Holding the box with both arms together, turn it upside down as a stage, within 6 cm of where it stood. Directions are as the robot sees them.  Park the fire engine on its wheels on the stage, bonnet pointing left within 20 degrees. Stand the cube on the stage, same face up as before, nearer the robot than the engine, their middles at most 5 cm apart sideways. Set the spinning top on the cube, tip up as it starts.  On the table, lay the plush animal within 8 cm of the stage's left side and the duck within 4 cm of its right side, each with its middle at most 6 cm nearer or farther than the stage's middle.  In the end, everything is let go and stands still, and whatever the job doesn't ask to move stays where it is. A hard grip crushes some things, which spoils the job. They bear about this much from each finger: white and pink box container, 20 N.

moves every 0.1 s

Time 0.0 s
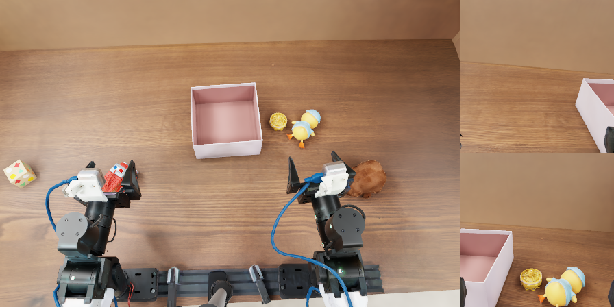C566 R543672327485503599599500515093 L429673324504507600599488496093

R497501507498496498492 L504500507498505501492
R495501514496491496492 L508501514497510503492
R491505523493485493484 L514503522494517505484
R485503527492478491488 L520501525494523507488
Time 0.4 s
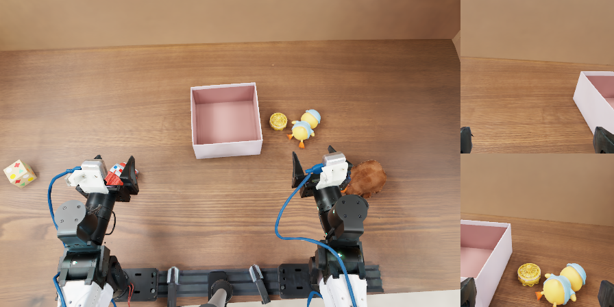C566 R543675333480511597598498520077 L430677330512514598599489490076

R479496529493474489482 L524496527495527508483
R477490529496472489487 L527489528498529508488
R478487530498471488482 L527487529499530508483
R480488531499472488488 L526488529500530508488
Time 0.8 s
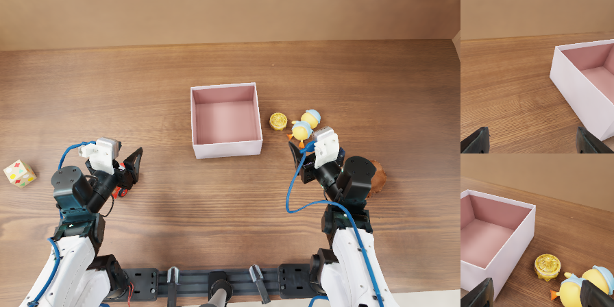C566 R539679343459527587590495544053 L436681340535528589593490466052

R481489531500472488482 L524488530501529508483
R483492531500473489488 L523487531502529508488
R485493532501473489482 L521490530502529508482
R486493533501473489487 L521492530502529508487
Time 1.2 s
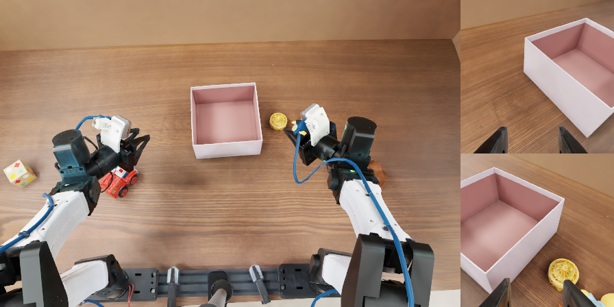C566 R534682353441542569575495566030 L442684350556538573581491443029

R486495534502473489482 L521493531503529508483
R486495536504473489488 L522493532504529507488
R486497536504473489486 L522494532505529507486
R485499536504472490491 L523496532505530506491
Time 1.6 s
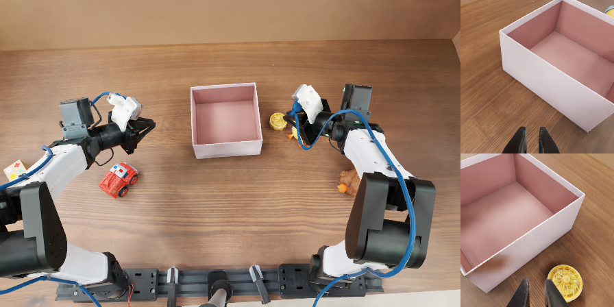C566 R531686362431554548557498582006 L447688359570549552565487425005

R484500537505472490491 L523497533506530506492
R485502538505472491500 L522498535507529506500
R484505539505472491500 L522500535507529505500
R486507539505474491500 L520502535507528504500
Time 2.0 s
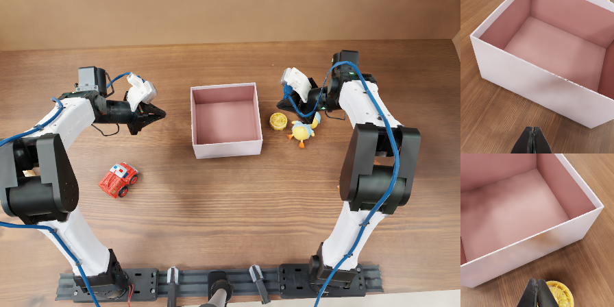C566 R527690373427563524533502594000 L452692368578557526542482411000

R490505529507481494500 L515499527510521502500
R492506525507483494500 L513499525511518501500
R493506522504485495500 L513498521507516501500
R493508524504486495500 L513500522506516501500
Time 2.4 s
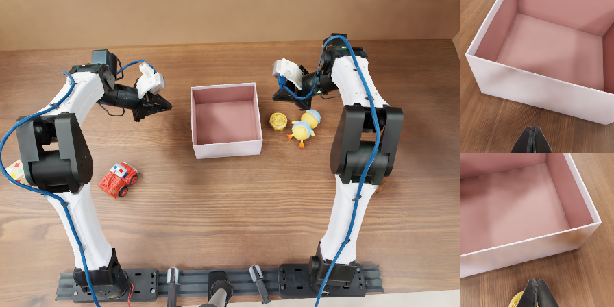C566 R525692379427568511517501599000 L456694375580559512526484405000

R493510520503488495500 L512503519505514501500
R495507515503491496500 L509502515506510500500
R495505513503492497500 L507501513506508500500
R495505511502493498500 L507500511504507500500
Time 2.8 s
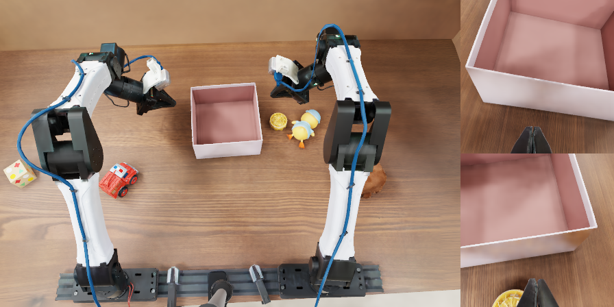C566 R525694383429571505508501600000 L457695378580560505517485403000

R495506512502493498500 L508501512503507500500
R494508511501493498500 L508503511503507500500
R494508511501493498500 L508504511502507500500
R494507510501494499500 L507503509503506500500
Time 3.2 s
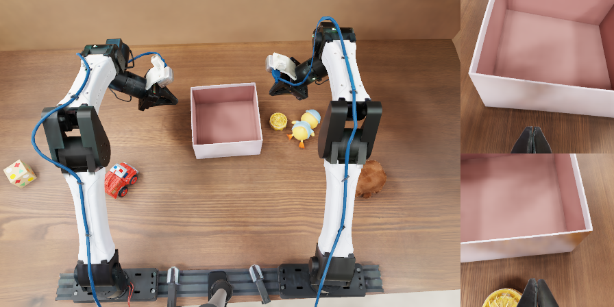C566 R524695385431572500503503600000 L458697381579562499512484402000

R495506507502496499500 L506501508504504499500
R496504505503497500500 L505499505503503499500
R496502503 L505498504502502498500
R496502503 L505499504502502498500
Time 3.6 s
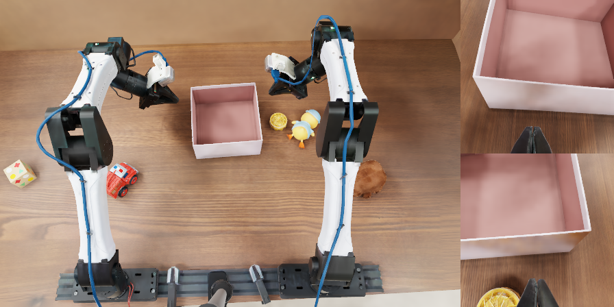C566 R524696386431573499501503600000 L459697382578562499510486402000

R496502503 L505500503
R496502503 L504499502
R497502503 L503498501
R499501502 L502497501
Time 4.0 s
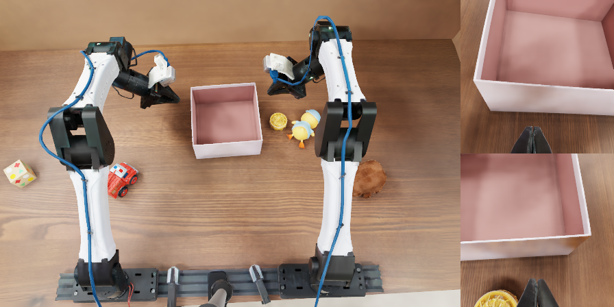C566 R523697387431573498499502600000 L459697382579562498508487401000

L502498501
L501499500
hold
hold
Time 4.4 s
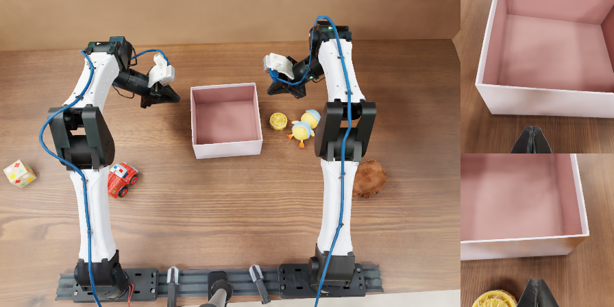C566 R523697387431573499499501600000 L460697382579561499508487401000

hold
R495510499 L503511500
R491520498499499500500 L507521500
R488533492496497500500 L510534498
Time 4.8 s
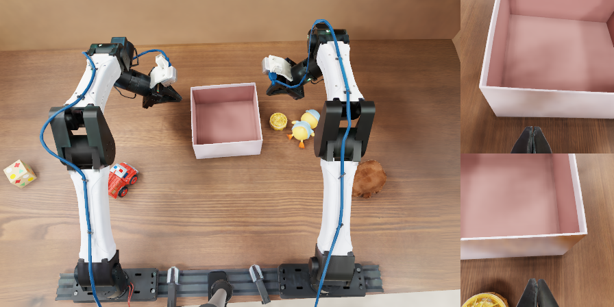C566 R522700388431573500498499600000 L461699384580561500507491401000

R486537491496496500500 L511543494496500500500
R489542491496496500500 L508544493494499501500
R493544490495497500500 L505542493493498501500
R497534490495498500500 L502531494494498501500
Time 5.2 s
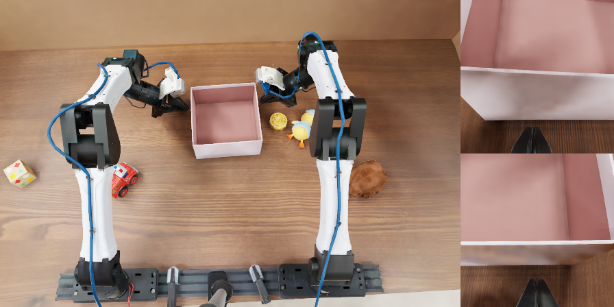C566 R519711388431573497495499600000 L464712383580560499506490401000

R499524491496498500500 L500523495495498501500
R499514492497499500500 L499514496496498501500
R499509493 L499509495497498501500
R499508492497499500500 L499508495497499501500
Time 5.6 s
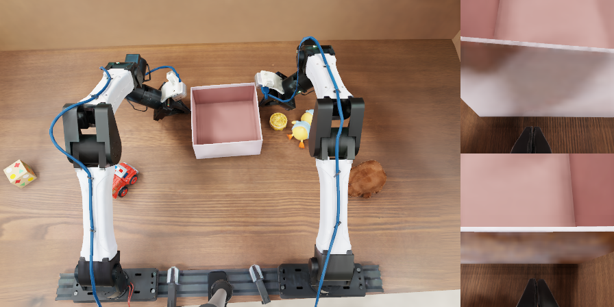C566 R519714388431573496494499600000 L464715383580560499507489401000

R499507492497499500500 L499506495496499501500
R493507492497500500500 L505504497497499501500
R487507492496500500500 L511504499
R484503492497500500500 L515504498
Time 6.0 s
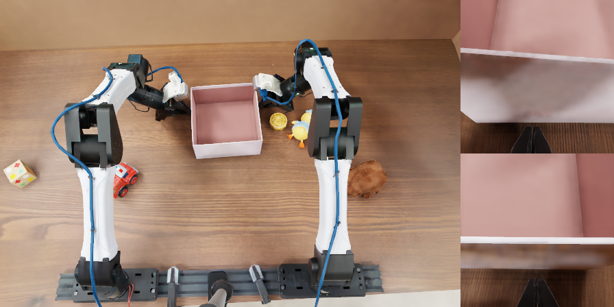C566 R516716387431573495492500600000 L466715383580560498506489401000

R483500494 L514504497497499501500
R488498494497501500500 L510503497497498501500
R486492494497501501500 L511501496497499500500
R486482496505500502500 L511491496505500500500
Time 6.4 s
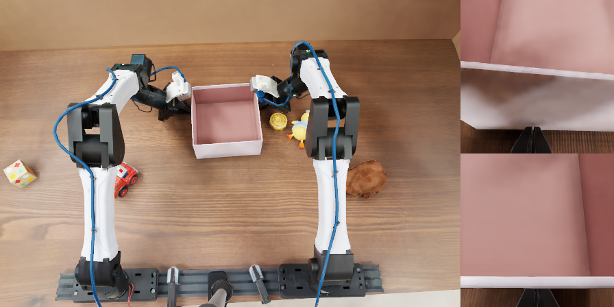C566 R516719387432574496494500600000 L467717384579561500508489401000

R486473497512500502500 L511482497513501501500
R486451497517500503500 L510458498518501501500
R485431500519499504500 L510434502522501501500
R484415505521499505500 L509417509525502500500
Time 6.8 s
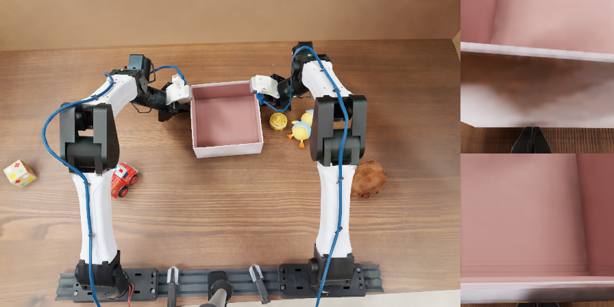C566 R516711388433574509494483598000 L467711385577563510509506401000

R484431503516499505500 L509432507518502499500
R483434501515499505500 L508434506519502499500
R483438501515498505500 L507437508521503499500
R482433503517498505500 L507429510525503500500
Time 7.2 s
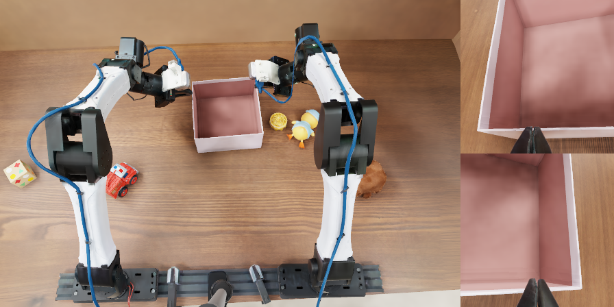C566 R513694392432570522494464593000 L468695389577560521508524403000

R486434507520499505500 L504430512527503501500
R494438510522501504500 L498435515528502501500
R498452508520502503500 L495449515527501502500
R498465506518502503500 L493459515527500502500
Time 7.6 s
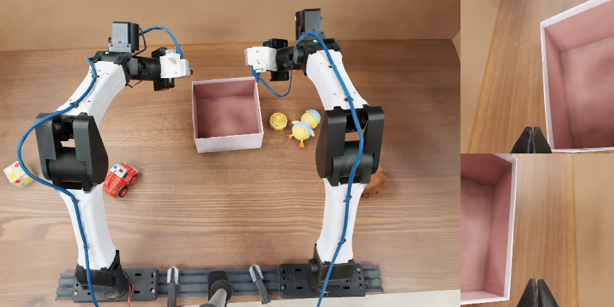C566 R510679399429559539494440580000 L470680395578552535505550414000

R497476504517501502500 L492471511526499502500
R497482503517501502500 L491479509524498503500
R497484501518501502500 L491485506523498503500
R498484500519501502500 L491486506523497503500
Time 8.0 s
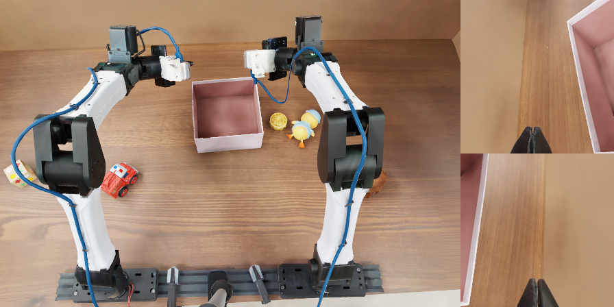C566 R509678403428547551495423564000 L470678399579541546504572431000

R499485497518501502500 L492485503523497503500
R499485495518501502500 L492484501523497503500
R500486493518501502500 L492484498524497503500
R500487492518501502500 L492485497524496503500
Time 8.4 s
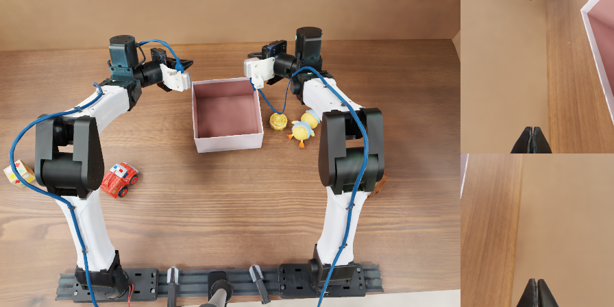C566 R509678405428533561497410544000 L470678400579528555503588452000

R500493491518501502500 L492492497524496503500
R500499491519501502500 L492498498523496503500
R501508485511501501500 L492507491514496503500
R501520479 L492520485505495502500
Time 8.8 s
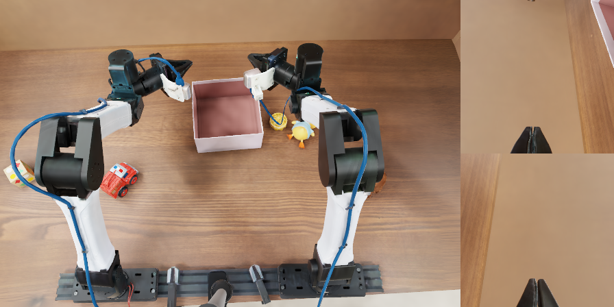C566 R509678402427518566498403524000 L470678398578515560502597474000

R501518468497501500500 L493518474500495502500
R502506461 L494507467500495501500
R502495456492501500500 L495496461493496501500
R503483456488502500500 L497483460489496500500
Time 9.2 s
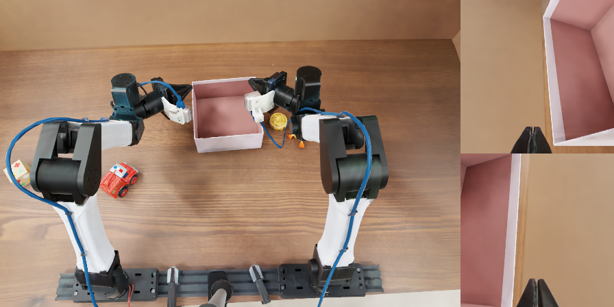C566 R509688389427526563497407536000 L469688386578523559500593464000

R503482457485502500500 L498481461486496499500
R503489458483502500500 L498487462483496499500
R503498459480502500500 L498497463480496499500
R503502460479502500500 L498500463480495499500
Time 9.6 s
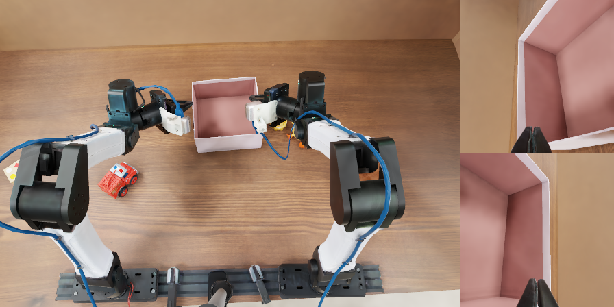C566 R510688375427542555495418557000 L470688372578536551500582443000

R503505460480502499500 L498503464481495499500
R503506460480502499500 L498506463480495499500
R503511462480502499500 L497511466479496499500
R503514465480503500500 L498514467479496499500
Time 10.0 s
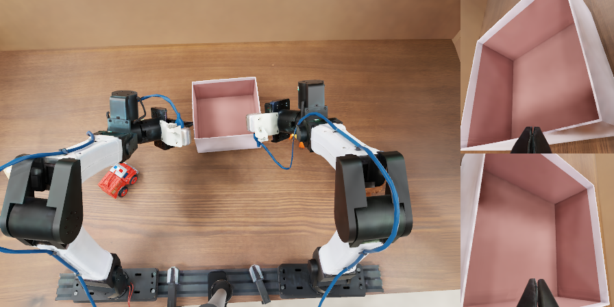C566 R511694363428556542494436576000 L470694360577548541502564423000

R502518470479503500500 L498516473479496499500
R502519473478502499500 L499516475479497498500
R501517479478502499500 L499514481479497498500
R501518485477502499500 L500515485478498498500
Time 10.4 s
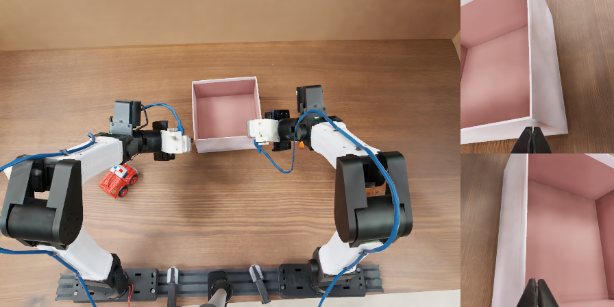C566 R511698356429564529494454589000 L470701351577557528503541409000

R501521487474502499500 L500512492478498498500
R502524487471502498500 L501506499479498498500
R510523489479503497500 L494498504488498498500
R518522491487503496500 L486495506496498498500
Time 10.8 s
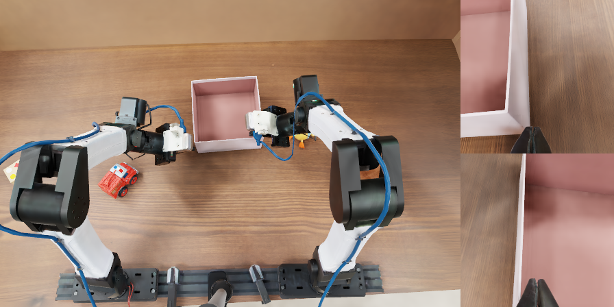C566 R509699354426566514494472596000 L470706348578561514503518402000

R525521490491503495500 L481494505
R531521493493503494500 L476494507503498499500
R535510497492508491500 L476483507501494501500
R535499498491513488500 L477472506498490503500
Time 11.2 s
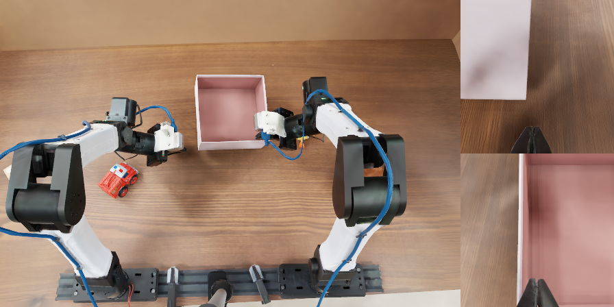C566 R515699352426566511496480598000 L465706346577562513507512401000

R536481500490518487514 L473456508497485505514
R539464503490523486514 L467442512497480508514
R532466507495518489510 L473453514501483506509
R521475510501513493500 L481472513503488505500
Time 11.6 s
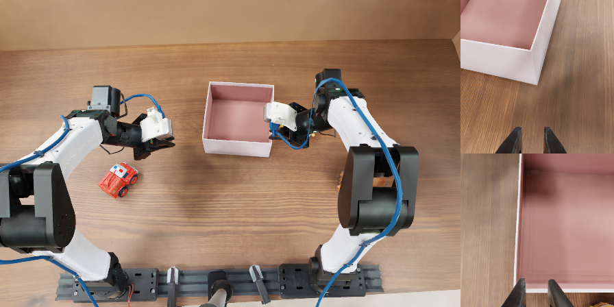C566 R523693352435575513509491599013 L459693348573566519519508402013

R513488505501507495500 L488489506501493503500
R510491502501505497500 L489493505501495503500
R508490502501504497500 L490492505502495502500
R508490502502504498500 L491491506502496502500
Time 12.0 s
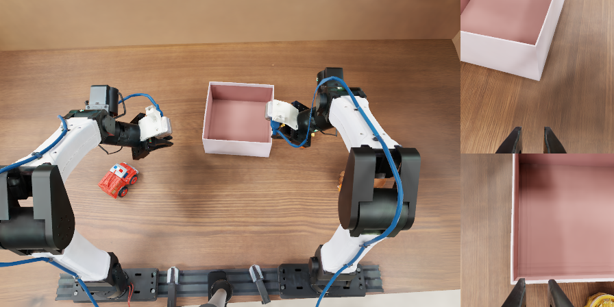C566 R524693352437576514512492599013 L457693348571567520522506403013

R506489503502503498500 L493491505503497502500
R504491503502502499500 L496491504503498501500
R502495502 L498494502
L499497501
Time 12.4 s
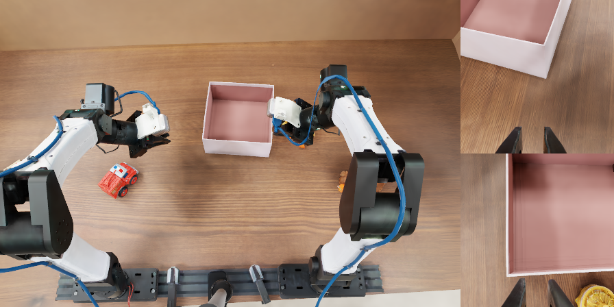C566 R526691353438577517514490598013 L456691349570568523524508403013

hold
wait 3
R501498505499500501500 L503497508500501500500
R502495511498500502500 L506495515500502499500
R504495520497500503500 L511495524498504498500
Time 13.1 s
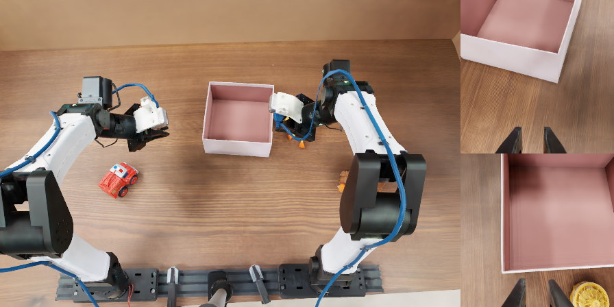C566 R527687355439577518515490598013 L456687353570567526524512404013

R505501524495499504500 L516504525494506498500
R504507525493499506495 L518509527493507497495
R503507525494498507495 L522508527494508496495
R502508526494498507500 L523509527495508496500
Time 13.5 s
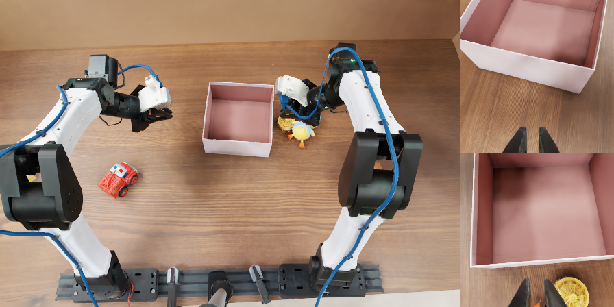C566 R530686364437576514517497598008 L458685365571567521522508403007

R502509526495498507500 L524511527495509496500
R502513527495498508500 L524515526495509496500
R502515526494498508500 L524518527495509495500
R502518526494498508493 L524521526495509495493
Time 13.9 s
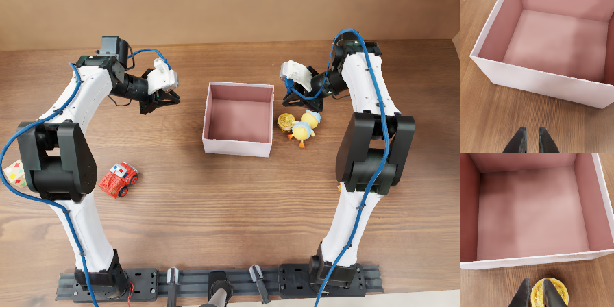C566 R532686373433574510518503598004 L462686376574566516517504402003

R501520525495498508493 L524522525495509495493
R499518517496498506500 L521520515496508496500
R498518514496498506500 L520521512497508497500
R498517513496498506500 L519520510497507497500
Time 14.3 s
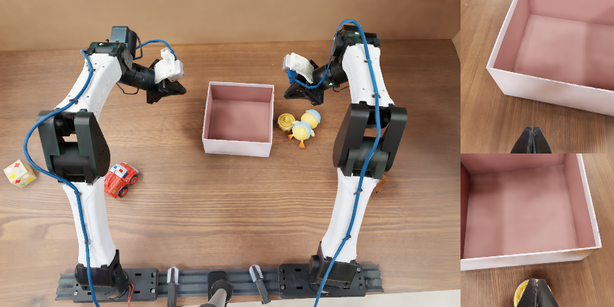C566 R533688379431572507517507598000 L465688384576564512513503401000

R499519514497498506500 L519522511497507497500
R499521511496498506500 L517524507496507497500
R498518507497498505500 L515523503496506497500
R497517506497498505500 L515521501496506497500
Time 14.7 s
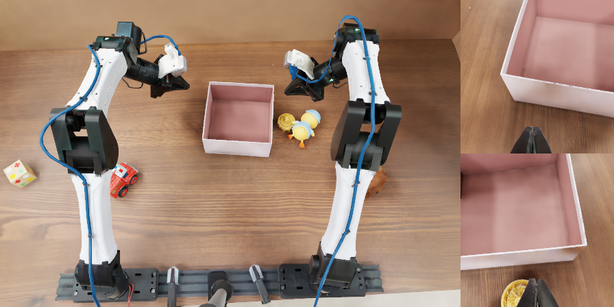C566 R534690383430571505517509598000 L467690389577564509510502401000

R497516505497499505500 L515520500496505497500
R498518506497499505500 L515521501497505497500
R498519505496499505500 L516523500496505498500
R498519505496499504500 L516523500495506498500
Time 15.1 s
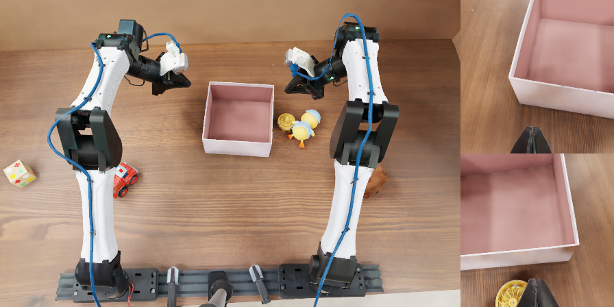C566 R534691385429570505517510598000 L468690391577563509509502400000

R497519505497499504500 L515523499495506498500
R496517502497498504500 L514522497496505498500
R496516500497498504500 L512520495497504498500
R496515500498499504500 L512518493496504498500
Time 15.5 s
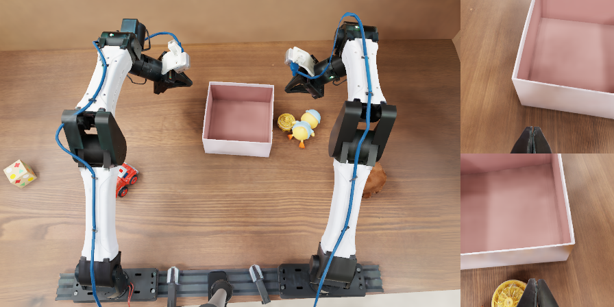C566 R535692385429570504516511598000 L468692392577563507508502400000

R496515500498499504500 L512518493496504498500
R496515499497499504500 L512518492496504498500
R497516498497499503500 L510518493496504498500
R498513500 L506514494496502499500
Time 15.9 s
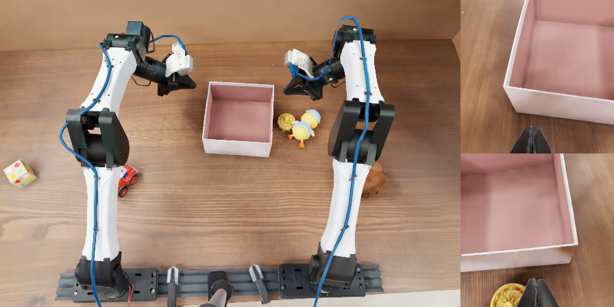C566 R534695385427568502515513598000 L471694391579562504505500400000

R499506498 L502510497
R499502499 L500504498
R500502499 L500502499
L500502499
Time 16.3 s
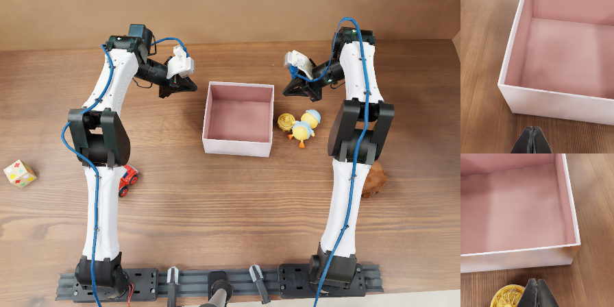C566 R534695385426567502515514598000 L472696391579561503505499400000

L499502499
L499502499
hold
hold
R497511500500499500500 L504511500500501500500
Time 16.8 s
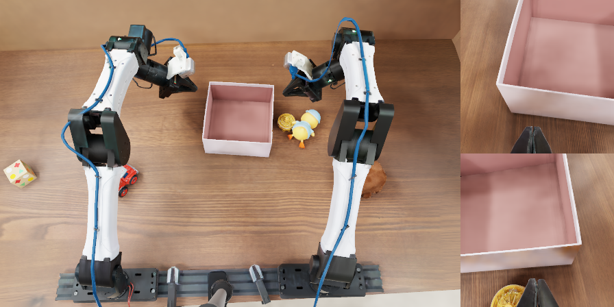C566 R534696385426567502515513598000 L472696391579561503505498400000

R493521500500498500500 L509521499
R489530499499496501500 L512531499500502500500
R487534498498495501500 L513533497500503500500
R489525498499496501500 L508520500
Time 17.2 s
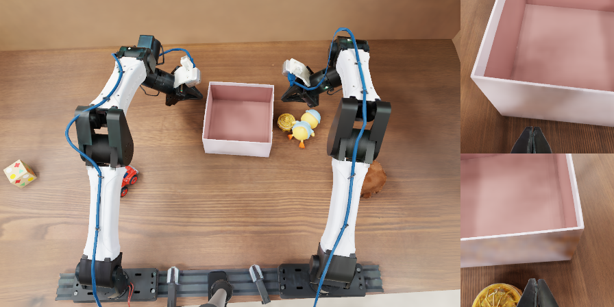C566 R533706386426567501514514598000 L475706390579561500502498400000

R488522498499496500500 L505520500
R488518499500496500500 L503519502
R489515499500496500500 L503516501501501500500
R490514497499497500500 L503512500
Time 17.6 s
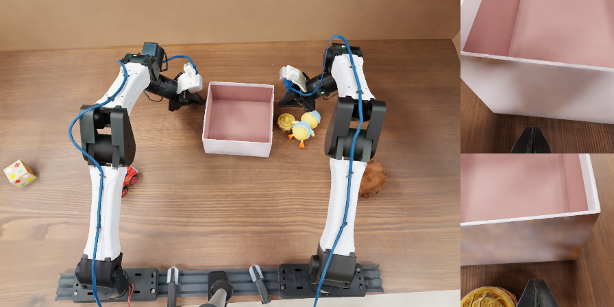C566 R532711386426567499511514598000 L476712389579561500502497400000

R492511498 L502509502
R492506498 L502504503
R492504498 L501502502
R492502498 L501500502
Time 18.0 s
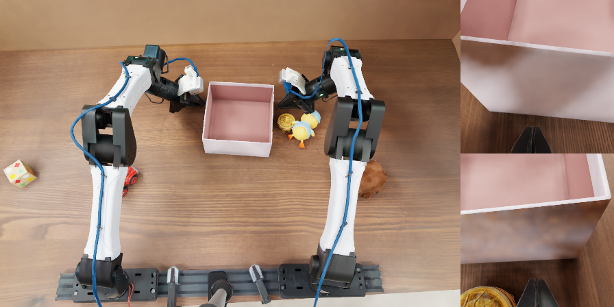C566 R532713386426567499511514598000 L476714389579561499502496400000

R492502499 L501499502
R487502499 L506498502
R485501500 L510498502
R485500500 L512498500
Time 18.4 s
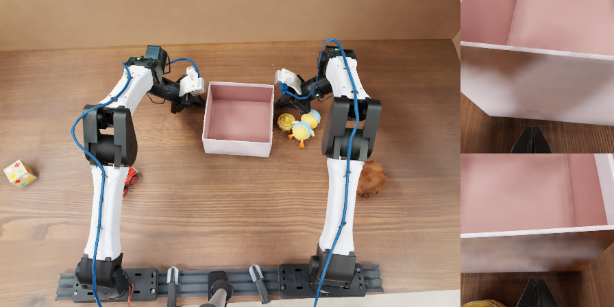C566 R529714386426567498509513599000 L477715389579561499500498400000

R491499499 L509496500
R493498500 L507495501
R493496501 L506495502
R492495501 L508494502
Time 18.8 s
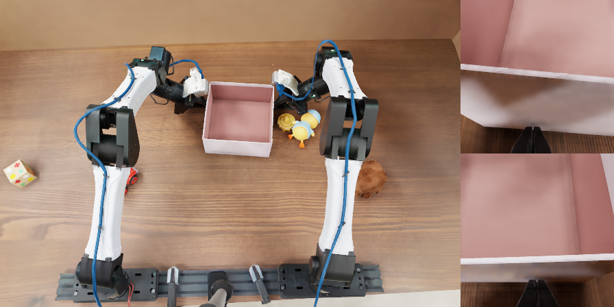C566 R527715386426567497509514599000 L479716389579561499500498400000

R490494501 L509492501
R488492500 L511490501
R488491500 L511490500
R488491500 L511490500
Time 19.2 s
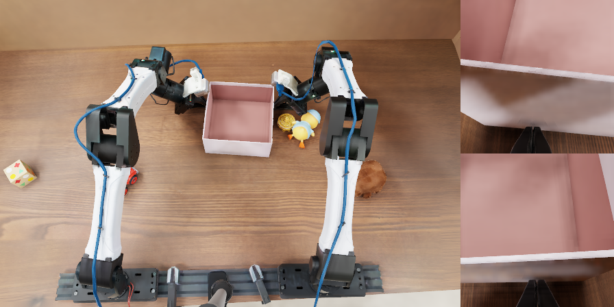C566 R527716386426568498510515598000 L479716389579562500502497400000

R488490500 L511490500
R488490500 L511489500
R488490500 L511489500
R488490500 L511489500
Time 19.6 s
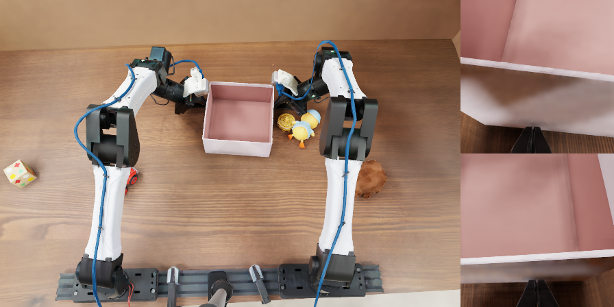C566 R527716386426568498511515598000 L479716390578562500502497400000

R489490500 L511489500
R489490500 L510489499
R490490500502498502500 L510488499
R490491500502498502500 L510489499502502498500
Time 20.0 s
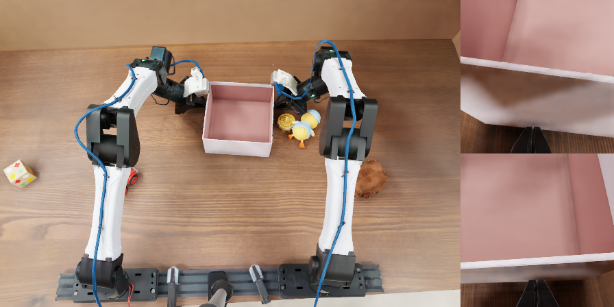C566 R527716386427569498512516598000 L479717390578563500503496400000

R490490500502498503500 L510489499502502498500
R490490500502498503500 L510488499502502498500
R490490500502498503500 L510488499502502498500
R490491501502498503500 L510488499502502498500
R490491501503498503500 L510488499502502498500
R490490501503498503500 L510488499502502498500
R490490500502498503500 L510488499502502498500
R488491500502498503500 L511488499502502498500
R487490500502498503500 L513488499502502498500
R486482501510497502500 L512480499509502497500
R486474502517497501500 L511471500516502497500
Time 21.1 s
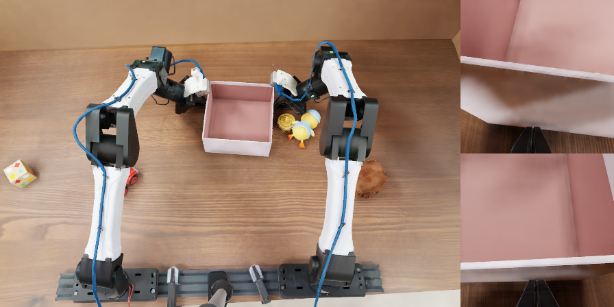C566 R527716387429570501511510599000 L479717391577564504504502400000

R484454503521496502500 L509452497519503497500
R483437504522495503500 L508435497520503496500
R485444505517495504500 L510442498516504494500
R487461502510495505500 L512455497510504494500
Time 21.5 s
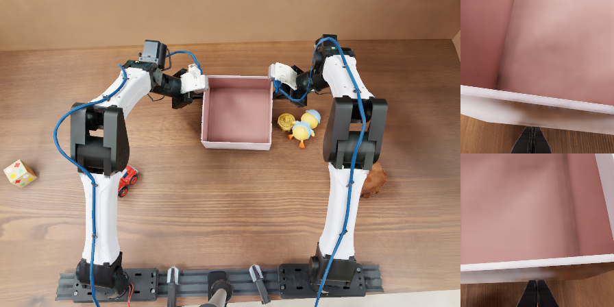C566 R526704388431571513509491599000 L478706392575564517505519402000

R487481499505496506500 L513474494505505494500
R487489499503496506500 L513483492502505494500
R487490497502496506500 L513483492502505494500
R487489498502496506500 L513482493502505494500
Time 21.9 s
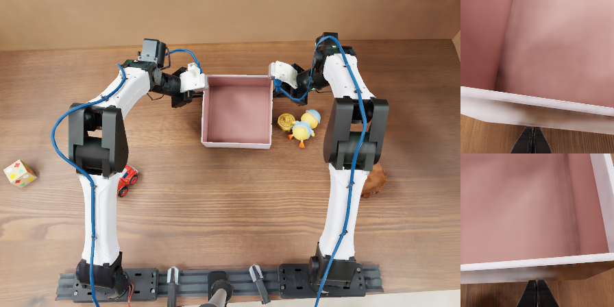C566 R526703389431571514509489599000 L478705392575564517505520402000

R488489498502496506500 L513481494502505494500
R488489499502497506500 L513481494502505494500
R488489499503497506500 L513481494502505494500
R488489499502497506500 L513481494502505494500
R488490498502497506500 L513481494502505494500
R488489498502497506500 L513481494502505494500
R488489498502497506500 L513482494502505494500
R500500500500500500500 L500500500500500500500
hold
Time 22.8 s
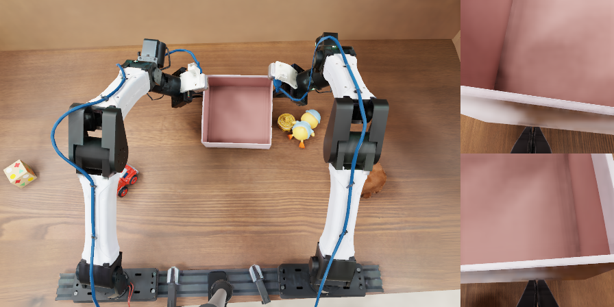C566 R526703389431571514509489599000 L478705392575564517505520402000

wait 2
R499498500
R498498500
R492496500501498505500 L506493498501503496500
R487493499502496509500 L511487496502505493500
R486483501506496508500 L510476497506505493500
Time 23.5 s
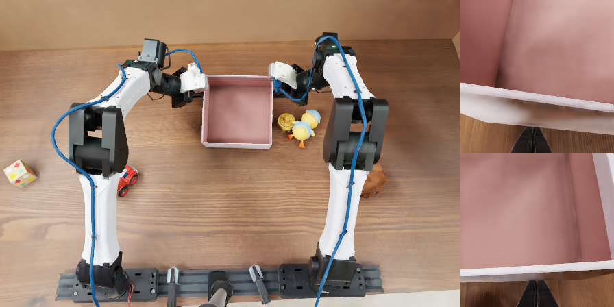C566 R526703389432572514508488599000 L478705392575564518505521402000

R486472503509495508500 L509465498509505493500
R485457503512494507500 L507451498511504494500
R483441504514494507500 L506440499513504494500
R480428508520493507500 L503434501518503495500
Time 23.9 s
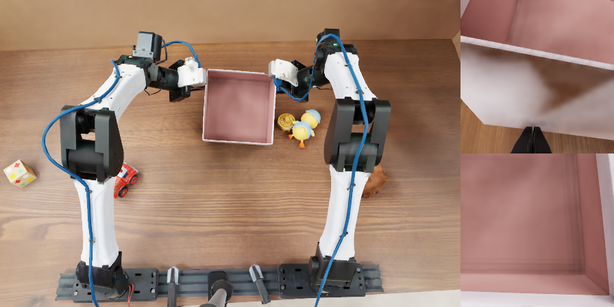C566 R526698390432571518506481598000 L478693392576560524505531405000

R478421513525491507500 L500436503521502496500
R475424515528490507500 L496449503520502497500
R473428516530489507500 L493462504519501499500
R472438512530489508500 L491480505518500501500
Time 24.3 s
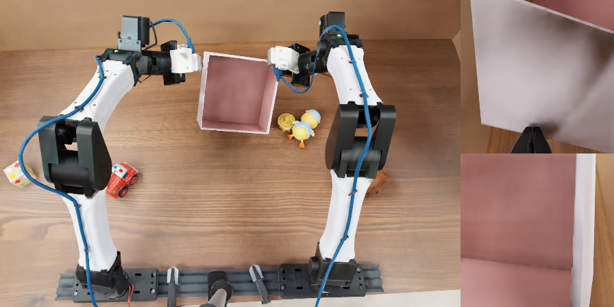C566 R525684397432566532502458591000 L477673395578550538505555417000

R471445509529489508500 L489492506517499502500
R471457501526489508500 L489502507516499503500
R470468496524489508500 L488507508517498504500
R470476492522490507500 L489508508518499503500
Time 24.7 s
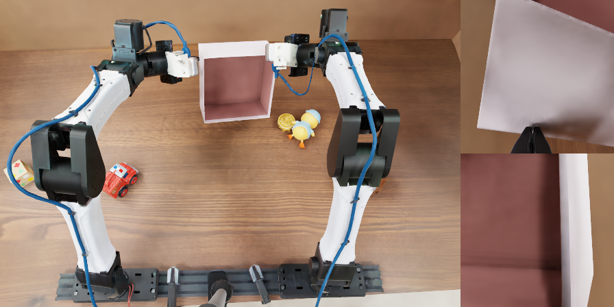C566 R523677403431553549499431573000 L475671397577541549505573431000

R471480490521490507500 L490507506518499503500
R473481488521491506500 L492504504518499503500
R474481487520491506500 L494503503519500503500
R476483485519491506500 L496502502519500502500
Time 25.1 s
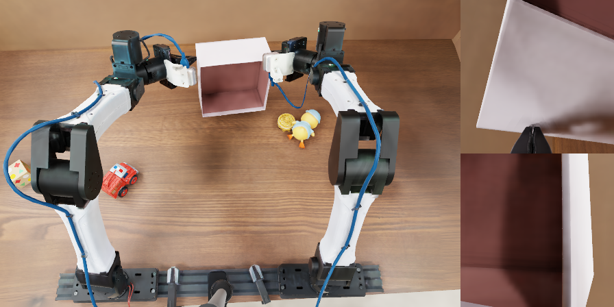C566 R521676405430537561498414551000 L473672399576530558504587450000

R477485485520491506500 L497503500519500502500
R477493484520491505500 L497509499519500502500
R478500484519490505500 L498514499519500502500
R479509478510490504500 L499523493511499502500
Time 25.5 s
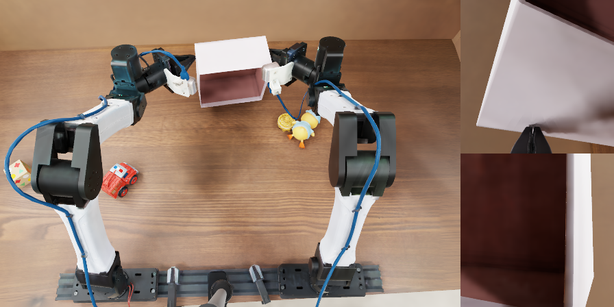C566 R521674404429518568499403525000 L473671398576514564504597475000

R479519474501490503500 L499534489502499502500
R480523474496491503500 L500537489496500502500
R481512476498492503500 L502526490497500502500
R482503477499492502500 L503518489
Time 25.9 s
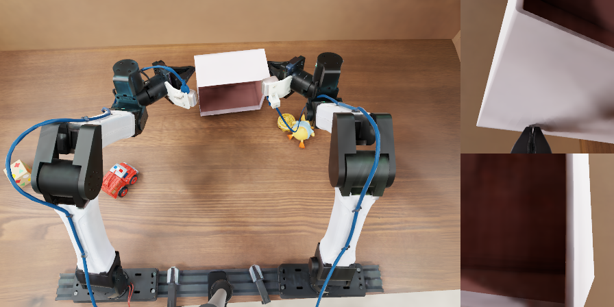C566 R520681399428518567500403525000 L472678394575515565503597475000

R482499477499492502500 L503514488
R483498478499492502500 L505508488
R484498480500493502500 L506504488
R485497481500493502500 L506504489
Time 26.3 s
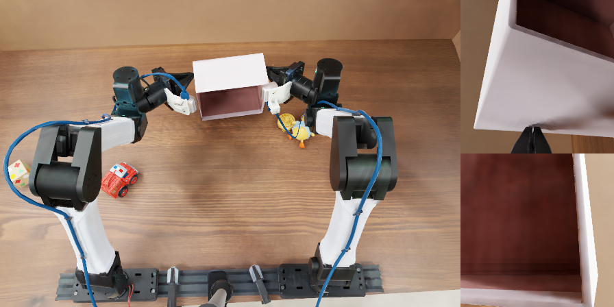C566 R519681395427517567500403525000 L471680391574516565502597474000

R485498481499493502500 L507505489
R485498481499493502500 L507505488
R486498483499493502500 L507505491
R486498486499493502500 L507505493
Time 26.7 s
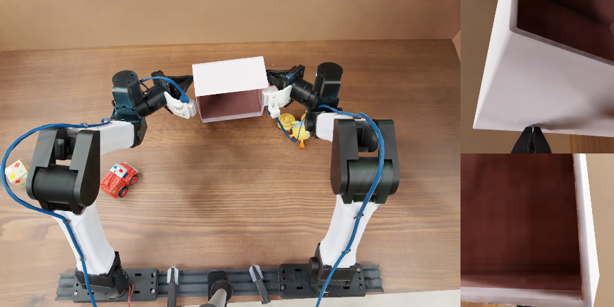C566 R519681393427517566500403525000 L471680388574516566502597474000

R486498488499493502500 L508505495
R486498489499493502500 L508505496
R486498489499493502500 L507505496
R486498489499493502500 L507505496
R486498489499493502500 L507505496
R486498489499493502500 L508505496
R486498489499493502500 L507505496
R486498489499493502500 L507505496
R486498489499493502500 L507505496
R486498489499493502500 L508505496
R486498489499493502500 L507505496
R486498489499493502500 L508505496
R487494476499493502500 L509501483
R488491464499494502500 L510498471
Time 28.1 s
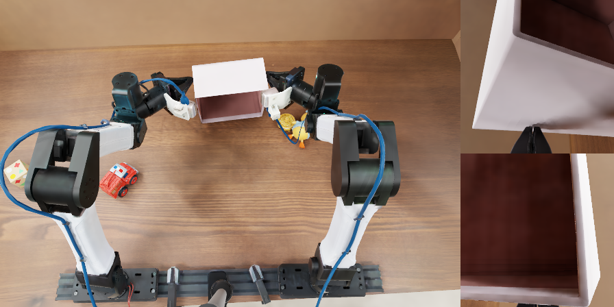C566 R519681390427518566500403525000 L471680386573516566502597474000

R489491455499493502500 L510498461
R490491454500493502500 L512498459501503500500
R490493454493493502500 L513500458493504499500
R491495453485493501500 L513502458485504498500
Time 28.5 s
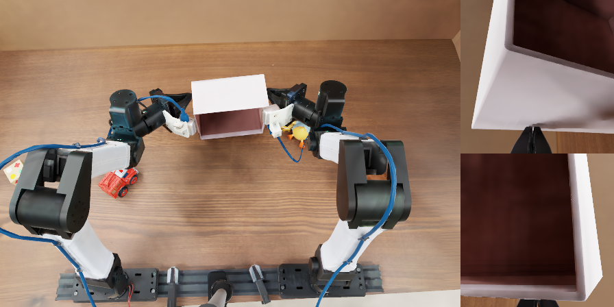C566 R519682376427524565500406534000 L471680373572521566502595468000

R491497454481493501500 L513503457480505497500
R491497456483493501500 L514505458479505496500
R492502458483494502500 L515508459478505495500
R492506459482494502500 L516511459477506494500
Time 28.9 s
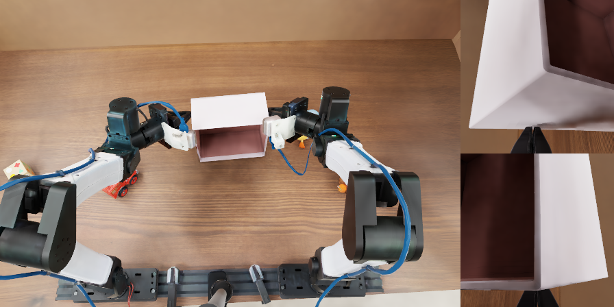C566 R520684363428540557499417556000 L471682361571535561503585448000

R492512459480494503500 L516518459475506494500
R491518460478493503500 L515525458473506494500
R491523461476493503500 L515531459471506494500
R490527463475494504500 L515537459469506494500
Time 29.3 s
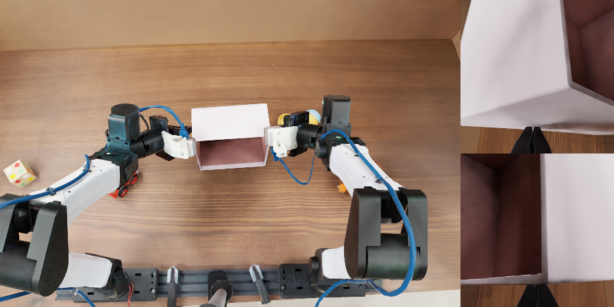C566 R521689353429553546498433574000 L472686352571546554506572431000

R489525470476494504500 L515538463468507493500
R489525474475494504500 L514540464467507493500
R488524484474494504500 L514537473467507493500
R488523492474495504500 L514532484467506492500
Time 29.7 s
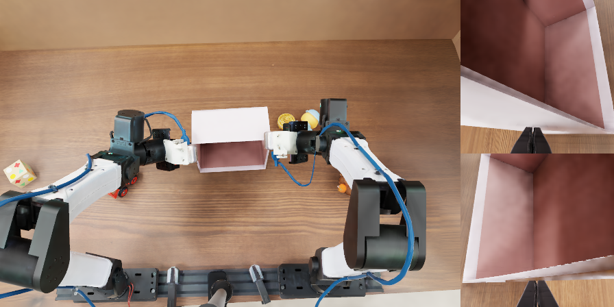C566 R521695347429562532498452588000 L472694345572557541507552415000

R500500500500500500500 L500500500500500500500
R500500500500500500500 L500500500500500500500
R498493495503499500500 L501491499504500500500
R499493496 L500492502504500500500
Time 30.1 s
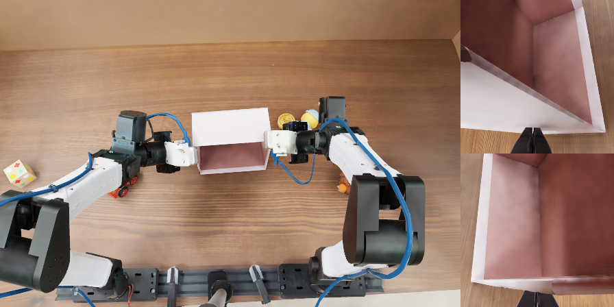C566 R521696346430564530498456590000 L473695343571559538507548413000

R498493497 L499493503
R498496497 L499497502
R498497497 L500498502
R498497497 L500497502
R499497497 L500497502
R506497497499498506500 L493497501501503495500
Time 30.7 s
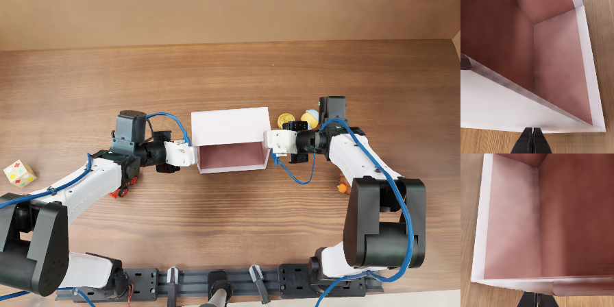C566 R521695346430564530497455589000 L473695343571559539506549413000

R513497497500496509500 L486497501501505491500
R517496501500493515500 L480497503501508486500
R522496508502492518500 L475499506502509483500
R519494517500495513500 L478505510495505488500
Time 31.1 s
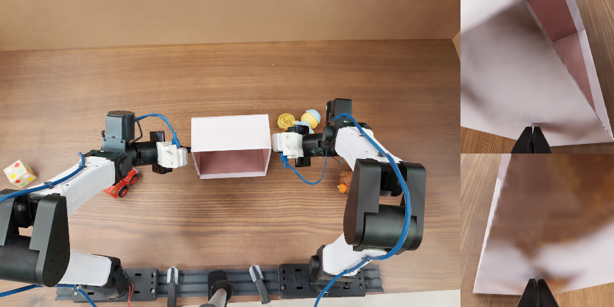C566 R521695342417553518496462592000 L471692341584547529504548412000

R518494521499498506500 L482506515490500494500
R514496523493500501500 L485503523486497498500
R515501523487501499500 L483503529483494500500
R515505523482502497500 L481507531480493501500
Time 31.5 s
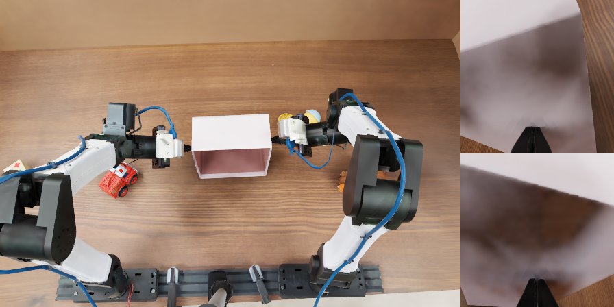C566 R521692346412547508495474596000 L473691341588544515501530405000

R514507522481502496500 L481509531479493501500
R513508521481501496500 L481510532478493501500
R512509519481501496500 L481510530479493501500
R512511515486501495500 L481511526485493502500
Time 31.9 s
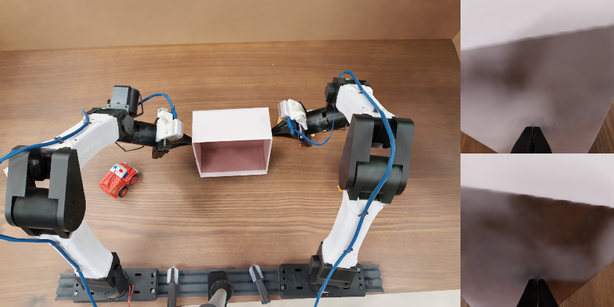C566 R521691351411545497494495600000 L473690346589545504501507400000

R511511513488500495500 L482512524487493502500
R510511511486500495500 L482513522485494503500
R510511511485499495500 L483513523483494502500
R509511510485499495500 L483513523484494502500
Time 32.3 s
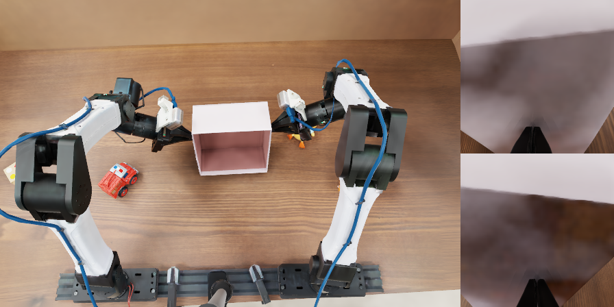C566 R521690354410543490494509599000 L473689349590544498502491400000

R508511509485499496500 L483514522485495502500
R509511506489499495500 L483514520489495502500
R509511504494499495500 L483515517495495503500
R509512502496499495500 L483515514497495503500
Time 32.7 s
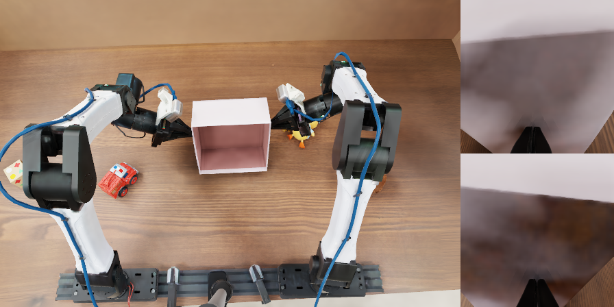C566 R520690356410542486493517598000 L473689351590542494502482402000

R509512501496499495500 L483515512497495504500
R509511500496499495500 L483515512497495504500
R509511500496499495500 L483515512497495504500
R509511500497499495500 L485514510498496504500
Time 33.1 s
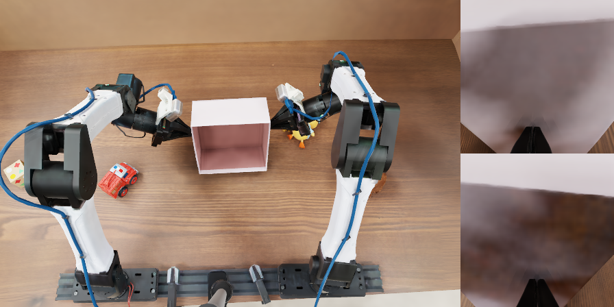C566 R520691356411542485492520598000 L472691352590542494503480402000

R510509500498499496500 L487510507499497503500
R510505500500500497500 L490506505500498503500
R508502501 L494503503
R506501501 L497502501
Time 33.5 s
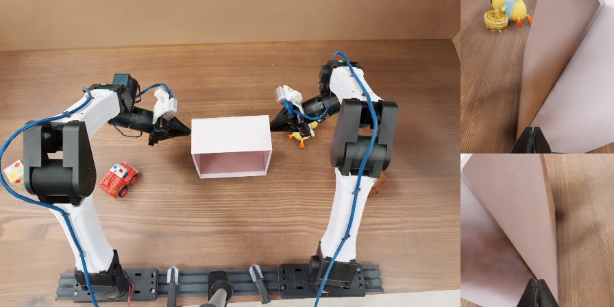C566 R521693356412544482491522597000 L469692354590544496506480402000

R504500501 L499502500
R504499502
R503499502
R501499501
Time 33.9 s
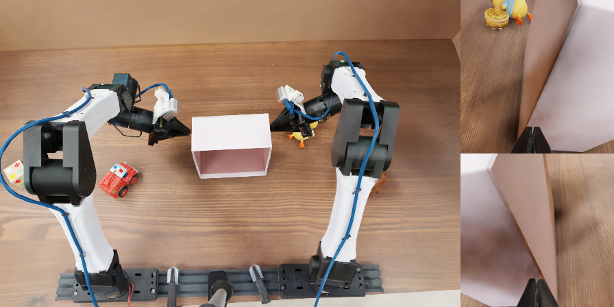C566 R522693356412545483492522597000 L469693354589545496506480402000

hold
hold
hold
hold
R501501493500502499500 L502504491499501500500
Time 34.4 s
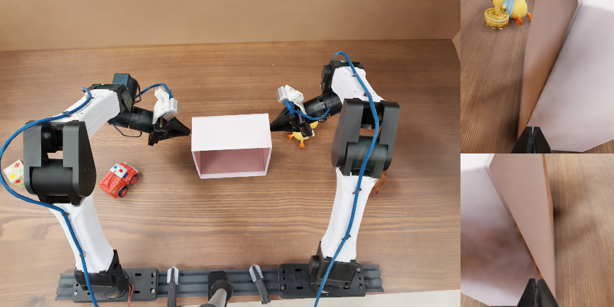C566 R522694356412545484492520598000 L469693354589545496506480402000

R501504486500503498500 L504507483497502501500
R501501485498503499500 L504507483497502501500
R501494490497502499500 L504503488
R500493495 L504499492
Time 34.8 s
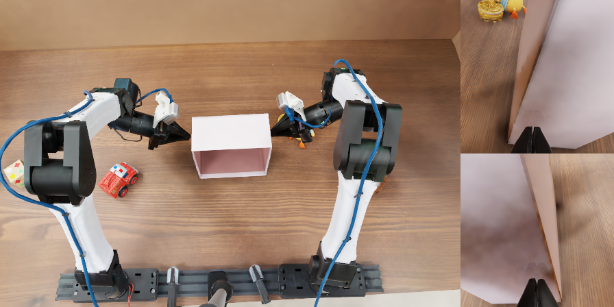C566 R522696353412546485494520598000 L469695352589545495506477403000

R500495496 L504499493
R494495496 L509498493
R488494496 L515498494
R485495496 L517496495
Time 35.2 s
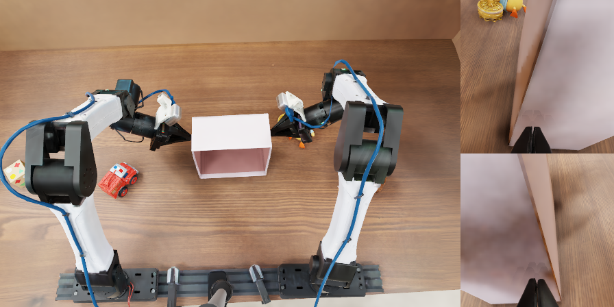C566 R522696354413547487495520598000 L471696352589546495505478403000

R483495496 L518494494
R483494495 L514492495
R485492496 L512489495
R486485496501500502500 L511482495502500500500
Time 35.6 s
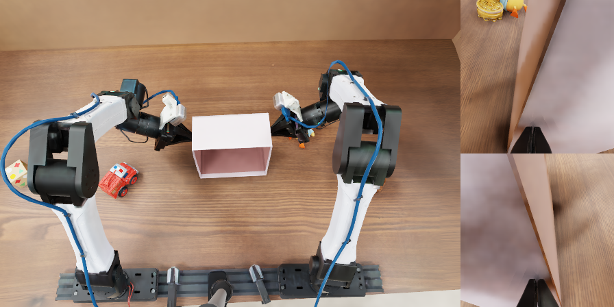C566 R520696354413548488497520598000 L472697352588547495507477403000

R486478496503499502500 L511474495505501499500
R486468500511498503500 L511464498512502499500
R486461504517498503500 L511455502519502498500
R486461509522498504500 L511454506524502498500
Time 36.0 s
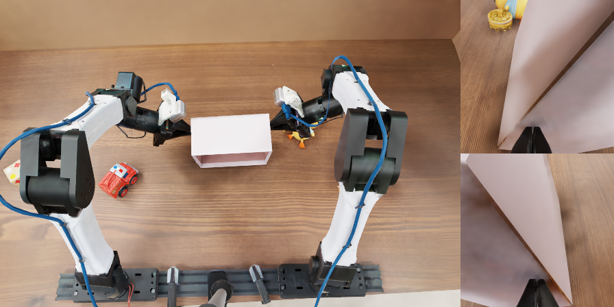C566 R520689356414551495497506600000 L472690355587549503508493401000

R485463511523498505500 L510457508524503498500
R484473513522497506500 L509468510522503498500
R483480515521497506500 L508477514523503499500
R483486517520496507500 L508482517524503499500
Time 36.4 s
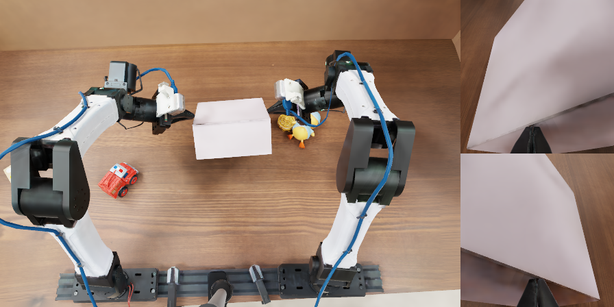C566 R520683364415552510497477597000 L472684362586548516508519402000

R482488517520496507500 L507485516524503499500
R481488517520496508500 L506487517524504499500
R481488516520495507500 L505489518524504500500
R480487514519495508500 L505492519524503500500
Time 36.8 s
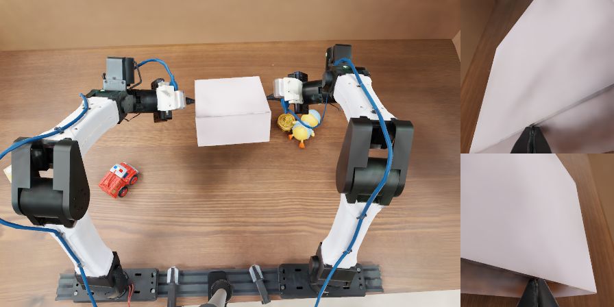C566 R520683375415547524496450587000 L472680371586542529507548412000

R479488514519494508500 L504498518522503500500
R479490511517494508500 L503505516519503500500
R479491509517493508500 L502508515519502501500
R482497506516495506500 L502510512519502501500
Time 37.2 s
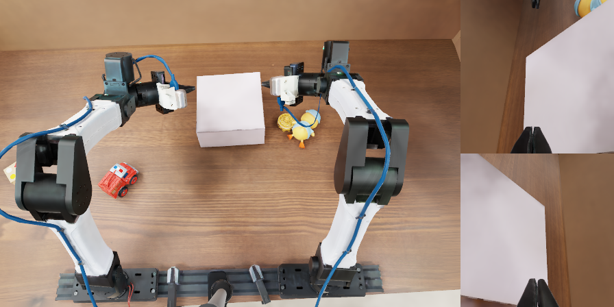C566 R517679383413535533496426567000 L473677379586532539505572431000

R488503506515496505500 L502511510518502502500
R489506501514497504500 L502512505518501502500
R489507498514496504500 L502513502518501502500
R490521485505497504500 L502523490510500502500
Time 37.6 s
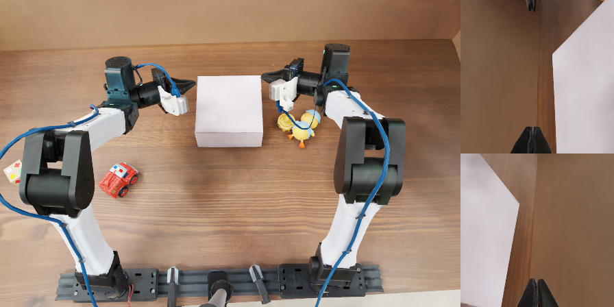C566 R517678386412524541496411545000 L473678382587522545503588452000

R491532475498497503500 L503534480
R492538469493497503500 L503539475
R493531472494497502500 L502535477497499501500
R494524476496497502500 L502530480497499500500
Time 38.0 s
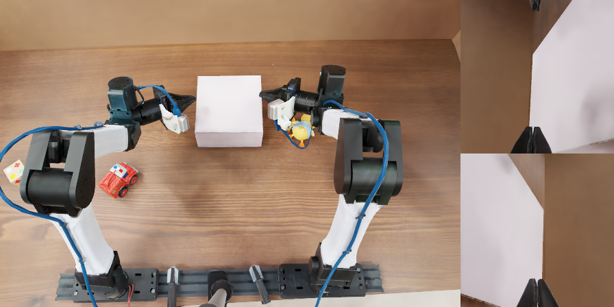C566 R516688379411523540497411546000 L472687376586521546503589454000

R495516482497498502500 L503523485496499500500
R495513484497498502500 L504520487496499500500
R495512486497498502500 L504517488497499500500
R496511486497498501500 L505517488496500500500
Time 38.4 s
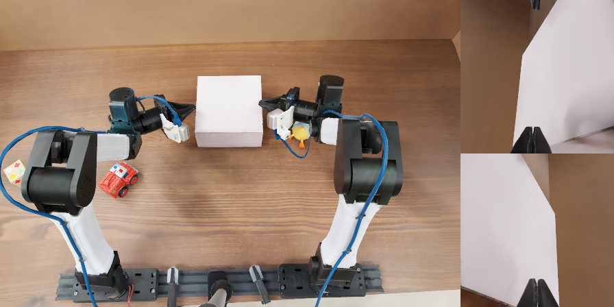C566 R516692375411523539497411546000 L472691372586521546503589455000

R496510487497498501500 L505517489495500500500
R496509488498498501500 L505514490496500500500
R496508489 L505513490497500500500
R496508489 L505514490497500500500
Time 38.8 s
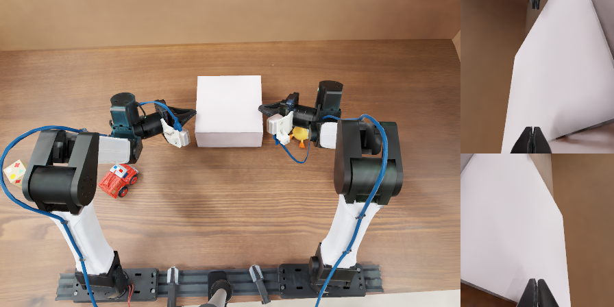C566 R515694373411524539497412547000 L472693370586521546503589454000

R495508489498498501500 L505514490496500500500
R495506491498498501500 L505512492496499500500
R496504493499498501500 L505509494497499500500
R496503494 L504507496497499500500
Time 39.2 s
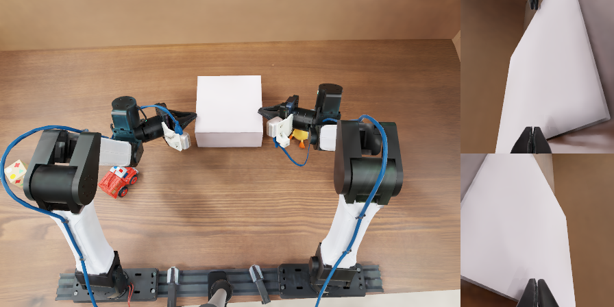C566 R515695371411524539497412547000 L472695369586521546503589454000

R495503494499498501500 L504507496496499500500
R495503494498498501500 L504507496496500500500
R496503495498498501500 L504507496496500500500
R497502496 L503506497497500500500
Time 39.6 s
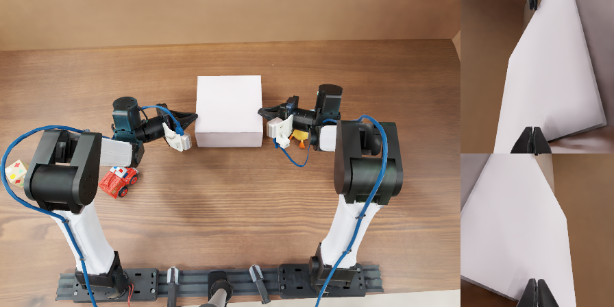C566 R515696371411523539497412547000 L473695368586522546502589454000

R498502497 L502505498497499500500
R499502498 L501503499
R499502498 L500502499
R499502499
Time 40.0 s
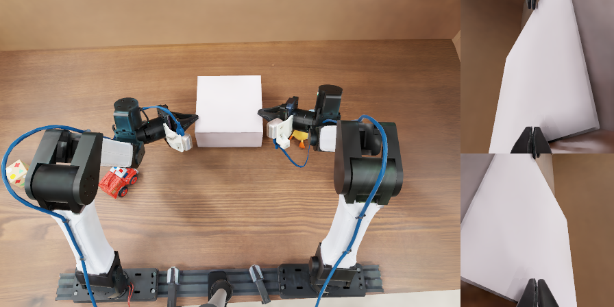C566 R515696370410523538497412547000 L473696368586522546503588452000

hold
hold
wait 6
R508498499494502500500 L493499498493501500500
R517495497488503499500 L485496498487501500500
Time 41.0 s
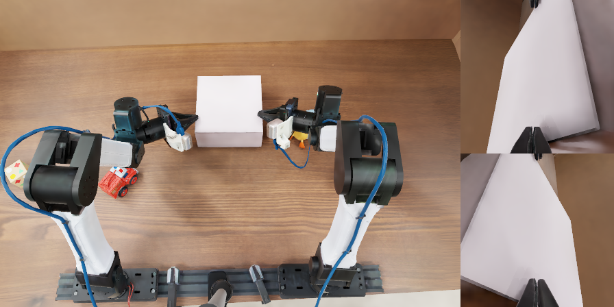C566 R515696369410525536498416553000 L473696367586525545502585448000

R522494499485506497500 L480496501483501501500
R525495503486509495500 L477498504483501502500
R520501507487510492500 L482501508485500503500
R514505510487511491500 L491492516492501503500
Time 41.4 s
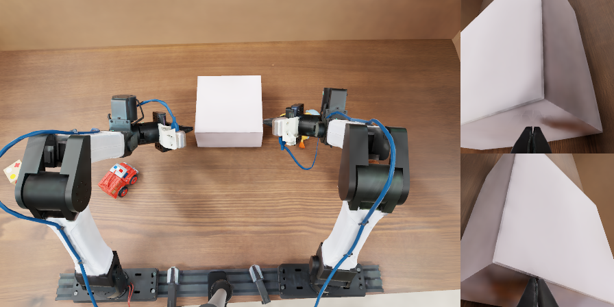C566 R519699364412536532500434575000 L469702363585542533500561421000

R509504514488509490500 L494490523495500503500
R507504516486508491500 L495496522492498503500
R506503517486506491500 L497498520491498504500
R504506515484505491500 L498496520489497504500
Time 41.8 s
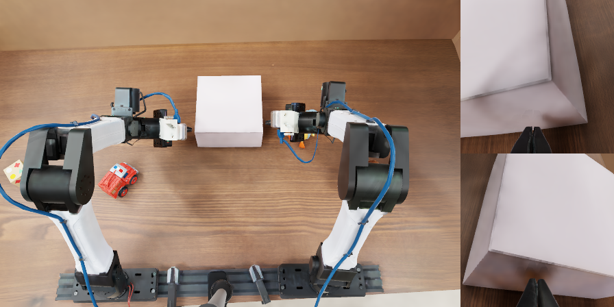C566 R521702365417549528501452588000 L468707363581554524499542409000

R503508514486504492500 L498491521493498503500
R503507513490503493500 L500488521496498502500
R503503513496503494500 L501486519
R503501512500502496500 L501485518504500498500
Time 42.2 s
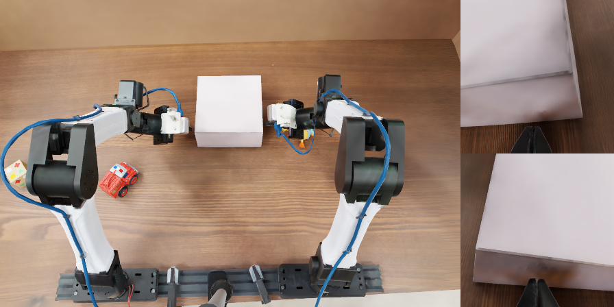C566 R521704366420556523501464593000 L467708364578560519499531405000

R497500510501501497500 L507484517505500497500
R491499510502501497500 L513484517506501497500
R487498509 L516482516507501497500
R488497509 L515482517507500497500
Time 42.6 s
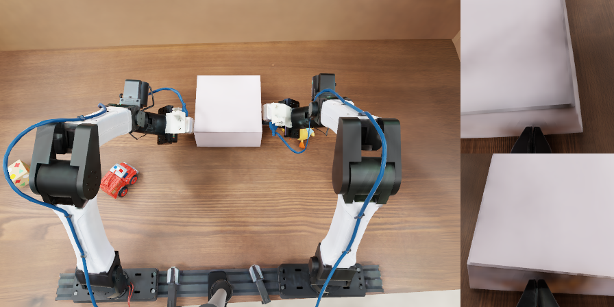C566 R518705367422558523501465594000 L470709365577561519499531405000

R492496505 L511480514506500496500
R491493500 L511478508506501495500
R490493492502498500500 L510478498506501495500
R489492484502496501500 L509478489507501495500
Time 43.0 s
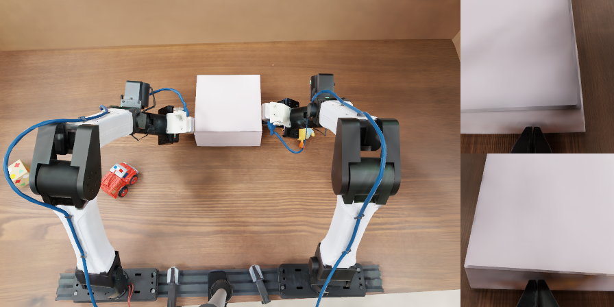C566 R518706367423560523502466594000 L470710364575563521502530405000

R488491477503495501500 L509475481506501495500
R488490475504494501500 L508472479507501494500
R488488476505493502500 L508470481508501493500
R488488478506493502500 L509470483508501493500
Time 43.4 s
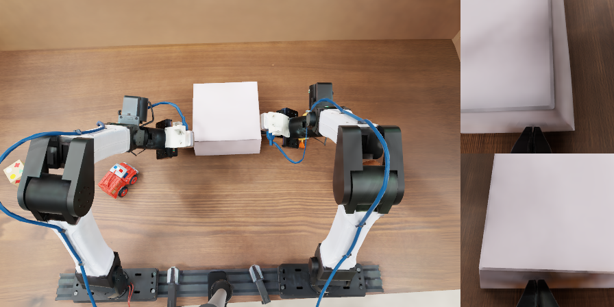C566 R517706359423561521500469595000 L469711355573564523505530405000

R489488482506493502500 L509470488508502493500
R489487485505494502500 L509471493507502493500
R490487491506495503500 L510470501508503493500
R491487495505495503500 L511471505508503493500
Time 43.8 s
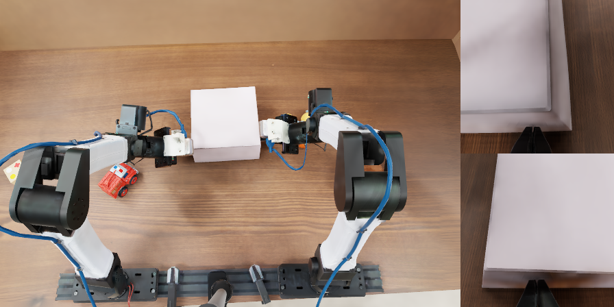C566 R517706355423561519498468595000 L468710350573564524507529404000

R496488497505496503500 L506471508509504493500
R501487499505496503500 L501470508509504493500
R508487500505496503500 L495470508509504493500
R514486503506497503500 L489470509510505492500
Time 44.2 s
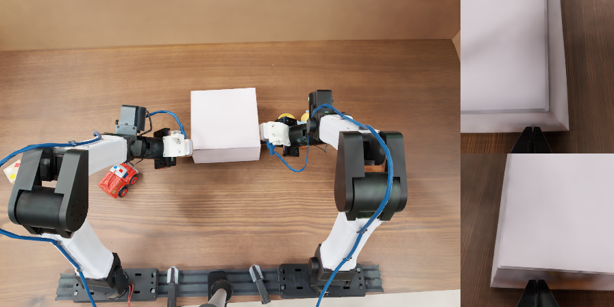C566 R517706352422561515496471595000 L468710348573564522506526404000

R517475509505502501500 L485460511508499494500
R521464513503508499500 L482450514506493497500
R526450516501514496514 L478434517504488499514
R532439518499518493514 L471427521502483501514
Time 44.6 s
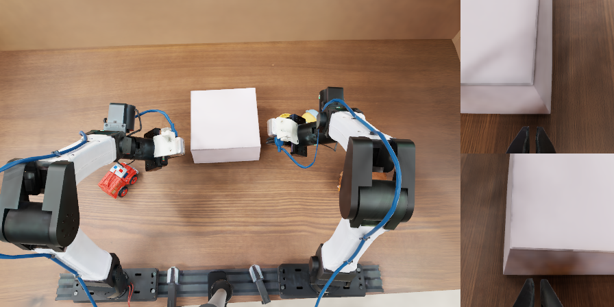C566 R522699351423562517503477597008 L463702344571567521512518402008

R526453518501515494510 L476440527506486500509
R518472517504510495500 L485456527510491499500
R511489511503506496500 L492471520509495498500
R510492509503504497500 L494475517508497498500
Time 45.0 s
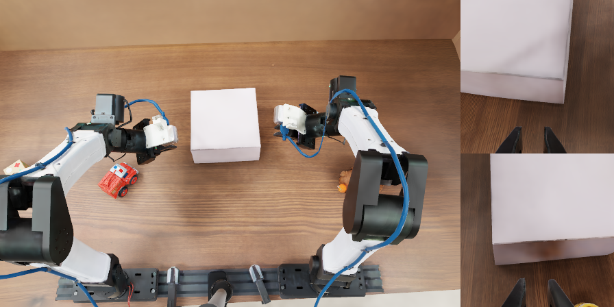C566 R525692353427564522510478597013 L459696347568569527520517404013

R509491508504503497500 L495474517509498498500
R508490508504502498500 L495474517509499498500
R506490508504502498500 L496475515509499498500
R504490507504501499500 L498481510507500498500
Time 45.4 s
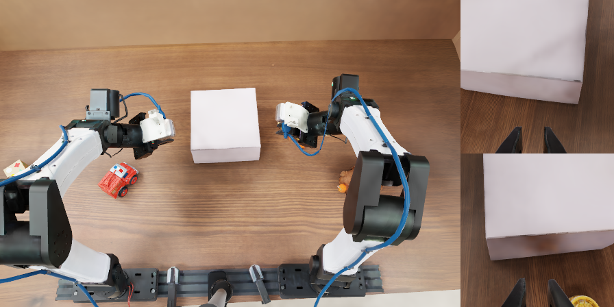C566 R527691354428565525512477597013 L458691350567567532523522405013

R502494504 L501490504504501498500
R501497502 L502496502
L501498501
hold
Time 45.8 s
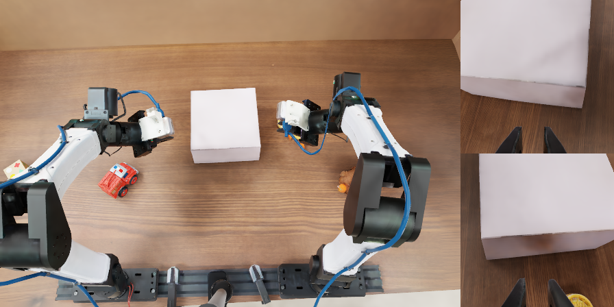C566 R527689355429565526512475596013 L458690351568565533523524406013

hold
hold
hold
R503496497496504498500 L496496499496499503500
R506491495491508497500 L492492497491497505500
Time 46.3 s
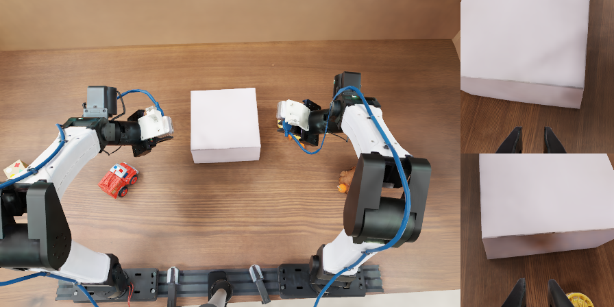C566 R528689354430566525514478597013 L458688350568566531523521405013

R510492493487514496500 L487495496487494509512
R513496493485518495500 L482502496485491513512
R515502490482520495511 L480508494483489516516
R516506490481522495511 L478512494481488517511
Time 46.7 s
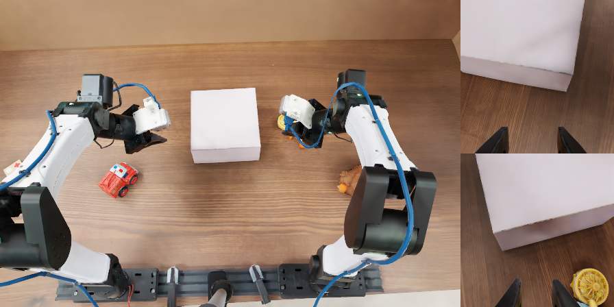C566 R531686352437573526528490595021 L454684348559577525527510404033

R516506490482523495512 L478515494480487517515
R515506489482524494507 L479518494479487518510
R515507487482524495509 L479519492479486518514
R515510486482525495506 L478517492480486519510
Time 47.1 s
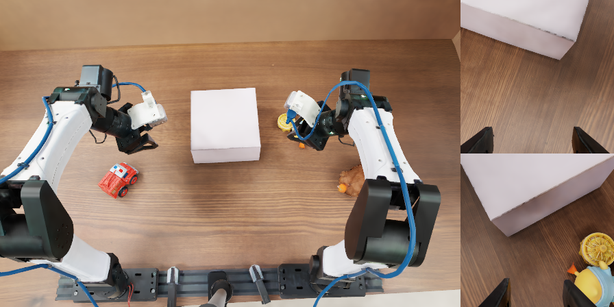C566 R536685350447580528549502587034 L447685346544588515538497408052

R515511485482525495510 L479516491481486520515
R515512484482526495507 L480516491481486520510
R515514483483526495510 L480516491482485521514
R515514482483527495507 L480516491482485522510
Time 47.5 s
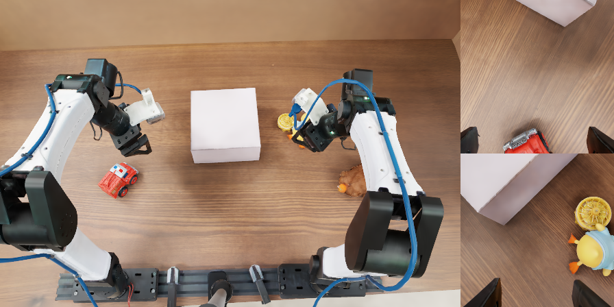C566 R540685348458586529569509572047 L441686344527596505551490415072

R514515480483527495510 L479515490483485522515
R514516480484527495507 L479514490484485523511
R514516480485528494510 L478513490484485524508
R514516479486528494507 L478513490485485524500
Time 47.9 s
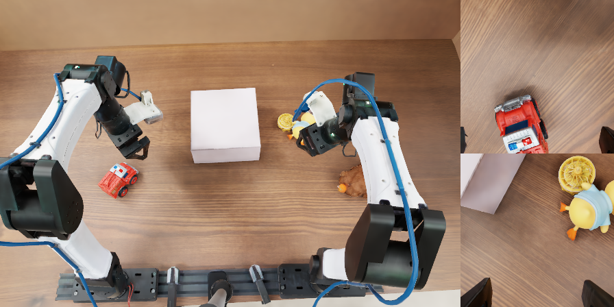C566 R545686344470591529586513549060 L436688341510599492565488425087

R514516479487528494510 L478513491486485525500
R513516479487528494507 L477512490487485526500
R512516480488528494509 L478510490488486526500
R513516480489528494506 L477510490488486527500
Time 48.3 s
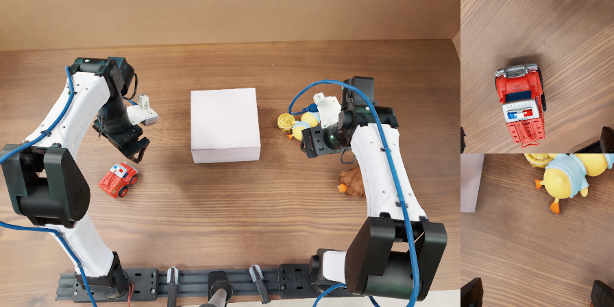C566 R550686340483594528597511522072 L430689339492598480577493436087

R513515480490528494510 L477509491489487527500
R513515479491528494507 L476509491490488527500
R513515480492529493510 L482508494494492521500
R514515479493529493507 L488506497496496515500
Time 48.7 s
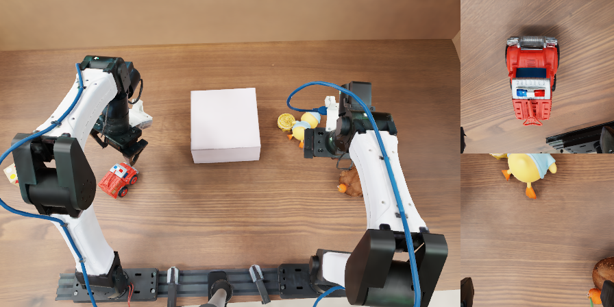C566 R554687337494596527599508494085 L425690337478593471584503446087

R515514480494529493509 L494505497497499511500
R515514479495529493506 L496505497496500508500
R515514480496529492500 L497506496496501507500
R515514479496529492500 L497506496496501506500
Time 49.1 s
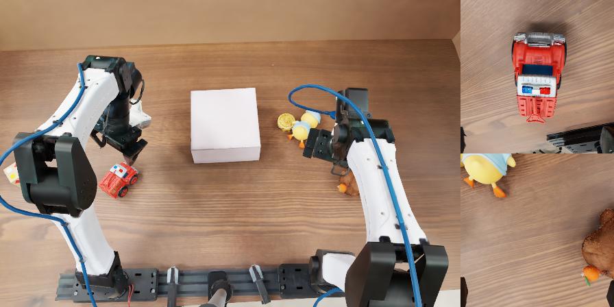C566 R558687333506596527594503466092 L424690337474592470585507447087

R516514480497529492500 L498506497496501505500
R517513480498529492500 L498504497497501504500
R517513480500529491500 L498503498
R516512480501528491500 L499501498
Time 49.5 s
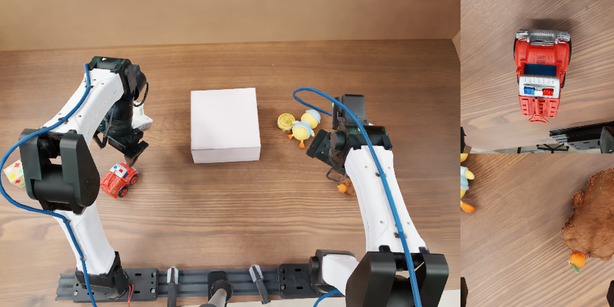C566 R562688329519595525581499441092 L424691336470590468584509446087

R517512480502528491500 L500501498
R517511482503528490500 L500501498
R517511483503527490500 L500501498
R516510484504525491500 L501501498
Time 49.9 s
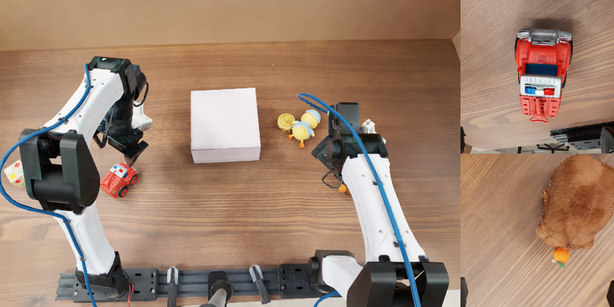C566 R566689326531593523562499422092 L424691336470590468584509446087

R514509486503521492500 L501501498
R512509487503517492500
R512509488502514492500
R512510488502513492500
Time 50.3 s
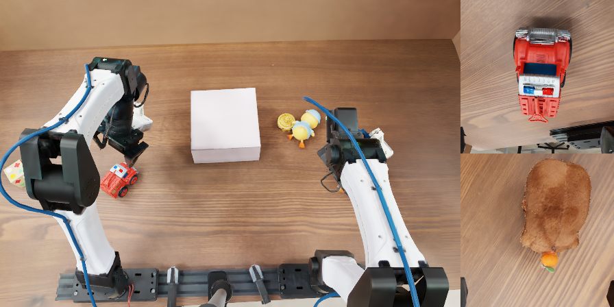C566 R569689323538590521547501412092 L424691336470590468584509446087

R511509489502512493500
R509509490501509493500
R507508492499506494500
R505508493498503495500
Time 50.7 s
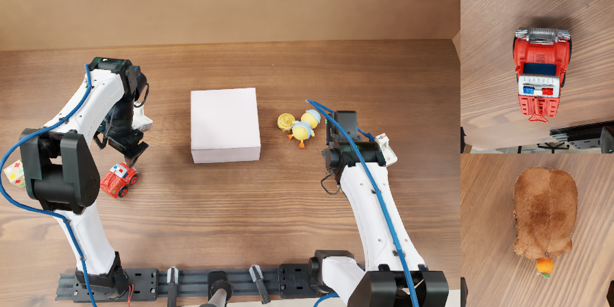C566 R571689322542588521539503408092 L424691336470590468584509446087

R504509494497501495500
R503509494497500496500
R503509494497500496500
R503507495497500497500
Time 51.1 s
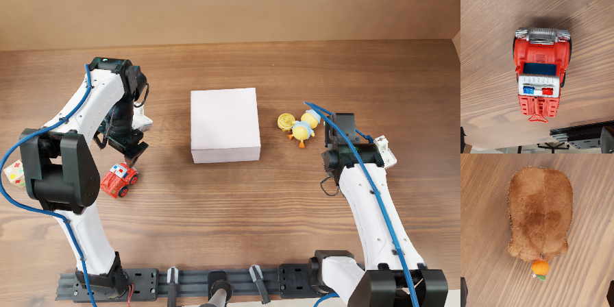C566 R571690321544588520539501408092 L424691336470590468584509446087

R502504497498500497500
R501503499
R500502499
hold
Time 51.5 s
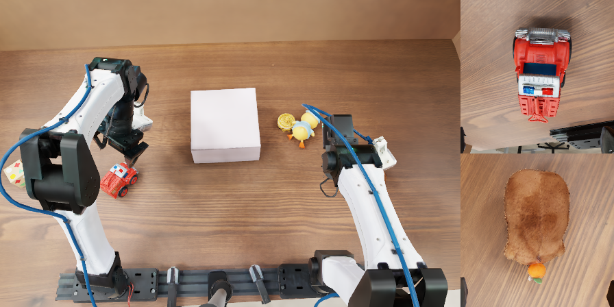C566 R572691320546587519539500408092 L424691336470590468584509446087

hold
hold
hold
hold
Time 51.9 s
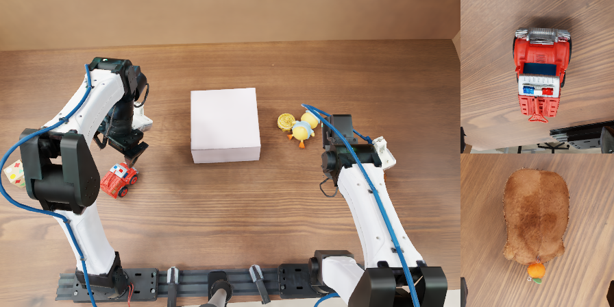C566 R572691320546587519539499408092 L424691336470590468584509446087

hold
R505511503500498501500
R511521506500496501500
R515529506498495501500 L496510494495498499500
R516532503496495501500 L493520489490497499500
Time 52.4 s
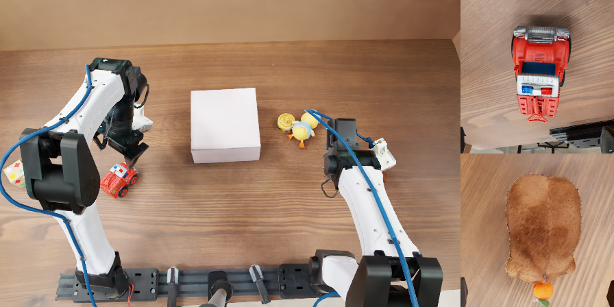C566 R575697323547586522539502408092 L424692335470589466584508446087

R515533504496495502500 L490529485487496499500
R514533504496495502500 L488535483486496499500
R513531504497496502500 L487533484491497499500
R512530503497496503500 L487530486496498499500
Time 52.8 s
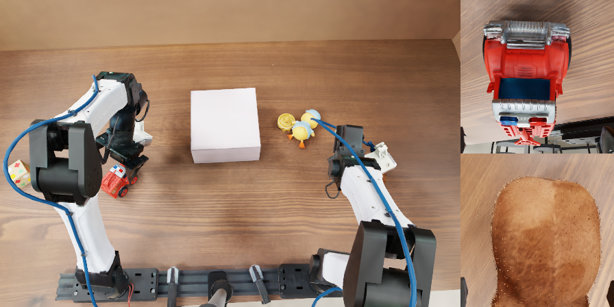C566 R581708326547586522541501409092 L421703329471584455585502448087

R510524502497497503500 L489524488498499499495
R508520502497497503500 L489518490499499499495
R504512502498497502500 L492510495500499499492
R501506501499497502500 L494503499500499499492
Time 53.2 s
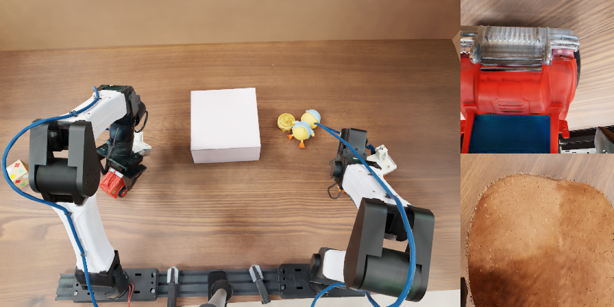C566 R583714326546586520542499409092 L420709325472583452586500449078

R500502500500498502495 L495500502501500499492
R500501501500498502495 L495500503501500499492
R500501501500499502492 L495500503501499499492
R500500502501499503492 L495500503501499499492
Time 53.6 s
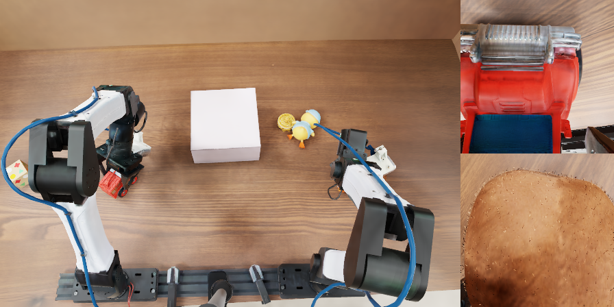C566 R583714326546587520542499409083 L419709325472583452586499449066

R500500502501499502492 L496500503501499499492
R500500502501499501492 L498500503501500500492
R500499501500499501492 L500500503501500500492
R500500500500500501492 L500500502501500500492
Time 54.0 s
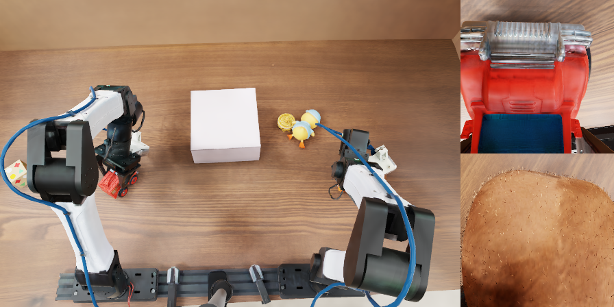C566 R583715326544587521543500410072 L418709325472583452586499449053

R500499500500500500492 L500500502501500500492
R500499501500500500492 L500499502501500500492
R500499501500500500492 L501499501501500500492
R500499501500500500492 L501499501501500499492
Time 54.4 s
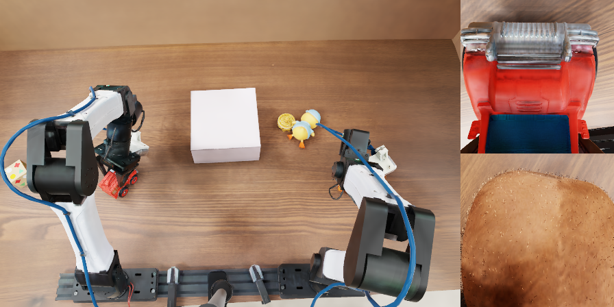C566 R583715326544587521543500410067 L418709326472583452586500449045

R500499501500500500495 L501499501501500499495
R500499501500500500506 L501499501501500499495
R500487501 L501488501501500500506
R500476501 L501477501
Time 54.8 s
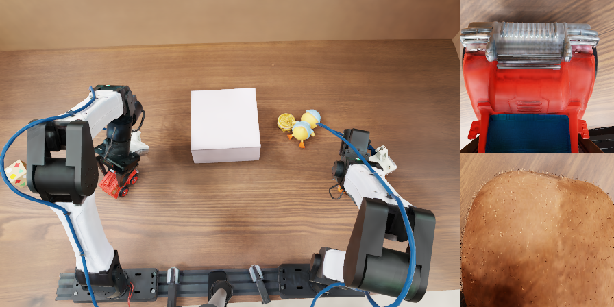C566 R583714325543588518543497410067 L418708326472583452586499449045

R501457504 L501460502506500500500
R503442511506500498500 L500448504513500501500
R504432515508500497500 L500440505518500502500
R504432514508500497500 L500439505520500503500
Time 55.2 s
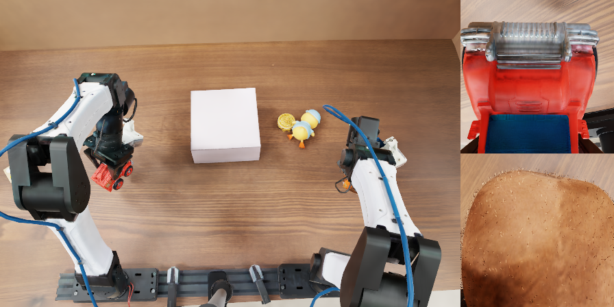C566 R582699324542589516544496410067 L418693326473588462586504449045

R504453512507500498500 L499460502513500503500
R503473510506500498500 L499479501507499503500
R502488505503500498500 L499493499502500503500
R502491504 L499496499500500503500
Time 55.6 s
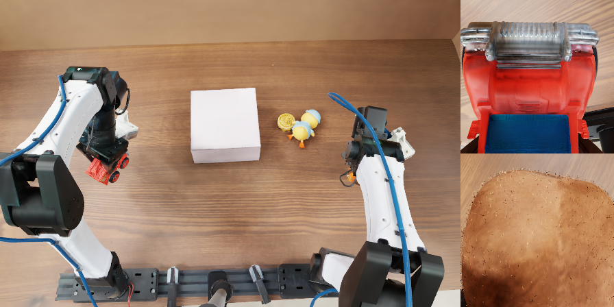C566 R583692325543588519544498410067 L418686327474591469586508450045

R502491505503500499500 L499496499500500503500
R502491505503501499500 L499496499500500503500
R502491504503500499500 L499496500501500503500
R502493503 L499497501
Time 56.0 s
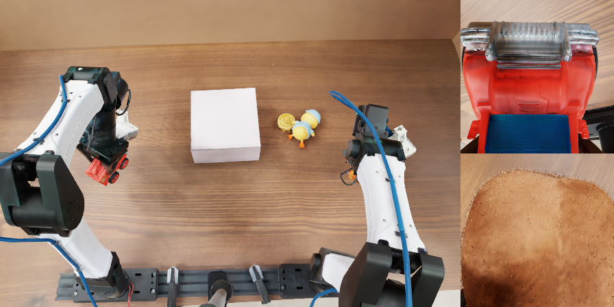C566 R583690326543588521544500410067 L418686326472591469586509450045

R501496501 L499497501
R501498501 L499497501
hold
hold
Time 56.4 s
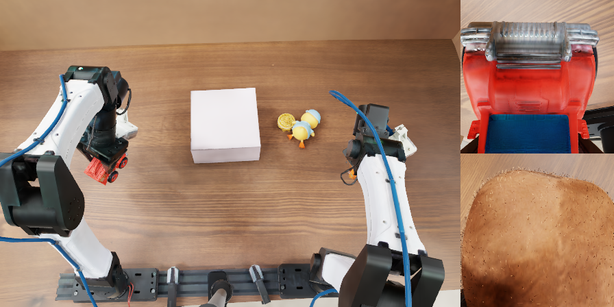C566 R583690327544587521544500410067 L418685327471591469586511450045

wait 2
L503493502506497500500
L506486504512493499500
L512482509515488498500
L517484514516483496500
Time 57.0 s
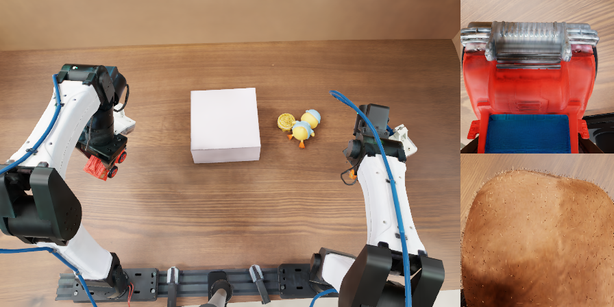C566 R583690326544587521544500410067 L419680328472593478589517457045

L524490517513479494500
L527494517511476492500
L529497517510475491500
L529501516508474490500
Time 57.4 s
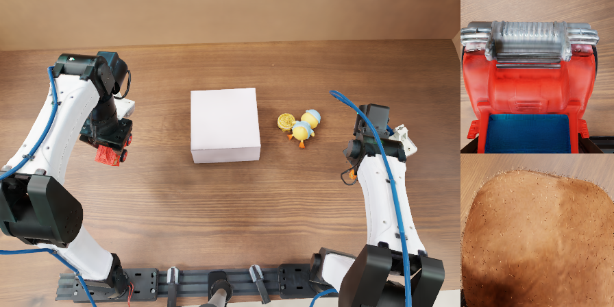C566 R583690326544587521544500410067 L426675334481597488596517480045

L531505517505474489500
L532507520503473489500
L533510520501472488500
L533511520500472488500
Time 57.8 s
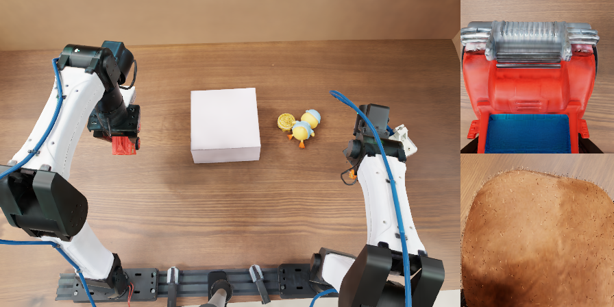C566 R583690326544587521544500410067 L434674339492599492599509505045

L533510520500472488500
L534510521499472488500
L534510522498472488500
L534511523497471488500
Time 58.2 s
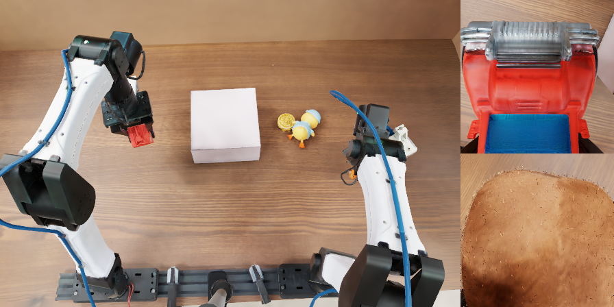C566 R583690326544587521544500410067 L443674345503600494595499532045

L534511523497471487500
L534511522496472487500
L534511522494472487500
L535511522493472488500
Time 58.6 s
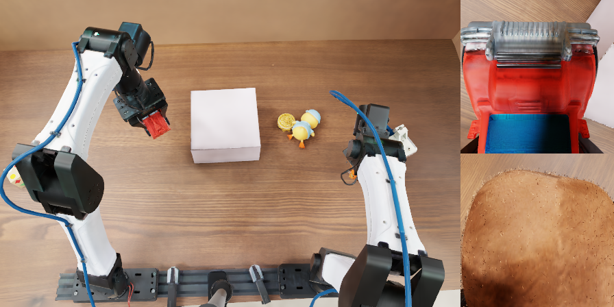C566 R583690326544587521544500410067 L451674352514599497582490556045

L535512522492472488500
L535512521492472488500
L534512522491473487500
L534511522491473487500
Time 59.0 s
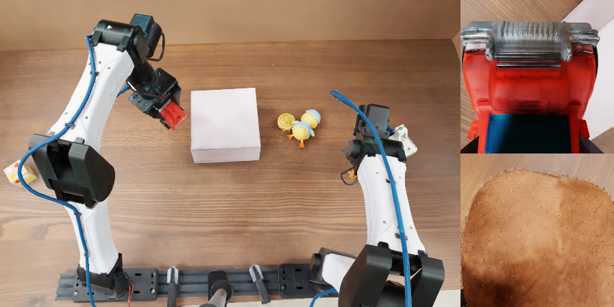C566 R583690327544587521544500410067 L460674358524597499563485576045

L534512522489473487500
L535513521489473487500
L535513521488473487500
L535514520487474487500
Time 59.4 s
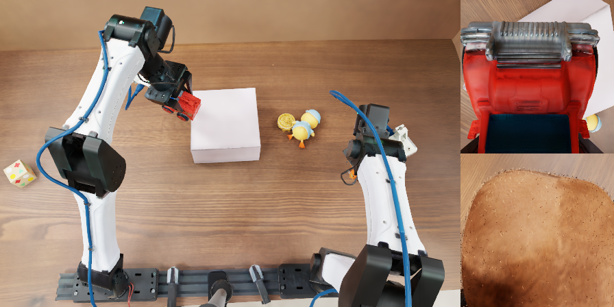C566 R583690327544587521544500410067 L469674365534594501540485590045

L535514521486474486500
L534515521486474486500
L535517521486475486500
L535517520486475485500
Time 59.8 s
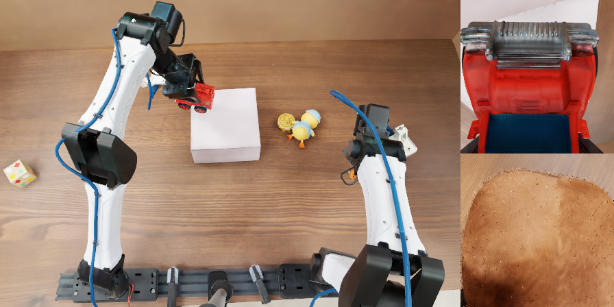C566 R583690327544587521544500410067 L478675372544590504514488598045

R499487500499499500500 L530526516485479487500
R497475500499497500500 L524533511484482489500
R491465503499494501500 L515537505486488492500
R484463505499492501500 L510539499487493494500
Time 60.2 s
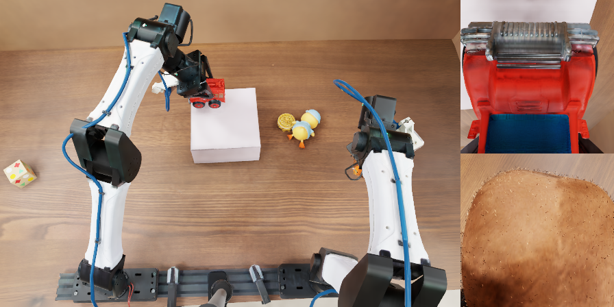C566 R583681326543588521545499411067 L484680377551586507496494600045

R483469506499492502500 L506536494489497496500
R474475509499491502500 L505524495492499496500
R467480509498490503500 L505515495494500497500
R460485511498490503500 L505510496495500496500
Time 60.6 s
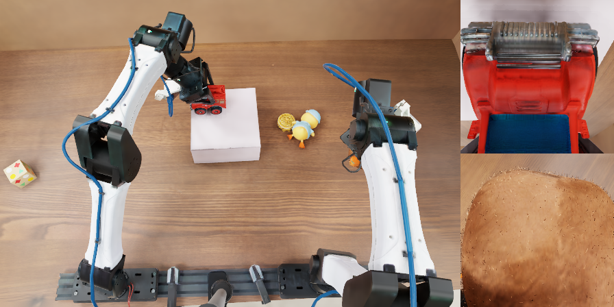C566 R575669329541588526555500416067 L484685377551586505494498600045

R459490512497492503500 L505510496496501497500
R457497512497493503500 L505510496496501497500
R457500513497494503500 L505510496496501497500
R458503512497494502500 L504510497496501497533
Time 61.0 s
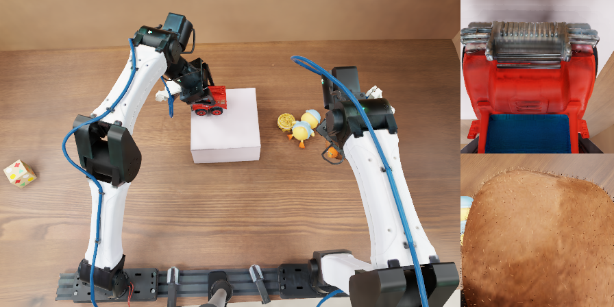C566 R561666334535589530564501424067 L485685376552585503494500600053

R458505512497495501500 L503508498497501498533
R458506510497495501500 L501505499498500499516
R458507510497495500500 L500504500
R459507510497494500500 L499490500
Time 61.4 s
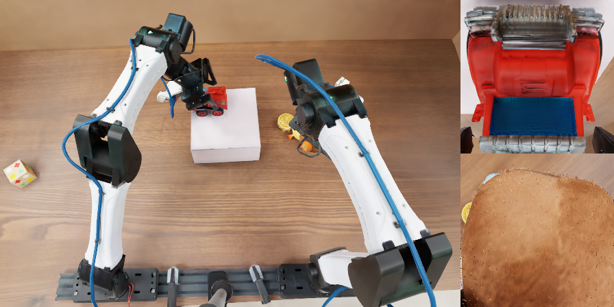C566 R547665338530590533572502430067 L486684375554584502494501600077

R459507510497494500500 L498476501500500501500
R459507510497494499500 L493466502505500500500
R458507510497494499500 L487465503510501500500
R457507509497494499500 L472475495508503503500
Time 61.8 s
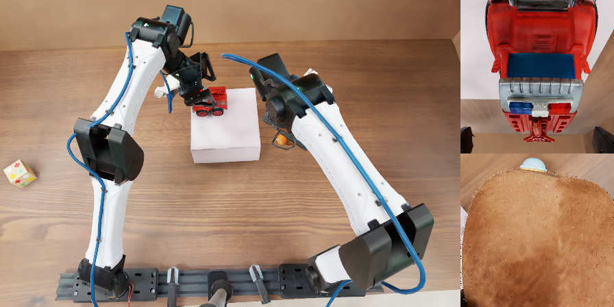C566 R532665343525590535578503437067 L486678374554584502495501600077

R458508509497493499500 L461475489508506506500
R459508509497493498500 L450476489509506508500
R458509509497493498500 L446482490510507509500
R457509509497493498500 L446487489510508510500
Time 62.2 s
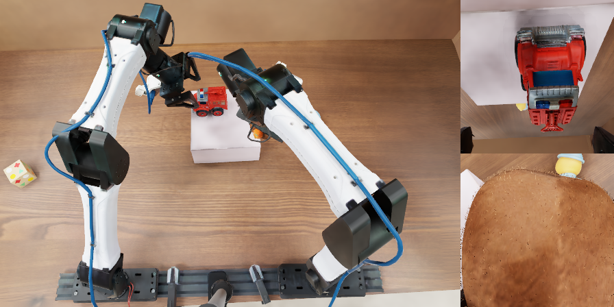C566 R518665347521590538583504445067 L474674371551586503500497600077

R458509509497493498500 L447489487509509510500
R458509509498492498500 L447490487509509510500
R457510508499492498500 L446490487508509511500
R457511507499492498500 L446490486508510511500
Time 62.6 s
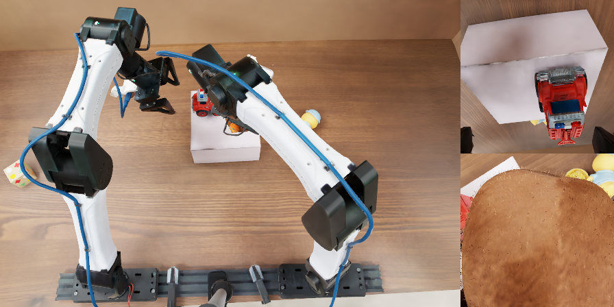C566 R504664351516590541588506453067 L460673366545589502508494599077

R457511508499491498500 L446491486508510511500
R458511508500491498500 L446492485508510511500
R458512508501490498500 L447492485508510511500
R456512508502489498500 L447492484508511511500
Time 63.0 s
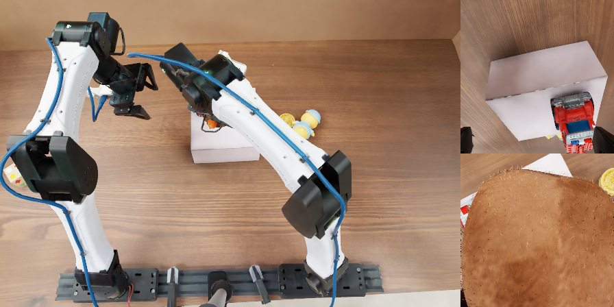C566 R491664355510589545592509461067 L446673363539592503516490598077

R455512510503489498500 L447492483507511511500
R455512510503489498500 L447492483507511511500
R455514510503489498500 L447492483507511511500
R455515510503489498500 L447493482507511512500
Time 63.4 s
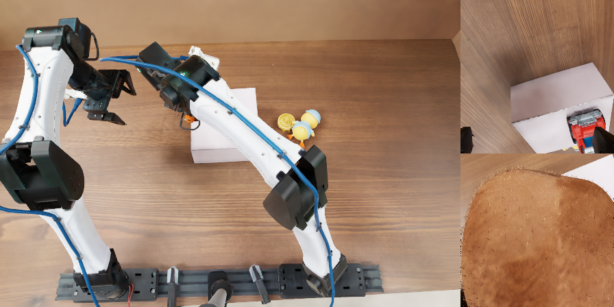C566 R476664359502586551595514472067 L432673359534594505524487596077

R455516509503489498500 L448493481506511512500
R455522509503489497500 L447493481506511512500
R456528509502489496500 L447493481505512512500
R458532508501489495500 L448493480504512512500
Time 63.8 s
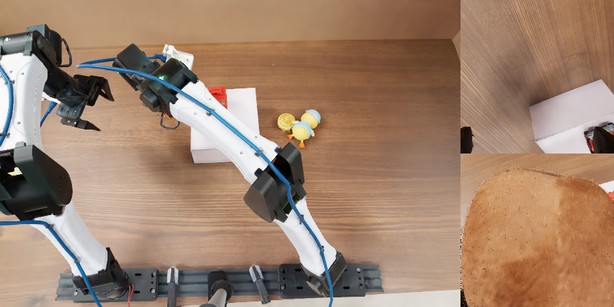C566 R463667364495583555597517482067 L418673355528596507532484593077

R461539506501489494500 L448493479504512512505
R464543505501489494500 L448493479504512512505
R467545503500489493500 L449493478504512512500
R474550501498490491500 L449493478503512512500
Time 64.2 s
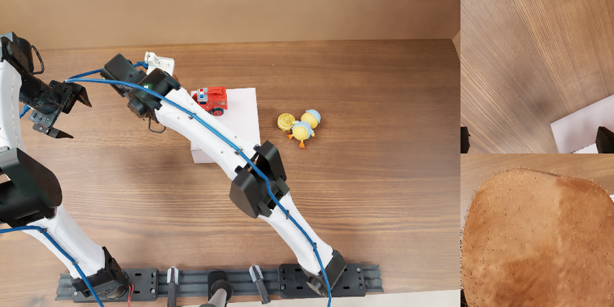C566 R452675367492582557598516492067 L404673350522597508541483590082

R479555499496491490500 L449493477503512512500
R482557498496491489500 L450492478503512512500
R485555497495492490500 L450492477502512512500
R488553495494492490500 L450491477502512512500
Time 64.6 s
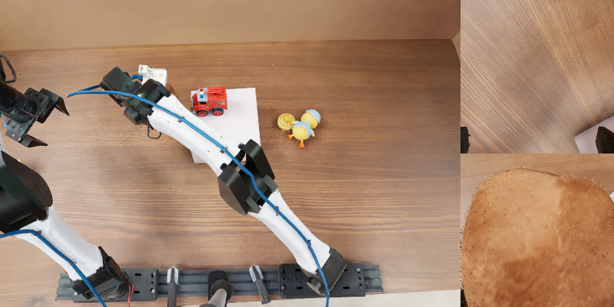C566 R448689369495584554600507498067 L390673345516598509549484586082

R490550494494493490500 L450491478502512513500
R492538493495494493500 L450492479502512513500
R494528491496496494500 L449493481502512513500
R495520490496497496500 L448494482502512513500
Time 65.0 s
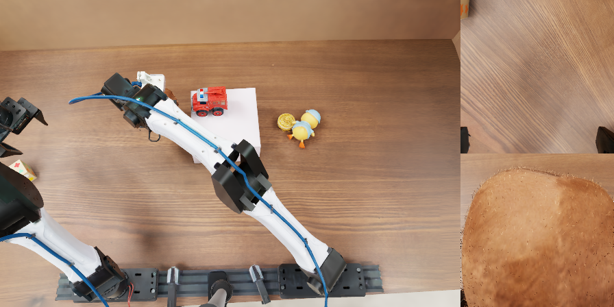C566 R447695370496585553600503501067 L377673339510599510557486581082

R495519490497497496500 L448498483502512513505
R496521490496497496500 L448503484501512513505
R496522489496497496500 L450508483500512512500
R497521491496498496500 L455518482498511511500
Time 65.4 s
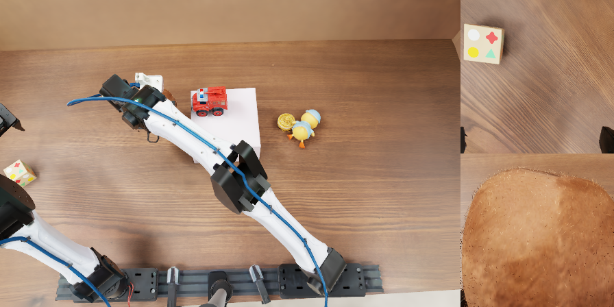C566 R446696369496585552600502503067 L362674337500599516565488575086

R499518493497499497500 L460526481496511509500
R501512496497500498500 L474523482494509506500
R501504498 L480523484494507506500
L483523487495506506500
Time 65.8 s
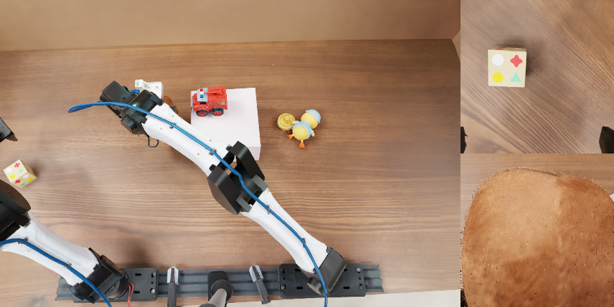C566 R446701367499587550600499504067 L356681335495599516571492570086

R499498501 L484523486495505505500
R499495502 L484517486496504505500
R499494502 L486514487496503505500
R499494502 L489512488496503504500
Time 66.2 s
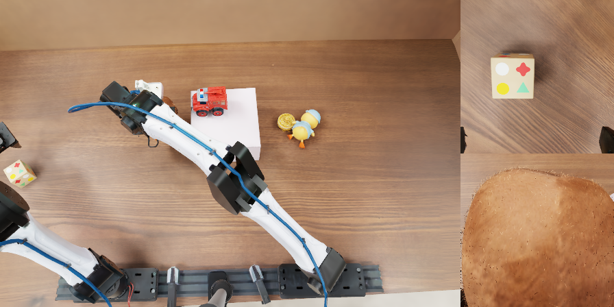C566 R446700367498587549600499504067 L354687334494599516574494567086

R499496502 L491509488496502504500
L490508489497502504500
L490508489497501504500
R501502500 L490507489497501504500
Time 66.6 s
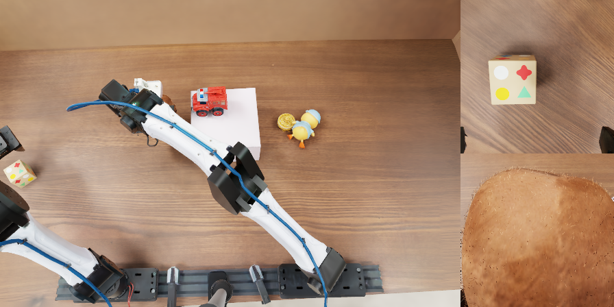C566 R446699367498587550600500504067 L353691334493599515576495565086

R501502500 L491504489497501504500
L491501489497500504500
L490498489497500504500
L490497490497500504500
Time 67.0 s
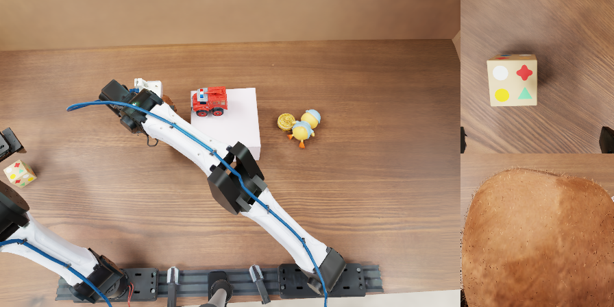C566 R446699367498587550600500504067 L353692333493599515576495565086

L490497490497500504500
L490497490497500504500
L492497492498500503500
L495497495
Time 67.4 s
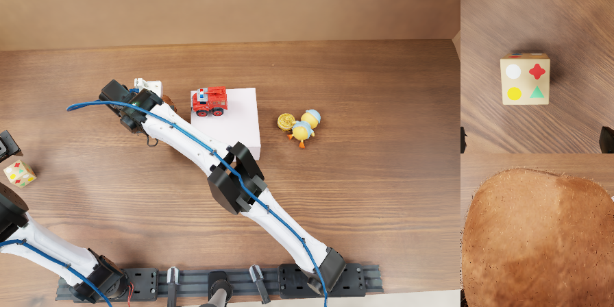C566 R446699367498587550600500504067 L351692331491599513576498565086

L498497498
L499497500
L500497500
L500497501
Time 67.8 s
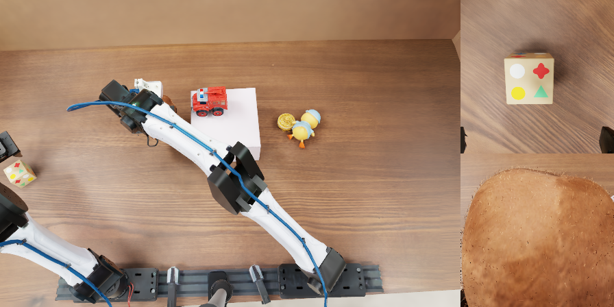C566 R446700367498587550600500504067 L351693331491599512576499565086

L500497501
L500497501
L500497501
L500497501
L500497501
L500497500
L499498500
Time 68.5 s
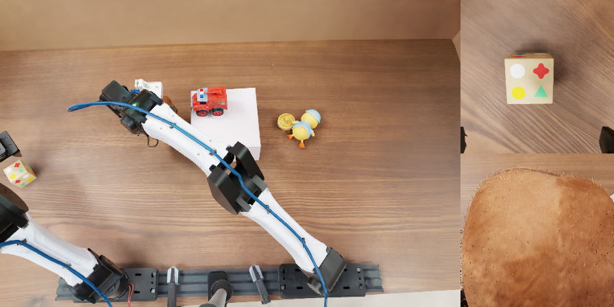C566 R446700367498587549600500504067 L351692331490599512576500565086

hold
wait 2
L498514501
L496528502500501500500
R500511500 L497543501
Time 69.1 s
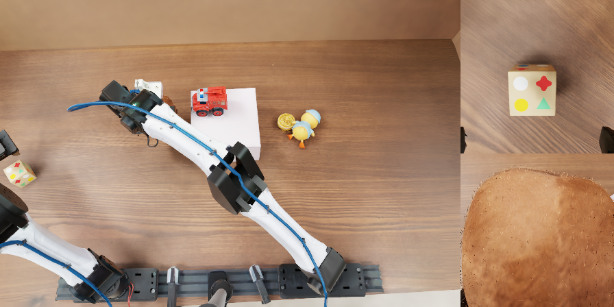C566 R446701367498587550600500504067 L349694332486598516576500565086

R500523500499500499500 L501554497497502497500
R503529498 L502559497496502496500
R500526500 L503563497494502494500
R502525499 L505557496494501494495
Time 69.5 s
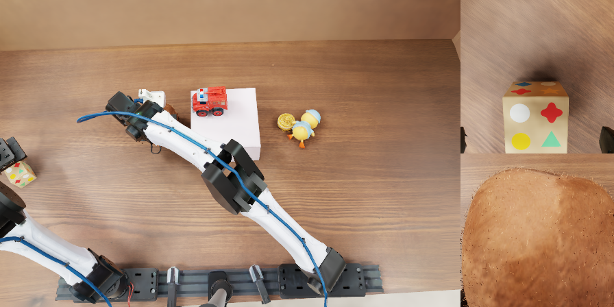C566 R446713367499587549600499504067 L347705334485598517577501564085

R502518498 L506550496495501494495
R500505500 L507537495496501495492
R501502498 L507529495496501495492
R501501497 L508525494496500495492
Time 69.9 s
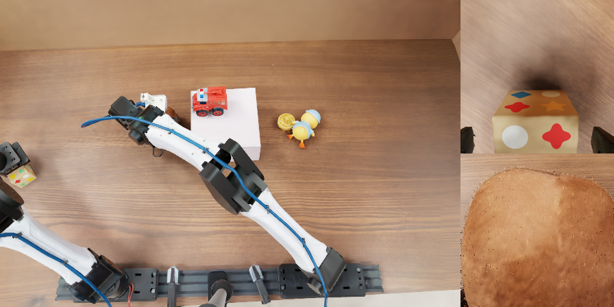C566 R446715367499587550600499504067 L346710334486598516577501564074

R501500497 L507524495496500495492
R501500497 L507524495496500495492
R502500498 L507524495496500496492
R502500498 L507519495497500496492
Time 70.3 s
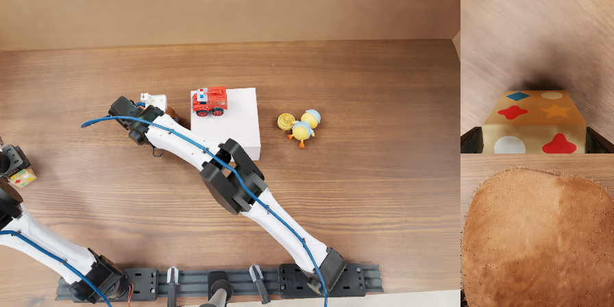C566 R446715367499587550600499504067 L347715333489598514577500564062

R501500498 L505511497498500498492
R500500498 L502504500499500499492
L501501500500500500492
L501501501500501500492
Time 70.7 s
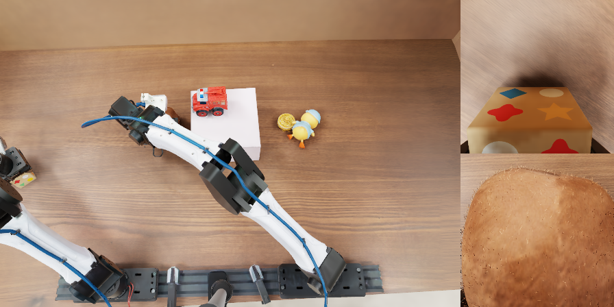C566 R446715367499587550600499504067 L348716333490599512577500563050

L500500500500500500492
L501500500500500500492
L501500500500500500495
L500500500500500500495
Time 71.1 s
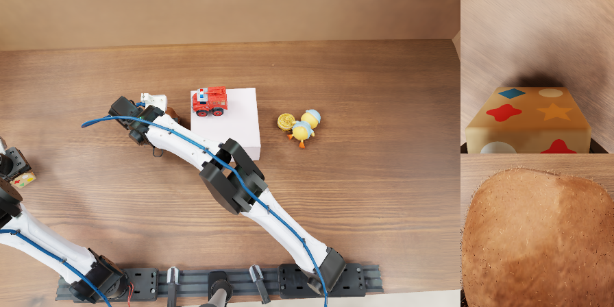C566 R446715367499587550600499504067 L348716333490599513577500563049

R499499500500499500526 L500489500500500500506
R500498500500499500526 L501477500
R500496501501500500514 L499462501
R500494503 L495448505502500503500
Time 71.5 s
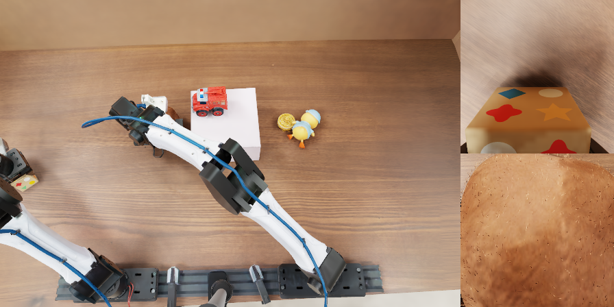C566 R446716366499588547600499504092 L351715330496600507577499563049

R500493503 L489443511505500506500
R500478503503500501500 L487431513507500508500
R499464504504500502500 L489423511507500507500
R497449506506499504500 L490436510507500508500
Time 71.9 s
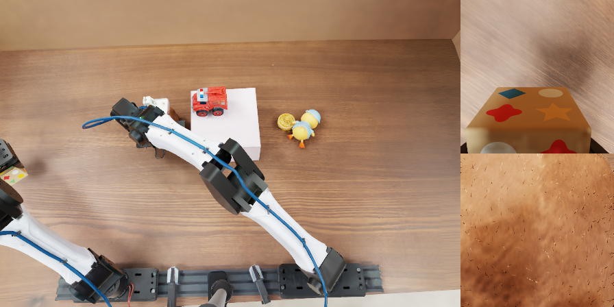C566 R448716364502590544600495505092 L350701331496600507577499563049

R492433510509499507500 L490454510507500508500
R490424511511499509500 L494470507506500506500
R491421512511497510500 L496476505504500505500
R495424510510495509500 L496476505504500505500
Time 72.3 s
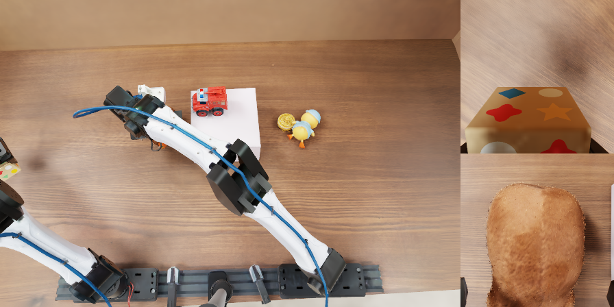C566 R447702365497588548600499506092 L349697332494599509577499563049

R497427508509493507500 L496476505504500505500
R496443507508495506500 L496478505504500505500
R503444508507493505500 L497482504504500504500
R512444508505492503500 L498491502
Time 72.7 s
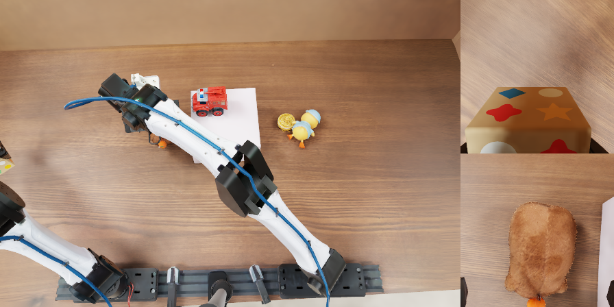C566 R447690364492587549599501514092 L348691333490599513577500563049

R516444508504491502500
R522443511505491502500 L501502500
R527446511505490502500 L501502500
R533453508504489501500 L500502500
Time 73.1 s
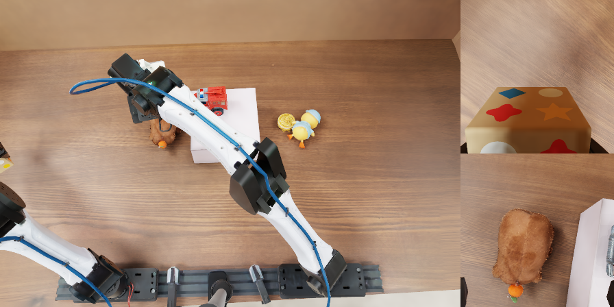C566 R455678366489587548598501522092 L348691333489599513577500563049

R539464505502489499500 L500502500
R540475505501489497500 L500502500
R539481505500488497500 L501502500
R539485505499487497500 L501502500
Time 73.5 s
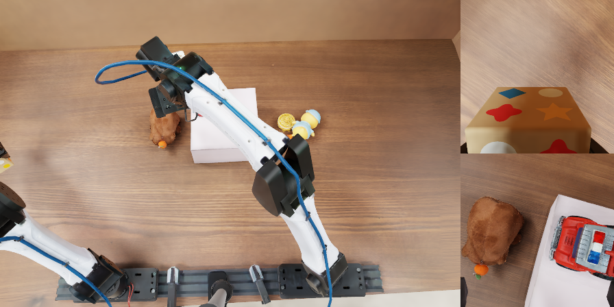C566 R469673366488590543595498531092 L348691333489599513577500563049

R539485505499487497500 L501502500
R539485505499487497500 L500502500
R539487504498487497500 L500502500
R540489502497486497495 L500502500
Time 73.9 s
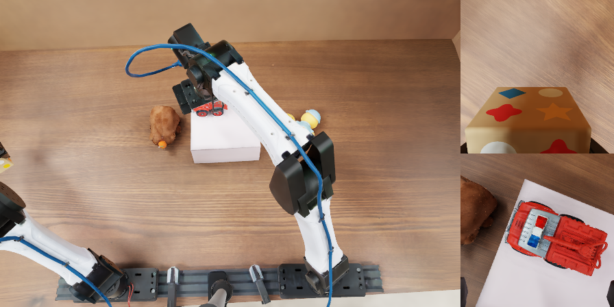C566 R483672368488592537591496541091 L348691333489599513577500563049

R540490502498486498495 L501502500
R540489502499485499495 L501502500
R540489501500485499500 L501502500
R540489501500485500500 L500502500
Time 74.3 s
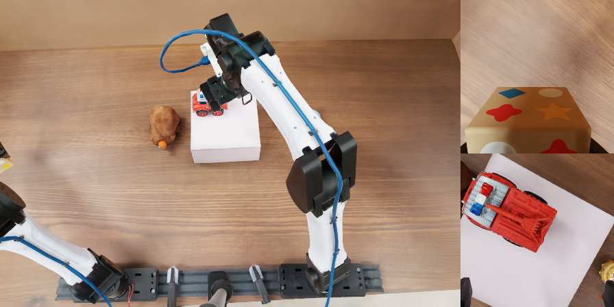C566 R497672368486594530586496551086 L348691333489599513577500563049

R539490500500485500500
R539491501501485501500
R539491501502484501500 L501502500
R539491500502484501500 L501502500
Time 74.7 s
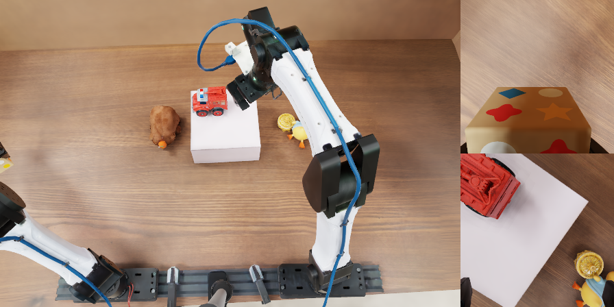C566 R511672369483595526580498560086 L348691333489599513577500563049

R538491500502484501500
R537492500502484501495
R538494501502484502495
R537497501502484502495
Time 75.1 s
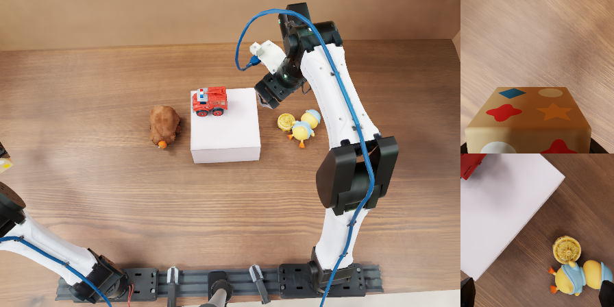C566 R525672369480596522572500569081 L348691333489599513577500563049

R537500501503484502500
R534507501503483502500
R533513500502483502500
R529519501502483502500
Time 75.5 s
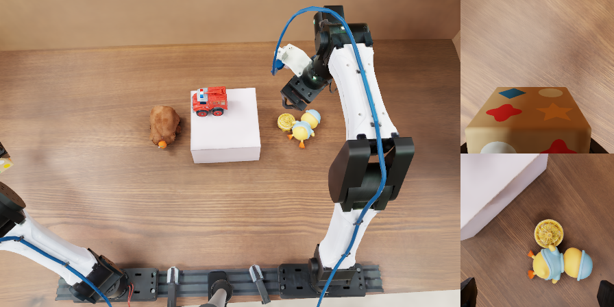C566 R538675369476595519563501578079 L348691333489599513577500563049

R525524502502484502500
R515521503502488501500
R509523504501489501500
R505525505501491502500
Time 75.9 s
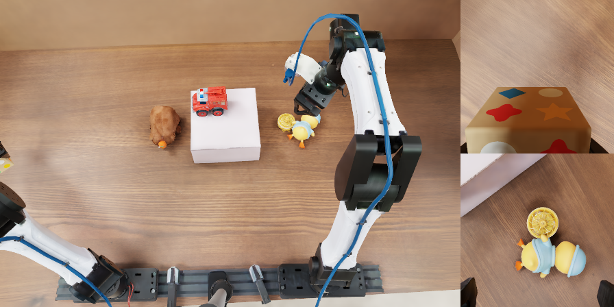C566 R543680369473595517554500584079 L348691333489599513577500563049

R506527505500492502500
R507525504499493502500
R504518504500495501500
R503516504501496501500
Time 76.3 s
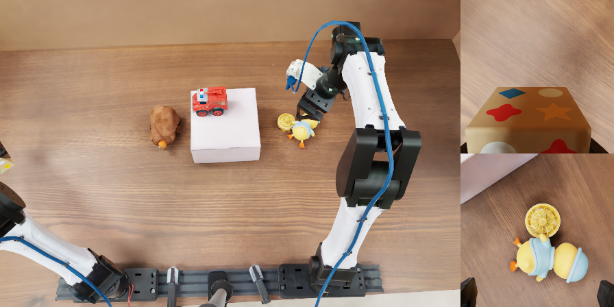C566 R545685369472595515549500587079 L348691333490599513577500563049

R502515504500497501500
R502515503
R502516504500498502500
R502518504
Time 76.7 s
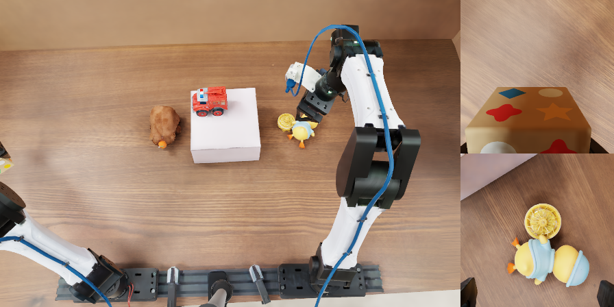C566 R545687369471595515547500588079 L348691333490599513577500563049

R502518504
R502515504
R502511503
R502509503
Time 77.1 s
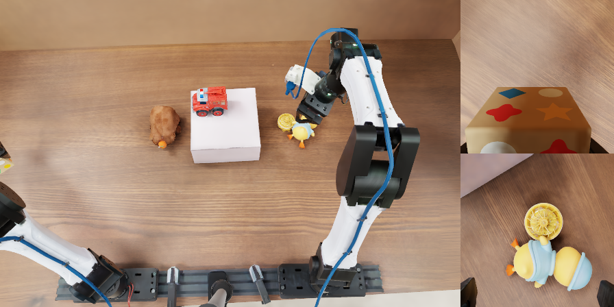C566 R545689369471595514546501589079 L348691333490599513577500563049

R502509504
R502508504
R502508504
R502507502
R501505501
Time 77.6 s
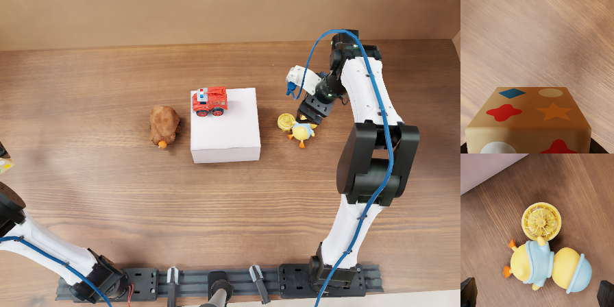C566 R546691369470594514546501589079 L348691333490599513577500563049

R500502501
hold
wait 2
L510495502500501500490
L520490504499502500490
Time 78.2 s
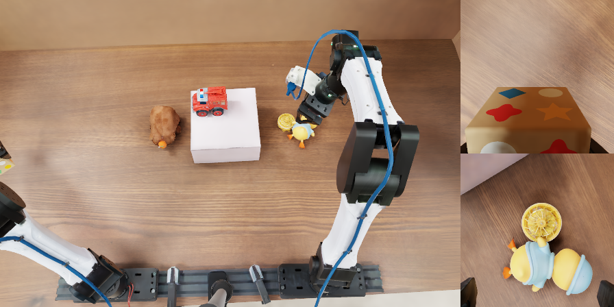C566 R545692369470594514546501589079 L349692332491599512577500563049

L532488505500504500490
L541483507501505501490
L543479506502505503490
L541477507503505504490
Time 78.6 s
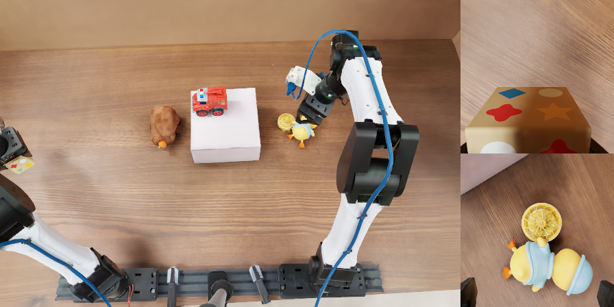C566 R545692369470594514546501589079 L362692335495599510582499558049

L540479506503504504490
L539483506503504504490
L540485505503504504490
L540485505503504504490
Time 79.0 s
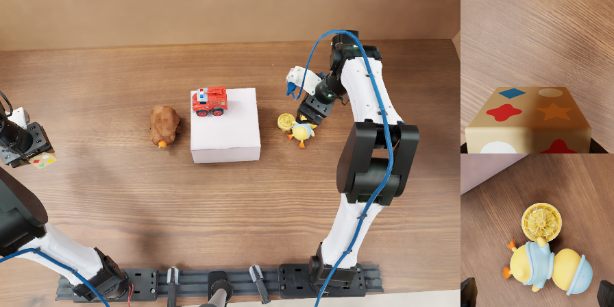C566 R545692369470594514546501589079 L377691337496599511586498551049

L539485505503503504490
L538485506503503504490
L538486506503503504490
L538487505503503504490
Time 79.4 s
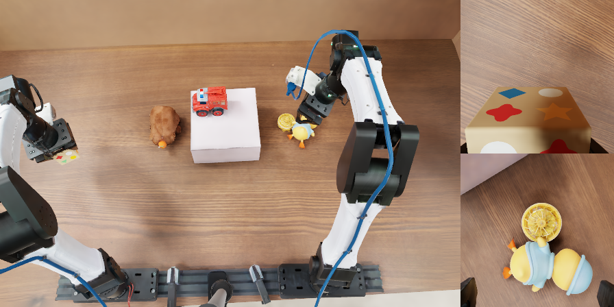C566 R545692369470594514546501589079 L392691340497599511589498545049

L538487505503503504490
L537487505503503504490
L537487505503502503490
L537488505503502503490
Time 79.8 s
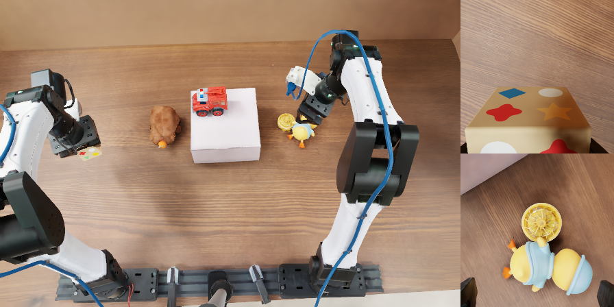C566 R545692369470594514546501589079 L407690342497599511592498539049

L538488504503502503490
L538488504503503503490
L538488504503503503490
L537488504504502503490
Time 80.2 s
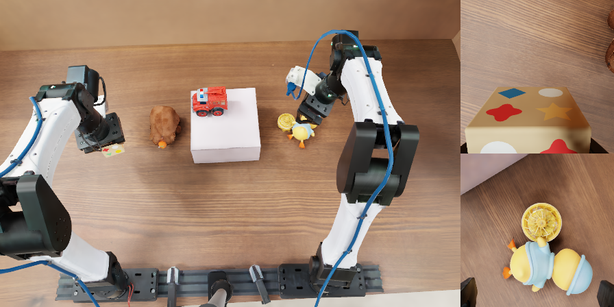C566 R545692369470594514546501589079 L421690344498599511595499532049

L537488504504502503490
L537488506504502503490
L537488508504502502490
L537488510504502502490
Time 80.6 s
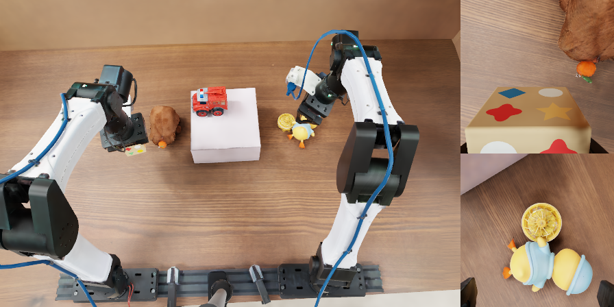C566 R545692369470594514546501589079 L436690345498599512597499526049

L537489512503502502490
L538490512503503502490
L538490512503503502490
L538490512503503502490
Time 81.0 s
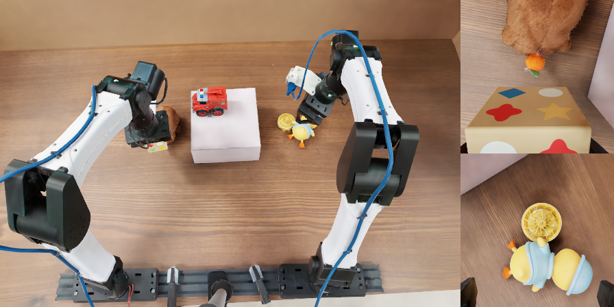C566 R545692369470594514546501589079 L450690347499599512598499520049

L538490512504503502490
L539490513504503502490
R496511503 L539489512504503502490
R492523506 L539490513504503502490
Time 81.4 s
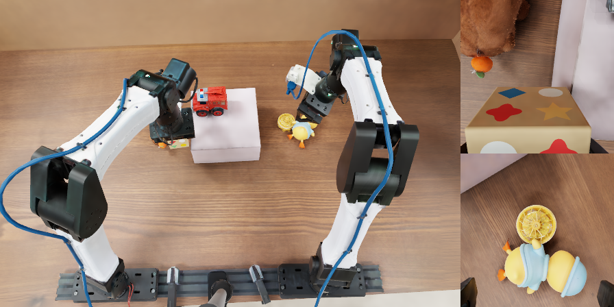C566 R546692372470594517546498589079 L464690349499599512599499513049

R488535504 L539490512504503502490
R486544499495500500500 L540490512504503502490
R483545497494499500500 L540490512504503501490
R482543497495499500500 L541490512504503501490
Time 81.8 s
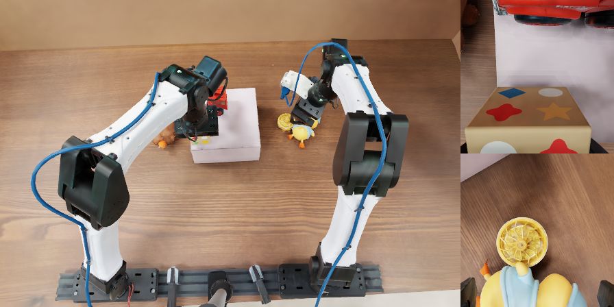C566 R543704376470594518546498589079 L478690352500599513600499508049

R484540496495500500500 L533496511504503501490
R485538495495501500500 L527502510504502501490
R487533493495501500500 L514507508504501502490
R488528492495501500500 L507509508504500501490
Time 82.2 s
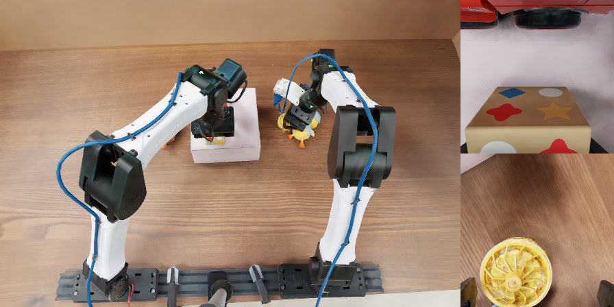C566 R540714377469594517546498589079 L487693353500599514600499504049

R491519491496501499500 L502504507504500501490
R493513491496500499500 L497504502502499503490
R494514489495500499492 L497504501501499503490
R495513489495500499492 L497504500
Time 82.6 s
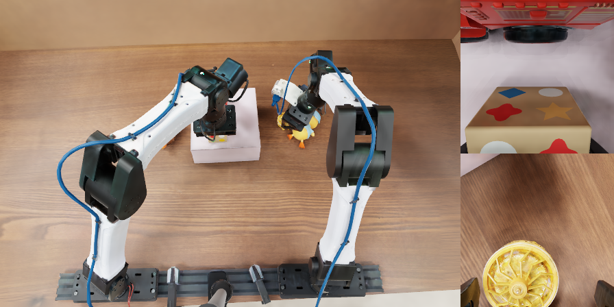C566 R539715378469593518546499589073 L487693354501599515600498505049

R495513489496500499484 L496504500
R495510490496500499484 L496504500
R496506493497500499484 L496504500
R499502497499500499484 L496503500
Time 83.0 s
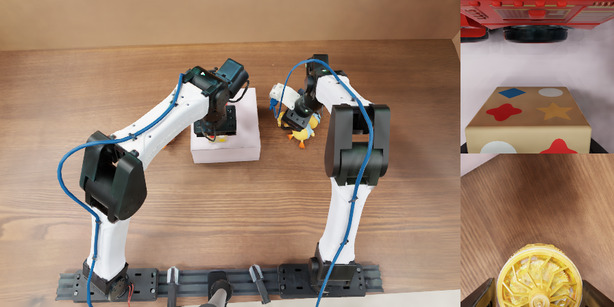C566 R538718376469594515546501589052 L487693354500599516600499505049

R501501497499500499484 L496503500
R501501497499500499484 L496503500
R501501497499500499492 L497504500
R501501498499500499492 L497503500
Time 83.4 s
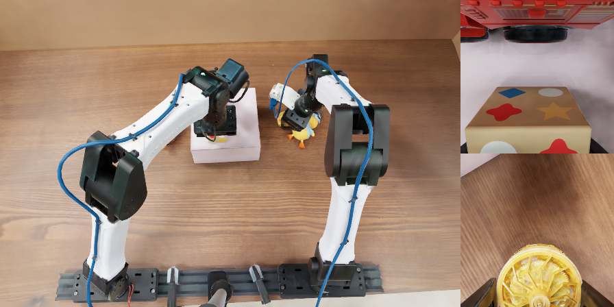C566 R537718376469594515546501589051 L487693354500599516600499505049

R496499501499500499492 L497501500500500502519
R491497505 L497499500500500502519
R492488505 L498486501500500501512
R493479505 L499472501
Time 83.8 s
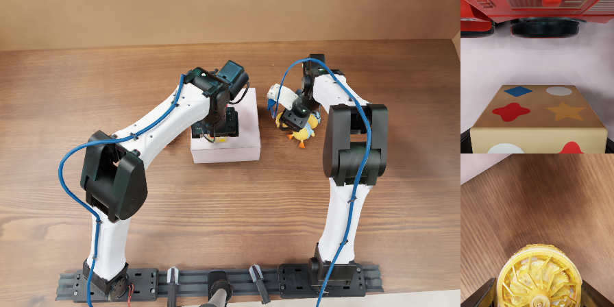C566 R536717374471595512546503589051 L486694353497599514600502505067

R496462508 L500454504502498499500
R498444514505500501490 L502440509504496497500
R496434518509500502490 L495447510505494496500
R493429518511500502490 L489461510505493496500
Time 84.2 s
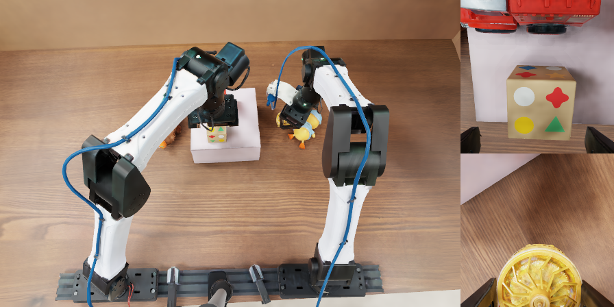C566 R536709372472596505546509588051 L485680353497599514600502507067

R492428515511500502490 L480471507503492498500
R488427512512500502490 L474472507503490498500
R485428509512500502490 L472472508504490497500
R485433506511500502490 L472471506505491497500
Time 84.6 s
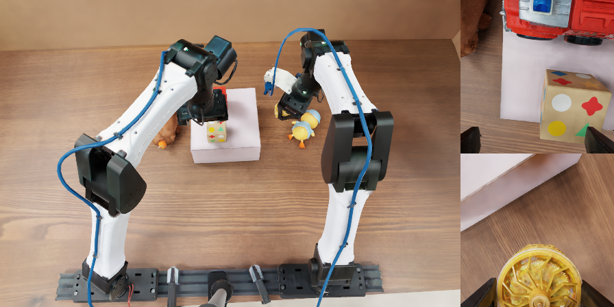C566 R532695371472596506546508589051 L478679355494599511599504516067

R481437504511500502490 L466470504505490496500
R479440501510501502490 L460469501505489497500
R474445497510501502490 L455471500505488497500
R470448496510501502490 L455474499505488497500
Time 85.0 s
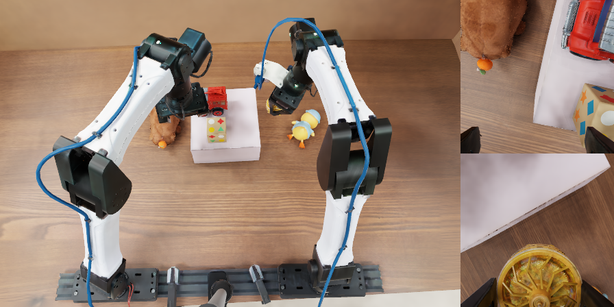C566 R525686369472596507545507589051 L466676355493599510596504527067

R467454494509501503490 L456477499504488498500
R465459494509502503490 L457479501505488498500
R465464493509502503490 L457480501505488498500
R464468491508502503490 L456480501506488498500
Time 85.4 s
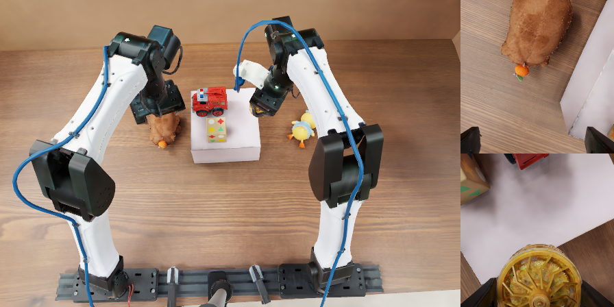C566 R513680365473596508544505590051 L452676356491599508592505540067

R464473489507503503490 L456479501506489498500
R464478488506503503490 L456479501506489499500
R465480487505503503490 L457480501506489499500
R467480489505503503490 L459480501506491499500
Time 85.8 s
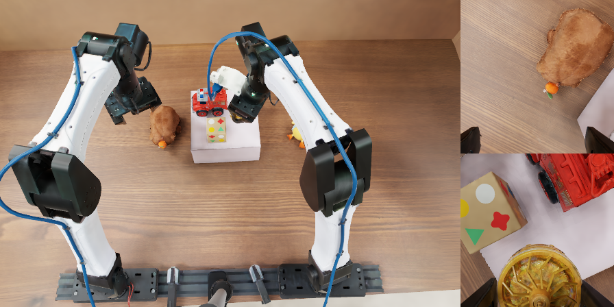C566 R501680359473596509544504590051 L437675356490599507585504552067

R478479494506503503490 L471480500506494499500
R481479496506503504490 L475480500506495499500
R484478497506503504490 L478480500506496499500
R482478496506502504490 L477481500506496500500
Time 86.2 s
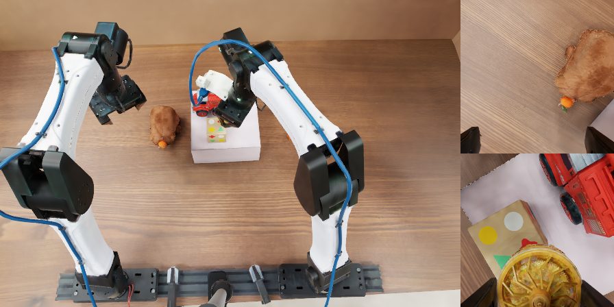C566 R494680357474596509545504589051 L429675357490599507581504559067

R483478496506501504490 L479481499506497500500
R489478499506501504490 L486480499506499500500
R491478500506501504490 L488480499506499500500
R492478501506501504490 L488480499506500500500
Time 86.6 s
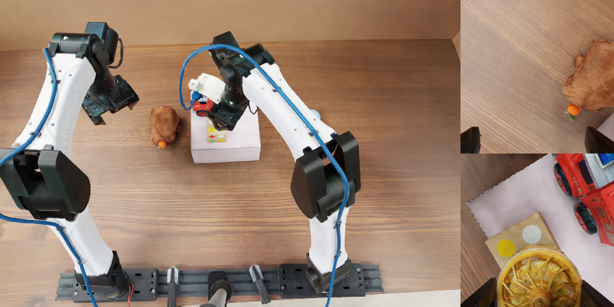C566 R491680355475596509546504589051 L425676357489599507579504562067

R490478501506501504490 L487480499506499500500
R489478501506500505490 L487480499506499500500
R489478501506500505490 L487480499506499500500
R489477502506500505490 L487480499506499500500
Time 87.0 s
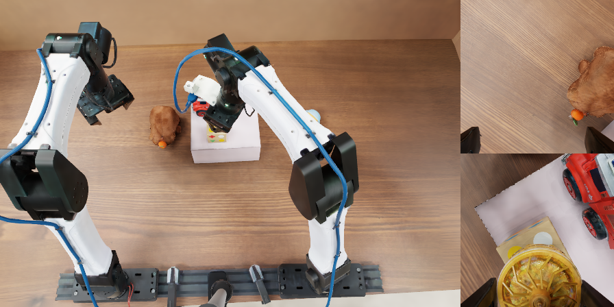C566 R489680354475596509546504589051 L422676357489599507577504564067

R491478503506500505490 L490480499506500500500
R493477505507500505490 L493480499506501500500
R495478506507501505490 L495480499506501500500
R495478506506500505490 L496480499506501500500
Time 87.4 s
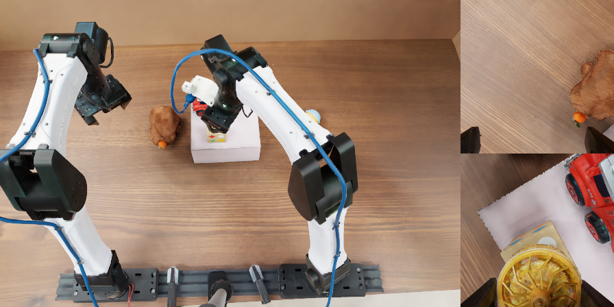C566 R488680354475596510546503589051 L421676357489599507577504564067

R496478504506500504490 L496479499506501500500
R496478504506500504490 L496480499506501500500
R496478504506500504490 L496482500505501500500
R496480504505500504490 L498488500504501500500
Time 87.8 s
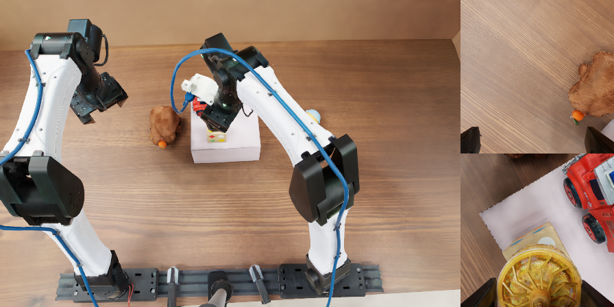C566 R488677354473596512546502589051 L420672357489599511577502564067

R497485504504500503490 L499494501
R498493502 L500496502
L500498502
L500498502
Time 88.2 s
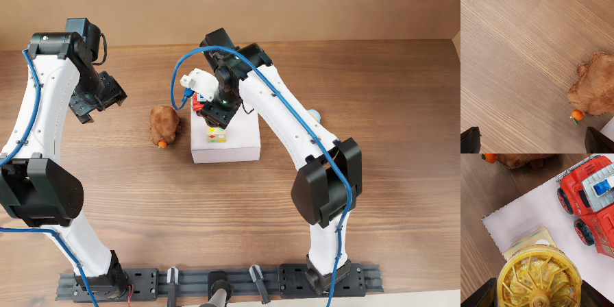C566 R487674355471595515546500589051 L420671357489599512578501563067

hold
hold
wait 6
R498512500
R497522500
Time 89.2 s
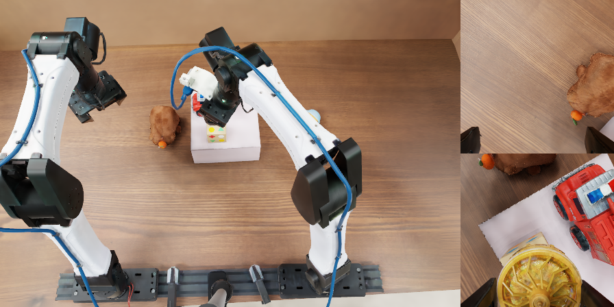C566 R486674357470594518546498589050 L420670357489599512578501563067

R500530496497500499490
R504533490495500497490
R504523491496500498490
R505516491496500498490
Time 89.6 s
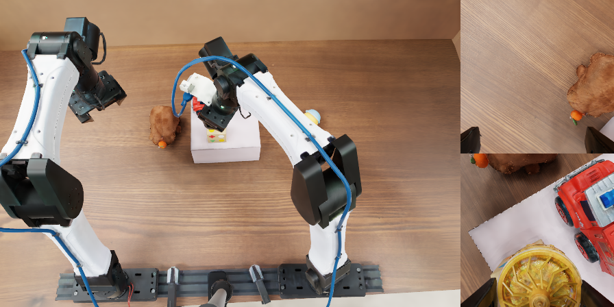C566 R485680357470594517546499589050 L420670357489599512578501563067

R505510492497500498490
R504509493497500499490
R504507493497500499518
R505505492497500498518
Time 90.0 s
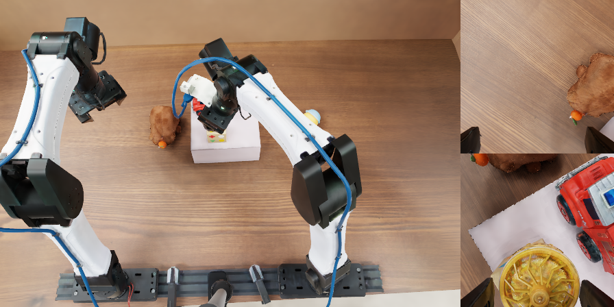C566 R485681356470594517546499589061 L420670357489599512578501563067

R504489494497500499512
R504474494497500499500
R508462501498505500500
R512462507497510501500
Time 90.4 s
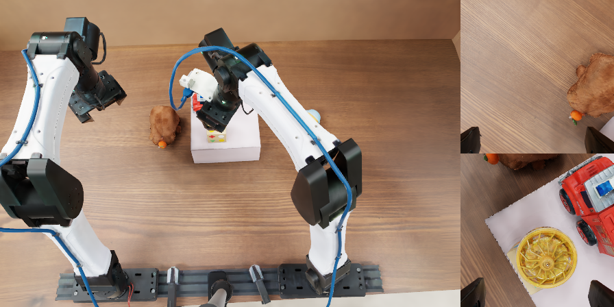C566 R487671354471595515547501588067 L420670357489599512578501563067

R525479510493517500500
R534495515491522499500
R542508517488526498500
R542512516487527498500
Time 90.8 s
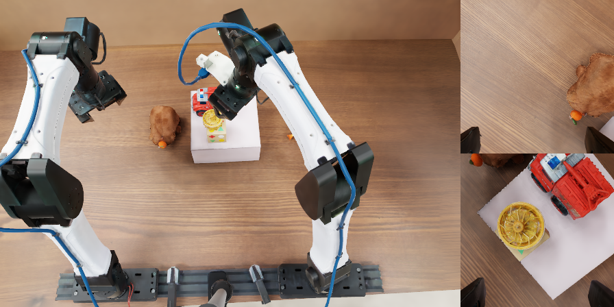C566 R497665356473595515565506576067 L420670357489599512578501563067

R541511515488527498500
R542510515489527498500
R543510515490528498500
R544511515491528498500
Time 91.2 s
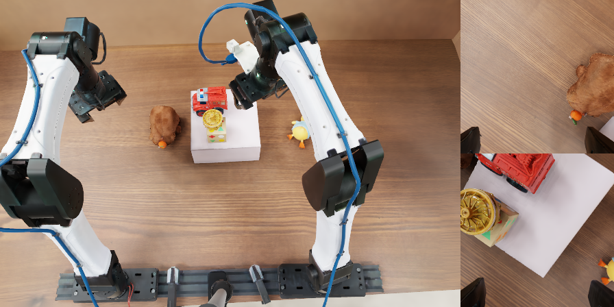C566 R509664360476596514583512555067 L420670357489599512578501563067

R544512515492528498505
R545512515492528497505
R547513514491528497505
R547514514492529496500
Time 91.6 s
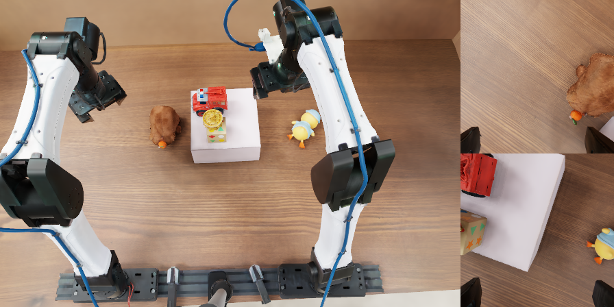C566 R522664364479597515594516529073 L420670357489599512578501563067

R548516514492529496500
R548518513491529495500
R547521512490529495500
R547525512490529495500
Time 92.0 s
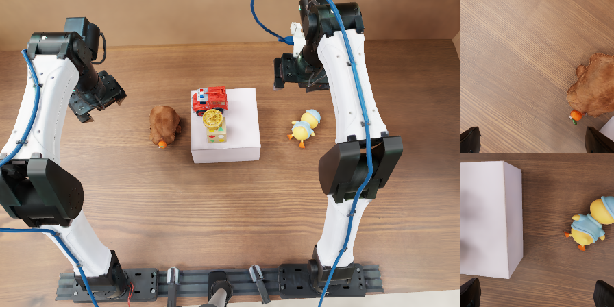C566 R534666368484598515599516501074 L420670357489599512578501563067

R544530511490528495506
R543533510490528494506
R538538507488528494505
R534541506487527494500
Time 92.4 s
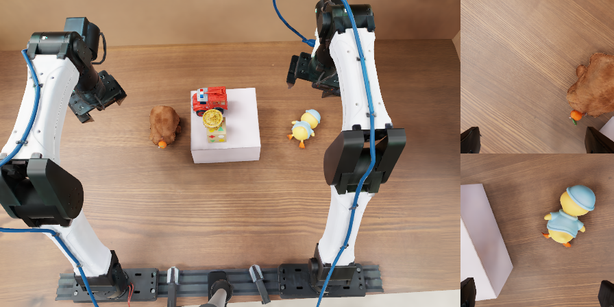C566 R545673371490599510596513473081 L420670357489599512578501563067

R526535505490520495500
R522534504491519495500
R519532502492517494500
R518536499491517494500
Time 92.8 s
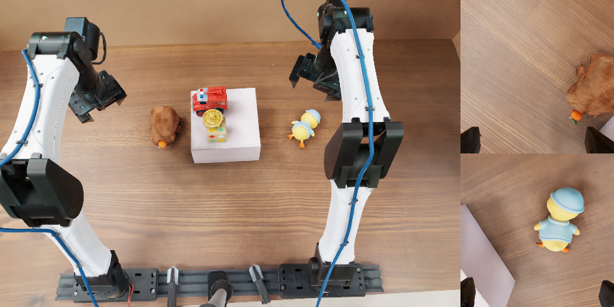C566 R548678373493599509590510457081 L420670357489599512578501563067

R518538497490515495500
R517536495490512495500
R515532495491510495500
R514531495491509495500
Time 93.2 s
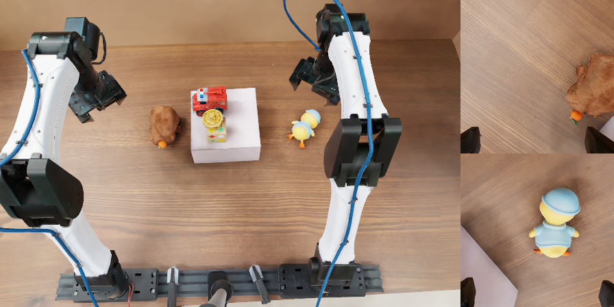C566 R549683373495600506585508447081 L420670357489599512578501563067

R514531495491508496500
R514531495491507496500
R513531494492507496500
R513528494492506496500
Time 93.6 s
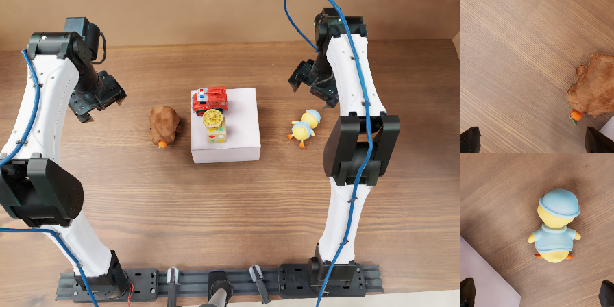C566 R549686374495600505582507443081 L420670357489599512578501563067

R513525493492504496500
R513521494493503496500
R513521494493502496500
R513521494493502496500
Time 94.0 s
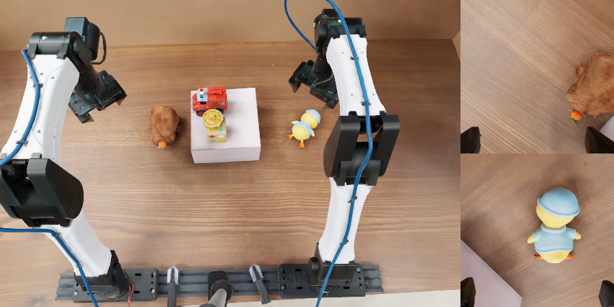C566 R549687373496600504581506441081 L420670357489599512578501563067

R513521494493502496500
R511518495494502496500
R507511497496501497500
R503504499
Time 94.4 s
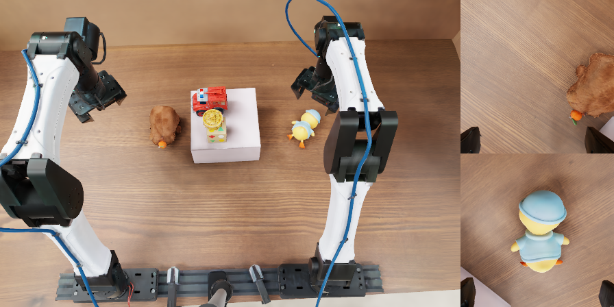C566 R552692372499600499580500440081 L420670357489599512578501563067

hold
hold
hold
hold
R499511499
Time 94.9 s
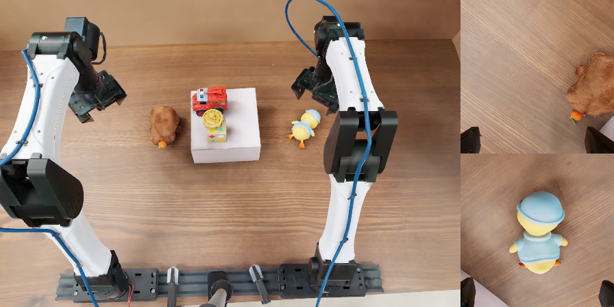C566 R553692372500600499580500440081 L420670357489599512578501563067

R499523498500501501500
R499531495
R498530494500502501500
R498527496
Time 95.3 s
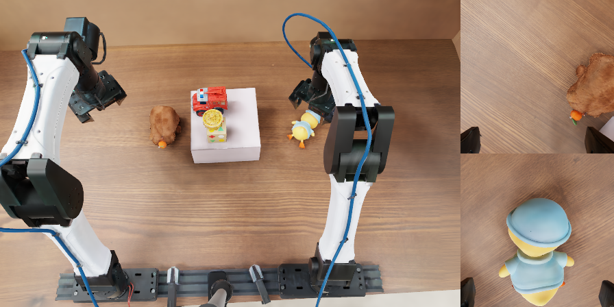C566 R553705371500600497579499439081 L420670357489599512578501563067

R498525497
R498523498
R499522498
R499519499
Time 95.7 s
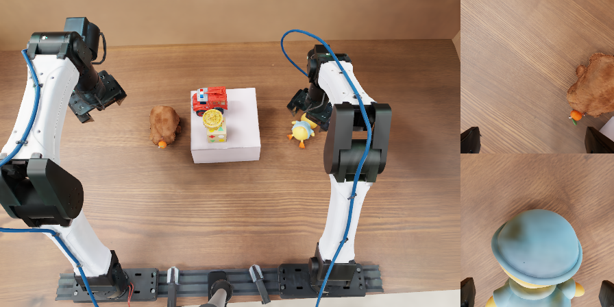C566 R553713371500600499579500439081 L420670357489599512578501563067

R498518499
R498512499
R498507498
R498502500500500501492
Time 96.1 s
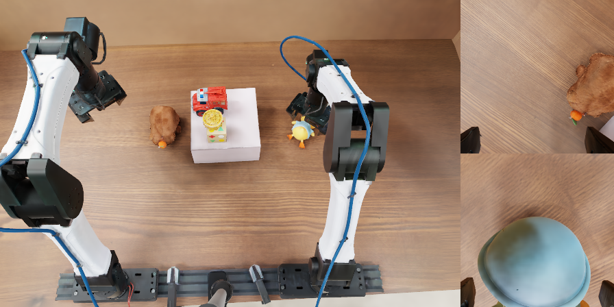C566 R553717370500600498579499439079 L420670357489599512578501563067

R498501500500500501492
R498501501500500501484
R498501501500500501484
R499501501500500501484
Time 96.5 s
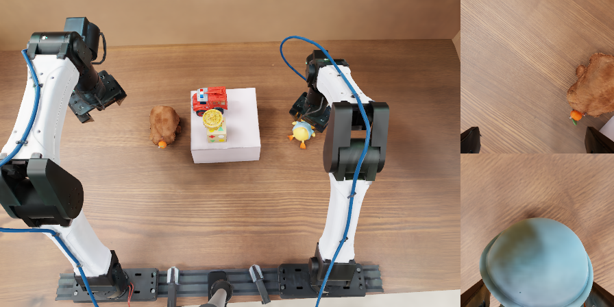C566 R553717370500600498579499438058 L420670357489599512578501563067

R499500501501500501484
R499500501500500501484
R498500499500500501484
R498500499500500501484
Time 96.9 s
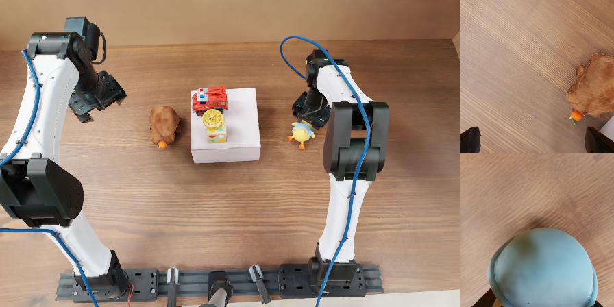C566 R553717371500600499579500438038 L420670357489599512578501563067

R499500499500500500484
R499500499500500500484
R499500499500500500492
R499500499500500500492
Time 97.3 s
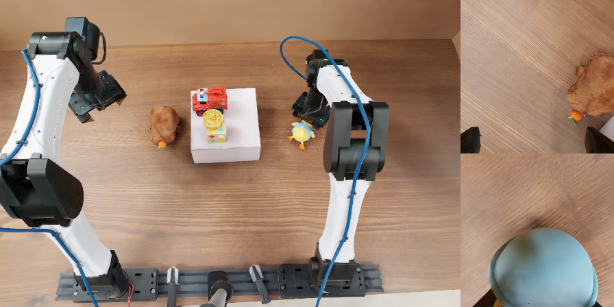C566 R553717371500600499579500438038 L420670357489599512578501563067

R499491499500500500492
R499482499
R499469501
R500456503
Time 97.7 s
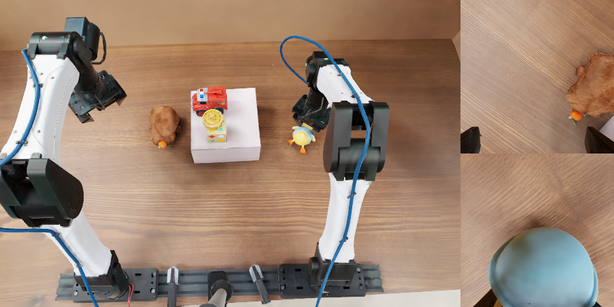C566 R552716367500600492579496438037 L420670357489599512578501563067

R500458514507500500490
R500465517509500500490
R500471514508500500490
R500473513508500500490
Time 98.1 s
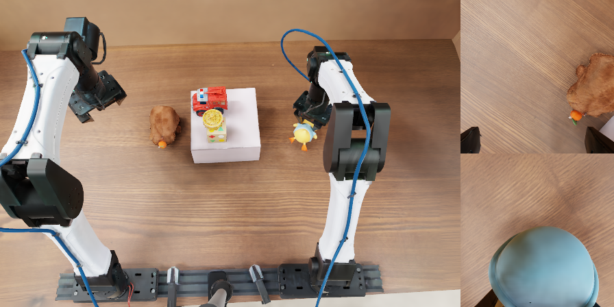C566 R552713368500600492579495438036 L420670357489599512578501563067

R500474514508500500490
R500474513508500500490
R500477511507500500490
R500484507505500500490
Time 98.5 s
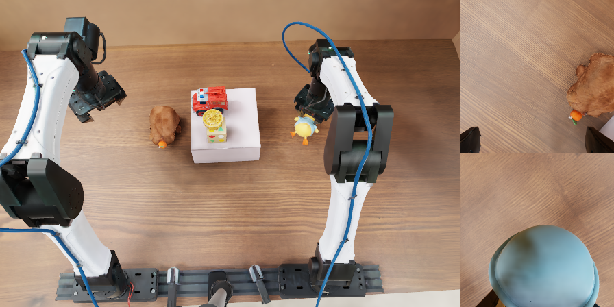C566 R552707371500600498579499438035 L420670357489599512578501563067

R500493503
hold
R500502499
R500502499
R500502499
R500502499
R500502499
R500502499
R500502499
hold
R500502499
R495503499499508500490
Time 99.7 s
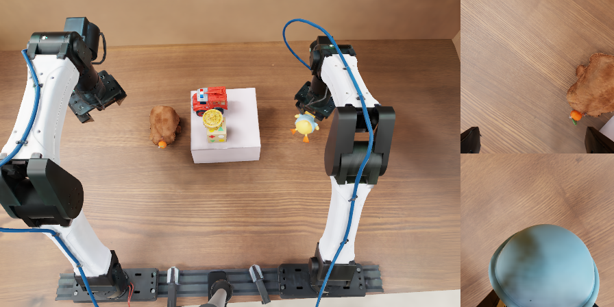C566 R552706371499600500578500437035 L420670357489599512578501563067

R489503498499515500490
R486504498499522500490
R483504498499526500490
R481505498499527500490
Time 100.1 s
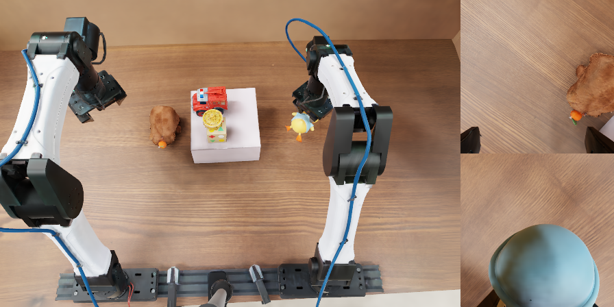C566 R550706371499600500563500423034 L420670357489599512578501563067

R481506497499528500490
R482506497499529500490
R482507496499529500490
R482507495499530500490
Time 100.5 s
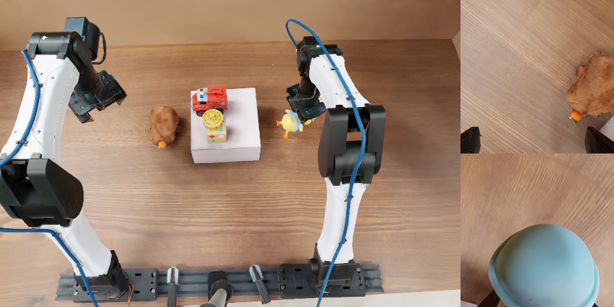C566 R545706371499600500539500408034 L420670357489599512578501563067

R482508495498530500490
R482509495498529500490
R482510496499529500490
R487522496499521499490
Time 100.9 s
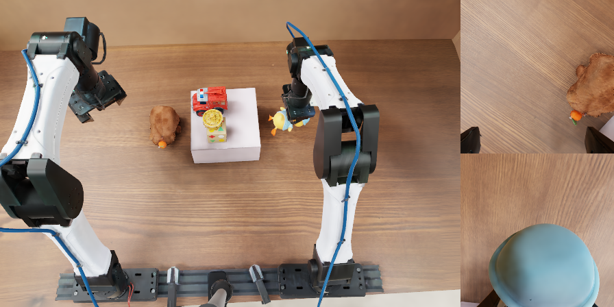C566 R540706371499600501512501401034 L420670357489599512578501563067

R492534496498513499490
R496537493496507499490
R498537492496503499490
R498533491495501499490
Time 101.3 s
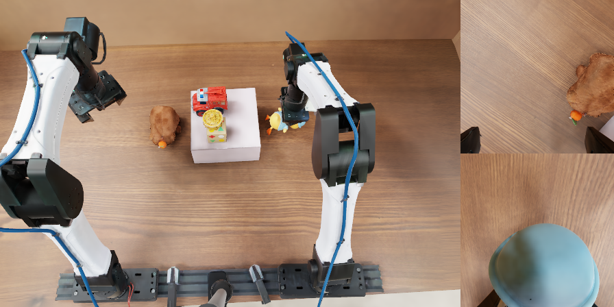C566 R539712372499600504504504400034 L420670357489599512578501563067

R498527489494500499490
R498522490494500499490
R498520492495499499490
R498519492495499499535
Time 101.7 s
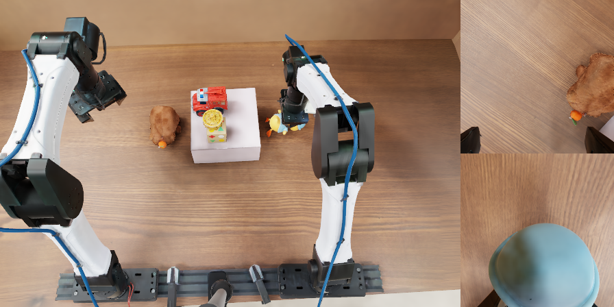C566 R539713372499600503503503400040 L420670357489599512578501563067

R498519492495499499535
R498514492496499499521
R498506495
R498489498
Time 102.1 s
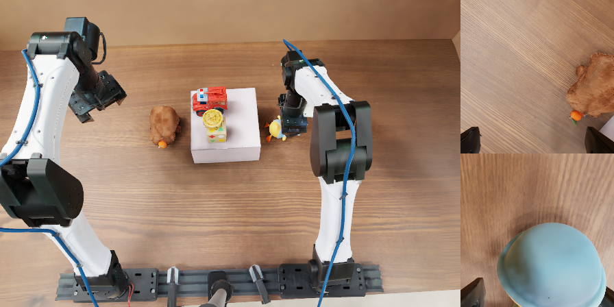C566 R539716370499600499503499400068 L420670357489599512578501563067

R499477500
R500460502
R501444509504500500500
R509435508507503500500
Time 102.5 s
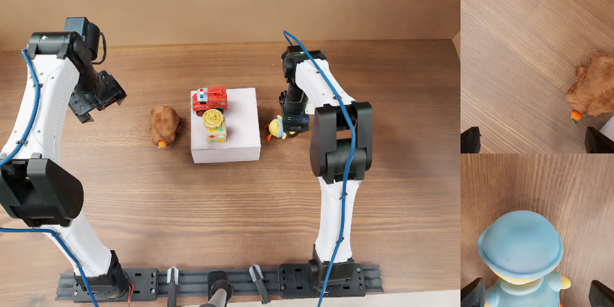C566 R539709366500600492504492400068 L420670357489599512578501563067

R518431505508505500500
R522432502508506500500
R525434503510507500500
R523444503509506500500
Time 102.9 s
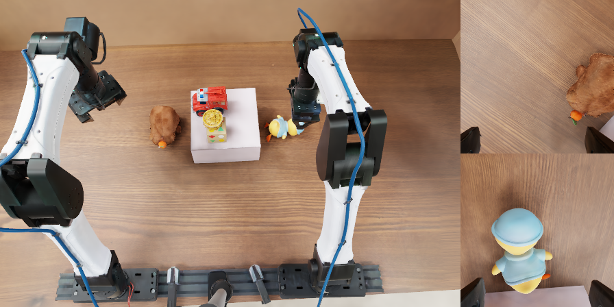C566 R544694365499600493499493400068 L420670357489599512578501563067

R520450501508505500500
R514462503507504499500
R509471504507502499500
R506476504507502499500
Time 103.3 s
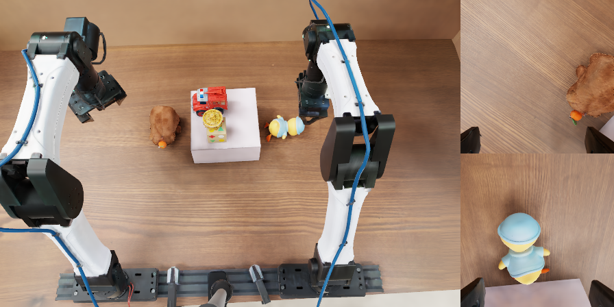C566 R546689365499600494496494400068 L420670357489599512578501563067

R506478503507501499500
R506478503507501499500
R506478503506501499500
R506481503506501499500
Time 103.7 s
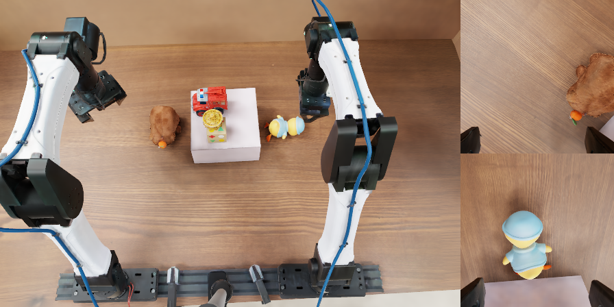C566 R547685365499600497496497400068 L420670357489599512578501563067

R505487503504501499500
R504495501
R503500501
R502501500
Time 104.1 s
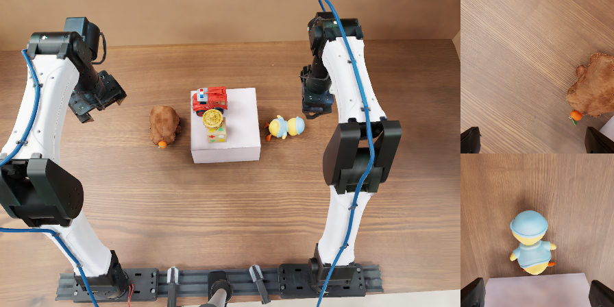C566 R548683366499600500495500400068 L420670357489599512578501563067

hold
hold
hold
hold
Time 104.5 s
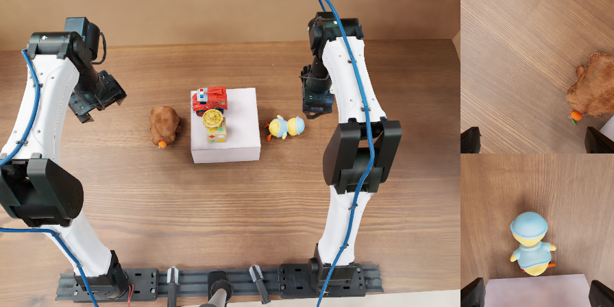C566 R548683366500600500495500400068 L420670357489599512578501563067

hold
hold
hold
hold
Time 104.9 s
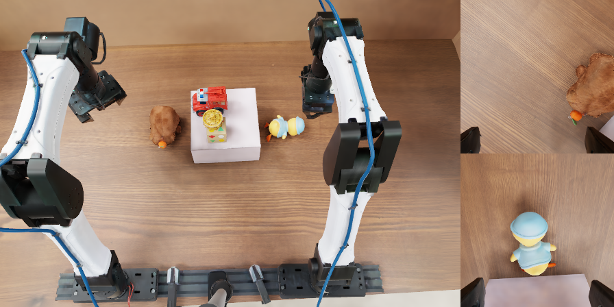C566 R548683366500600500495500400068 L420670357489599512578501563067

hold
hold
hold
hold
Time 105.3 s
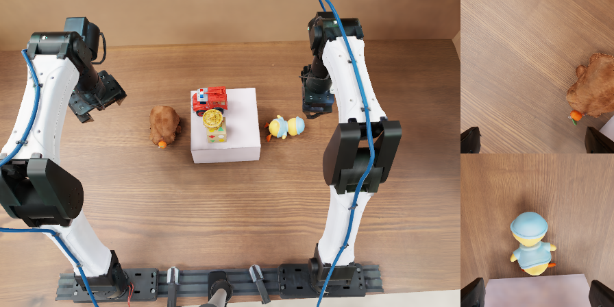C566 R548683366500600500495500400068 L420670357489599512578501563067

hold
hold
hold
hold
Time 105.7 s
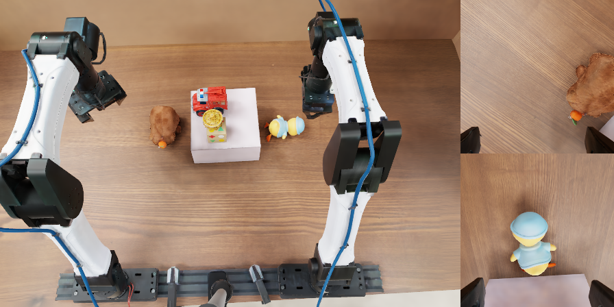C566 R548683366500600500495500400068 L420670357489599512578501563067

done
